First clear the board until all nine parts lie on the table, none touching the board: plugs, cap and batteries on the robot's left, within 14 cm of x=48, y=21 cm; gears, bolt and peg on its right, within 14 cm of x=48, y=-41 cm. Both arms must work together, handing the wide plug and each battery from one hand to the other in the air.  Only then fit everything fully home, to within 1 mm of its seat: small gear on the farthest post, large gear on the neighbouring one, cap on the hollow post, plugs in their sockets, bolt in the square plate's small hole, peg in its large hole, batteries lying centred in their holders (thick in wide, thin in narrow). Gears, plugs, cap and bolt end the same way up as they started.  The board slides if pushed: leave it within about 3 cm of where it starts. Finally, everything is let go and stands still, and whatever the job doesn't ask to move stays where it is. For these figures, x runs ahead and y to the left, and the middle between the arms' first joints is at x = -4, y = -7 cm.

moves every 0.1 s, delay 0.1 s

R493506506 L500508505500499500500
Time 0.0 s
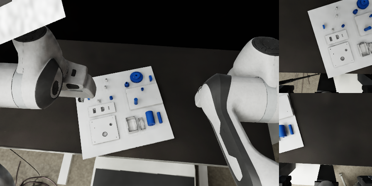C560 R566664327499600497600500497078e562605210 L442660335499600499600501495079e437605217

R487511511500498500500 L499516511500498500500
R473523523500497500500 L499533522500495500500
R462534532500496500500 L498548530500492500500
R451546541499495500500 L497565539499490500500
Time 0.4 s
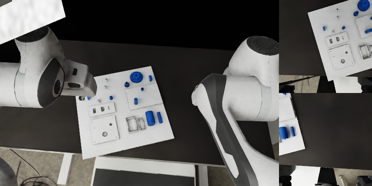C560 R561667332500600500600500500078e562603215 L442665340499600501600501498078e437603222

R445554546498495500500 L497575544499488500500
R442557549498494500460 L498580548498488500460
R441557552498494500460 L498581549498487500460
R440555554498494500475 L499578549498487500471
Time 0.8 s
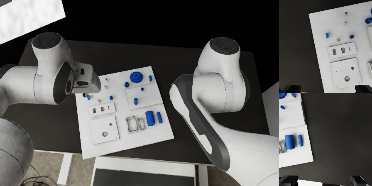C560 R545682345500600501600499507040e561598231 L441686353499600501600501508042e438598239

R439554556498495500500 L499574547499488499493
R439554557498495500510 L499566545499489499511
R440554558498495500500 L499559543499489499500
R442554557498495499500 L500551540499490499500
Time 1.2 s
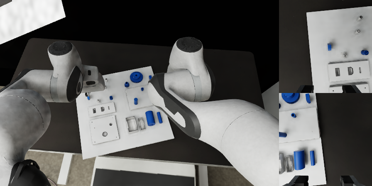C560 R528696360500600502599500514036e558597253 L441706364500600500598500518033e439597260

R445553556499495499500 L500546536499491500500
R449549552499495499500 L501538531499493500500
R453546548499495499500 L500533526500494500500
R459541542499496499500 L500525518500496500500
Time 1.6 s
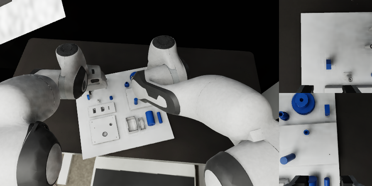C560 R514710374500600501598500520036e554602275 L441718373500600499597500525033e439599275

R463537538500497499500 L500520512500497500500
R471533531 L500513507
R477530525500498499500 L500508505
R486525517 L500504504
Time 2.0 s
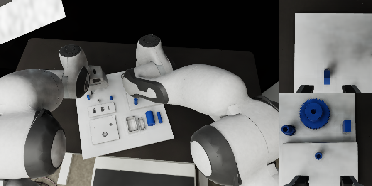C560 R505719382499600501597500523036e551609288 L441722375500600499597500526033e439601281

R492521512 L500503503
R495515508 L500503502
R497510505 L500503501
R497506504 L500502501
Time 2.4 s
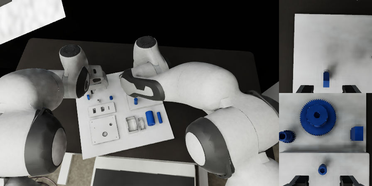C560 R504723384499600500597501524036e550611292 L441722375500600499596500527033e439601282

R498505504
R498505503
R498505503
R498505502
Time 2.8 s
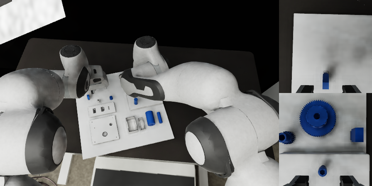C560 R504723385500600501597500524036e550612292 L441723376500600499596500528033e439602282

R498504502
R499503502
R500501502
hold
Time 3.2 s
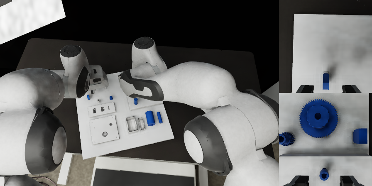C560 R503724385500600501597500524036e550613293 L441723376500600499596500527033e439602282

hold
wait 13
R500503498 L499506498500502500500
R500507497 L498512497500504500500
R500512497 L498517497500504500500
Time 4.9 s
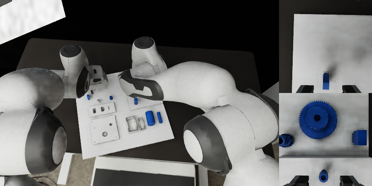C560 R503724386500600501597499523036e550613294 L441723376500600499596500527033e439602283

R500517497 L498521497500504500500
R500518498 L498520498500503500500
R500517499 L499517498
R500512500 L499512499
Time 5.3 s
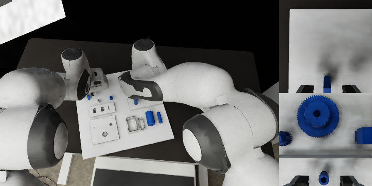C560 R503727385501600500597499524036e549614294 L441728375499600499597501526033e438603285

R500508500 L499507499
R500505500 L499504499
R499504500 L499503499
R499504500 L499503499
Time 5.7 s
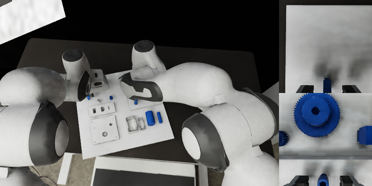C560 R503728385501600500597499524036e549614295 L441729375499600499597501526033e438603286

R499504499 L499503499
R500503499 L499503498
R500502499 L499503498
L499502499
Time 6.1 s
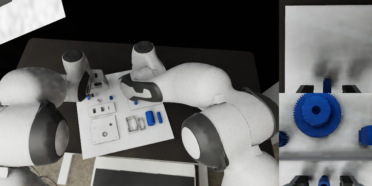C560 R503730385500600501597499524036e549614296 L441729375499600499597501524033e438603286

hold
hold
hold
hold
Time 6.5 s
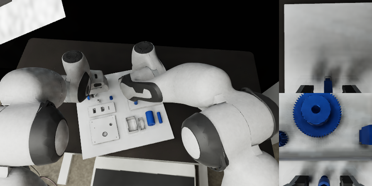C560 R503730385500600501597499523036e549614296 L441729375500600499597501524033e438603286

R500499500501499500464 L500500500500500500467
R500499500501499500464 L500500500500500500467
R500500499500499500480 L500500500500500500482
R501500499500500500489 L500500500500500500492
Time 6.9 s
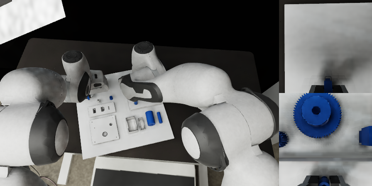C560 R503730385500600502597499524012e549614295 L441729375499600499597501524009e438603286

R501500499500500500489 L500500500500500500492
R501500499500500500489 L500500500500500500492
R501494499 L500494500
R501488499 L501489500
R502480499 L501480501
R502472498 L501472501
R519470494 L499469516
R535471490 L498469532
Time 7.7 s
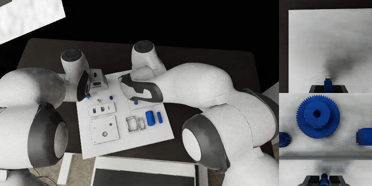C560 R503726385501600503597499524012e550612293 L440725376499600501597501524009e438603285

R560478483 L497476554
R577486476497500500490 L496486570
R587491472497499500490 L496498577
R589493470 L496507578497499499492
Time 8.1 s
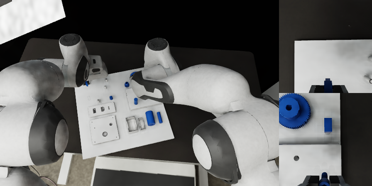C560 R522722382502600502597497523012e555607286 L440717391499600503597500524009e438605290

R587494469 L496519569496499499492
R585494469 L497525559496499499492
R581494470 L499530541496499499492
R578494472 L500531526497500499492
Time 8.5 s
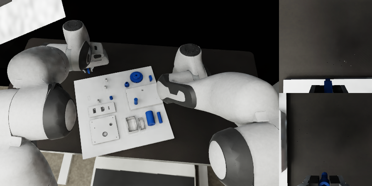C560 R550722374503600501597497523012e561603277 L439723408500600502597500525009e438613303

R570495475 L501525515
R563497478 L501518510
R550505482 L501509508
R540512486 L501504507
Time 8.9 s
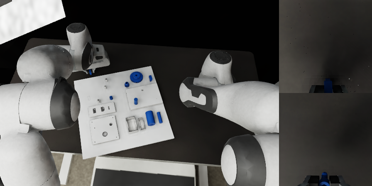C560 R571722366503600501597497523012e565600272 L439731410500600499597500524009e438618309

R523520491 L501500507
R510524495 L501500506
R501523499 L501500506
R499520502 L501500506
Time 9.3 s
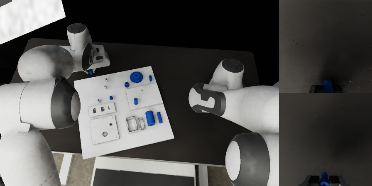C560 R577727363503600501597497523012e566601272 L439731410500600499597500524009e438619310

R499514504 L501500506
R499509504 L501500505
R499505504 L501500503
R500502504
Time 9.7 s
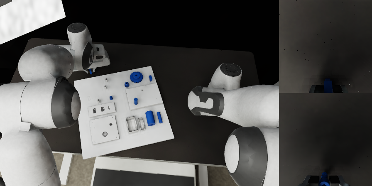C560 R577731363502600501597497523012e567602275 L439731412500600500597500524009e438619310

R500501504
R500501504
R500501504 L501500498
R500501504 L501500498
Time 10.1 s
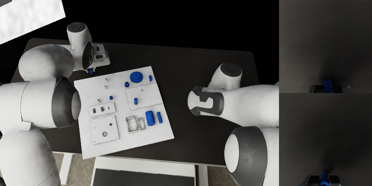C560 R577731363501600502597498524012e567602275 L439731412500600500597500524009e438620311

R500501504 L501500498
R500501503
R500501503
hold
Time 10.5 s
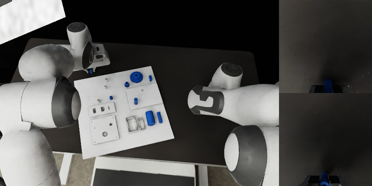C560 R577731364501600502597499524012e567602276 L439731412500600500597500524009e438620311

hold
hold
hold
hold
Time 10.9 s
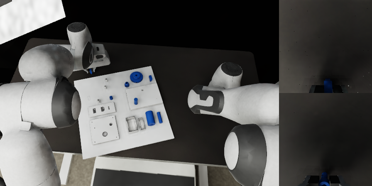C560 R577731364501600502597499524012e567602276 L439731412500600499597500524009e438620311

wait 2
R501499500500500500521
R501499500500500500521
R501499500500500500519
hold
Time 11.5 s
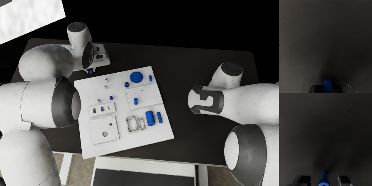C560 R577731364501600502597499524034e567602276 L439731412500600499597500524009e438620311

R500493500
R500488500
R497480498
R493473496
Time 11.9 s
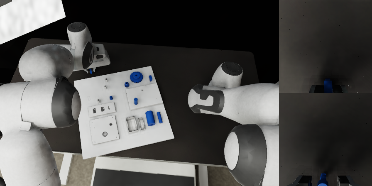C560 R577730365501600503597499524030e567602275 L439731412500600499597500524009e438620311

R475472488500500500500
R459473482501501500500
R438480473502502500500
R425487465502503500500
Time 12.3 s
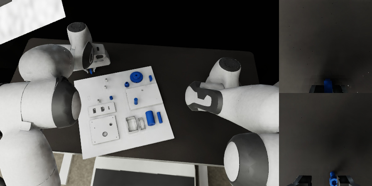C560 R568723365500600504597499525030e564600270 L439731412500600499597500524009e438620311

R419491460502504500517
R419493459503504501517
R425494462504504501508
R430494465505504500500
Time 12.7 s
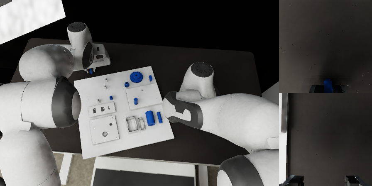C560 R542722357499600505597500524048e559598264 L439731412500600499597500524009e438620311

R439495469505504500500
R445496472505504500500
R454497475504504500500
R460497478504504500500
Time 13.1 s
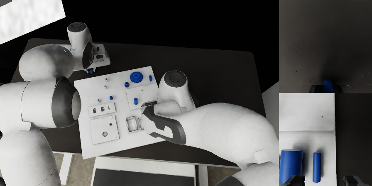C560 R521721350498600508598500522045e556598260 L439731412500600499597500524009e438620311

R469498482504504500500
R475499485504503499500
R487503489503502499500
R495506493503502499500
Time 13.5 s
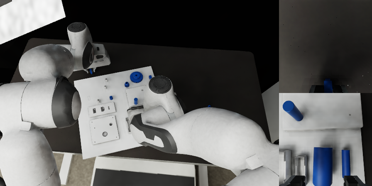C560 R511720347498599510598500520045e554598259 L439731412500600499597500524009e438620311

R501507495
R503506496
R503505496
R503504496
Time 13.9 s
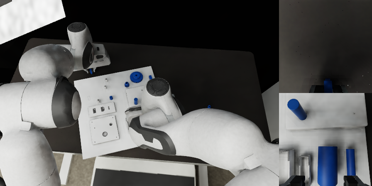C560 R511721347497599511598501520045e554598260 L439731412500600499597500524009e438620311

R503503496
R503503496
R503503497
R502501497
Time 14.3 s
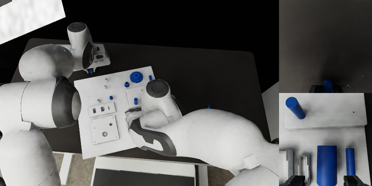C560 R511722346498599512598499519045e554598260 L439731412500600499597500524009e438620311

hold
hold
hold
R501498501
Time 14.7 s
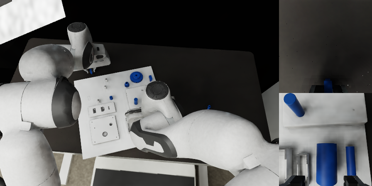C560 R512723346498599512598499519045e554598260 L439731412500600499597500524009e438620311

hold
hold
hold
hold
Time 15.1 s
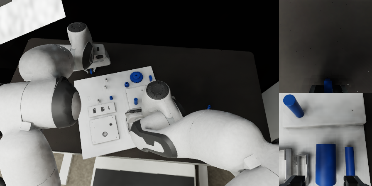C560 R512722346498599512598499519045e554598259 L439731411500600499597500524009e438620310

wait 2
R500507499
R500513500
R499519501
R498524502
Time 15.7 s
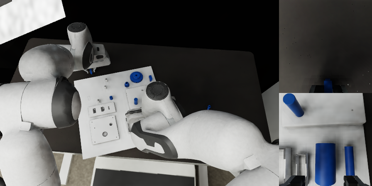C560 R512723345499599513598498519045e554598260 L439731411500600499597500524009e438620310

R498524504
R498522504
R498516505
R498511505
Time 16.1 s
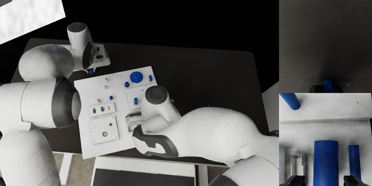C560 R512728345499599513598498519045e554599264 L439731411500600499597500524009e438620310

R498507505
R498505505
R498504505
R499504505
R499504505
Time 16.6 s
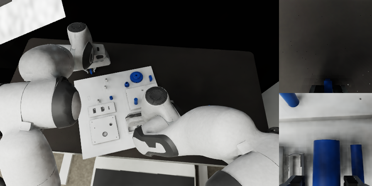C560 R512729345499599513598499519045e553599266 L439731411500600499597500524009e438620310

R499503505
R499502504
R498501503
R498500501
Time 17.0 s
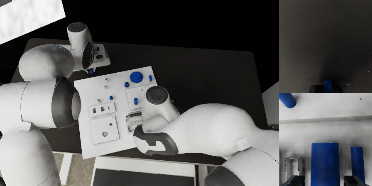C560 R512730346499599512598499518045e553600267 L439731411500600499597500524009e438620310

hold
hold
hold
hold
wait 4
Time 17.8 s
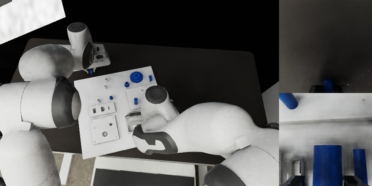C560 R511730347498599512598499519045e553600268 L439731411500600499597500524009e438620310

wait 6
R501499499500500500460 L500499500500500500521
R501499499500500500460 L500498500500500500521
R501499499500500500467 L500498500500500500520
R501499499500500500468 L500497500
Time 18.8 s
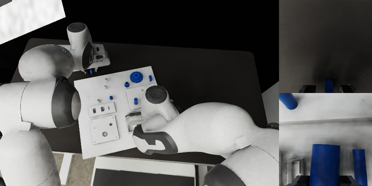C560 R511730347498599512598499519033e553600268 L439731411500600499597500525030e438620310

R501499499500500500468 L501492501
L502486501
R501494499 L504477500498500499500
R501489499 L505469498495499498500
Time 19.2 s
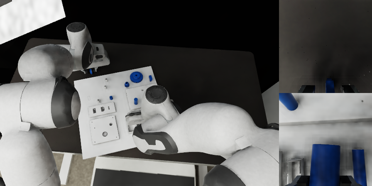C560 R511730347498599513598499519033e553600267 L439730412500600500597500525030e438619310

R501482498 L521464490488497495500
R501476498499498499490 L536460485482495493500
R498465502499494499490 L558463478476494490500
R495455506499491499490 L574468474471493488500
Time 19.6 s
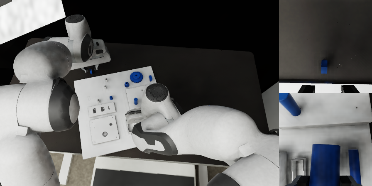C560 R512725347499599513598499519033e554599263 L445720406507599485595498530030e439617307

R481455523499487500490 L581474472470492488540
R469458538499484500490 L580478473469492488540
R459472548498483501490 L572483477471493489529
R456486553497483501490 L565486481473493489507
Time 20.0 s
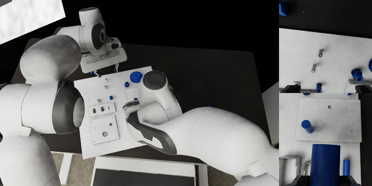C560 R507710354498599515595497531033e554598260 L469712393520588457592498539071e442618308

R459500553496485500490 L556489485476494491500
R463508552496487500490 L549489488479495491500
R469511546496491500490 L538491487484497494500
R474511542496494499490 L528493485489498495500
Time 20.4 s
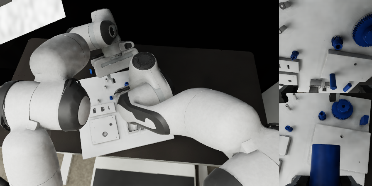C560 R498708367495599515591498542033e553601269 L483710386530575441589500545071e444621312

R479509533496496499490 L519494487493500497500
R483507527497497499490 L514494488496501498500
R488506519497497499490 L509495491497501499500
R492506513498498499490 L507494493
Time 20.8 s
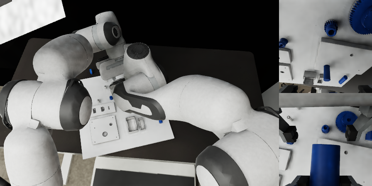C560 R494709374494599513590499543033e552603277 L487710383532572438589501546071e444622312

R495506509498498498490 L505493495
R496506507498498498490 L505493496
R497506506 L505493496
R497505507 L504493497
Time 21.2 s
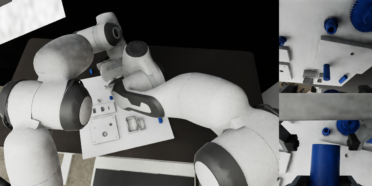C560 R493709375495599513590499544033e551604279 L488709382532571437589501546071e444621312

R497505506 L503495498
R498504505 L501497499
R499503503
hold
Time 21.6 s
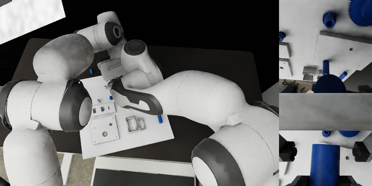C560 R492711377496599511589499545033e551605281 L489708382532571437589501545071e445621312

hold
R501498499
R501498499
R501498498
R501498498
R501498498
R501498498
R501498498
R501499498
R501499498
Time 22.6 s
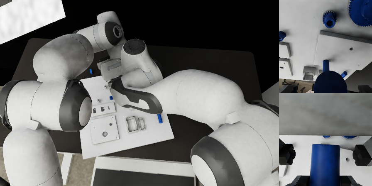C560 R492710377496599511589499545033e550606282 L489708382532571436589501545071e445621312

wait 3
R501501498
R501501498
hold
hold
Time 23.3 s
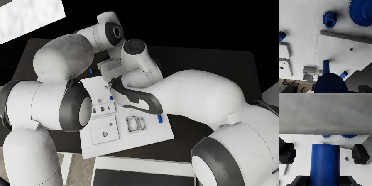C560 R492710377496599511589499545033e550605281 L489708382532570436589501545071e445621312

hold
hold
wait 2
L500500501500500500460
L500500501500500500460
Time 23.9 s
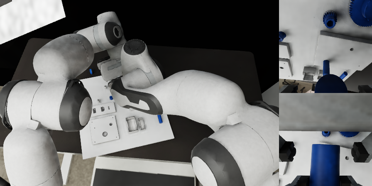C560 R493710376496599511589498545033e550605281 L489708382532570436589501545055e445621312

L500500501500500500460
L500500500500500500467
L500500500500500500468
L500500500500500500468
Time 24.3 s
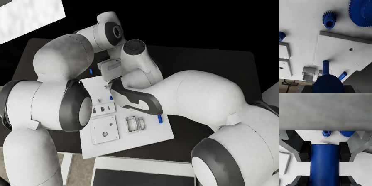C560 R492710376496599511589499545033e550605281 L489708382532570437589501546033e445621312

L500500500500500500468
R500500502500500501525
R500499502500500500525
R500499502500500500524
R499499502500500500505
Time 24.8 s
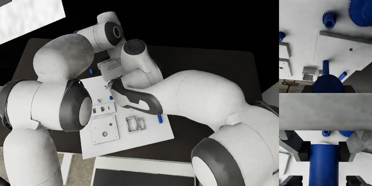C560 R493710376496599511589499545059e550605281 L489708382532570437589501546033e444621312

R501496498 L497500505
R502492494 L494500510
R505488489 L487500511
R508484484 L481500511500502500490
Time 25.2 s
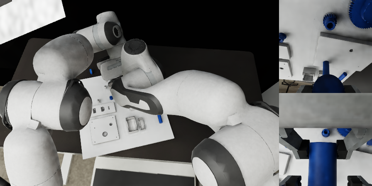C560 R493709376496599512589499545054e551604279 L488708383532570437589501546033e444621312

R515487478500501500500 L465501503500504500490
R521491473500502500500 L451501495500506500490
R534502465501505500500 L434501487501508500490
R544510458503507501500 L422501481501509499490
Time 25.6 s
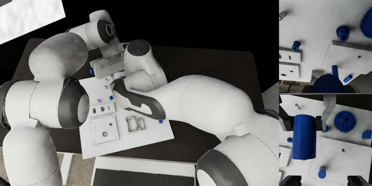C560 R497706371496599512591499542054e552602272 L476709384531570435590502545033e441622313

R552516454505509501500 L416500474501509499490
R557519450505511502500 L414498470501509500490
R554520453506511501485 L415497467502510500490
R550521456506510501485 L417497467502510500490
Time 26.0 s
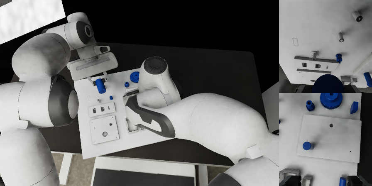C560 R512712358496599515595499533045e554598262 L449711380527570433592502539033e434620311

R538524465505509501494 L422499467502510500490
R529528473505508502508 L426501469502510500490
R517528483504507502500 L439514473501509499490
R509528490503507502500 L451525477501509499490
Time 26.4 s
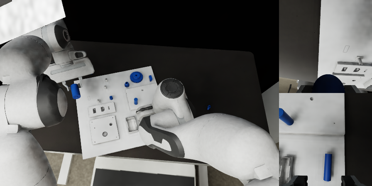C560 R522720349496598520597499525040e556597255 L425712374523570432594501533033e429618308

R503523496502505501500 L470536484502509500490
R499520500501503500500 L483544490502508500490
R496514502 L493542494502508500490
R495510503 L497538496501507500490
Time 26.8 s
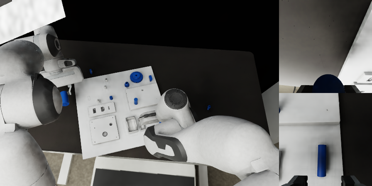C560 R524725347497598521598498521040e556597257 L417722370520570432596501529033e426620310

R494506503 L498528498502506500490
R494504503 L499520499502505501490
R495503503 L499511500502505501490
R495503503 L499505500502505501490
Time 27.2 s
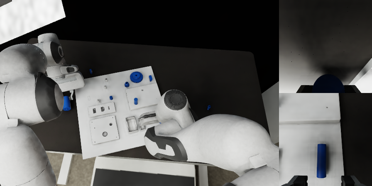C560 R524726347497598521598498521040e556598259 L417729370520570431596501528033e426623312

R495503503 L499503500502504501490
R496503503 L499502500502504501490
R497502503 L499502500502504501490
R499501503 L499501499502504500490
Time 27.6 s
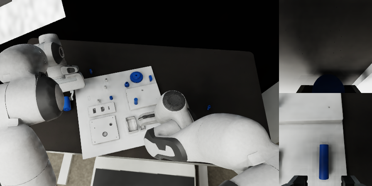C560 R523727347497598522598499521040e555598260 L416730370518570431596501527033e426623313

R500500502
L500500498
L500500498
L500500498
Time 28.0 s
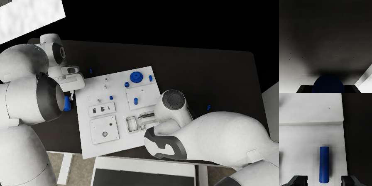C560 R523727348497598522598499521040e555598261 L416730370517571431597500524033e426623312

L500500498
L500500498
hold
hold
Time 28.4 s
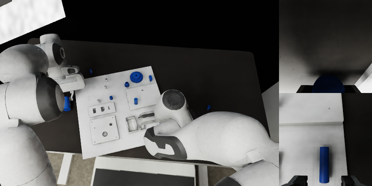C560 R523727348497598522598499521040e555598261 L416730370517571432597500524033e426622312

hold
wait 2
R500504500
R500509501
R499513502
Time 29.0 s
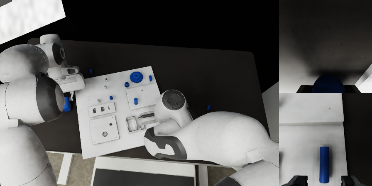C560 R523727348497598522598498522039e556598262 L416730370517571432597500524033e426622312

R499517503
R499517504
R499515505
R499510505
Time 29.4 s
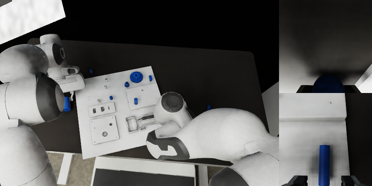C560 R523731348497598522597498522039e556599265 L416730370517571432597500524033e426622312

R499506505
R499503505
R499502504
R500502504
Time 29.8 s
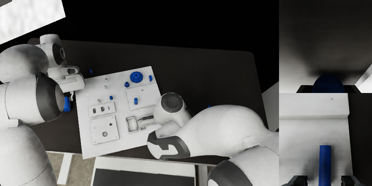C560 R523732348497598521598498522039e556599267 L416730370517571432597500524033e426622312

R500502504
R500502503
R500502502
hold
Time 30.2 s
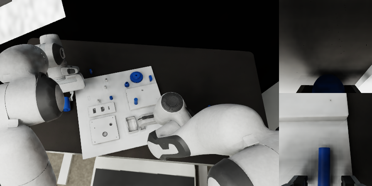C560 R523732349497598522598499521039e556600268 L416730370517571432597500524033e426622312

hold
hold
hold
hold
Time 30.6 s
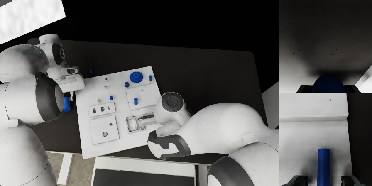C560 R523733349497598522598499521039e556600269 L416730370517571432597500524033e426622312

R500499499500500500461 L500500500500500500516
R500499499500500500461 L500500500500500500516
R500499499500500500478 L500500500500500500516
R500499499500500500487 L500500500500500500505
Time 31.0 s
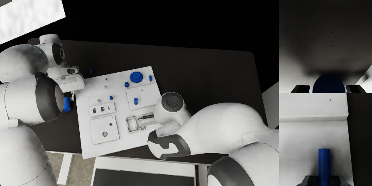C560 R523733349497598522598499521014e556600269 L416730370517571432597500524048e426622312

R500499499500500500487 L500494500
R500499499500500500487 L500488500
R500494499 L500480500
R500489499 L500472500
R500481499 L506459500500498500500
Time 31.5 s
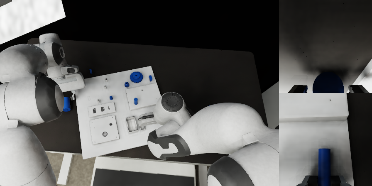C560 R522732349496598522598499520014e556600268 L416728370517572432597500524048e427621310

R501475499 L511450502500497500500
R499466499500496499490 L535452509501495501500
R496458499499494498490 L557458515501492501500
R481455508499490498490 L577471520501491501512
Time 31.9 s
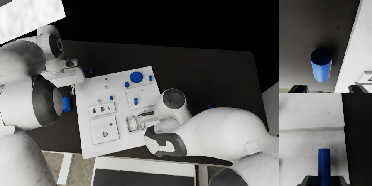C560 R522725351495597523598500521014e555598262 L422716372519573435596499527048e429617307

R467454517499488498490 L587482523500491502512
R454466526498487499490 L590490524500492502509
R447480532497486499490 L589494526501491502500
R447493534496487499490 L584496527501491502500
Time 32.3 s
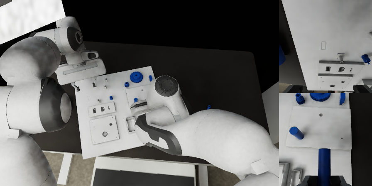C560 R511712357493597525595499532014e555598259 L449711377522575438594500533059e435616306

R449502535496487499490 L580497528501490502500
R458507536496489498490 L572499527501491501500
R466507536496491498490 L566500527501491501500
R474506534496494498490 L558500525500492501500
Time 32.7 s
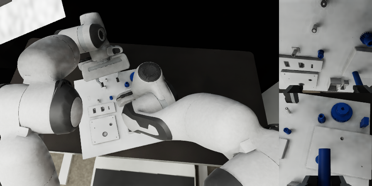C560 R498711367491597523591499542014e553600269 L473710382525577442592500540059e441617308

R480505531496496499490 L551500523500493501500
R485504524497498499490 L539500510499494500500
R489503518497498498490 L529501497499495500500
R494502511497499498490 L519501492499496500500
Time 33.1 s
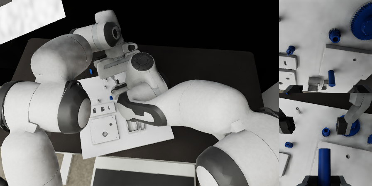C560 R493712375489597522590500544014e552603277 L486710385527578443590500543059e445619310

R497502506497499498490 L512500489499497500500
R498501503498499498490 L508499491499497500500
R499501502498499498490 L505498492
R500501501498499498490 L504497494
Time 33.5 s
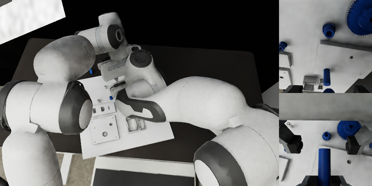C560 R492712376489597522590500544014e551604279 L488711383527577443590500544059e445619309

R500501501498499498490 L504496495
L504496496
L504496496
L503497496
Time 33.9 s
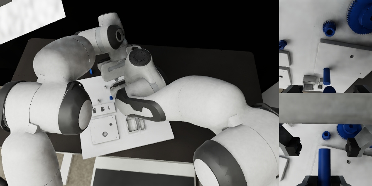C560 R493713376491598520589499545014e551604280 L488710382528577443589500545059e445618309

L502498497
hold
hold
hold
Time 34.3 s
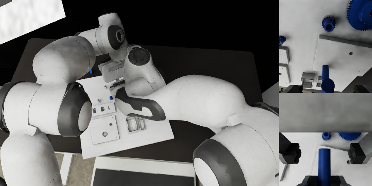C560 R492713377491598520589499545014e551605280 L489709381529577443589501546059e446617308

L499501501
hold
hold
hold
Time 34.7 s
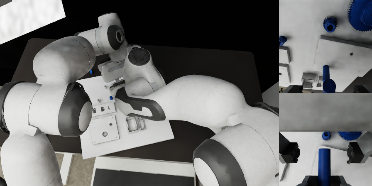C560 R492713377491598520589499545014e551605280 L489710381529577443589501546059e446617308

hold
L500501501500501500460
L500501501500500500460
L500501501500500500460
L500501501500500500478
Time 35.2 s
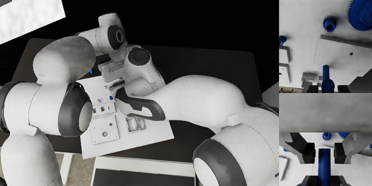C560 R492713376491598520589499545014e551605280 L489710381529577443589501546014e446617308

L500501501500500500487
L500501501500500500487
L500501501500500500487
R501499500500500500525
R501499500500500500525
R501499499500500500523
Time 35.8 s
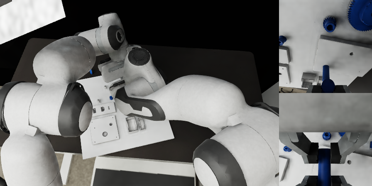C560 R492713376491598520589499545036e551605280 L489710382529577444589501546014e446617308

hold
R503496496 L497500506
R505492492 L495500511
R508487487 L487500514500501500490
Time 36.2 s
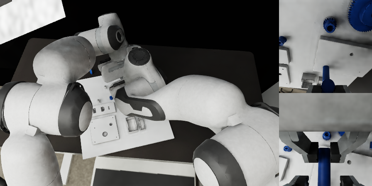C560 R492712377491598520589499545037e551604279 L488710382529578444588501547014e446618308

R510483481 L480500516
R516487489500502500500 L462500514499504499490
R521492498500504500500 L445500512499506499490
R530502520501507501500 L427500511498508499490
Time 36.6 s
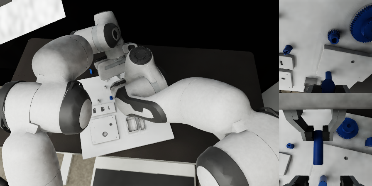C560 R495708375492597521589498545037e552603277 L481711386529578445589500546014e444619310

R536511537501510501500 L415499510498509499490
R538518549501511502500 L410499510498510499490
R535522557502511502500 L409499510498510499490
R526528554502510502500 L411499511498510500490
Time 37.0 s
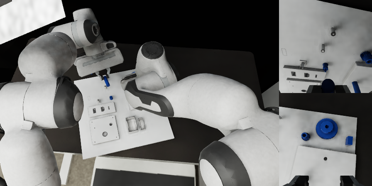C560 R508710384494597522593498536037e554604280 L454711389525578443591500540014e437621312

R519532549502510502500 L412500511498510500490
R509534537503509502500 L416502511498510499490
R503534527503508502500 L418504511498509499490
R498529518503506502500 L430516510498509499490
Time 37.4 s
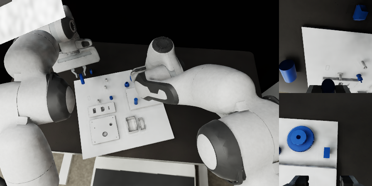C560 R515718395495597523596498529037e555609289 L428712392521578441594501534014e430626315

R495524512502504502500 L441527510498508499490
R494515509502503501500 L462537507498508499490
R494508507503503501500 L477542506497507499490
R495504507503502501500 L488540506498506500490
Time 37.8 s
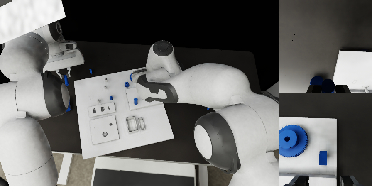C560 R515723396495597522596499527037e555611293 L414721394518577440596500529014e426632320

R496503507503502501500 L493535506499505500490
R497503506503502501500 L494524505500504501490
R497504506503502501500 L495516505500504501490
R497504505 L495506504500504501490
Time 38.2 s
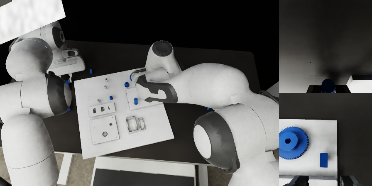C560 R514723397494597524597499526037e555612293 L413731394517577438596500527014e425637323

R498504503 L495501504500503500490
R499503502 L495500504
L495500503
L495500503
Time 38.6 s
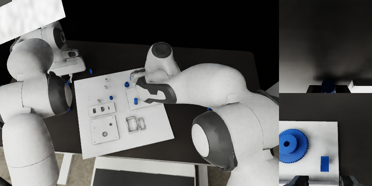C560 R514724398494597525597499525037e554612294 L413731395517577438596500527014e425638324

L495500503
L496500502
L497500501
hold
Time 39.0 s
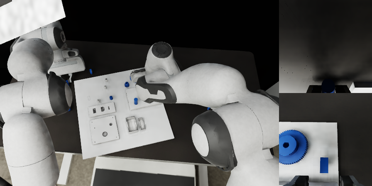C560 R514724398494597525597499525037e554613294 L412732396515577439597500525014e425639324

hold
hold
hold
hold
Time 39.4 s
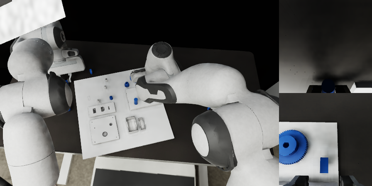C560 R514724398494597525597499525037e554613294 L412731396515577438597500524014e425639324

hold
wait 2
R499505500
R499510502500501500500
R498516503
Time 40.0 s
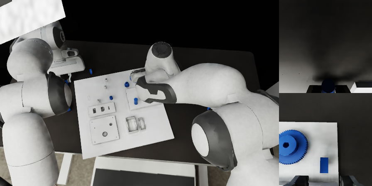C560 R514724398494597525597499525037e554613295 L412731396516577438597500524014e425640324

R498520505
R498519506
R498516507
R498510506
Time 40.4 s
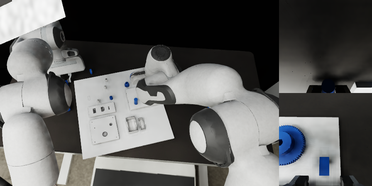C560 R514729398495597525597499525037e554614297 L412731396516577438597500524014e425640324

R498505506
R498502505
R498501504
R499501504
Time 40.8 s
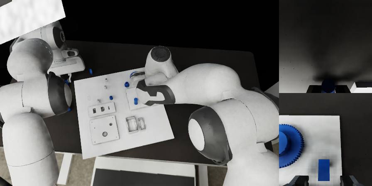C560 R513730398495597525597499525037e553616298 L412731396516577438597500524014e425640324

R499501504
R499501503
R499501502
hold
hold
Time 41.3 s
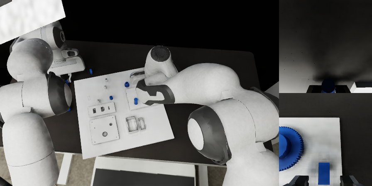C560 R513731399494597525597499524037e553616298 L412731396516577438597500524014e425640324

hold
hold
hold
R500500500500500500463 L500500500500500500517
R500500500500500500463 L500499500500500500517
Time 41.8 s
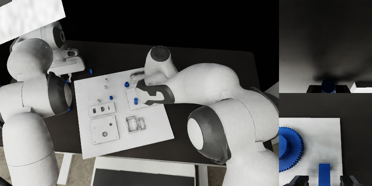C560 R513731399494597525597499524021e553616298 L412731396516577438597500524014e425640324

R500500500500500500479 L500499500500500500516
R501500500499500499489
R501500500499500499489 L499493501
R500500500499500500489 L499487501
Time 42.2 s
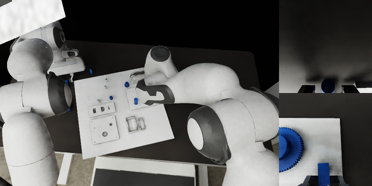C560 R513731399494597526597499524011e553616298 L412732395516577438597500524029e425639324

R500495499 L501475501500499500500
R500490499 L502464501499498500500
R500482499 L514449500499497499500
R500475497 L526440500498495499500
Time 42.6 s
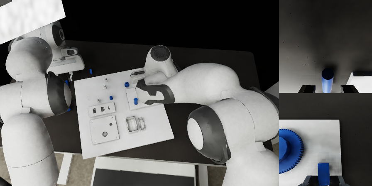C560 R513730400494596526597499524011e553615298 L413725395516576436597501525029e425637323

R499463492498497499490 L551448498498494498500
R497454486498495500490 L570460496498493498500
R489451466498492500490 L584476493497493498540
R482453447498490500490 L590487489496493498540
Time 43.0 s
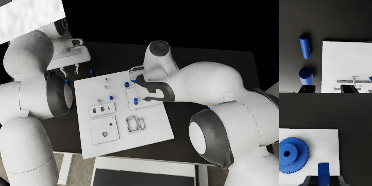C560 R511720401494596527596499527011e553612293 L430712395521574436595500531042e430631320

R478467429497489500490 L591491486495493498529
R476479418497488499490 L588492486496492498508
R480489418497488499490 L582491487497492498500
R484493422498489498490 L578491489498491499500
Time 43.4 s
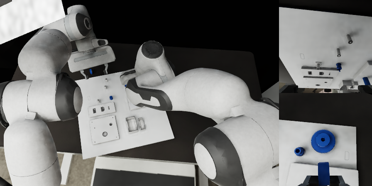C560 R500712384491596525593499536011e553606282 L458710390525569433593501536070e437628318

R488495447499491499490 L570491491498492499500
R490496470500493500490 L564492492499492499500
R492497493500495500490 L554493493499493498500
R493499507500496501490 L547493494500493498500
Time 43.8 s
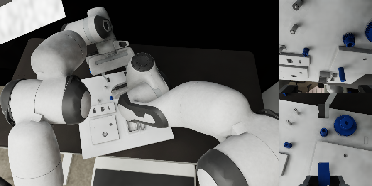C560 R494711373490597524590498543011e552603276 L480709386529567432591502541070e443627317

R493500512 L534494489500494498500
R493501513 L523495484501495499500
R495502509 L513496483501496499500
R498503505 L508495485502497499500
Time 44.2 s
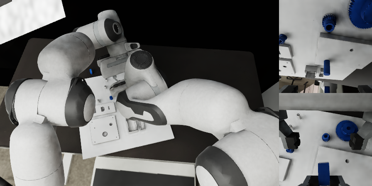C560 R492710376489596525590499543011e551603277 L489708383531566431590503543070e445625315

R500502502 L504495490502497499500
L503495495502497499500
L503496498502497499500
R502501499 L503496500502497498500
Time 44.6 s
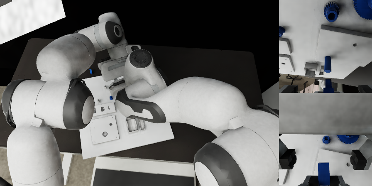C560 R492710377489596525590500543011e551604278 L489708380531566431590503543070e445623313

R502501499 L503497500502497498500
R502501499 L502497501502497498500
R502500499 L501497500
L499497500
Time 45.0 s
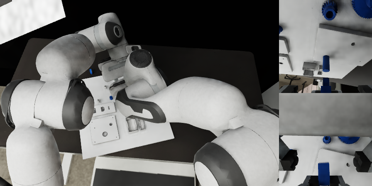C560 R492711377489596524589499545011e551604278 L490708380533566432589501545070e445622313

L498498500
L498499501
hold
hold
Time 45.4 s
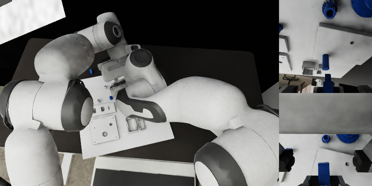C560 R492711377489597524589499545011e551604278 L490707380534566433589501546070e445621312

hold
hold
hold
hold
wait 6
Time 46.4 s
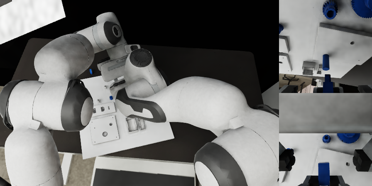C560 R492711377489597523589499545011e551604278 L489707380534566433589500546070e445621312

hold
L501501501500501501460
L500501501500501501460
L500501501500500501460
L499500501500500501466
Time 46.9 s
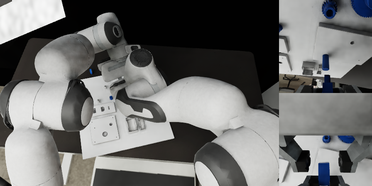C560 R492711377489597523589499545011e551604278 L490707380534566433589500546013e445621312

L499500501500500501488
L499500502500500501490
L499500502500500501490
L499500502500500500490
R500500499500500500525
R500500499500500500525
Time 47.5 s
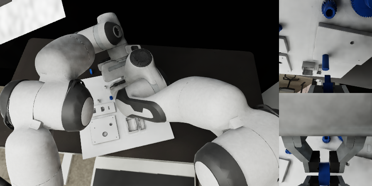C560 R492711377489597523589499545012e551604278 L490707380534566433589500546011e445621312

R500500499500500500523
hold
R502497496 L498500503
R504494493 L495499507
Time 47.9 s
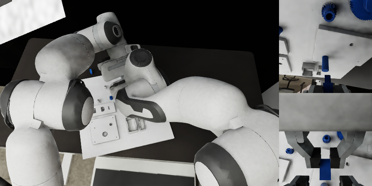C560 R492710377489597523589499545034e551604278 L490707381534566433589500546011e445622313

R507490489 L488499509
R509487485 L482499509499502500490
R511492482498502498500 L466499504499503500490
R512497481496505497500 L453499499499504499490
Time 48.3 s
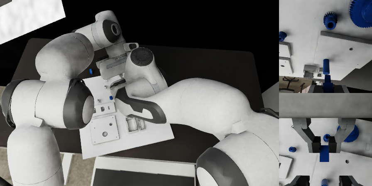C560 R493707375489597523589500545034e552602275 L486708384533567434589501545011e444623314

R510512483490511495506 L436499495499505499490
R508524485485516493506 L424499491499506498490
R504530490484518493500 L418498489499506498490
R500531496485517494500 L416497487499507498490
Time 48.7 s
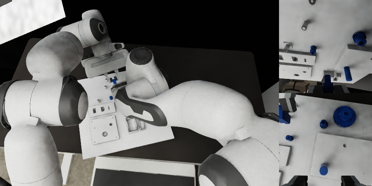C560 R497711368496599511594500535039e552602274 L465709384529567432591502541011e439624314

R496527503490513496500 L417496485499507498490
R495523507494508497500 L419496485500507498490
R495516508497505498500 L421495486500507498490
R496511507499504498500 L421495486500507498490
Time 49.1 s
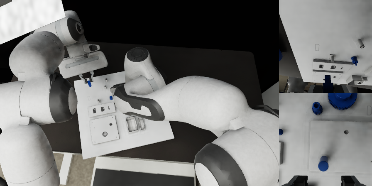C560 R497716367499600501596501527039e551604278 L438710382525567430593502536011e432624314

R496507507500503498500 L425498487499507498490
R497505507501502498500 L429503489499507498490
R497505506 L443517492499507498490
R498505506 L456530494499506498490
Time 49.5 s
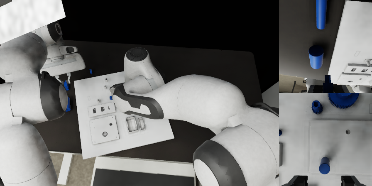C560 R496717367499600501597500526039e551605280 L415710380521567429595502530011e427625315

R499505506 L474538496499506498490
R499504505 L486543498499505498490
R500503503 L494539500500504498490
L497533501500503498490
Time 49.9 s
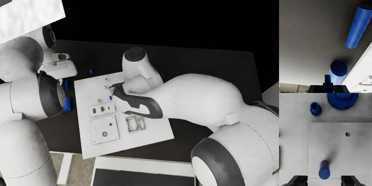C560 R496718368501600502597499524039e550605281 L408722378519566427596502526011e424630318

L498523501501503499490
L499515501
L499508501
L500504501
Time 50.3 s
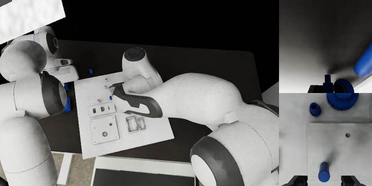C560 R496718369501600502597499524039e550606282 L408728379518565426597502525011e423633320

L500502501
hold
hold
hold
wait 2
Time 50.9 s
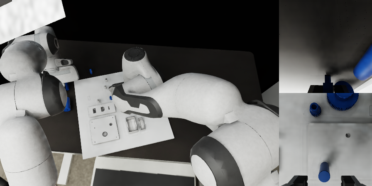C560 R496718369501600502597499524039e550606282 L407729379518566427597502525011e423633320

hold
hold
hold
hold
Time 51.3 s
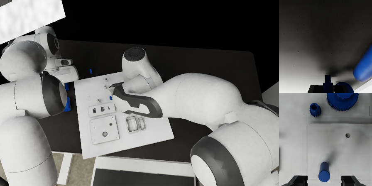C560 R496718369501600502597499524039e550606282 L407729379517566427597501524011e423633320

hold
hold
L499500498
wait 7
R499506500
R499512500
R499518501
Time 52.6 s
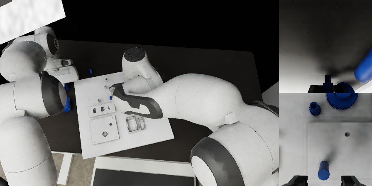C560 R496719368501600501597498524039e550606282 L407729379517566427597501524011e423633320

R498522502
R497523504
R497522505
R497517506
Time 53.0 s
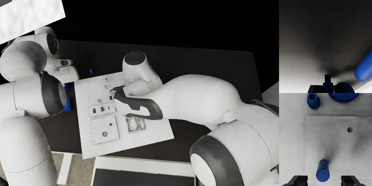C560 R497723367502600501597498525039e550606283 L407729379517566427597501524011e423633320

R496512507
R496508507
R496506507
R496505507
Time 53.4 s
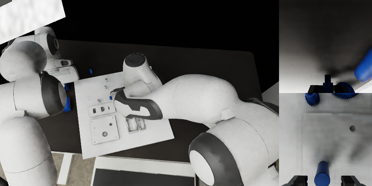C560 R497724367502600500597498525039e550607284 L407729379517566427597501524011e423633320

R496505507
R497505506
R497505504
R497503503
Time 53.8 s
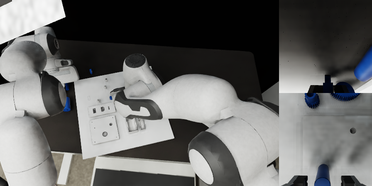C560 R496726368501600502597499525039e550607285 L407729379517566427597501524011e423633320

R498501503
R498499503
R499498502
hold
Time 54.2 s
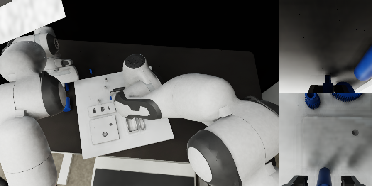C560 R496726368501600502597499524039e549608286 L407729379517566427597501524011e423633320

hold
hold
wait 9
R501500499499500500461 L500500500500500500521
R501500499500500500461 L500500500500500500521
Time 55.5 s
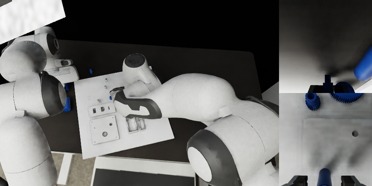C560 R496726368501600502597499524024e549608286 L407729379517566427597501524012e423633320

R500499500500500500476 L500500500500500500520
R500499500500500500485
R500499500500500500485 L500494500
R500499500500500500485 L500489500
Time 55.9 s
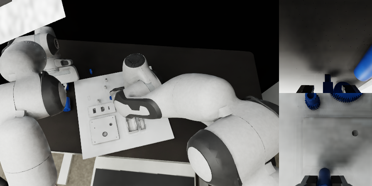C560 R496726368501600502597499524015e549608286 L407729379517566427597501524033e423633320

R500494500 L503479500503500501500
R500488500 L507470500507500502500
R501479500 L528468498514500504500
R501472499 L549471496520500506500
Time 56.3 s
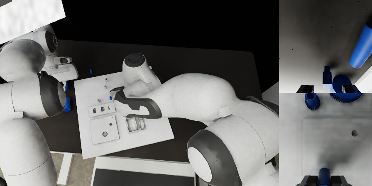C560 R496725368501600501597498524015e550607285 L408723380516571431597501523032e425627316

R516467497 L574480492526499507500
R530466495 L590488487530498508500
R555474492 L594494483531498508506
R575483487 L590497480530497508506
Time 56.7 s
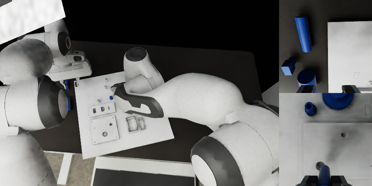C560 R501716369502600502597498524015e552604279 L431719382510588454598501522033e433614303

R589492482 L579498480528497507505
R594496479 L570498482526496506500
R593498478 L558499485523496505500
R590498478502500502490 L549500488521497505500
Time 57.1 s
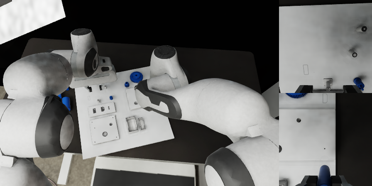C560 R528715366503600499597498524015e557600270 L456720378504598481597500523035e441605289

R588498479503499503490 L537504491517497505500
R587498480504499503490 L528508494514497504500
R587498481504499502490 L516511497510498503500
R586498482504499502490 L506512499506498502500
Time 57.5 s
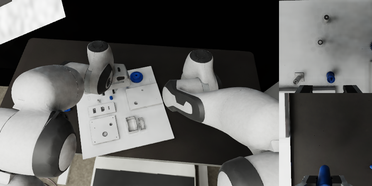C560 R556715361502600498597498523015e561598263 L466722375501600497597500523035e443602284

R582499483504499502490 L500508500503498501500
R579499484504499502490 L499505502502498500500
R570503486504499502490 L499502503
R563506487504499501490 L499501504
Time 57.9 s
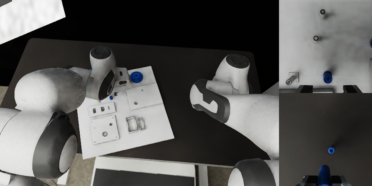C560 R581714356501600498597499522015e565597259 L467723374500600499597500523035e444602284

R548516490504498501490 L499501503
R536526492504498500490 L499501503
R520532496503498500490 L499501503
R509535498503498500490 L499502502
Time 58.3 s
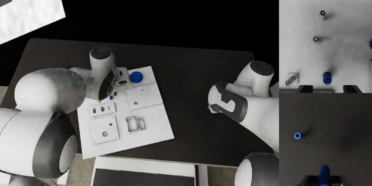C560 R594719353500600500598500522015e567598261 L467723375500600500597500524035e444602284

R503530500503498500490 L499502502
R502524501503499500490 L499502502
R502516501 L499502501
R502510501503499500490
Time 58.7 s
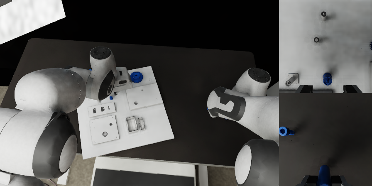C560 R594726353501600500597500523015e569599266 L466724375500600500597500525035e444602284

R501506500503499500490
R501504500503499500490
R501503500503499500490
R501503500503499500490
R501503500503499500490
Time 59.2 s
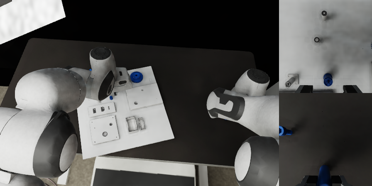C560 R595727353501600500597499523015e569599267 L466724375500600500597500525035e444603284

R501503500
R501503499
R501502499
hold
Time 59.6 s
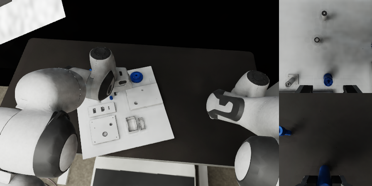C560 R595727353501600502597498524015e569599267 L466724375500600500597500525035e444603284

hold
hold
hold
hold
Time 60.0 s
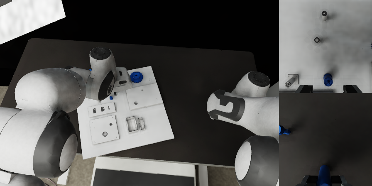C560 R595728353501600502597499524015e569599267 L466724375500600500597500525035e444603284

L501506501
L501512501
L501517501
L501521501
L501519500
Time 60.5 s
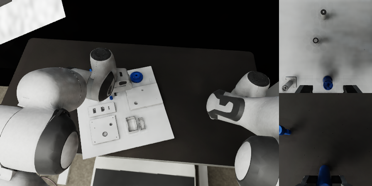C560 R595728353501600502597499524015e569599267 L466727375500600500597500525035e444603286

L501516500
L501510500
L501505500
L501502500
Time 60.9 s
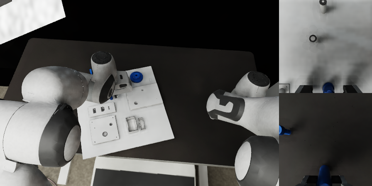C560 R595728353501600502597499524015e569599267 L466731375500600499597500524035e444605289

hold
hold
R500499500500500500521 L501500500500499500465
R501499500500500500521 L501501500500499500465
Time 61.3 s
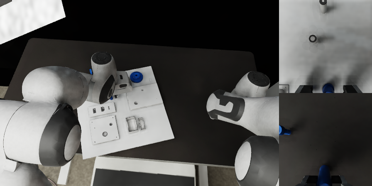C560 R595728353501600502597499524015e569599267 L466731375500600500597500525021e444605289

R501499500500500500520 L500501500500500500479
L500501500500500500488
R500493500 L500500500500500500488
R500488500 L500500500500500500488
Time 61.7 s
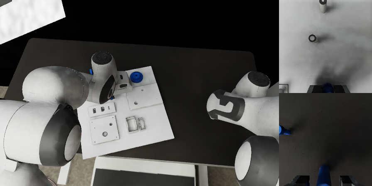C560 R595728353501600502597499524035e569599266 L467731375500600500597500525012e444605289

R499479500 L500495500
R498472499 L500490500
R482470503 L500482500
R467471507 L500475499
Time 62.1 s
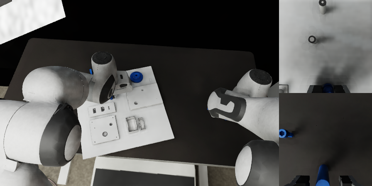C560 R595722354501600504597498524035e568598264 L467730376500600500597499525013e444605289

R444479514 L490470504
R427487519 L481467509
R417493523497501500505 L463472522
R415497525497501500505 L449480532
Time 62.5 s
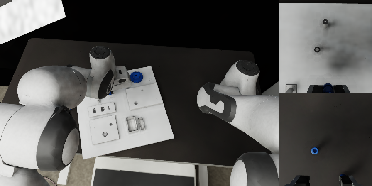C560 R576717360501600505597498525036e565598262 L463723380500600502596500527013e443604288

R416500527497502500500 L438488541498502499490
R418503529497502500500 L434496546497502499490
R420504530496502500500 L438501548497502499490
R420505532496502499500 L443504548496503498490
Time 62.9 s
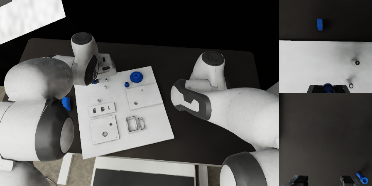C560 R550716368500600505597499526038e561599267 L444719393498600502596501527013e439606292

R420505533496502499500 L452508545497503498490
R420505534496502498500 L458510541497503497490
R420506534497501498500 L469518533497503497490
R420506535497501497500 L477525525497503497490
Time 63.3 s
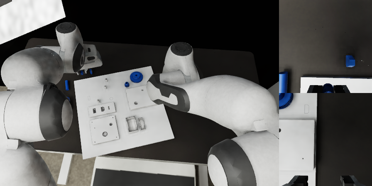C560 R525715376498600504597501525038e557603278 L429722405497600502596502527013e436612302

R423506535497501497500 L489528516497502497490
R426506534497502497500 L496528509498502497490
R433507533497502497500 L500521506499502497490
R439508531498502496500 L501514505500502497490
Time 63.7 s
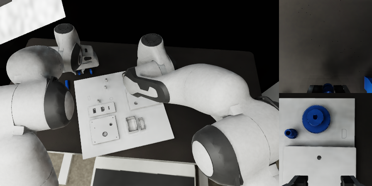C560 R502715385497600503597502525038e551609288 L426731408497600499596503526013e434617308

R448512527498502496500 L501506504500502497490
R455516524498501496500 L501501503501502497490
R469522519499501496500 L501500502500502497490
R480526516499501496500 L501500502500502497490
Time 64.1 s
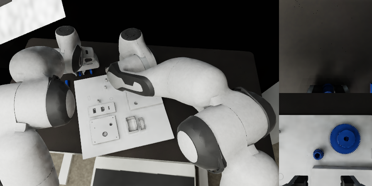C560 R487718391497600503597502526038e546616296 L426733409497600499596503526012e434619310

R491524511499502496500 L501500502500502497490
R496520509499502496500 L501500502500502497490
R499512507500501496500 L501500501500501497490
R499506506501501496500
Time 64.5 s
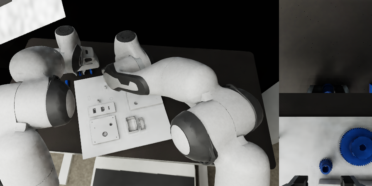C560 R485724392497600501597503525038e544620301 L426733409499600499597501525012e434619310

R500503505501501496500
R500502505501501496500
R500502504501501496500
R500503504501501496500
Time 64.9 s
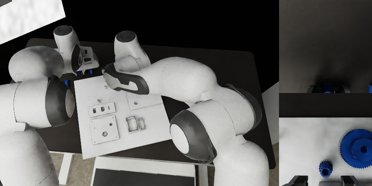C560 R485724393497600501597502525038e543621301 L426733409500600500597500525012e434619310

R500503503501501496500
R500503502
hold
hold
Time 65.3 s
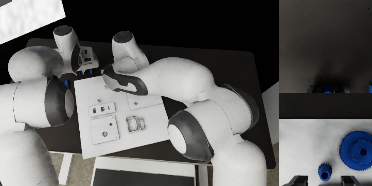C560 R484725394501600502597499524038e542622302 L426733409500600500597500525012e433619310

hold
hold
hold
hold
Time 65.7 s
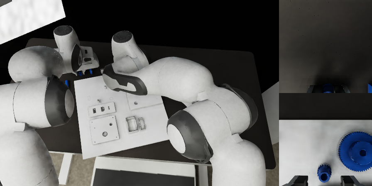C560 R485725394501600502597499524038e542622302 L426733409500600499597500525013e433619310

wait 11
R501504498
R501508497
R501512497
R500515498
R500515500
R499513501
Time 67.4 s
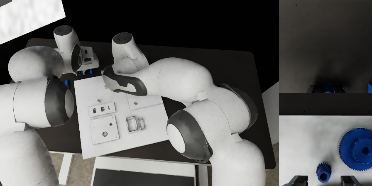C560 R485728393502600500597498524038e542623302 L426733409500600499597500525013e433619310

R499510502
R498507503
R498504503
R498503504
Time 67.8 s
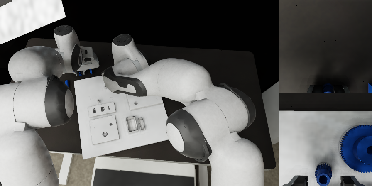C560 R485729392502600500597498524038e542623303 L426733409500600499597500525013e433619310

R498503504
R498503504
R499504503
R500503501
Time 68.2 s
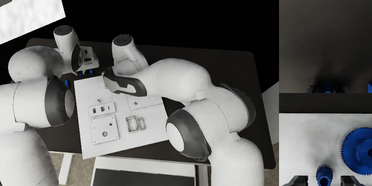C560 R485730393501600501597499524038e542624303 L426733409500600499597500525013e433619310

R501502500
hold
hold
hold
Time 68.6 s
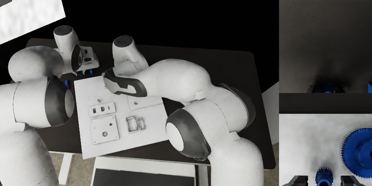C560 R485730394501600502597499524038e542624303 L426733409500600499597500525013e433619310

hold
R500499499500500500462 L500499500500500500521
R500499500500500500462 L500499500500500500521
R500499500500500500477 L500499500500500500520
R500499500500500500486
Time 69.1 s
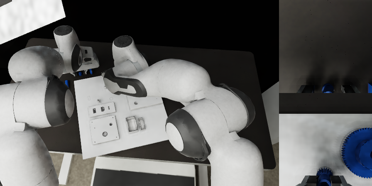C560 R485730393501600502597499524015e541624303 L426733409500600499597500525034e433619310

R500499500500500500486 L500494500
R500499500500500500486 L500490500
R500494500 L500483500
R500488500 L500477500
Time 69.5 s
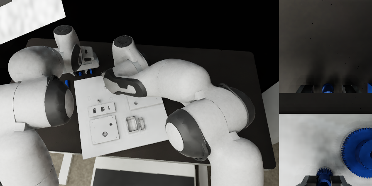C560 R485730393501600502597499524015e542624303 L426732409500600499597500525033e434619309

R501480499 L508471502
R501474499 L517469503
R514471496 L527476506
R528470492 L536484507
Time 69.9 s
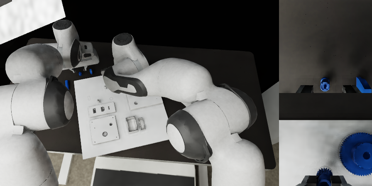C560 R485725395500600505597499524014e543621301 L429725410500600499597500525033e435617308

R552477487497500499490 L535492507
R571484482496499500490 L530497506
R584491478496499500490 L518502504
R589495476497499501490 L508507504
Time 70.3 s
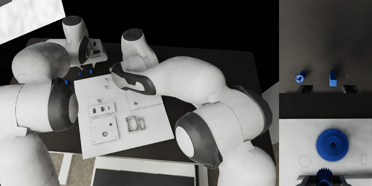C560 R501720393503600503597497523015e548615296 L439723411500600499597500525033e437616307

R588496475498498502490 L502507503
R586497475499498503490 L500506503
R584497475499498503490 L500503504
R582496475499498503490 L500501505
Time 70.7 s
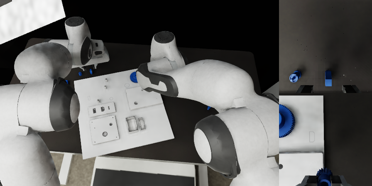C560 R529720388503600502597497522015e556609289 L439725411500600498597500525033e438617308

R581496476499498502490 L500501505
R580496477 L500501504
R580497478500498502490 L500501504
R579497479500498503490 L500501503
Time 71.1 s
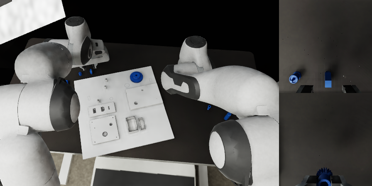C560 R555720382503600501597497522015e562605282 L439724412500600499597500525033e438617308

R575498481501498503490 L500501502
R571498482501498503490
R562502485501498503490
R554507486500498503490
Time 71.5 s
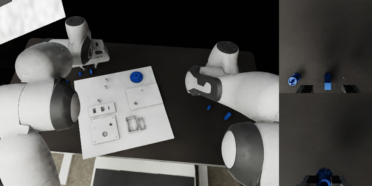C560 R579720376503600502598497522015e567603278 L439725412500600499597500525033e438618308

R539517490500498502490
R526526493500498502490
R512531497500498502490
R503533500500498503490
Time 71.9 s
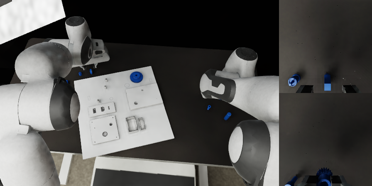C560 R590724373503600502598497522015e570603279 L439725412500600499597500525033e438618308

R499528502500498502490
R499522503500498502490
R499513503500498502490
R500507503
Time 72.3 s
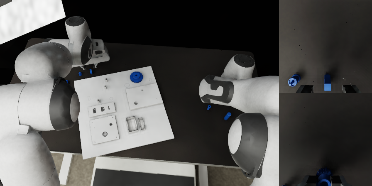C560 R590731372502600502598497522015e571605282 L439725412500600499597500525033e438618308

R500504503
R500503503
R500503503
R500503503
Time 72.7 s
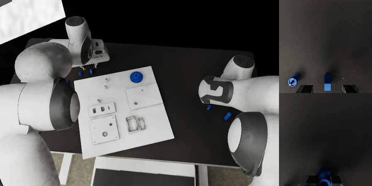C560 R590731372502600502597497522015e571605283 L439725412500600499597500525033e438618308

R500503503
R500503503
R500502503
R499501503
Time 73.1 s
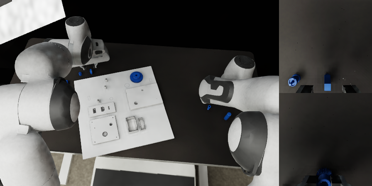C560 R590732372501600502597499524015e571606283 L439725412500600499597500525033e438618308

R499500503
R499499503
hold
hold
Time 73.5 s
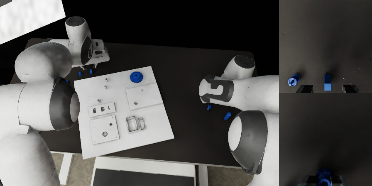C560 R590732373501600502597499524015e571606284 L439725412500600499597500525033e438618308

hold
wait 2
R500499499500500500521
R500499500500500500521
R500499500500500500520
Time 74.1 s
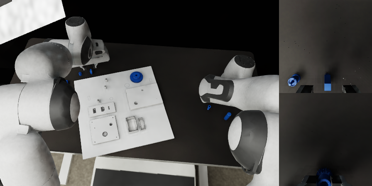C560 R590732374501600502597499524035e571606284 L439725412500600499597500525033e438618308

hold
R500493499
R500488499
R495479500
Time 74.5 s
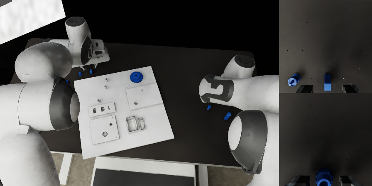C560 R590732374501600503597499524034e571606283 L439725412500600499597500525033e438618308

R489470500
R469470505
R450472510
R430481515
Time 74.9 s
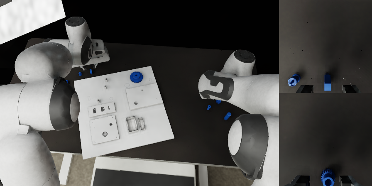C560 R585725377500600503597499525034e569605281 L439725412500600499597500525033e438618308

R418489518
R415495519498501499523
R416499522498501499523
R420502525498501498512
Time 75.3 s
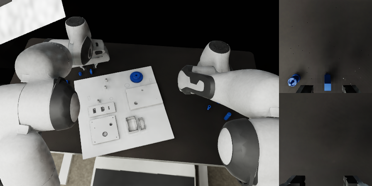C560 R558721383498600504597501525059e564605283 L439725412500600499597500525033e438618308

R422504527498501497500
R422505528498502497500
R421505529498502497500
R423504529499502497500
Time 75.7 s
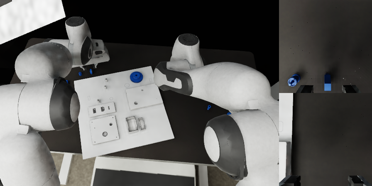C560 R533721390498600503597501525056e558609290 L439725412500600499597500525033e438618308

R426504530499501497500
R434504528499501497500
R439504527499501497500
R448504524499502496500
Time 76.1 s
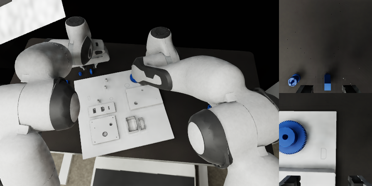C560 R511721397497600502597502526056e551616297 L439725412500600499597500525033e438617308

R454504522499502496500
R463506519500501496500
R470508517500501496500
R483510513500501496500
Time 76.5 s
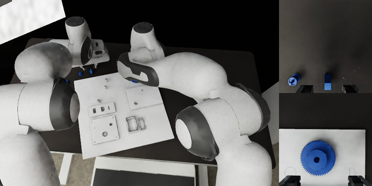C560 R498722402497600501597502525056e547622303 L439725412500600499597500525033e438617308

R492512509500501496500
R498509506500501496500
R500505504501501496500
R500501503501501496500
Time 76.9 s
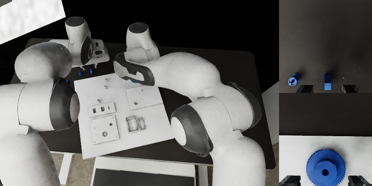C560 R496725404498600501597502525056e545625305 L439725412500600499597500525033e438617308

R500499503501501497500
R500499503501501497500
R500500502501501497500
R500500501501501497500
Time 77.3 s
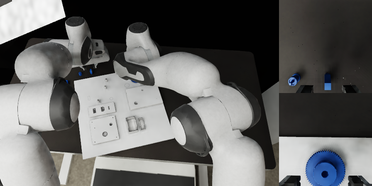C560 R496725404498600501597501525056e545625306 L439725412500600499597500525033e438617308

hold
hold
hold
hold
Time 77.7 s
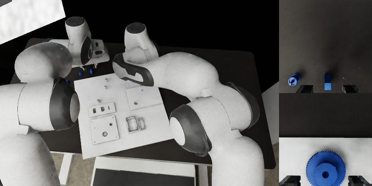C560 R495725404500600502597499524056e544625306 L439725412500600499597500525033e438617308

hold
R501505500
R500509500
R499512500
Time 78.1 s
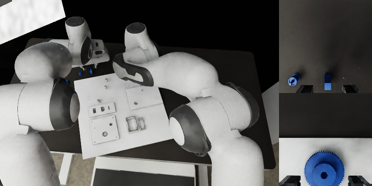C560 R496726405501600501597499524056e544626306 L439725412500600499597500525033e438617308

R499514500
R499513501
R498510502
R498506503
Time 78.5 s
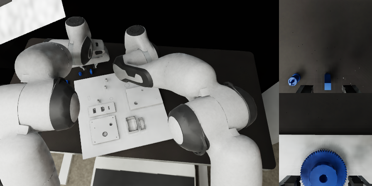C560 R496730404502600500597498524056e544627307 L439725412500600499597500525033e438617308

R497503504
R497501504
R497501504
R498501503
R498502503
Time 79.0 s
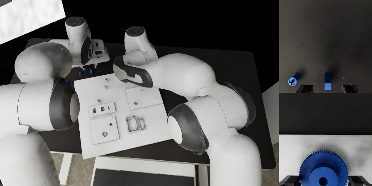C560 R496730404501600500597499524056e544627307 L439725412500600499597500525033e438617308

R499502502
hold
hold
hold
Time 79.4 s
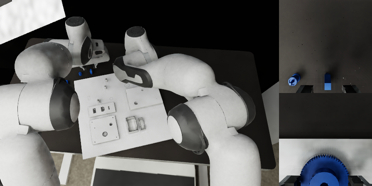C560 R496730405500600502597499524056e543628308 L439725412500600499597500525033e438617308

R501500498
R501499497
R501499497
R501499498
R501499498
R501498498
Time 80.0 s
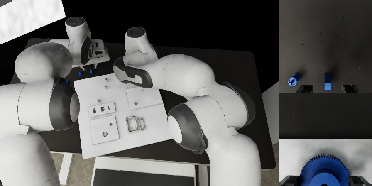C560 R496731405500600502597499524056e544628307 L439725412500600499597500525033e438617308

R501498498
R501498499
R501498499
R501498499
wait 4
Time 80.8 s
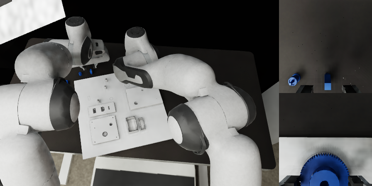C560 R496730405500600502597499524056e544627307 L439725412500600499597500525033e438617308

hold
R500500500500500500460
R500500500500500500460
R500500500500500500460
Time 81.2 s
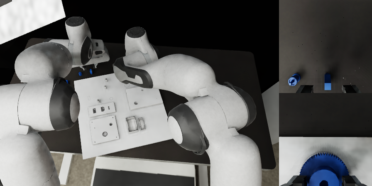C560 R496730404501600502597499524033e544627307 L439725412500600499597500525033e438617308

R499500500500500500468
R499500501500500500468
R500500501500500500468
R500495501
R499489500
R500482500
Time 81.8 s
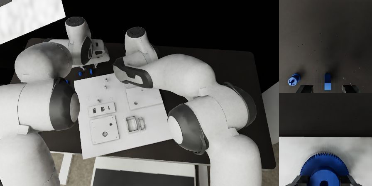C560 R496730405500600502597499524032e544627307 L439725412500600499597500525033e438617308

R500476500
R514475496
R528477491
R550484485497500499490
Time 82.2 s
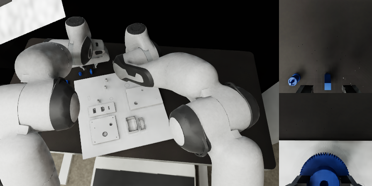C560 R498723406500600505597499524032e546623304 L439725412500600499597500525033e438617308

R567490480497499499490
R579494476497499500490
R583496474
R582497473498499502490
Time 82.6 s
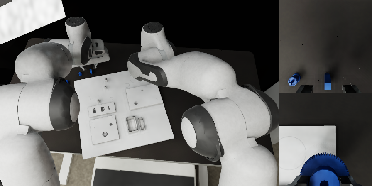C560 R519722401503600503597497522033e552617299 L439725412500600499597500525033e438617308

R580497472499498503490
R578497473500498503490
R576497474500498503490
R572497475500498503490
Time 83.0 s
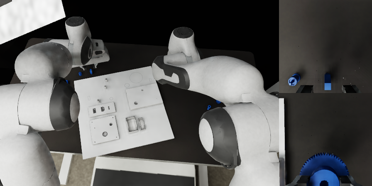C560 R545722394503600502597497522033e560611292 L439725412500600499597500525033e438617308

R568497477500498503490
R560499480500498503490
R553502483500498502490
R540511487501498502490
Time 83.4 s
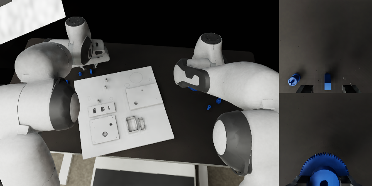C560 R567722387503600501597497522033e565607287 L439725412500600499597500525033e438617308

R530519491501498503490
R515524495501498503490
R505526498500498503490
R499524502500498503490
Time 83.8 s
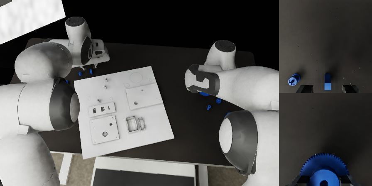C560 R575727384503600502597497522033e567607286 L439725412500600499597500525033e438617308

R497520505500498503490
R497514506
R497509506
R498505506
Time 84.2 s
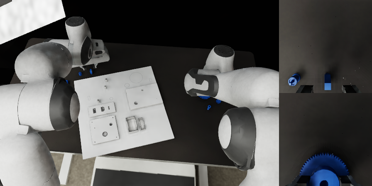C560 R575731383502600502597497522033e568608288 L439725412500600499597500525033e438617308

R498503506
R498503506
R498503506
R499503505
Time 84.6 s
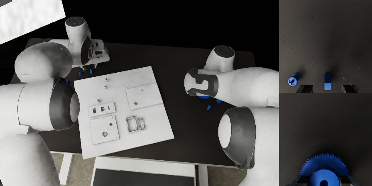C560 R574731383501600502597499523033e568609289 L439725412500600499597500525033e438617308

R499502505
R500501504
R500500503
hold
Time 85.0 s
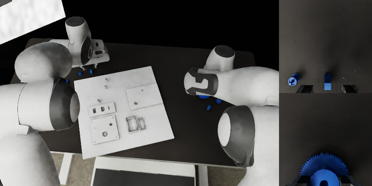C560 R574732385500600502597499524033e568609290 L439725412500600499597500525033e438617308

hold
hold
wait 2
R500499499500500500521
R500499500500500500521
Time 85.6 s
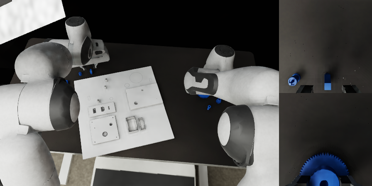C560 R574732385500600503597499524033e568609290 L439725412500600499597500525033e438617308

R500499500500500500520
hold
R500494500
R500489499
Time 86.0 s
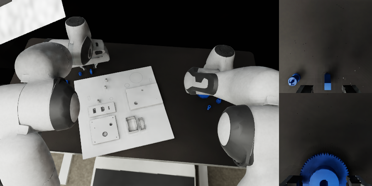C560 R574732385500600503597499524051e568609290 L439725412500600499597500525033e438617308

R503480497
R506472494
R518470484
R530472475
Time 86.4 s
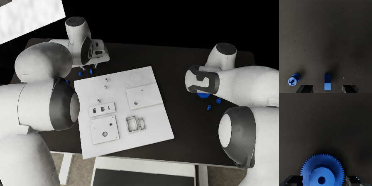C560 R576727386500600504597499524051e569608287 L439725412500600499597500525033e438617308

R536482468498500500489
R538491463498500499489
R531501465
R523507470498499499507
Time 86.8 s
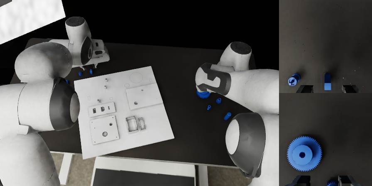C560 R587723379500600502597499524040e570605282 L439725412500600499597500525033e438617308

R512510478
R505511485
R501507491
R500505494
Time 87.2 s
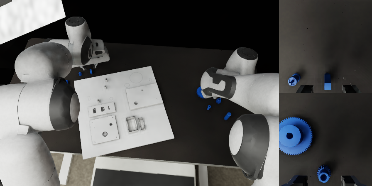C560 R590726375500600500597500524040e571605281 L439725412500600499597500525033e438617308

R500503495
R501502496
R501502496
R501502496
R501502496
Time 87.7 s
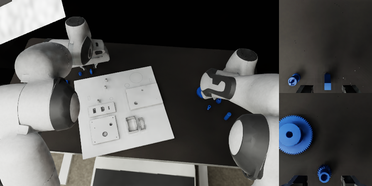C560 R590726375500600501597499524040e571605281 L439725412500600499597500525033e438617308

R500501496
R500499497
R499498498
R500497499
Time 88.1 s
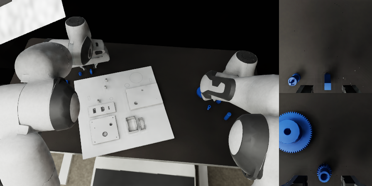C560 R590727374501600501597499524040e571605281 L439725412500600499597500525033e438617308

R500497499
R500498499
hold
hold
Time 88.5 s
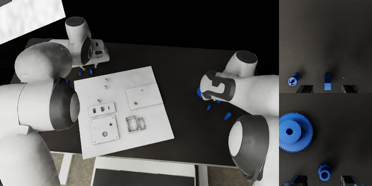C560 R590726374501600502597499525040e570604280 L439725412500600499597500525033e438617308

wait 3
R501505501 L501505499
R501509500 L501510498500501500500
R501513501 L501515498
R501516502 L500519499
R501517503 L500520500
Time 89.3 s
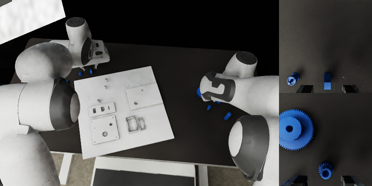C560 R590728373501600501597499525040e571604281 L439726411500600499597500525033e438618309

R501516504 L499519501
R501512504 L499514502
R501509504 L499510502
R501506504 L500507502
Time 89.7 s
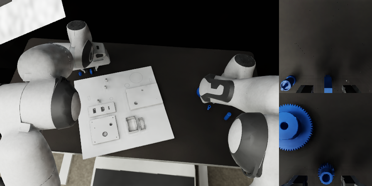C560 R590731372501600501597499525040e571605282 L439729411500600498597500525033e438619310

R501505504 L500506502
R501505504 L500506502
R501505504 L500505501
R501505504 L500504501
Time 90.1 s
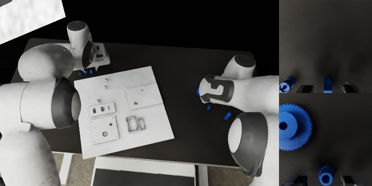C560 R590731373501600501597499525040e571605283 L439730412500600499597500525033e438619310

R501504504 L499503500
R501502503 L499501500
R501500503
R501499503
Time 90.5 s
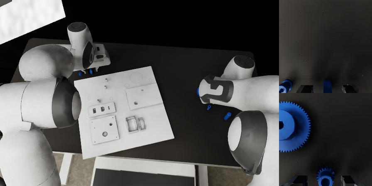C560 R590732373501600501597499525040e571606284 L439731412500600499597500525033e438620311

R501498503
R500499502
hold
hold
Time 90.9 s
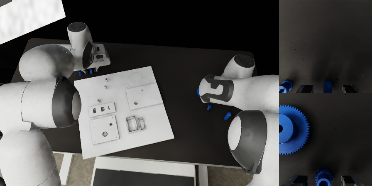C560 R590732374501600502597498525040e571606284 L439731412500600499597500524033e438620311

hold
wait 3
L500499500500500500467
L500499500500500500467
L500499500500500500484
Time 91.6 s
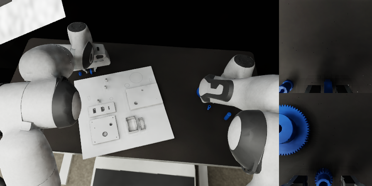C560 R590732374501600502597498525040e571606284 L439731412500600499597500524009e438620311

L500499500500500500492
L500499500500500500492
L500499500500500500492
L500494500
L500489500
L500482500
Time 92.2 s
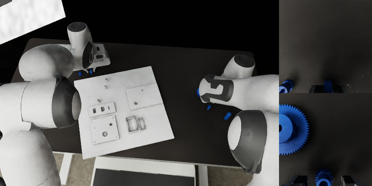C560 R590732374501600501597499524040e571606284 L439730412500600500597500524009e438619310

L500477499
L503471488498500498492
L505468478497500497492
L510474456497499495492
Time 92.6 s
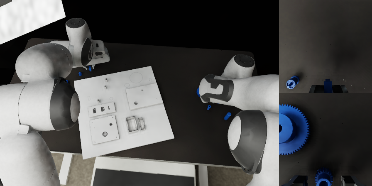C560 R590732374501600501597499524040e571606284 L439723412500600500597500524009e438616306

L515481436496499492492
L519489419496499490492
L521494409496499490492
L520496410497499490492
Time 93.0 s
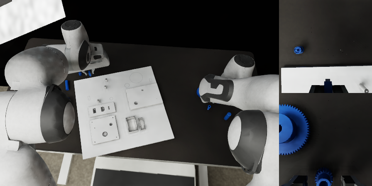C560 R590732374501600501597499524040e571606284 L442719395506600496597495524009e438608295

L519496413498499491492
L517497421499499492492
L516497428499499493492
L514501439500499494492
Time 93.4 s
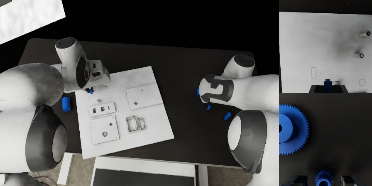C560 R590732374501600501597499525040e571606284 L446719372514599492596489525009e439601281

L512504448500498494492
L509511464501498495492
L507517477501499496492
L505517488501499497492
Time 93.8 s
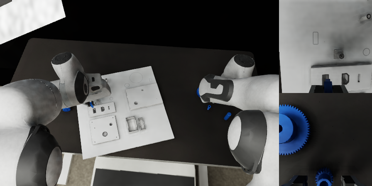C560 R590732374501600501597499525040e571606284 L448722359518598491596485525009e439599272

L505516495
L505511500
L505507502
L506505503
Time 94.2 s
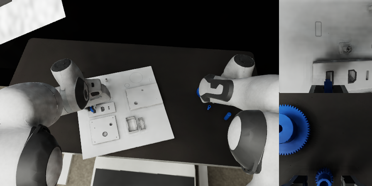C560 R590732374501600501597499525040e571606284 L448725358518598492595484525009e439599272

L506504503
L506503502
L506503502
L504503502
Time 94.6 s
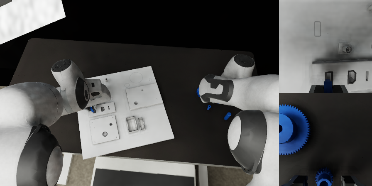C560 R590732374501600501597499525040e571606284 L448725358519598492595483526009e439599273

L502503502
L501502502
hold
hold
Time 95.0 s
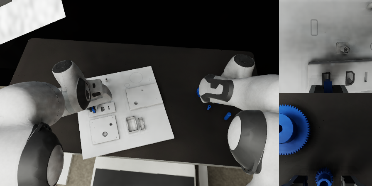C560 R590732374501600501597499525040e571606284 L449726358520598492595483526009e439599274

L499498502
L499498502
L499499501
hold
hold
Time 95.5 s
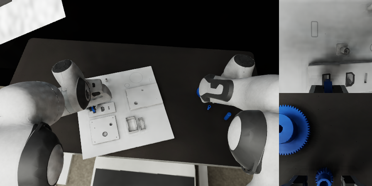C560 R590732374501600501597499525040e571606284 L449726358520598492595483526009e439599274

hold
L501502501
L501504501
L501505501
L500506501
L500506502
L500506502
L500505502
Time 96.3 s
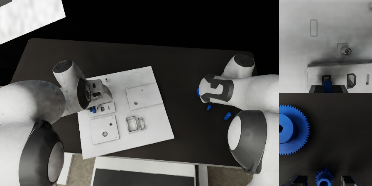C560 R590732374501600501597499525040e571606284 L449727358520598491595483526009e439599275

L500504501
L500504501
L500504501
L500504501
L500504501
L500504501
L500504500
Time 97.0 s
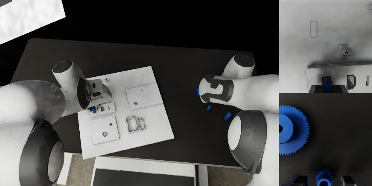C560 R590732374501600501597499525040e571606284 L449727359520598492595482526009e439599276

L500504500
L498504499
L495504498
L493505499
L492505499
L492506501
L493504503
L494503503
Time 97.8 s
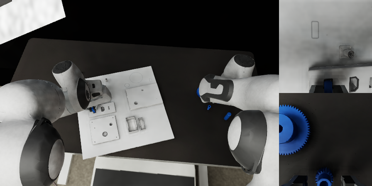C560 R590732374501600501597499525040e571606284 L449728359520598492595482526009e439600276

L495503504
L498503502501500504492
L500504501502500507492
L501504500503500508492
L502505499504499511492
L502505499505499513492
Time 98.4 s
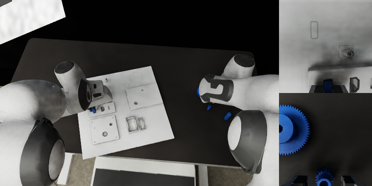C560 R590732374501600501597499525040e571606284 L449729359516598493596486525009e440600276

L502505498505499515492
L502505497506498515492
L502504497505498511492
L501503497504498506492
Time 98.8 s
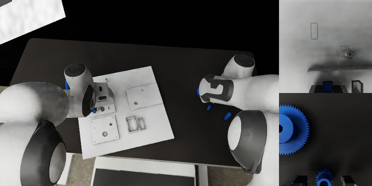C560 R590732374501600501597499525040e571606284 L449729359503600498597498524009e440599276

L501503497502498503492
L501503497
L501503497
L501503497
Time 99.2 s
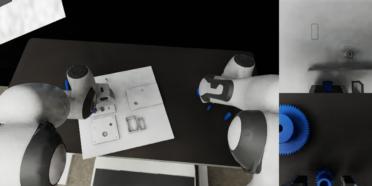C560 R590732373501600501597499525040e571606284 L449730359502600499597498524009e440599275

L501503497
L501503497
R500500500500500501460 L501500498501499501515
R500500500500500501460 L500497500500500501515
R500500500500500501477 L500497499500500501515
R500500500500500501486 L500497499
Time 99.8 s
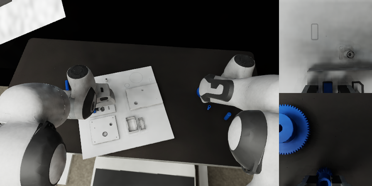C560 R590732373501600501597499524015e571606284 L449730359502600499597498524023e440599276

R499500500500500500486 L500491499
R499500500500500500486 L500486499
R499494500 L500479499
R499489500 L500472498
R499480500500501501490 L487469502
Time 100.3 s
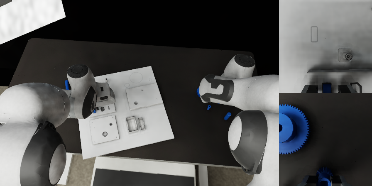C560 R590731373501600501597499524015e571605283 L449728360502600499597498524023e440599275

R499473501 L475468505
R486467503501506501490 L454474512
R473464506501510502490 L438481517
R449472510501515502490 L430488520
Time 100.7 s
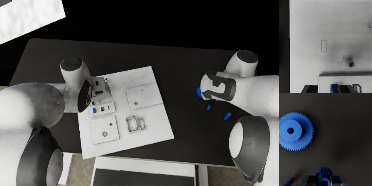C560 R588723373500600502598500520015e569603279 L441722364502600500597498524023e439599273

R429481513501519503490 L430493522
R415492516501521503490 L437497522498500502513
R410498517501522504490 L443499522498500502513
R411501519501523504490 L452500520498501502510
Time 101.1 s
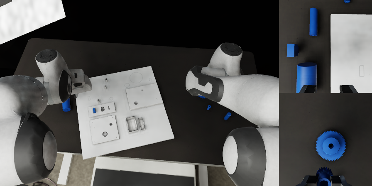C560 R565718376498600503600502501015e565602276 L421720372502600502597498526035e435600277

R414502522501524504490 L457501518497501502500
R415504525501524504490 L466504513497501502500
R414506527501524504490 L473507510497501502500
R413508528502524504490 L482508505497501501500
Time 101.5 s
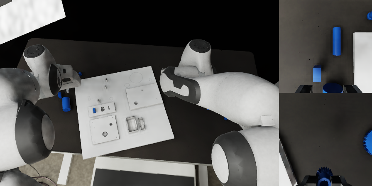C560 R538716380496600505598505479015e559603278 L410723377501600501597498525035e432602284

R412508529502524504490 L489507502
R411509530502524504490 L493503500
R411509531503524503490 L495498500
R410510532503524503490 L495495500
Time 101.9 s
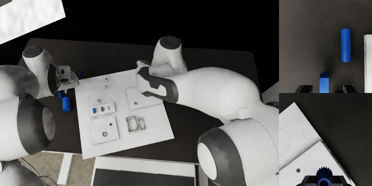C560 R512716384493600506589509456015e553607284 L409726377502600499597499525035e431604287

R410510532503524503490 L495493500
R413510532503523503490 L496493499
R417511532503522502490 L496494499
R425511531502520501490 L496494498
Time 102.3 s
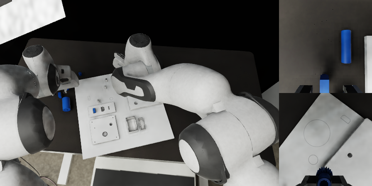C560 R485716389490599510576514437015e544613291 L408726378501600500597499525035e431604288

R432511529502518501490 L497495497
R441512527502516500490 L499496497
R448513526502514499490 L502496497
R463519522502511499490 L503497498
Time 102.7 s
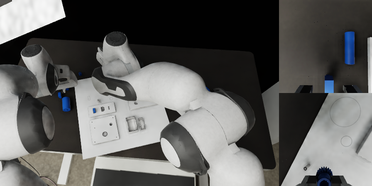C560 R467716393489599512565516425015e536620296 L407725378501600500597500524035e431604287

R474525520501509498490 L502497498
R486526517501506498490 L501499498
R493524515502503498490
R495517513502502498490
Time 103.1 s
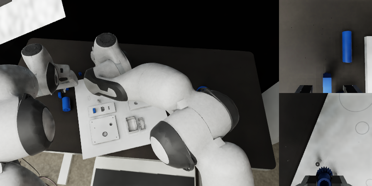C560 R461721395489599512559516421015e532624299 L408724378501600499597500524035e431604287

R495511512503501498490
R494507511503501498490
R494506511503501498490
R495507510503501498490
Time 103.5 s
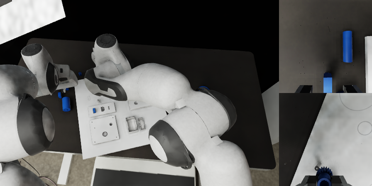C560 R462722396490599512559516421015e531626300 L408724378501600499597500524035e431604287

R495508510503500498490
R495508508
R496506506
R498503504
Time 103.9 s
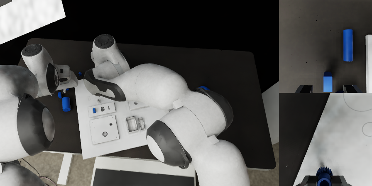C560 R461724398492599513559516421015e530627301 L408725377501600499597500524035e431604287

R499500503
R500498501
R501498500
hold
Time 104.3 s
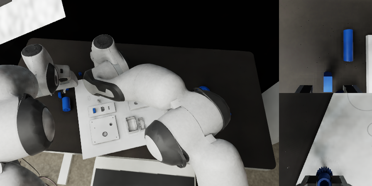C560 R460724399492599514559516421015e529628302 L408725377501600499597500525035e431604287

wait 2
R501499498
R501500498
R501500498
R502500498
R502500498
R502500498
R501500498
R501499498
R501498499
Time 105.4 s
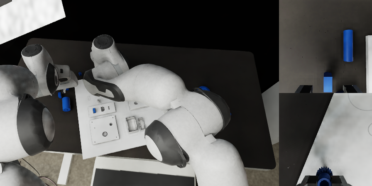C560 R460725399492599514559517421015e529628301 L408725377500600499597500525035e431604287

R501498499
R501498499
hold
hold
hold
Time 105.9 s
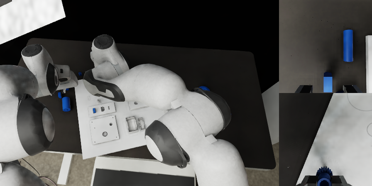C560 R460724398492599515559517421015e529628301 L408725377500600499597500525035e431604287

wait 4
R498502500 L500505500
R497504501 L500510501
R497505501 L500514501
R497507501 L500518501
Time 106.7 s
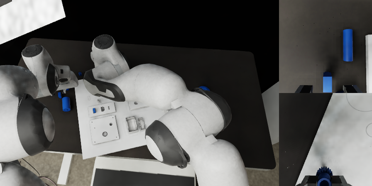C560 R461724398492599514559516421015e529628301 L408725377500600500597500524035e431604287

R497508501 L499519502
R497509502 L499518503
R497509502 L499514504
R496510503 L499510504
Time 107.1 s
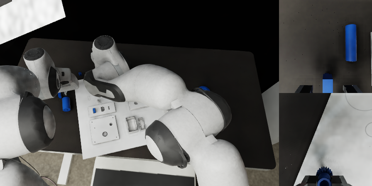C560 R461725398492599514559516421015e529628301 L408729376500600499597500524035e431605288

R496509503 L499507504
R496508503 L499505504
R496506503 L498505504
R496505504 L499505504
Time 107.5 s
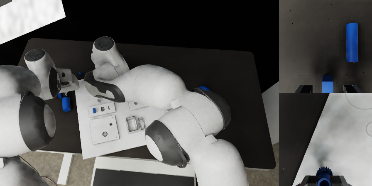C560 R461726398492599514559516421015e529628301 L408730377500600499597500524035e431605289

R496505504 L499504504
R496505504 L499502504
R496505503 L499500504
R496505503 L499499503
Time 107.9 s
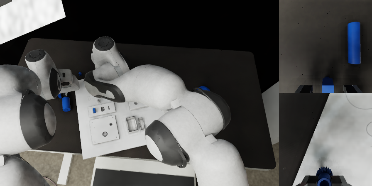C560 R461726398492599514559516421015e529628301 L408731377500600499597500524035e430606290

R497505503
R497505503
R497505503
R497505503
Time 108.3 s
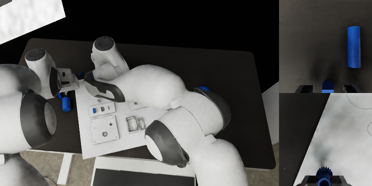C560 R461726398491599514559517421015e529628302 L408731378500600500597500524035e430606291

R497505502
R498505502
R498505502
R499505501
R499505501
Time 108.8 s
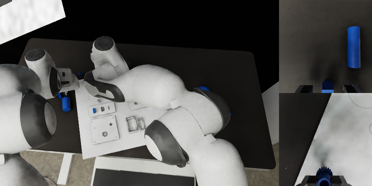C560 R460726399491598515559517421015e529629302 L408731378500600500597500525035e430606291

R500504500
hold
R501497499
R502495499
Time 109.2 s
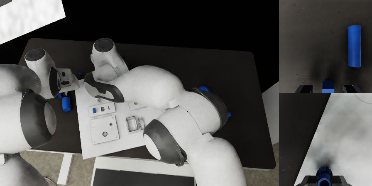C560 R460729399491599515559517421015e528630303 L408731378500600499597500525035e430606291

R502494499
R502494499
R502495499
R502495499
R502499499499500499490
R501503499498500499490
R501507499498500498490
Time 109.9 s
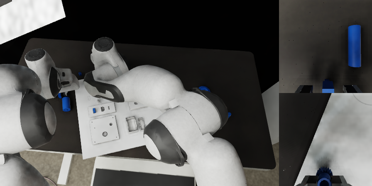C560 R460728399491599514559517421015e528630303 L408731378500600499597500525035e430606291

R500510500497500498490
R500513500495500497490
R500514500494500496490
R500515500493500495490
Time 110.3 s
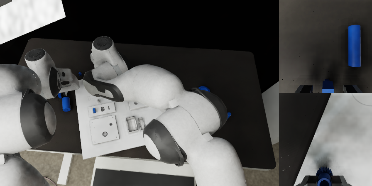C560 R460728399493599512559514421015e528631303 L408731378500600499597500525035e430606291

R500515501492500494490
R500514501491500494490
R500513501491500494490
R500512501492500495490
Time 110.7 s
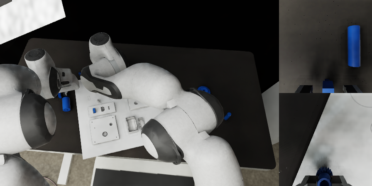C560 R460728399498600505560505420015e527634305 L408731378500600499597500525035e430606291

R500512501494500496490
R500512501496500498490
R500512501497500499490
R500511500
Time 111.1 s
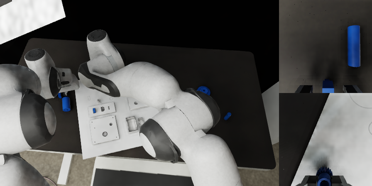C560 R460729399501600501560501420015e526636306 L408731378500600499597500525035e430606291

R500510500
R500508500
R500506500
R500504500
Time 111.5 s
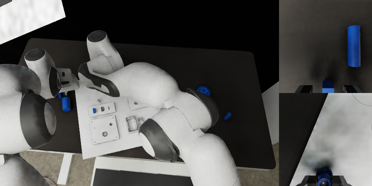C560 R460730399501600500560499420015e525638306 L408731378500600499597500525035e430606291

R500503500
R500503500
R500501500500500500515 L500500500500500500465
R500499500500500500515 L500500500500500500465
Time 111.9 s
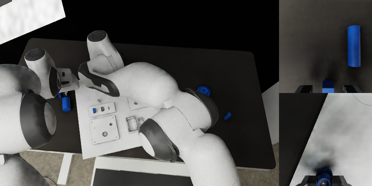C560 R460730399501600500560499420015e525638307 L408731378500600499597500525021e430606291

R500499500500500500514 L500500500500500500480
R499497500 L500500500500500500490
R498488500 L500500500500500500490
R497481501 L500500500500500500490
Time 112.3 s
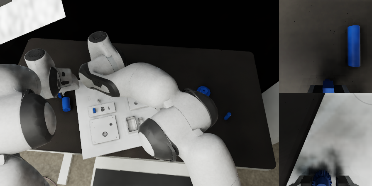C560 R460732399502600499560498420027e525638307 L408731378500600499597500525011e430606291

R499474500 L500495500
R501468500501498501500 L500490500
R518469497501494500500 L500482500
R535472495501489500500 L500477500
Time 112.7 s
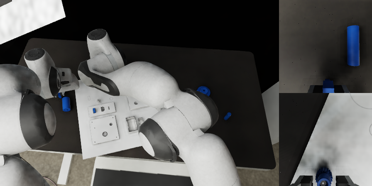C560 R461728399502600499561498421027e527636306 L408729377501600499597500525011e431605289

R558479492501484501500 L506468498500500499490
R576484488501480501500 L513463496499500498490
R586487485502477501531 L534466490499500496490
R588488480502476502531 L553473485499500494490
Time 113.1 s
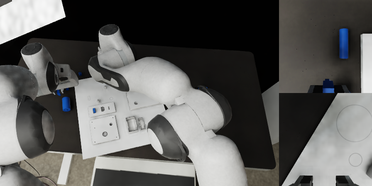C560 R479725401503600498575496433040e534629304 L411720376503600498597498524011e432602283

R587488476503475502517 L570484479498499493490
R585489474503474503500 L579494473497499493490
R583489474503474503500 L578499471497498494490
R583489474504474502500 L574500471498497495490
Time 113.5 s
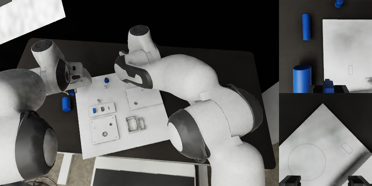C560 R507725398503600497589496454055e545620300 L433716371512599495597490522011e436600276

R581489475504474502500 L564501474498497495490
R580489475504474502500 L557502476498496496490
R579490476504474502500 L546508480499496497490
R579490477504474502500 L538514483499496497490
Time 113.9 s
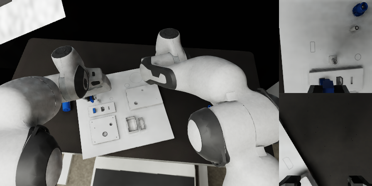C560 R533725394503600497598497479055e555613295 L452717364518598492596485523011e440598272

R574491479504475502500 L524521489500497498490
R570491480504476502500 L512525494500497499490
R562492482505479502500 L504524498501497500490
R556493484505480501500 L501523502
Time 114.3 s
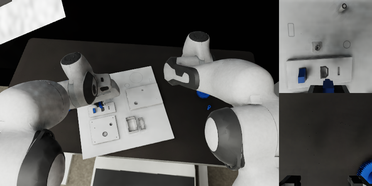C560 R557724390501600497600499502055e563610291 L458721360520597490595483525011e441599272

R547494485505483501500 L500517503
R540496487504485501500 L501512503
R528500488504488500500 L501508503
R520504490505489500500 L501505503
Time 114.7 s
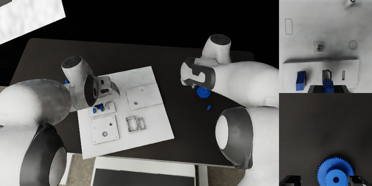C560 R572725387500600497598500518055e567609289 L458724360521597490595483526011e441599275

R509506492505493500500 L501505503
R502506493504495500500 L501505502
R498504495504498500500 L501504501
R497501496504498500500 L500503500
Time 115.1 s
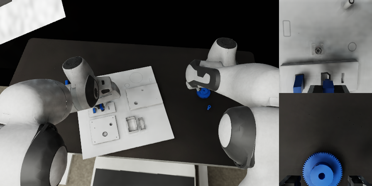C560 R575727386500600498597500523055e568609289 L458725360520598492595482526011e441599275

R497499497504499500500
R497498497504499500500
R497498497504499500500
R497498497504499500500
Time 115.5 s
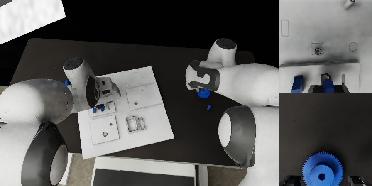C560 R575727386500600498597500524055e568609289 L458726360520598492595483526011e441600276

R497498497504500500500
R498497496
R498495496
R499495497
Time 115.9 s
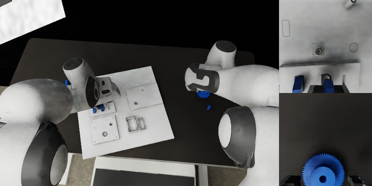C560 R574728386500600501597499524055e568608288 L458726360520598492595483526012e441600276

R500496498
hold
hold
R500502501
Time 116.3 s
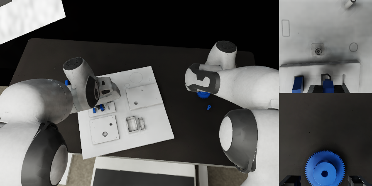C560 R574726385500600502597499524055e568607287 L458726360520598492595483526012e441600276

R500502501
R500502502
R500502502
R500502502
R500502502
R500502502
R500502502
R500501502
R500501502
R500500502
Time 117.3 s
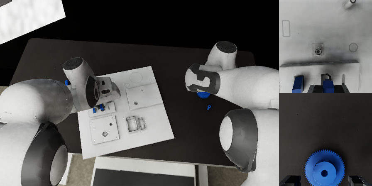C560 R574727385500600502597499524055e568608287 L458725361520598492595483526012e441599276

R500500502
R500500502
R500500502
R500504502 L500502500
R500508502 L500504501
R500512501 L500505501
R500514501 L500507501
R500512501 L500508501
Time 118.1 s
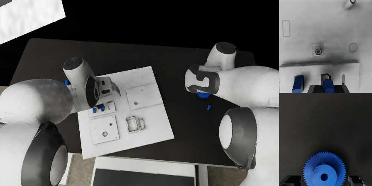C560 R574730385500600502597500524055e568609289 L458725361520598492595483526012e441600276

R500510501 L500510502
R500506501 L500509502
R500502501 L500508503
L500507503
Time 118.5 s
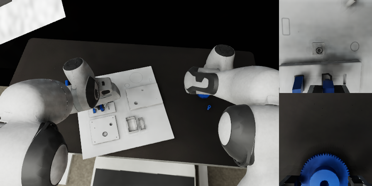C560 R574732385500600502597500524055e568610290 L458726360520598491595483526012e441600276

L500506504
L500506504
L500506504
L500506503
L501504502
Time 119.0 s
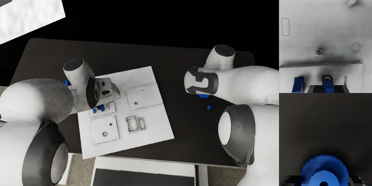C560 R574732385500600502597500524055e569610291 L458727360520598492595483526012e441600277

L501504502
L501504502
L498504501
L496503499
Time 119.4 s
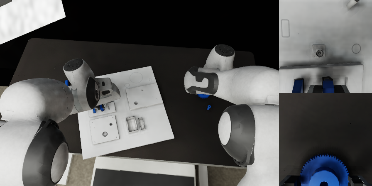C560 R574732385500600502597500524055e568610291 L458728361520598493595483527012e441600277

L494502499
L493500500
L492500502
L492500504
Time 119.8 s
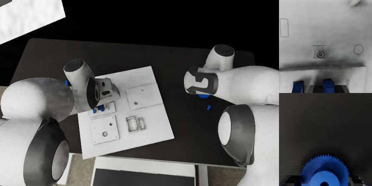C560 R574732385500600502597499524055e568610291 L458728361520598492595483527012e441600278

L493501504
L494501504
L497500503501501503490
L499501501502501506490
L500501500503501508490
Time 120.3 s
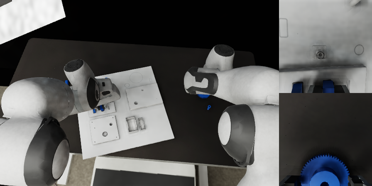C560 R574732385500600502597499524055e568610291 L458729361519598492595484526012e441600278

L501502500504500510490
L501502499505500512490
L502503498505500513490
L502504498505500514490
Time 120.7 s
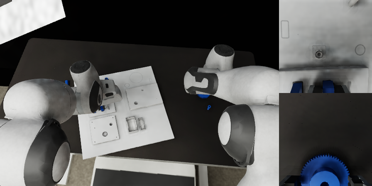C560 R574732385500600502597499524055e568610291 L458729361509600496597493525012e442600278

L501504498504499510490
L501504498503499506490
L500503498502499503490
L500503498
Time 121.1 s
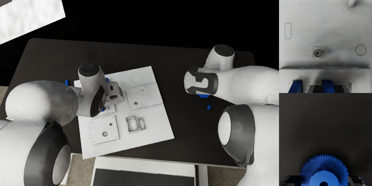C560 R574732385500600502597499524055e568610291 L458729361501600499597499525012e442600277

L500503498
L500503498
L500503498
L500503498
R500500499500500500460 L500500499500500501515
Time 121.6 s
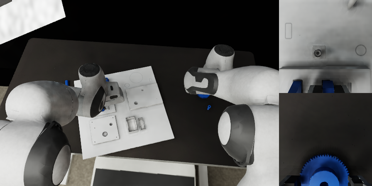C560 R574732385500600502597499524055e568610291 L458729361501600499597499525012e442600277

R500500499500500500460 L500498500500500500515
R500500499500500500460 L500498500500500500515
R500498498499500500468 L499497500
R500499498499500500468 L499491501
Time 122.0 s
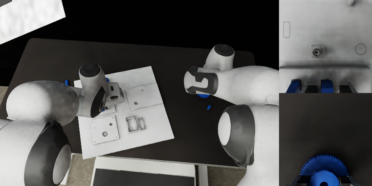C560 R574732386500600502597499524032e568609290 L459730360501600499597499525026e442600277

R500499498499500500468 L499485501
R500493498 L498477502
R500487498 L497470502
R500479498 L484468510
R500473497 L472470517
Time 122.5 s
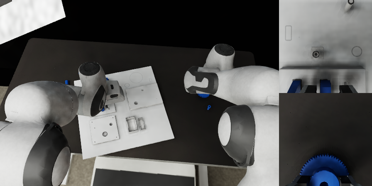C560 R574730386500600502597499524032e568609289 L459726362501600500597499526026e442600276

R489465497499506501490 L454476530
R478461496500510502490 L440483539
R452467496500516503490 L432489547
R431476495500520504490 L429495552498501501500
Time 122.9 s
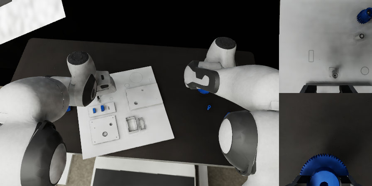C560 R570720387501600503599498516032e566606285 L445721372502600501596498527026e439600278

R416488494500523506490 L429499555498502501500
R409496494500525506490 L431500557497502501500
R410500494499526506490 L434499555497502501500
R412501496500526506490 L437498553497502501500
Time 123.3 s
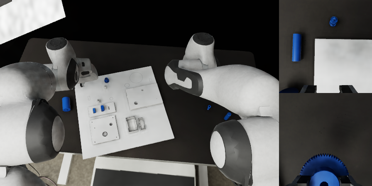C560 R544717386499600505600501492032e560605283 L425721387501600502596499527026e435605289

R413501500501526507490 L443497549497502501500
R413503503501526507490 L447497545498502500500
R413505505501526507490 L454496540498502500500
R412507506501527507490 L459496535
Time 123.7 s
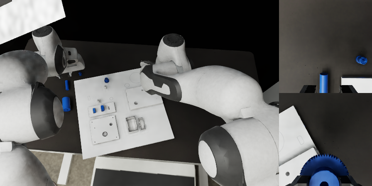C560 R517715385496600507594506467032e553606284 L410722401499600501597500526026e431611300

R411507507502527507490 L465496529
R411507508502526506490 L470496525
R414507509502525505490 L477496518
R418507510501524505490 L482497513
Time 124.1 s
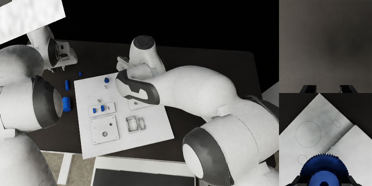C560 R490715385493599510582511444032e546610287 L402723408499600501597501526026e428616306

R427507511501522504490 L488495508
R434508512501520504490 L492493504
R444510511501517503490 L493491502
R451512511501515502490 L494490501
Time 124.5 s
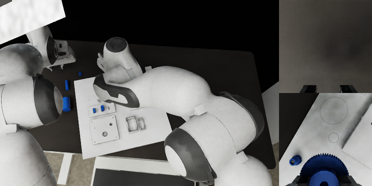C560 R469716386492599513568515428032e537615291 L400724410499600501597501525026e427618308

R467519510500512502490 L494490500
R479524509500509501490 L494490499
R490524509500506501490 L495491499
R496520509500503501490 L496493499
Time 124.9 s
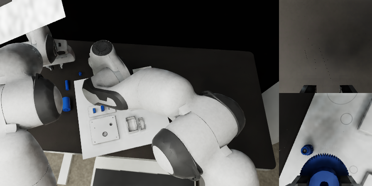C560 R461720386492599514560515422032e532619294 L399723411500600500597500525026e427618308

R497513509 L499496499
R497508508 L501498499
R496504507 L502499498
R496503506 L502499498
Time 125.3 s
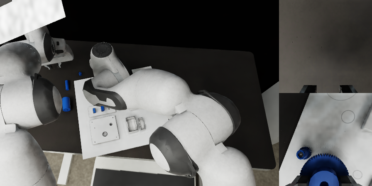C560 R461723387493599513560515421033e531621295 L398722411500600499597500525026e426618308

R496504505 L502499499
R496504505 L502499499
R497504504 L502499499
R498504503 L502499499
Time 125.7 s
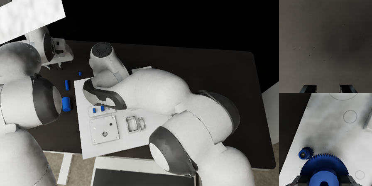C560 R461723388492599514559516421033e531622296 L398722411500600500597500525026e426618308

R499502502 L502499498
L501500498
L501500498
L501501498
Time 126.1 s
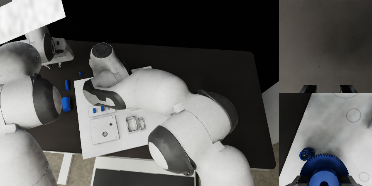C560 R460724389492599514559517421033e530622296 L399722411500600500597500525026e427618308

L501501498
hold
R500499498
R500499498
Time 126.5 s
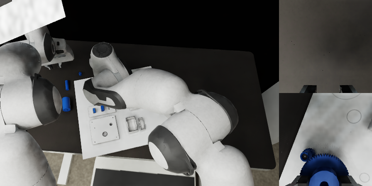C560 R460724389492599515559517421033e531622296 L399722410500600499597500525026e427618308

R500499498
R500499498
R500499498
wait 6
R500502499
R499504500
R499505500
R499507500
R499508500
R499510500
R499511500
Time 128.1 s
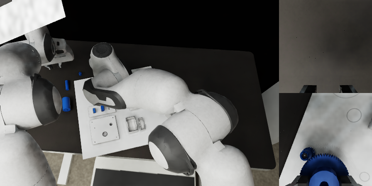C560 R460724389491599514559516421033e531623297 L399722410500600500597500525026e427618308

R499511501
R499509501
R498508501
R498506502
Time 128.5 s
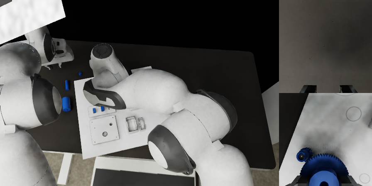C560 R460726388492599513559516421033e530623297 L399722410500600500597500525026e427618308

R498505502
R498505502
R498505502
R498505501
R499504501
R499503501
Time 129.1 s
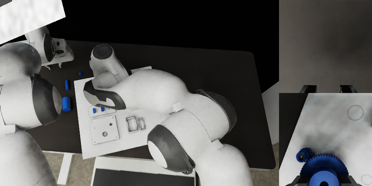C560 R460726389491599514559517421033e530623297 L399722410500600500597500525026e427618308

R500502500
hold
R501502500
R501502501
R500502503
R500503505
R499503506
R498502507
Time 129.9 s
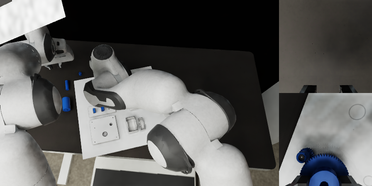C560 R460727389491599514559517421033e530624298 L399722410500600500597500525026e427618308

R499501506
R499499505
R500499502
R501500499
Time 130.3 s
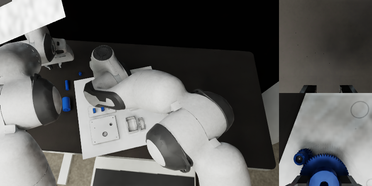C560 R460729389491599514559516421033e529625299 L399722410500600500597500525026e427618308

hold
R501501499500500499490
R501502499499500498490
R501504499497500497490
R501507499496500496490
R501507499494500495490
R500507499493500493490
R500507499492500493490
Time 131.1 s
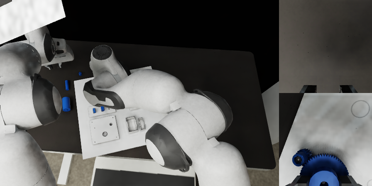C560 R459730389493599511559513421033e529626299 L399722410500600500597500525026e427618308

R500506499491500492490
R500505500491500492490
R500503500491500493490
R500503500493500494490
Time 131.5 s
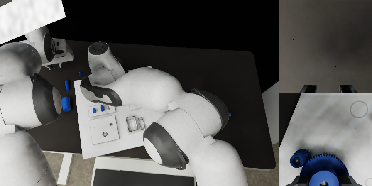C560 R459730389498600504560504420033e528628301 L399722410500600500597500525026e427618308

R500502500495500496490
R500502500497500497490
R500502500498500498490
hold
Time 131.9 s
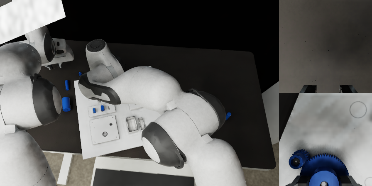C560 R459730389500600502560501420033e527630302 L399722410500600500597500525026e427618308

hold
hold
hold
L499495500
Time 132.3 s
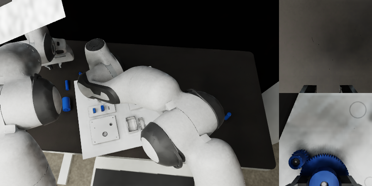C560 R459731389502600501560499420033e526631302 L399722410500600500597500525026e427618308

L499490500
L502486500
L505482500
L521487499
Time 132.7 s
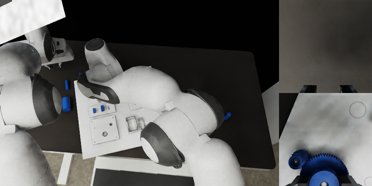C560 R459731389502600500559499420033e526631302 L399721411500600500597500525026e427618307

L536494497
L549502495498500500512
L556507492498500500512
L552508491499500500509
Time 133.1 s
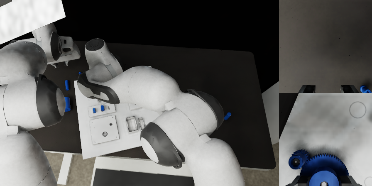C560 R459731389502600500559499420033e526631302 L411721412501600500597499525037e430617307

L532503491
L514498491
L500494492
L495493492
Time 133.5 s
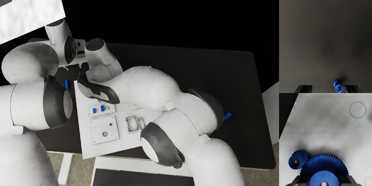C560 R459731389502600500559499420033e526631302 L421724411501600499597499525037e433617307

L495493492
L497495493
L499497495
L501499498
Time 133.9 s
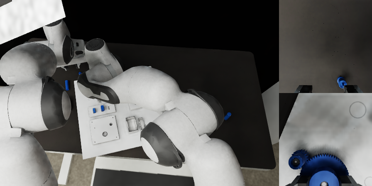C560 R459731389502600500559499420033e526631302 L419722409500600500597500525037e433616306

hold
L501501501
L501501501
L501501501
L501501501
L501501501
L501501501
L501501501
L501501501
L501501501
L501501501
L501501501
L501501501
L501501501
L501501501
L501501501
L501501501
L501501501
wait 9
R500498499500500500515 L501497501
R500496499500500500515 L501492501
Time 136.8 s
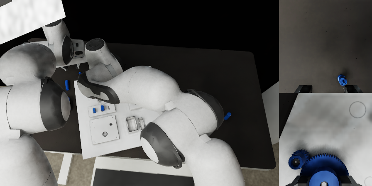C560 R459731389502600500559499419033e526631302 L419722409500600500597500525037e433615305

R500496499500500500515 L501492501
R499495499 L500492501
R499489500 L500492501
R499483500 L499492501
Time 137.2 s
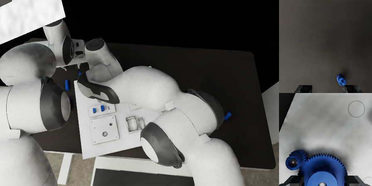C560 R460731389502600499559498419046e526631302 L420721409500600500597500525037e433615305

R501476500501499500500 L500489500
R504469500501498500500 L499487499
R522469497501493501500 L507497498
R540471494501488501500 L515509497
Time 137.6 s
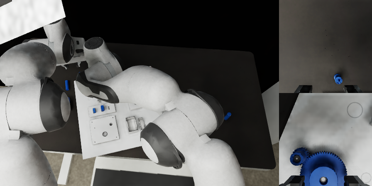C560 R459728389503600499560498420046e528629301 L421718410500600500597499525037e433615305

R564476488501482501500 L519518497
R582481482501479501500 L519524497
R592485477501476502491 L511524498
R595486472502475503491 L503522499
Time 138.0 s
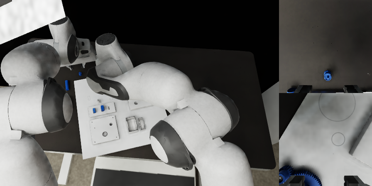C560 R478725389504600498574496433039e535622298 L427722409501600498597499523037e434615305

R594487468502474503500 L497517500
R593487466503474503505 L495512500
R591487465503473503500 L495508500
R590488465504473503500 L495506500
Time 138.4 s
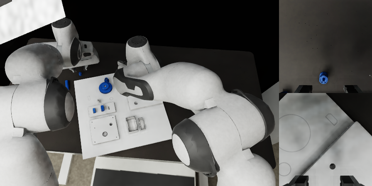C560 R506724383503600497588496453037e546612291 L428725409501600498597499523037e435616306

R589489466504473503500 L495506500
R588489466504473502500 L495506500
R588490467504473502500 L495506500
R588490468505473502500 L496505499
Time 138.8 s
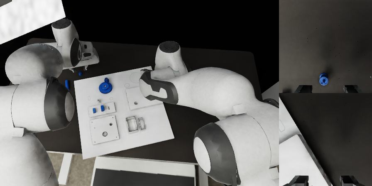C560 R532724377502600497597497478037e555606283 L427725409501600499597499525037e435616307

R584490470505474502500 L497503500
R580491471505475501500
R571492473505478501500
R563492475505479501500
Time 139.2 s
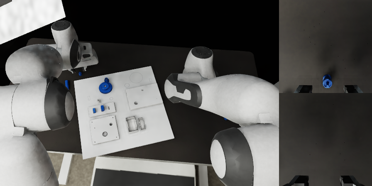C560 R557723371501600498600499501037e561602277 L426726409500600500597500525037e435616307

R553493477504482501500
R546494479504484500500
R535496482505486500500
R528499484505488500500
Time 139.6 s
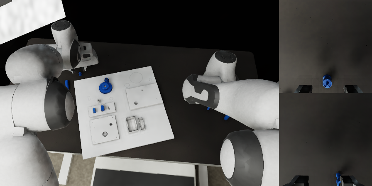C560 R573723367500600498599500517037e565601274 L426726409500600500597500525037e435616307

R516501486505491500500
R508503488504494500500
R502501490504496500500
R500500491504498500500
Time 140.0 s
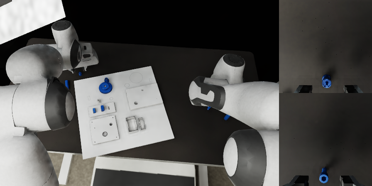C560 R577725365500600498597500523037e566601273 L426726409500600500597500525037e435616307

R501499493504498500500
R501498493504498500500
R501498493504498500500
R501498493504498500500
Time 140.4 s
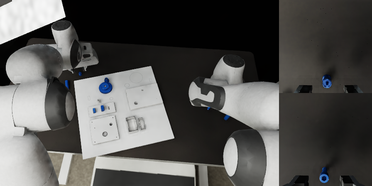C560 R577725365500600499597500523037e566601273 L426726409500600500597500525037e435616307

R501498493503499500500
R500496493
R499495495
R499496497
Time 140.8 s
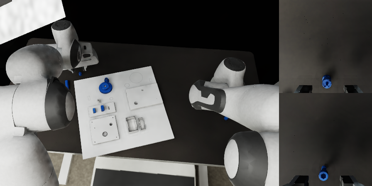C560 R577725364500600501597499524037e566601272 L426726409500600500597500525037e435616307

R499498499
hold
R500501502
R500502502
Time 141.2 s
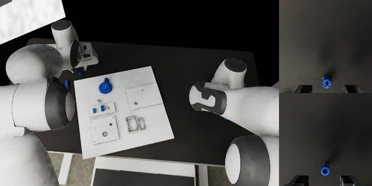C560 R577724363500600502597499524037e566600270 L426726409500600500597500525037e435616307

R500502502
R500502502
R500502502
R500502502
R500502502
R500502502
R500501502
R500500502
R500500503
R500499503
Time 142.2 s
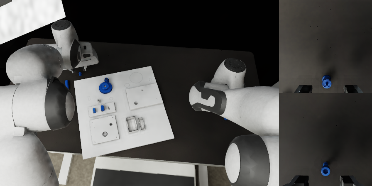C560 R577724363500600501597499524037e566600271 L426726409500600500597500525037e435616307

R500500502
hold
hold
hold
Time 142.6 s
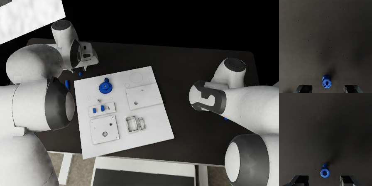C560 R577725364500600501597499524037e566600271 L426726409500600499597500525037e435616307

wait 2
R500504501 L500505499499500500500
R500509501 L500510498
R500513501 L500516498
R500516501 L500521499
R500515501 L500521500
R499513500 L500520501
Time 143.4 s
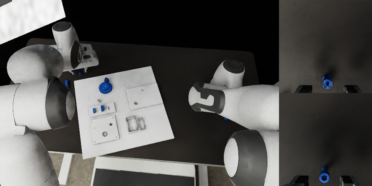C560 R577728364501600501597499524037e566601274 L426729408500600497597500525037e435617308

R499508500 L499514503
R499504500 L499510503
L499506503
L499505504
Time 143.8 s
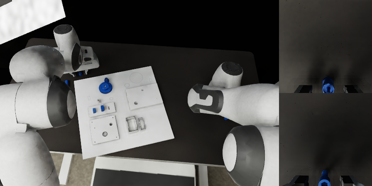C560 R577730364501600501597499524037e566602276 L426732408500600497597501525037e435618309

L499505504
L499505503
L500505502
L500504501
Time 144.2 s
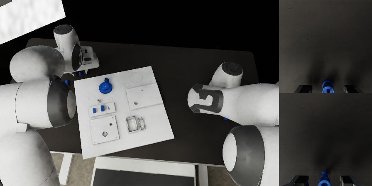C560 R577730364500600501597499524037e566602276 L426732408500600498597500525037e435619309

L500502500
hold
hold
hold
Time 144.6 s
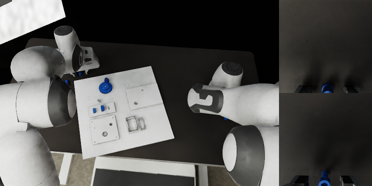C560 R577730364500600501597499524037e566602276 L426733409500600499597500525037e435619310

hold
L500499499500499500464
L500499499500499500464
L500499499500499500479
L500499499500500500488
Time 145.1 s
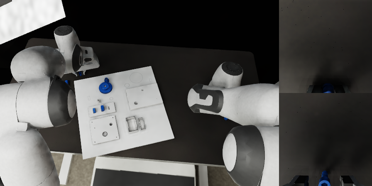C560 R577730364500600501597499524037e566602276 L426733409500600499597500525013e435619310

L500499499500500500488
L500499499500500500488
L500494499
L500488499
L500480499
L501474498
L507466489500500500490
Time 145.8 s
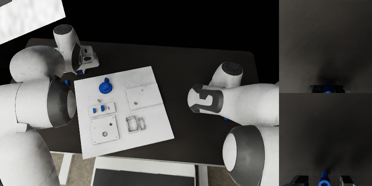C560 R577730364500600501597499524037e566602276 L426730409500600500597500526013e435617308

L513461480501500499490
L527467459503500499490
L539475441504500499490
L548485429505500499490
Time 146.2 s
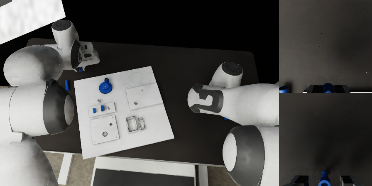C560 R577730364500600501597499524037e566602276 L431721404500600503597499526013e437611300

L551491423506500499490
L547494426506500499490
L542495431506500499490
L534497440505500499490
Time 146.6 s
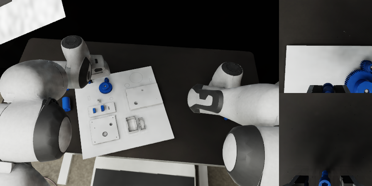C560 R577731364500600501597499524037e566602276 L445720384501600509597496526013e440603286

L529500448505500499490
L520507463504500500490
L513514475504500500490
L507515486
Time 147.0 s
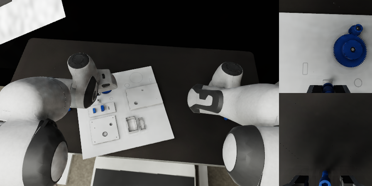C560 R577731364500600501597499524037e566602276 L452722372502599513597494526013e441600277

L503515493
L502509498
L503506502
L503504503
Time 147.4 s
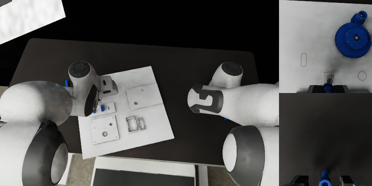C560 R577730364500600501597499524037e566602276 L452725369502599514596494526013e441600276

L503503503
L503503503
L503503503
L502502503
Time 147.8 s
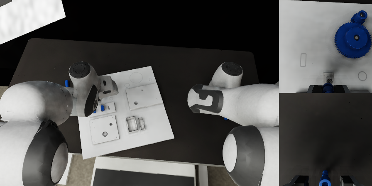C560 R577730364500600501597499524037e566602276 L453725369502599514597494526013e441600277

L501502503
L500500503
L499500503
L498499503
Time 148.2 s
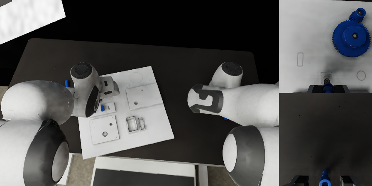C560 R577730364500600501597499524037e566602276 L453726369502599514597494525013e441600277

L498499502
hold
hold
hold
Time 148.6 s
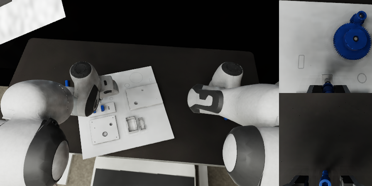C560 R577730364500600501597499524037e566602276 L453726370502599515597494525013e441600278

hold
L500502500
L500505501
L500506501
L500506502
L500506502
L500505502
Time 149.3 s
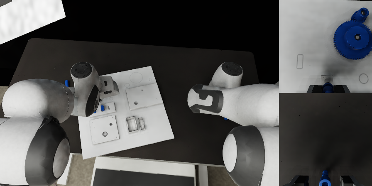C560 R577730364500600501597499524037e566602276 L453727370502599514597495525013e441601279

L500504501
L500504500
L500503500
L500502500
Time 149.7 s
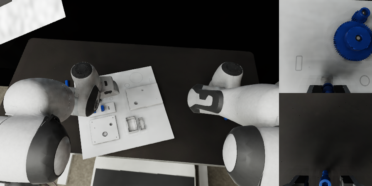C560 R577730364500600501597499524037e566602276 L453728371502599514597494525013e441601280

hold
hold
L500502501497500500490
L501504502495500500490
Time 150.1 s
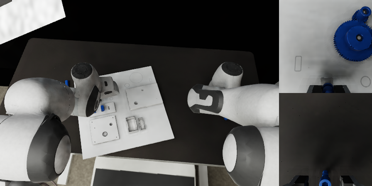C560 R577730364500600501597499524037e566602276 L453728371502599514597494525013e441601281

L501505502493500501490
L500505502491500501490
L500505502491500501490
L500505502490500501490
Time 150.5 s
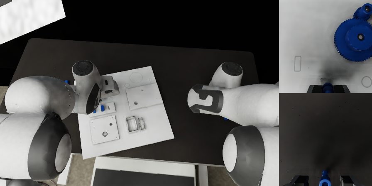C560 R577730364500600501597499524037e566602276 L453729371501600508597497525013e441601282

L500504502491500500490
L500503502491500500490
L501503502493500500490
L501503502495500500490
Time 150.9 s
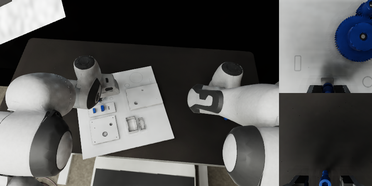C560 R577730364500600501597499524037e566602276 L453729371500600501597499525013e441602283

L501503502497500500490
L501503502
L501503502
L501503502
L501503502
L501503502
L501500501498500500515
L501497500499500500515
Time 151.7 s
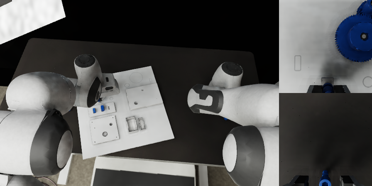C560 R577730364500600501597499524037e566602276 L453729371500600501597500525013e441602283

L501497500499500500514
L501497500
L501491500
L501486500
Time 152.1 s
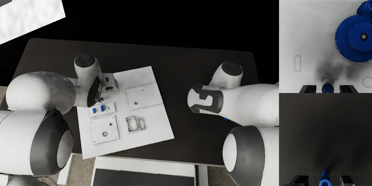C560 R577730364500600501597499524037e566602276 L453728371500600501597500525027e441602283

L500478499499498500500
L499472498499496500500
L489470502499484500500
L479471506499474500500
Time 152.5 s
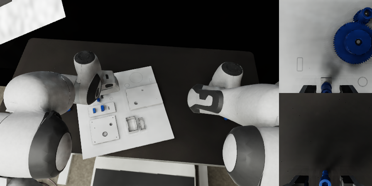C560 R577730364500600501597499524037e566602276 L453724372500600501596500530027e441601281

L468478510499467500500
L462485513498464499500
L460491514498462499500
L461495516498461499500
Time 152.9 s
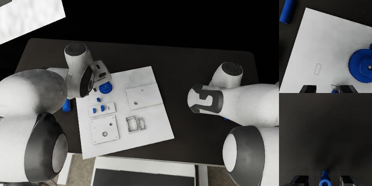C560 R577730364500600501597499524037e566602276 L443718377500600501580500560027e439601280

L463498518498461499500
L464500519498461499500
L464501520498461499540
L464501520498461498540
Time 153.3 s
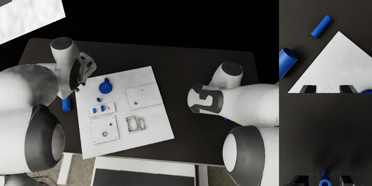C560 R577730364500600501597499524037e566602276 L432718382499600501550500586040e437602284

L464502521498461498534
L464503521498461498513
L466508520498461498500
L468513520498461498500
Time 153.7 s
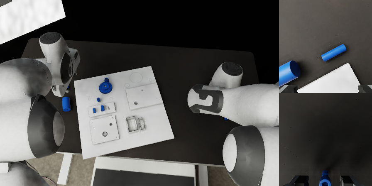C560 R577730364500600501597499524037e566602276 L420719388499600501513500599071e435605289

L477519515499465498500
L485524512499469498500
L494522508499478498500
L499518506500486498500
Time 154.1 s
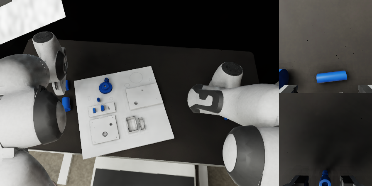C560 R577730364500600501597499524037e566602276 L414725392499600499482501598071e434608295

L501510505501492498500
L501503505501496499500
L501499504501497499500
L501497504
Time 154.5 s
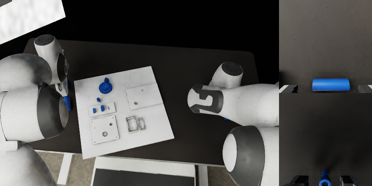C560 R577730364500600501597499524037e566602276 L414728392499600498477502597071e434610298

L502497503
L502498502
L502498502
hold
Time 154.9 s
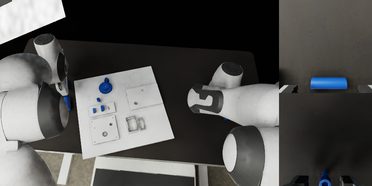C560 R577730364500600501597499524037e566602276 L414728393500600499475501597071e434610298

hold
hold
hold
hold
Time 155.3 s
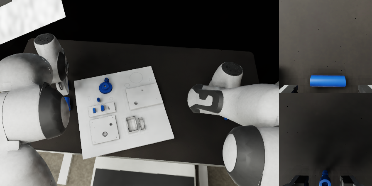C560 R577730364500600501597499524037e566602276 L414727393500600499474501597071e435610299

L499504499
L499508499
L499511499
L499513500
L499512501
L499511501
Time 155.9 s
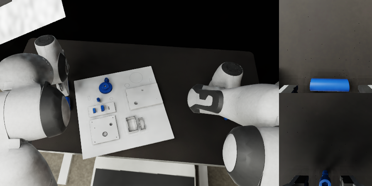C560 R577730364500600501597499524037e566602276 L414730393500600498474502597071e435611300

L499507501
L499504501
L500501502
L500500502
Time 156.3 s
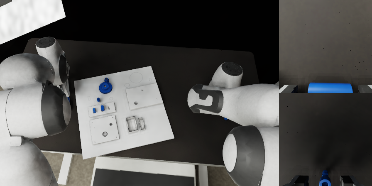C560 R577730364500600501597499524037e566602276 L414732393500600498474502596071e435612301

hold
hold
hold
L500501500500501499460
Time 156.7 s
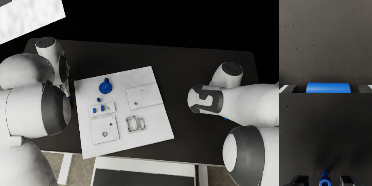C560 R577730364500600501597499524037e566602276 L414732393500600499475501597071e435612301

L500501499500501499460
L500501499500500500460
L500501499500500500460
L500501499500500500460
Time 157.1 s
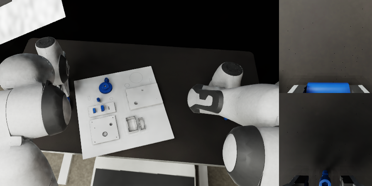C560 R577730364500600501597499524037e566602276 L414732393501600499475501597049e435612301

L500501499500500500460
L500495499
L500489499
L500480499
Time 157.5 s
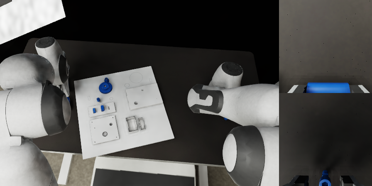C560 R577730364500600501597499524037e566602276 L414732393501600499475501597049e435611300

L500471499
L509458493
L517449487
L540454474
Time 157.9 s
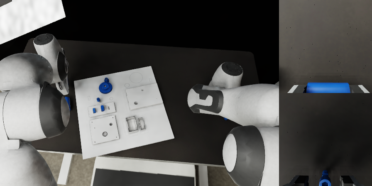C560 R577730364500600501597499524037e566602276 L415725394502600500476500597049e435609297

L560464462497499501490
L577478450497499501490
L584488443497499501490
L583493440497498501490
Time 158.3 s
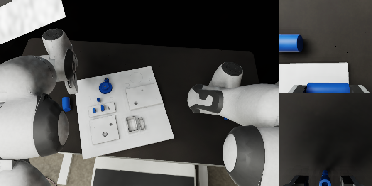C560 R577730364500600501597499524037e566602276 L435717386503600499477502597049e438604287

L579493440498498502490
L576493442499498502490
L575493444500498502490
L574493446500498502490
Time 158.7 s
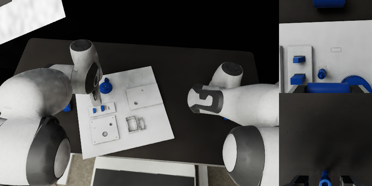C560 R577730364500600501597499524037e566602276 L460717371503600495477505597049e442600277

L574494447500498502490
L571495449500498502490
L569495451501497502490
L562497455501497501490
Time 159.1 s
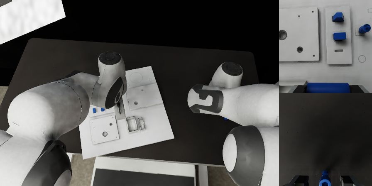C560 R577730364500600501597499524037e566602276 L484716357501600494478506597049e445598270

L556498459500497501490
L544506466500497500490
L535512472500496500490
L521520481500496500490
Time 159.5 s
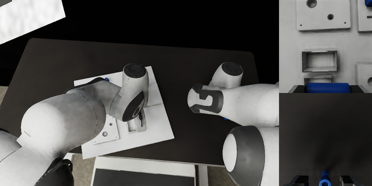C560 R577730364500600501597499524037e566602276 L500717346502600494478506597049e448598268

L510526487500497501490
L503525493500497501490
L499521495
L499513496
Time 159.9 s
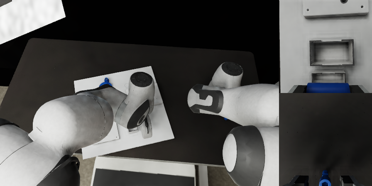C560 R577730364500600501597499524037e566602276 L503724344502600494477507597049e450599271

L499506496
L499501496
L498500496
L498499496
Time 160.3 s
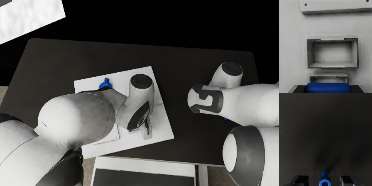C560 R577730364500600501597499524037e566602276 L503725344502600493476507597048e451600272

L498499496
L498499497
L498499498
L498498499
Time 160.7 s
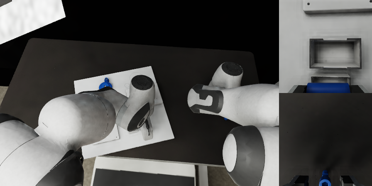C560 R577730364500600501597499524037e566602276 L503726343501600494475506597048e451600272

L498498499
L498498500
L498499500
hold
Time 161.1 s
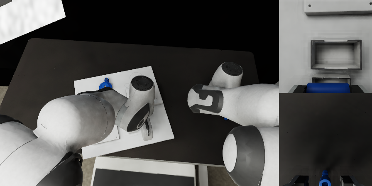C560 R577730364500600501597499524037e566602276 L503725343501600495475506597048e450599272

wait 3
L502502502
L503504503
L502506503
L502507503
L502509503
L502510502
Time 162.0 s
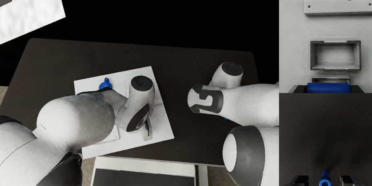C560 R577730364500600501597499524037e566602276 L503725343501600495475505597048e450599272

L502509502
L502508502
L502506502
L502505503
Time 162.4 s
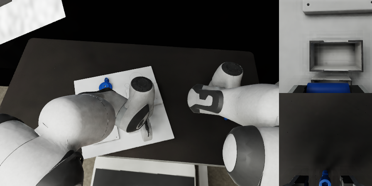C560 R577730364500600501597499524037e566602276 L503727343501600495475505597048e451600272

L502505503
L502505503
L502504502
L502503502
L502503504
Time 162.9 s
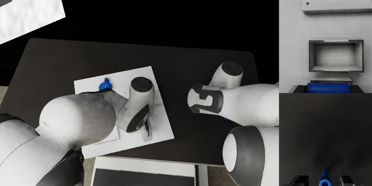C560 R577730364500600501597499524037e566602276 L503727343501600495475505597049e451600273

L501504505
L501504507
L501505509
L501505509
L500505509
L501503507
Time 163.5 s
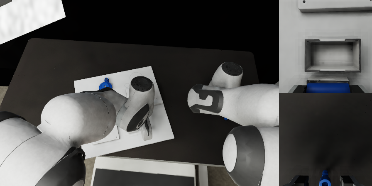C560 R577730364500600501597499524037e566602276 L503728344501600495475505597049e451600274

L502501506
L501499503501499500490
L500499500
L500499499
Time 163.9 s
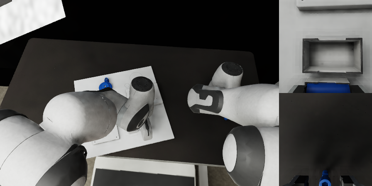C560 R577730364500600501597499524037e566602276 L503729344501600494475505597049e452600275

L500501499503500500490
L500502499504500501490
L500503500504500501490
L500504500504500500490
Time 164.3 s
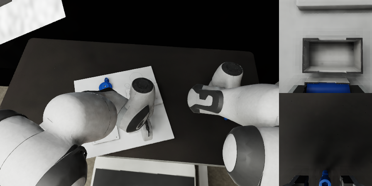C560 R577730364500600501597499524037e566602276 L503729344500600497474503597049e452600275

L500504500
L500504500
L500503500
L500503500
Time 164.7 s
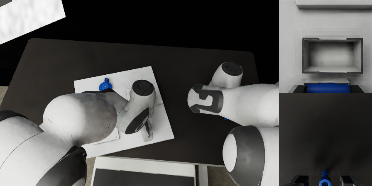C560 R577730364500600501597499524037e566602276 L503729344500600499474501597049e452600275

L500503500
L500503500
L500503500
L500503500
L500500500500500500515
L500497500500500500515
L500497500500500500515
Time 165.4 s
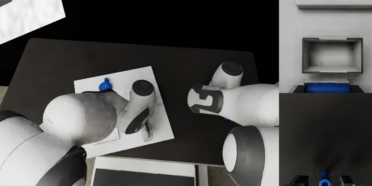C560 R577730364500600501597499524037e566602276 L503729344500600499474501597057e452600274

L499498500500500500506
L499492500
L499487500
L499479500
L498471500
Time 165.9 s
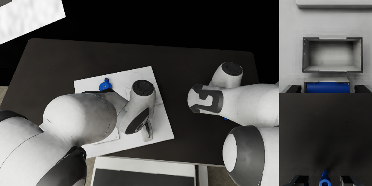C560 R577730364500600501597499524037e566602276 L503728345500600500474500597062e451600273

L484467502
L470465504
L448471509
L430479512
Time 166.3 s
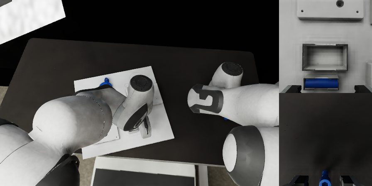C560 R577730364500600501597499524037e566602276 L498721348499600501474499596062e448599269

L417487512498501499515
L413492510498502499515
L413494509498502498511
L416494509499502498500
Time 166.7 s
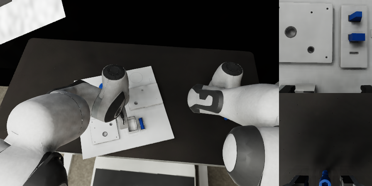C560 R577730364500600501597499524037e566602276 L473719355499600500473499596077e443598267

L418494510499503498500
L419494511499503499500
L423494511499503499500
L427494513500503499500
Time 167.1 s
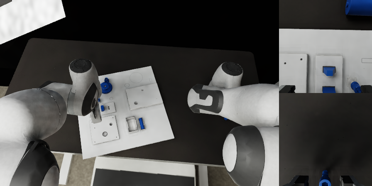C560 R577730364500600501597499524037e566602276 L447719360500600500473500596077e439597267

L434495515499503499500
L440497516499503500500
L449500515498503500500
L455502514498503500500
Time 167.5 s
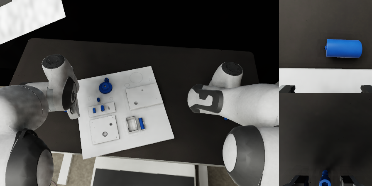C560 R577730364500600501597499524037e566602276 L428718364500600501473499596077e436598269

L466506512498503499500
L473509510498503499500
L484510507498503499500
L492510506499502498500
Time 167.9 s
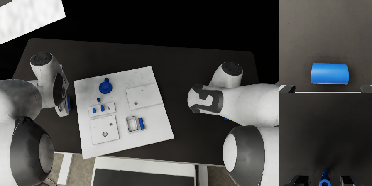C560 R577730364500600501597499524037e566602276 L419721366499600500474500597077e435599274

L497507505
L499503505
L499499504
L500497504
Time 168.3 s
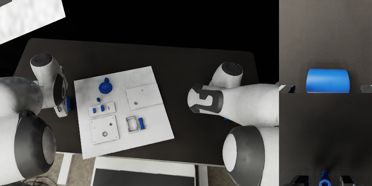C560 R577730364500600501597499524037e566602276 L418724367499600499474501597077e435600277

L500497504
L500497503
L499498503
L499498501
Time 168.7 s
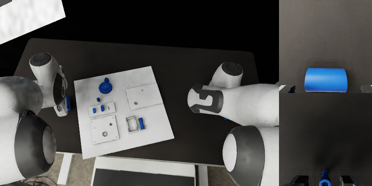C560 R577730364500600501597499524037e566602276 L418723368500600500475500597077e435600277

hold
hold
L502500499
L502500499
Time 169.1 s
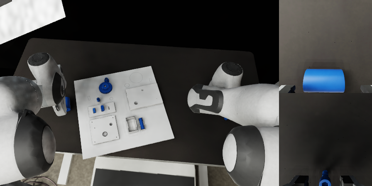C560 R577730364500600501597499524037e566602276 L418723368501600500475500597077e435600277

hold
hold
hold
hold
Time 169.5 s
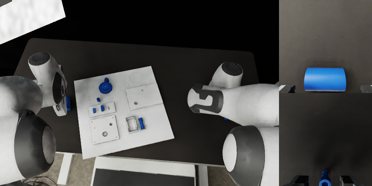C560 R577730364500600501597499524037e566602276 L418723368501600500476501597077e435600277

L500505498500501500500
L501510496
L501514496
L501516497
L500515498
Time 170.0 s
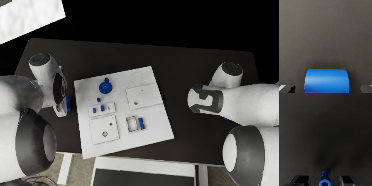C560 R577730364500600501597499524037e566602276 L418725367501600498476502597077e435600279

L500513499
L500509499
L500506499
L500503499
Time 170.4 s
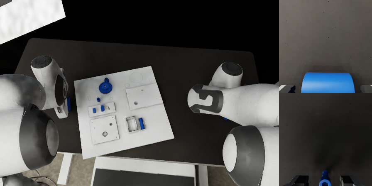C560 R577730364500600501597499524037e566602276 L418728367501600497476503597077e435601281

hold
hold
hold
L500502498
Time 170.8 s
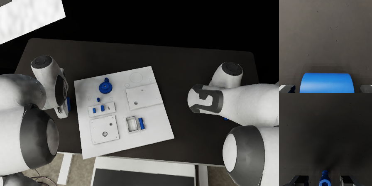C560 R577730364500600501597499524037e566602276 L418728367501600498476502597077e435601281

L501502498501501500460
L501501498501501500460
L501500499500500500460
L501499499500500500460
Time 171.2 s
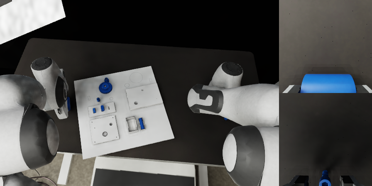C560 R577730364500600501597499524037e566602276 L418729367501600499477501597058e435601281

L501499499500500500460
L501499499500500500460
L501494499
L501488499
L501479499
L500471498
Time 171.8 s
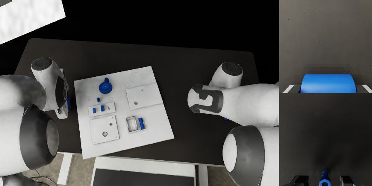C560 R577730364500600501597499524037e566602276 L418728367501600500477500597058e435601279

L511461494
L521454491
L545460484497499501490
L565469477497498501490
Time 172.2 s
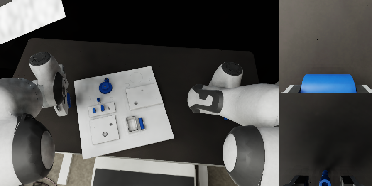C560 R577730364500600501597499524037e566602276 L423718366502600500478500597058e435599272

L581481471496498501490
L586490468496498501490
L586494468496498502490
L584495469497497501490
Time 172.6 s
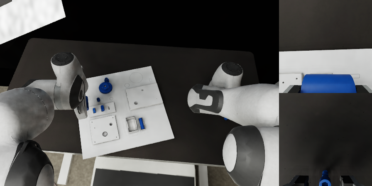C560 R577730364500600501597499524037e566602276 L449715358502600498478503598058e438597263

L581494471497497501490
L579493472497497500490
L571493475497497500490
L566494477497496500490
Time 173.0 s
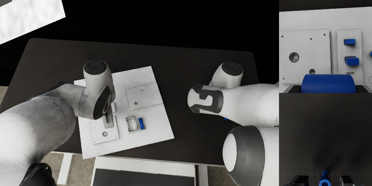C560 R577730364500600501597499524037e566602276 L474715349502600496478504597058e441597259

L556497481497496500490
L549499484497497501490
L535506490497497501490
L524513495497497501490
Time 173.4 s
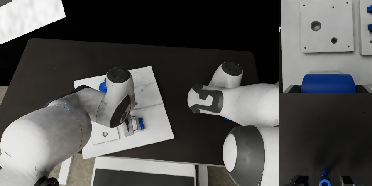C560 R577730364500600501597499524037e566602276 L489715342502600495478505597058e444597259

L514516501498497500490
L509516505499497500490
L507511505
L506505504
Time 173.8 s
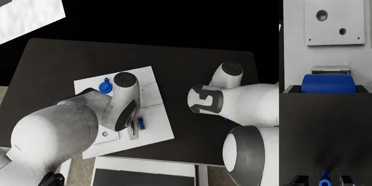C560 R577730364500600501597499524037e566602276 L491720342502600494477507597058e445597261

L505501504
L505498504
L505498504
L505498504
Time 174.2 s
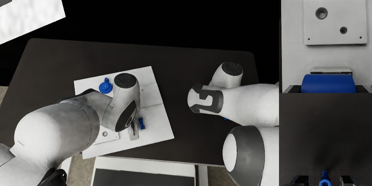C560 R577730364500600501597499524037e566602276 L491720342502600494476507597058e446597263

L505498504
L505498504
L503499503
hold
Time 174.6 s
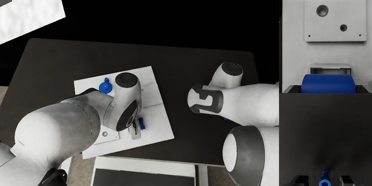C560 R577730364500600501597499524037e566602276 L493720342503600494475506597058e446597263

L498501501
L497501500
L497500500
L498499499
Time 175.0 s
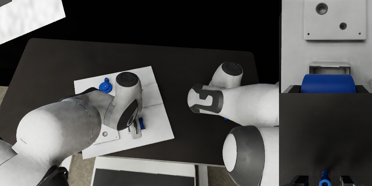C560 R577730364500600501597499524037e566602276 L493720343503600494474507596058e446597264

hold
hold
hold
hold
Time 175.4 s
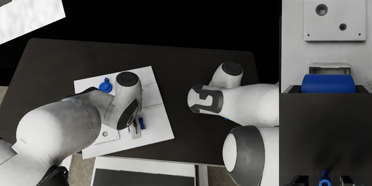C560 R577730364500600501597499524037e566602276 L492720343502600493475507597058e446597264

hold
L499501500
L499504501499499500490
L499505501
L499506501
L500507501
L501508501
L501508502
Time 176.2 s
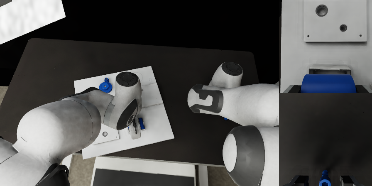C560 R577730364500600501597499524037e566602276 L492721342502600492474508596058e446598265

L501509502
L501507503
L501506503
L502504504
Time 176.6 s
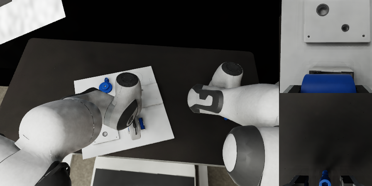C560 R577730364500600501597499524037e566602276 L492722342501600491474509596058e447598266

L502504503
L502504503
L501504503
L501504503
L501504502
L500504501
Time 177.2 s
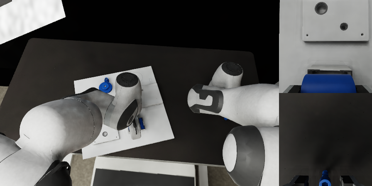C560 R577730364500600501597499524037e566602276 L492723343502600492474508596058e447598266

L500502500
hold
L500498500
L500497500
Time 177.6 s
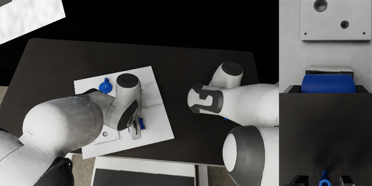C560 R577730364500600501597499524037e566602276 L492724343502600492474508596058e447598267

L500497500
L500498500
L499498499
L499498499
L499498499
L499498499
L499499499
L499499498
L499500498
L499500498
L499500498
L499500498
L498501499501500501490
L497502500503500501490
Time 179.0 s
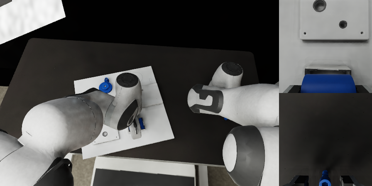C560 R577730364500600501597499524037e566602276 L492723343502600493474508596058e447598267

L498504500504500501490
L499505500505500501490
L500506500505500501490
L500507500506499501490
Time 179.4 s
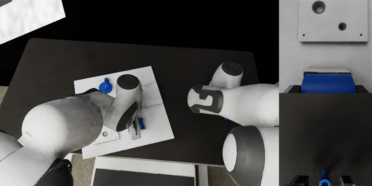C560 R577730364500600501597499524037e566602276 L492724343500600496474504597058e447598267

L500508500505499500490
L500508500503499499490
L499509501
L499510501
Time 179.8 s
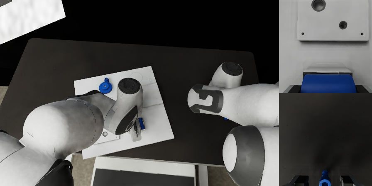C560 R577730364500600501597499524037e566602276 L492725343500600499474501597058e447598267

L499509501
L499509501
L499509501
L499509501
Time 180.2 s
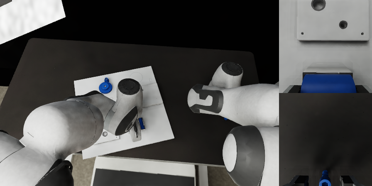C560 R577730364500600501597499524037e566602276 L492725343500600499474501597058e447598267

L499509501
L499508501
L499506501
L499503501
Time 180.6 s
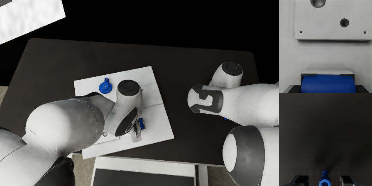C560 R577730364500600501597499524037e566602276 L492727343501600499474501596058e448598268

L499502501
L499502501
R500500500500500500463 L499500500500500500514
R500500500500500500463 L499498500500500500514
R500500500500500500479 L499498500500500500514
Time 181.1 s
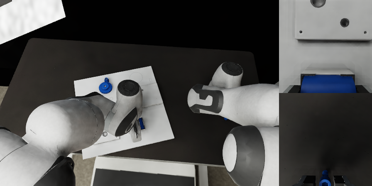C560 R577730364500600501597499524012e566602276 L492727343500600499474501596066e448598268

R500500500500500500489 L500497500500501500505
R500500500500500500489 L503491501
R500500500500500500489 L504484501
R500494500 L502476501
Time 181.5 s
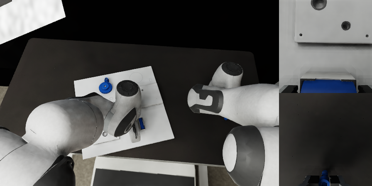C560 R577730364500600501597499524012e566602275 L491727343500600499473501596071e447598267

R500488500 L501468501501504500500
R500480500 L484465502501511500500
R500472499 L468465502500518499500
R492461496500505499490 L445468503500527499500
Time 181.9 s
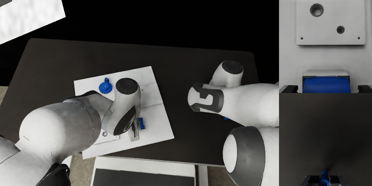C560 R577728365500600501597500524012e566601273 L488722344500600500480500598071e445597263

R484453493500510498490 L428472502500532499500
R460458487500515496490 L418475499500536499500
R439465482500518495490 L415476498500538499500
R422479478500520495490 L416476497500540499500
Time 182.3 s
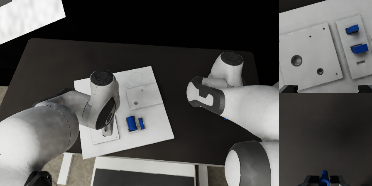C560 R569716364503600500599497511012e564599267 L464717347499600499511501599071e439596256

R415490474500521495490 L419475497500540499500
R416497471499522495490 L420476498500541499500
R419500471499522495490 L421476499500541499500
R421500473499523494490 L420477500500541498500
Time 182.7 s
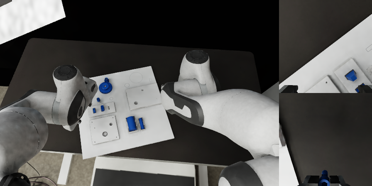C560 R540714359506600497599493490012e559598262 L437713348499600500547501588071e434597250

R422498475500523494490 L420477502500540498500
R420498479500523494490 L423476505499539499500
R419499482499523495490 L426477507499537499500
R417501484498523495490 L433479508499534499500
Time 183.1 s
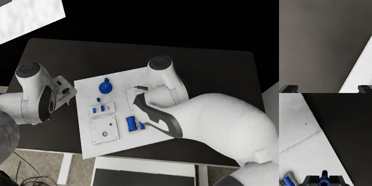C560 R515713351511599495594488467012e554599263 L412709348500600501576500565071e430597249

R417503486498523495490 L438482509499532500500
R419504488498522495490 L446485509498528500500
R421504489498521495490 L452486508498526500500
R428506491498519496490 L461488508498522500500
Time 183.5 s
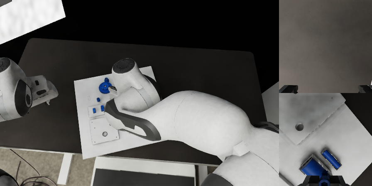C560 R490712345513599491583484447012e549601269 L394705349500600501591500542071e428597250

R434508493498518496490 L467489508498518500500
R446517495498516496490 L477490507498514499500
R456524497498514497490 L483490507498511499500
R472529500499510497490 L491491506498508498500
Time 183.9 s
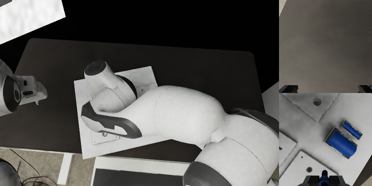C560 R473715342515598487573481434012e543605277 L385704350498600501595501530071e427597254

R484531502499508498490 L496492506499506498500
R491525504499505499490 L499492505499504498500
R494519505 L500492505499503498500
R494511506 L500492505499503497500
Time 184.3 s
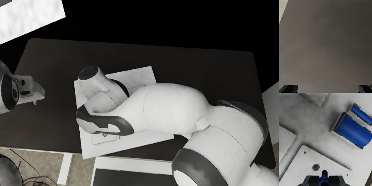C560 R470723342517597483568476430012e539609282 L384704351498600500596502527071e427597255

R495506505 L500492505499503497500
R495503505503500501490 L501493505500502498500
R495502504503500501490 L501495504
R495502504503500502490 L502498502
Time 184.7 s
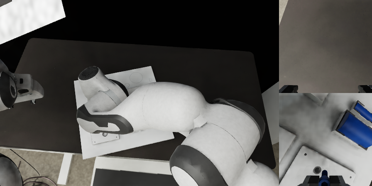C560 R470724342517597483567476430012e539610284 L384702352499600500597501525071e427597255

R495502503
R496502502
R498502501
hold
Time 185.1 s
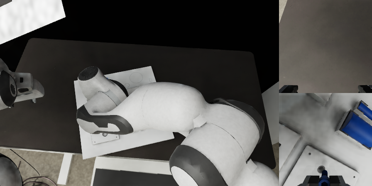C560 R469724343515598485568479430012e539610284 L384702352500600499597500525071e427597255

hold
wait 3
R500502499500500499490
R500504500
R499506500
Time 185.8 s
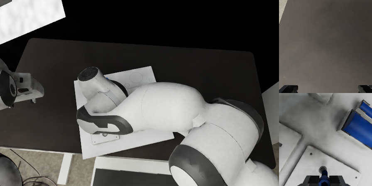C560 R469725343516598486568479429012e538610284 L384702352500600499597500525071e427597255

R499506500
R499506501
R499506501
R499504501
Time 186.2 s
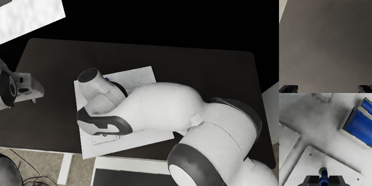C560 R469727343516598486568478429012e538611285 L384702352500600499597500525071e427597255

R499502501
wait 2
R499502501
R499502501
R498503503
R497503504
R496503505
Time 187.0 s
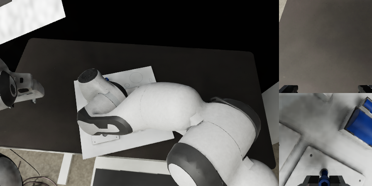C560 R468727344516598486567479429012e538611285 L384702352500600499597500525071e427597255

R496502505
R496501505
R496501505
R498501502503499502490
R500502500505499504490
R501502499506500506490
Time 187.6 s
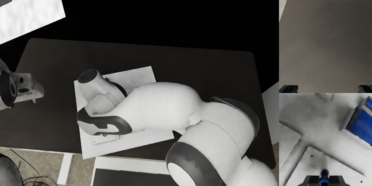C560 R468728343516598486568479430012e538611285 L384702352500600499597500525071e427597255

R502503498508500508490
R502503498509500510490
R503504497510500511490
R503505496511500512490
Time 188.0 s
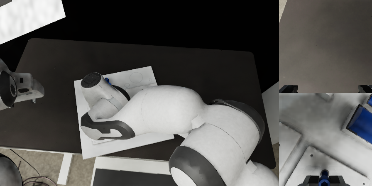C560 R469728343510599493569488428012e539609283 L384702352500600500597500525071e427597255

R503504497508500509490
R503502497505500506490
R502501498503500503490
R502500498
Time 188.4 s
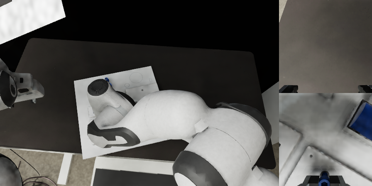C560 R469729343504600500569497428012e540608281 L384702352500600500597500525071e427597255

R502500498
R502500498
R502500498
R502500498
R501498498501500501515
R500496499500500500515
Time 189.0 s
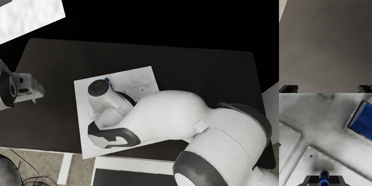C560 R469729343504600500569498428012e540608281 L384702352500600500597500525071e427597255

R500496499500500500514
R501496498
R501490498
R501485498
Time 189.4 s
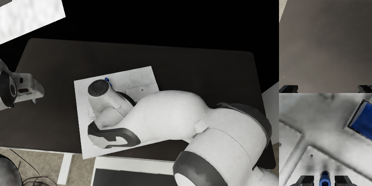C560 R469729343503600500570498428024e540607280 L384702352500600500597500525071e427597255

R503476499500499500500
R506468498500498500500
R525467499499493499500
R545469499498489499500
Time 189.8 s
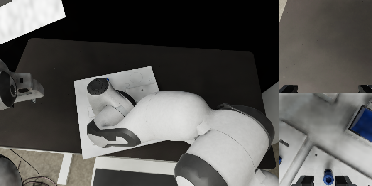C560 R468724345503600502571500429024e542606278 L384702352500600500597500525071e427597255

R570476501498484499500
R589484500498481499500
R600489498498479499516
R603491497499478500516
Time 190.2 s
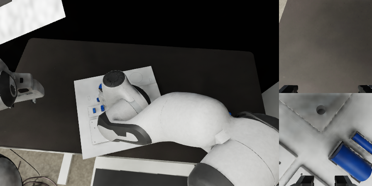C560 R488720348503600501582498442032e548602271 L384702352500600500597500525071e427597255

R601491497500478501508
R599492497501478501500
R597492497501477501500
R596493497501477502500
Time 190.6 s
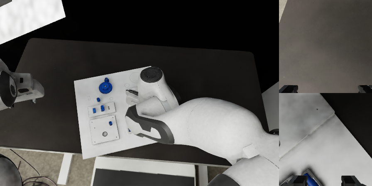C560 R518720350504600501592496461040e555598263 L384702352500600500597500525071e427597255

R594493497500477502500
R593494497500477502500
R592494498500477502500
R591495498501477502500
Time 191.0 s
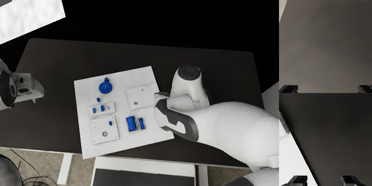C560 R547719351503600500598497483040e560597258 L384702352500600500597500525071e427597255

R587495499501478502500
R584496499501478501500
R575496499501479501500
R568496500501481501500
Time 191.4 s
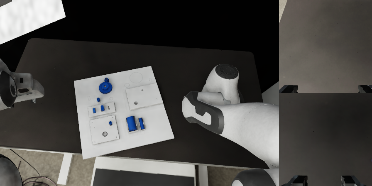C560 R573718352502600501600498503040e565597256 L384702352500600500597500525071e427597255

R558496502501483501500
R551497504500484500500
R541499504500487500500
R533501504499489500500
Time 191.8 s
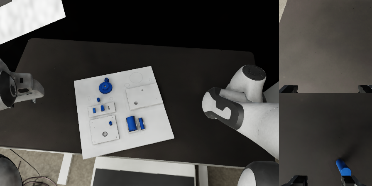C560 R590717352501600503598498517040e567597257 L384702352500600500597500525071e427597255

R521505502499492500500
R512508501499494500500
R505506500499496501500
R503504500
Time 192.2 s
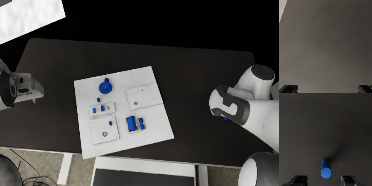C560 R594719352501600502597498523040e568598259 L384702352500600500597500525071e427597255

R503501500
R503499500
R502499500
R502499500
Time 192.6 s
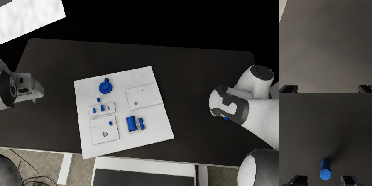C560 R595719352501600501597498524040e568598260 L384702352500600500597500525071e427597255

R502499499
hold
hold
hold
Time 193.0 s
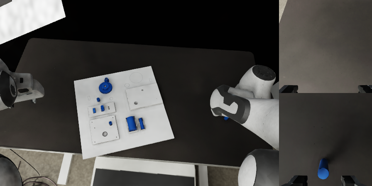C560 R596719352501600502597499524040e569598260 L384702352500600500597500525071e427597255

R498499500
R498499500
hold
hold
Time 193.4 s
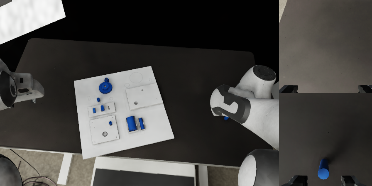C560 R595719352500600502597499525040e569598260 L384702352500600500597500525071e427597255

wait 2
R499506500
R498512500
R498518500
R499523501
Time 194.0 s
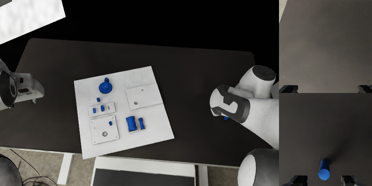C560 R595720352500600501597500524040e569598262 L384702352500600500597500525071e427597255

R500523500
R500521499
R500515499
R499509499
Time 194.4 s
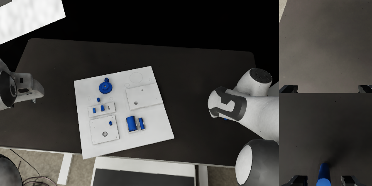C560 R595726353500600501597500524040e569599265 L384702352500600500597500525071e427597255

R499506499
R499504499
R499503499
R499503499
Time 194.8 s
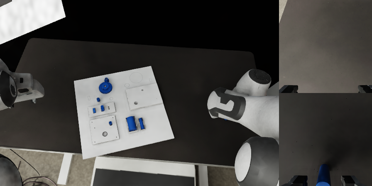C560 R595726353500600501597500524040e569599267 L384702352500600500597500525071e427597255

R499504498
R499503498
R499502498
hold
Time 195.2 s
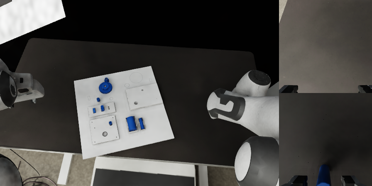C560 R595727352500600501597499524040e569599267 L384702352500600500597500525071e427597255

hold
hold
hold
R499499500500500500460
R499499500500500500460
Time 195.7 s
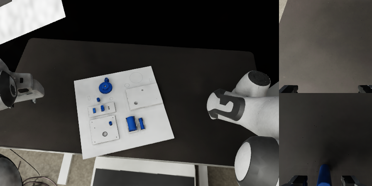C560 R595727352500600502597499524024e569599267 L384702352500600500597500525071e427597255

R500499500500500500477
R500499500500500500485
R500499500500500500485
R500499500500500500485
R500494500
R501488500
R501480500500501500490
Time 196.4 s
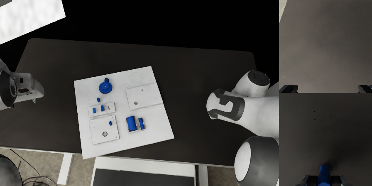C560 R594727353500600502597499525015e569599266 L384702352500600500597500525071e427597255

R501473499
R493462496499505499490
R486454494498508498490
R463457490497512497490
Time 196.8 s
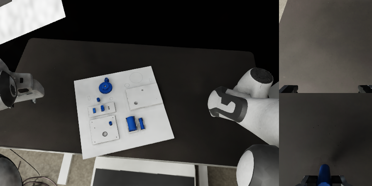C560 R593720353500600503598499522015e568598260 L384702352500600500597500525071e427597255

R443464486497514496490
R426477482497516495490
R418488477497517495490
R418495474497518495490
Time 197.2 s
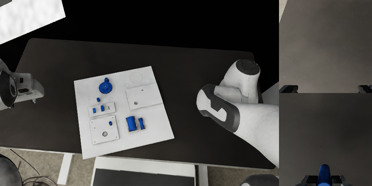C560 R573711352502600502600498508015e565597251 L384702352500600500597500525071e427597255

R421498474497518494490
R422498475497519494490
R423497477498519495490
R422496478498520495490
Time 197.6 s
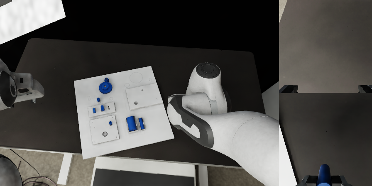C560 R546711347506600501599494492015e561596247 L384702352500600500597500525071e427597255

R421496479497520496490
R421495481497520495490
R419496484497520495490
R417498487497520495490
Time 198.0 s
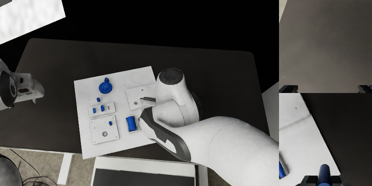C560 R521710340509600500596491474015e557597248 L384702352500600500597500525071e427597255

R416500488496520496490
R415501490495520496490
R415501491495520496490
R418502492495519495490
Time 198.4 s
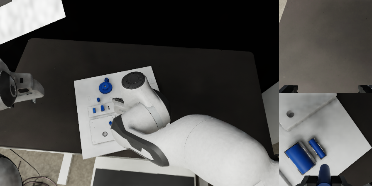C560 R495710335510599497590490457015e552598254 L384702352500600500597500525071e427597255

R422502494496518495490
R430505496497516494490
R437508498497515494490
R450517501497513494490
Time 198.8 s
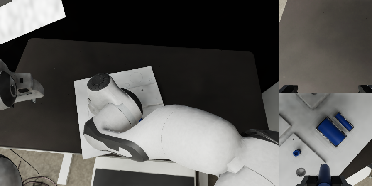C560 R473710331511599493582487444015e547600265 L384702352500600500597500525071e427597255

R461524503497512495490
R476528506498509495490
R487528507498507495490
R493522509500505496490
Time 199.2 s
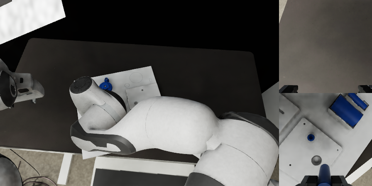C560 R464717330512599489577483438015e542604274 L384702352500600500597500525071e427597255

R496516509501504497490
R496509509502503498490
R496504509502502498490
R497502508
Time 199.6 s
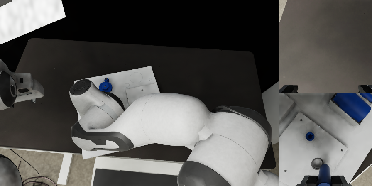C560 R464721330513598488575482437015e540606278 L384702352500600500597500525071e427597255

R497501508
R497501508
R498501508
R498501507
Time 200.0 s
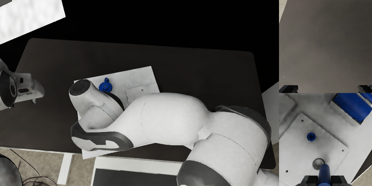C560 R463721331514598489575482436015e540606278 L384702352500600500597500525071e427597255

R499501504
R499501502
hold
hold
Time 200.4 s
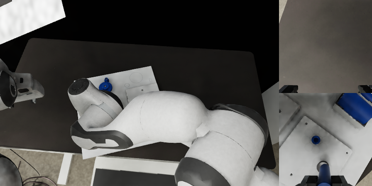C560 R463722332514598490574482435015e540607279 L384702352500600500597500525071e427597255

R502498499
R502498499
R502498499
R502498499
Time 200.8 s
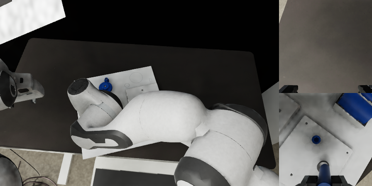C560 R463722332515598489574482435015e539607279 L384702352500600500597500525071e427597255

R501499499
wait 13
R500502500
R499504501499500501490
R499506501
R499507501
R499509501
R499510501
R499510501
R499509502
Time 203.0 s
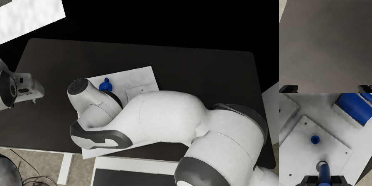C560 R463722332515598489574481435015e539607280 L384702352500600500597500525071e427597255

R498508502
R498507502
R498506502
R497505502
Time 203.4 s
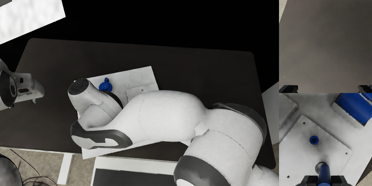C560 R463723332515598488574481435015e539608280 L384702352500600500597500525071e427597255

R497503502
R498501501
hold
hold
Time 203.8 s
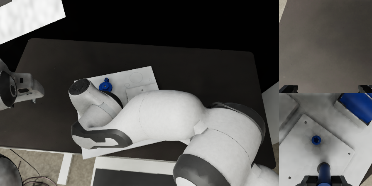C560 R463724333514598488574482435015e539608281 L384702352500600500597500525071e427597255

R500501500
R500501500
R499501502
R497502503
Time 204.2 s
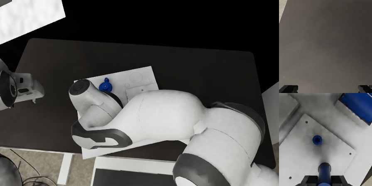C560 R463724333514598488574482435015e539608281 L384702352500600500597500525071e427597255

R496501504
R495500505
R495501505
R496501504
R498501502501500502490
R500501500503500504490
R501502499504500505490
R502502498506500507490
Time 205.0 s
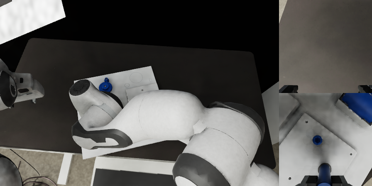C560 R463725333513599490575483435015e539608280 L384702352500600500597500525071e427597255

R503503497507500509490
R504503497508501510490
R504504496508501511490
R504503497506501508490
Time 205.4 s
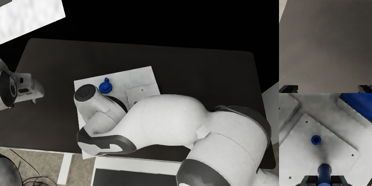C560 R463726332505600497576494435015e541606278 L384702352500600500597500525071e427597255

R503501498503501505490
R503501498501501503490
R502501498
R502501498
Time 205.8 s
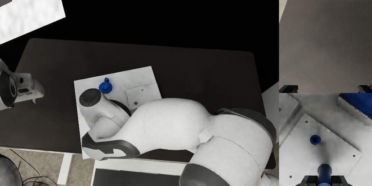C560 R463726332502600500576498435015e541605276 L384702352500600500597500525071e427597255

R502501498
R502501498
R502501498
R501499499500500501515
R500497499500500500515
R500497499500500500514
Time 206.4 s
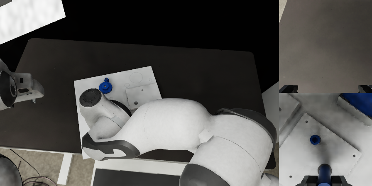C560 R463726332502600500576498435030e541605276 L384702352500600500597500525071e427597255

R501497499
R501491499
R501485499
R502477499500499500500
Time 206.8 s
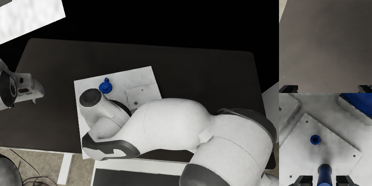C560 R463726332502600500576498435027e542605275 L384702352500600500597500525071e427597255

R503469499500497500500
R520463499499489500500
R536460498499482499500
R560463499499474498500
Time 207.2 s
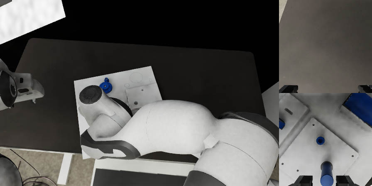C560 R465719333500600500582500443027e544602270 L384702352500600500597500525071e427597255

R579468497500468498500
R589472495500465498500
R593474494501464498500
R587476492501466498500
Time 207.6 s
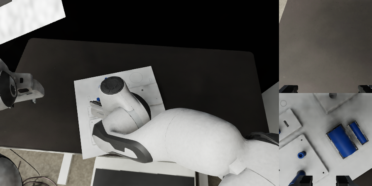C560 R486712336500600501597500475027e551598257 L384702352500600500597500525071e427597255

R580477491501469499500
R569480490500472499500
R561482489500475499500
R550485489499480500500
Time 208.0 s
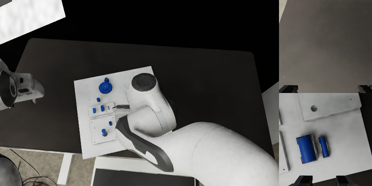C560 R507707336501600503600499507027e557597245 L384702352500600500597500525071e427597255

R542487489499483500500
R532489490498488500500
R524491490498491500500
R516493490498495500500
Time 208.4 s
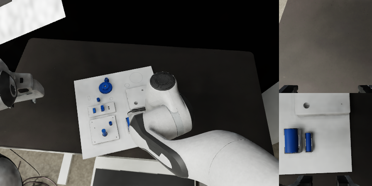C560 R517704335501600503597499522027e560597238 L384702352500600500597500525071e427597255

R510495491
R507496491
R506496491
R506496491
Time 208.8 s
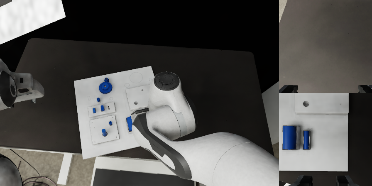C560 R518704335500600503597499525027e561597237 L384702352500600500597500525071e427597255

R506496492
R505496493
R504497495
R502498497
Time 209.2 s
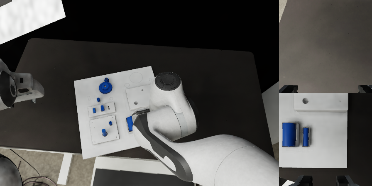C560 R519703333501600502597499525027e561597235 L384702352500600500597500525071e427597255

hold
hold
R499501501
R499501501
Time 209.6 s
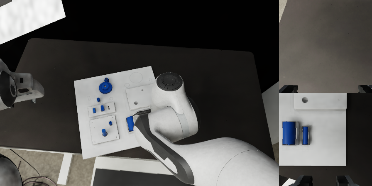C560 R520703333501600502597499524027e561597234 L384702352500600500597500525071e427597255

R499501501
R499501501
R498501501
R498501501
R498501501
R499501501
R499501501
R499501502
R499501502
R499500502
R499499502
R499499502
R499499502
R499499502
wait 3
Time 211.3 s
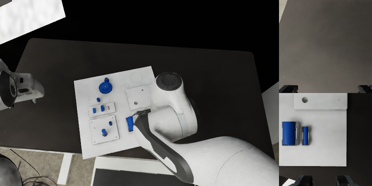C560 R519703333500600501597499524027e561597235 L384702352500600500597500525071e427597255

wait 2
R493504502501490500500
R487508504501480500500
R480512507501471500500
R476515508500466500500
R474516510500463499500
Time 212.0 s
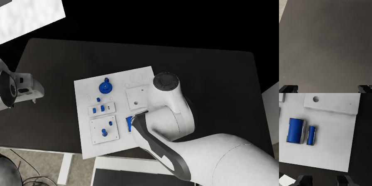C560 R515705334499600502589500546027e560597239 L384702352500600500597500525071e427597255

R474517511501461499500
R475517512501461499500
R475517512501461499500
R476516512501461499500
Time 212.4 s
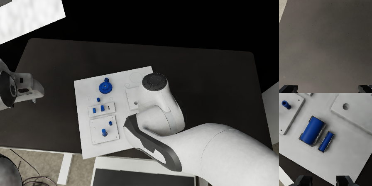C560 R508709337499600501565500576027e558597247 L384702352500600500597500525071e427597255

R476516512501461499500
R476516512501460499540
R476516513501460499540
R476516513501460499535
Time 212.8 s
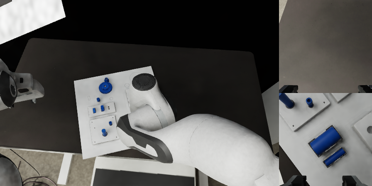C560 R501714339498600501530500595064e555597255 L384702352500600500597500525071e427597255

R476516513501461499513
R477516513502462499500
R477516513502462499500
R484515510502472499500
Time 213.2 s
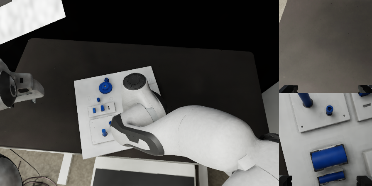C560 R494718342498600500492500600076e551599262 L384702352500600500597500525071e427597255

R490515507501481499500
R495510504501490499500
R497506503502494499500
R498502503502496499500
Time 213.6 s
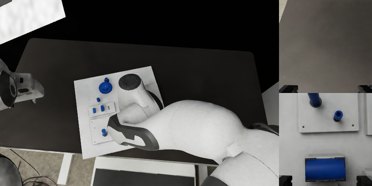C560 R492722343498600499478501598076e549600267 L384702352500600500597500525071e427597255

R499500502502497499500
R499499502502498499500
R499500502502498499500
hold
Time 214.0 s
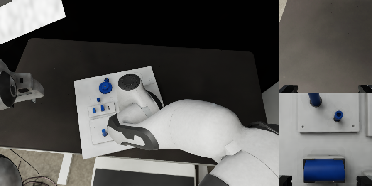C560 R491722344498600500476500597076e549600267 L384702352500600500597500525071e427597255

hold
hold
R501505501
R500509500
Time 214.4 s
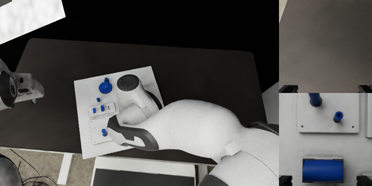C560 R491722344499600501475499597076e549600268 L384702352500600500597500525071e427597255

R500513499
R500515499
R500514499
R500511498
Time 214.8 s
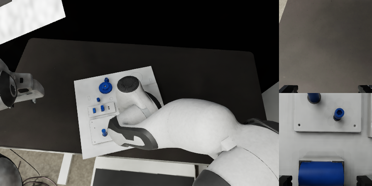C560 R491725344499600501475499597076e548601270 L384702352500600500597500525071e427597255

R500507498
R501503498
hold
hold
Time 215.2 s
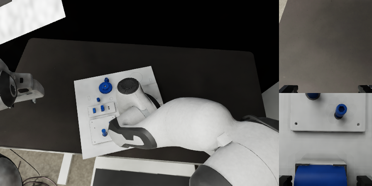C560 R491727344499600500475499597076e547602271 L384702352500600500597500525071e427597255

R501499498
R501499498
R501499498
R501499498
R501499498
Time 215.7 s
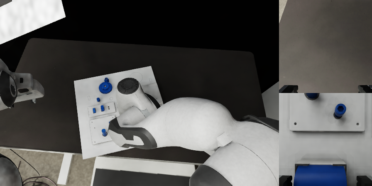C560 R491727344499600501476499597076e547602271 L384702352500600500597500525071e427597255

R501499498
R501499498
R501499498
R501499498
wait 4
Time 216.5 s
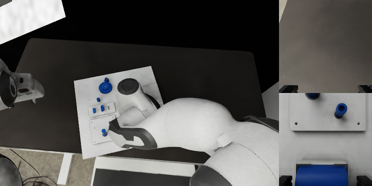C560 R491727344499600501476499597076e547602271 L384702352500600500597500525071e427597255

hold
hold
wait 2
R500501500500500500491
R500501500500500500491
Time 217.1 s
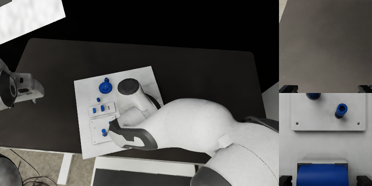C560 R491727344499600501476499597069e547602270 L384702352500600500597500525071e427597255

hold
R499500501500500500505
R499500501
hold
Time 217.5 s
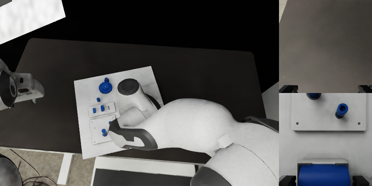C560 R491727344499600501476499597067e547602270 L384702352500600500597500525071e427597255

hold
R500500501500500500495
R500500501500500500495
hold
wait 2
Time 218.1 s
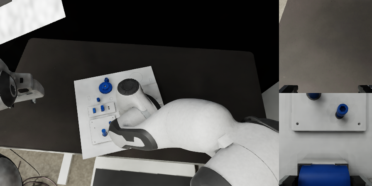C560 R492727344499600501476499597060e547602270 L384702352500600500597500525071e427597255

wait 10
R499500501500500500515
R499500500500500500515
R499501500500500500508
R499501500
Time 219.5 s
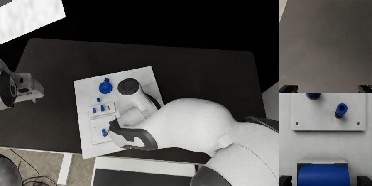C560 R491727344499600501476499597076e547602270 L384702352500600500597500525071e427597255

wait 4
R500496500
R500490500
R500483500
R501476499
R505465498
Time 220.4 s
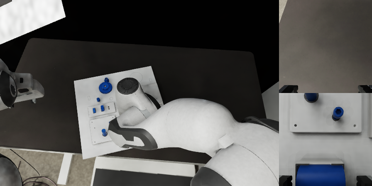C560 R490725345498600503476497597076e548601269 L384702352500600500597500525071e427597255

R508456496
R524448499
R538444502
R555454505
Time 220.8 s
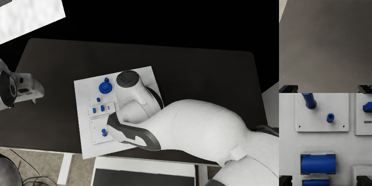C560 R494713347500600503477497597076e552599263 L384702352500600500597500525071e427597255

R566465507497499501500
R568479506497499501500
R565488502497498501500
R556492499497498502500
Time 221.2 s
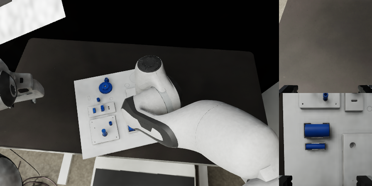C560 R513704353500600504478496597076e557597255 L384702352500600500597500525071e427597255

R548493496497498502500
R539493494497498502500
R533493493497498502500
R524494492497498501500
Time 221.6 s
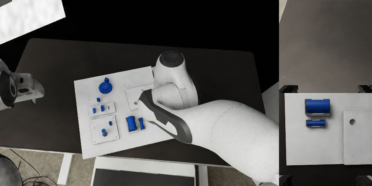C560 R526703355500600504478496597076e559597253 L384702352500600500597500525071e427597255

R519495491497498501500
R512496489497497501500
R508497488497497501500
R506497488497498501500
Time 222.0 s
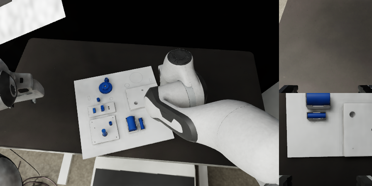C560 R529702356500600504477496597076e560597252 L384702352500600500597500525071e427597255

R505497488497498501500
R505497488497498501500
R504497489498498502500
R502498492
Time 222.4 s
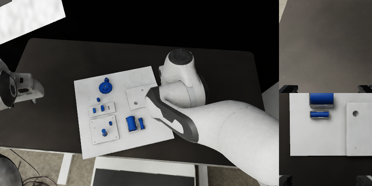C560 R531702354500600502476498597076e561597251 L384702352500600500597500525071e427597255

R499499495
R498500497
R497501500
R498501501
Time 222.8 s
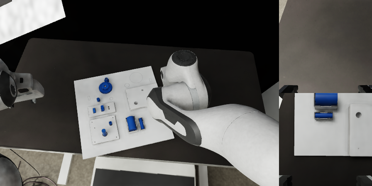C560 R531702352498600501475498597076e561596249 L384702352500600500597500525071e427597255

R499501502
R500501502
R500501502
R499501502
R499501502
R499501502
R499501502
R499501502
R499501502
R499500502
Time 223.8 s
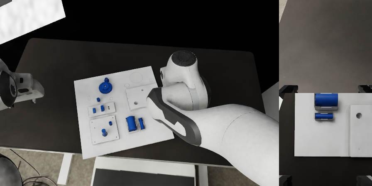C560 R531702352498600501475498597076e561596249 L384702352500600500597500525071e427597255

R499500502
R499499502
R499499502
R499499502
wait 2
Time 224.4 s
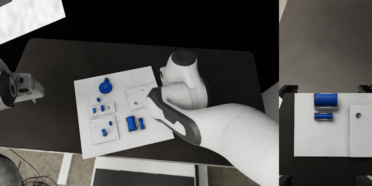C560 R530702353498600501475498597076e561596249 L384702352500600500597500525071e427597255

hold
hold
hold
hold
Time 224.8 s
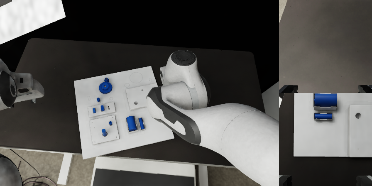C560 R530702353498600501475498597076e561596250 L384702352500600500597500525071e427597255

hold
hold
hold
hold
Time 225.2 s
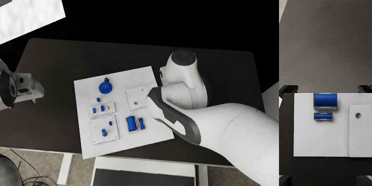C560 R530702353498600501475498597076e561596250 L384702352500600500597500525071e427597255

hold
hold
hold
hold
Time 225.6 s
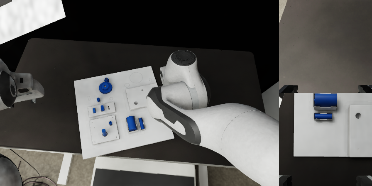C560 R530702353498600501475498597076e561596250 L384702352500600500597500525071e427597255

done
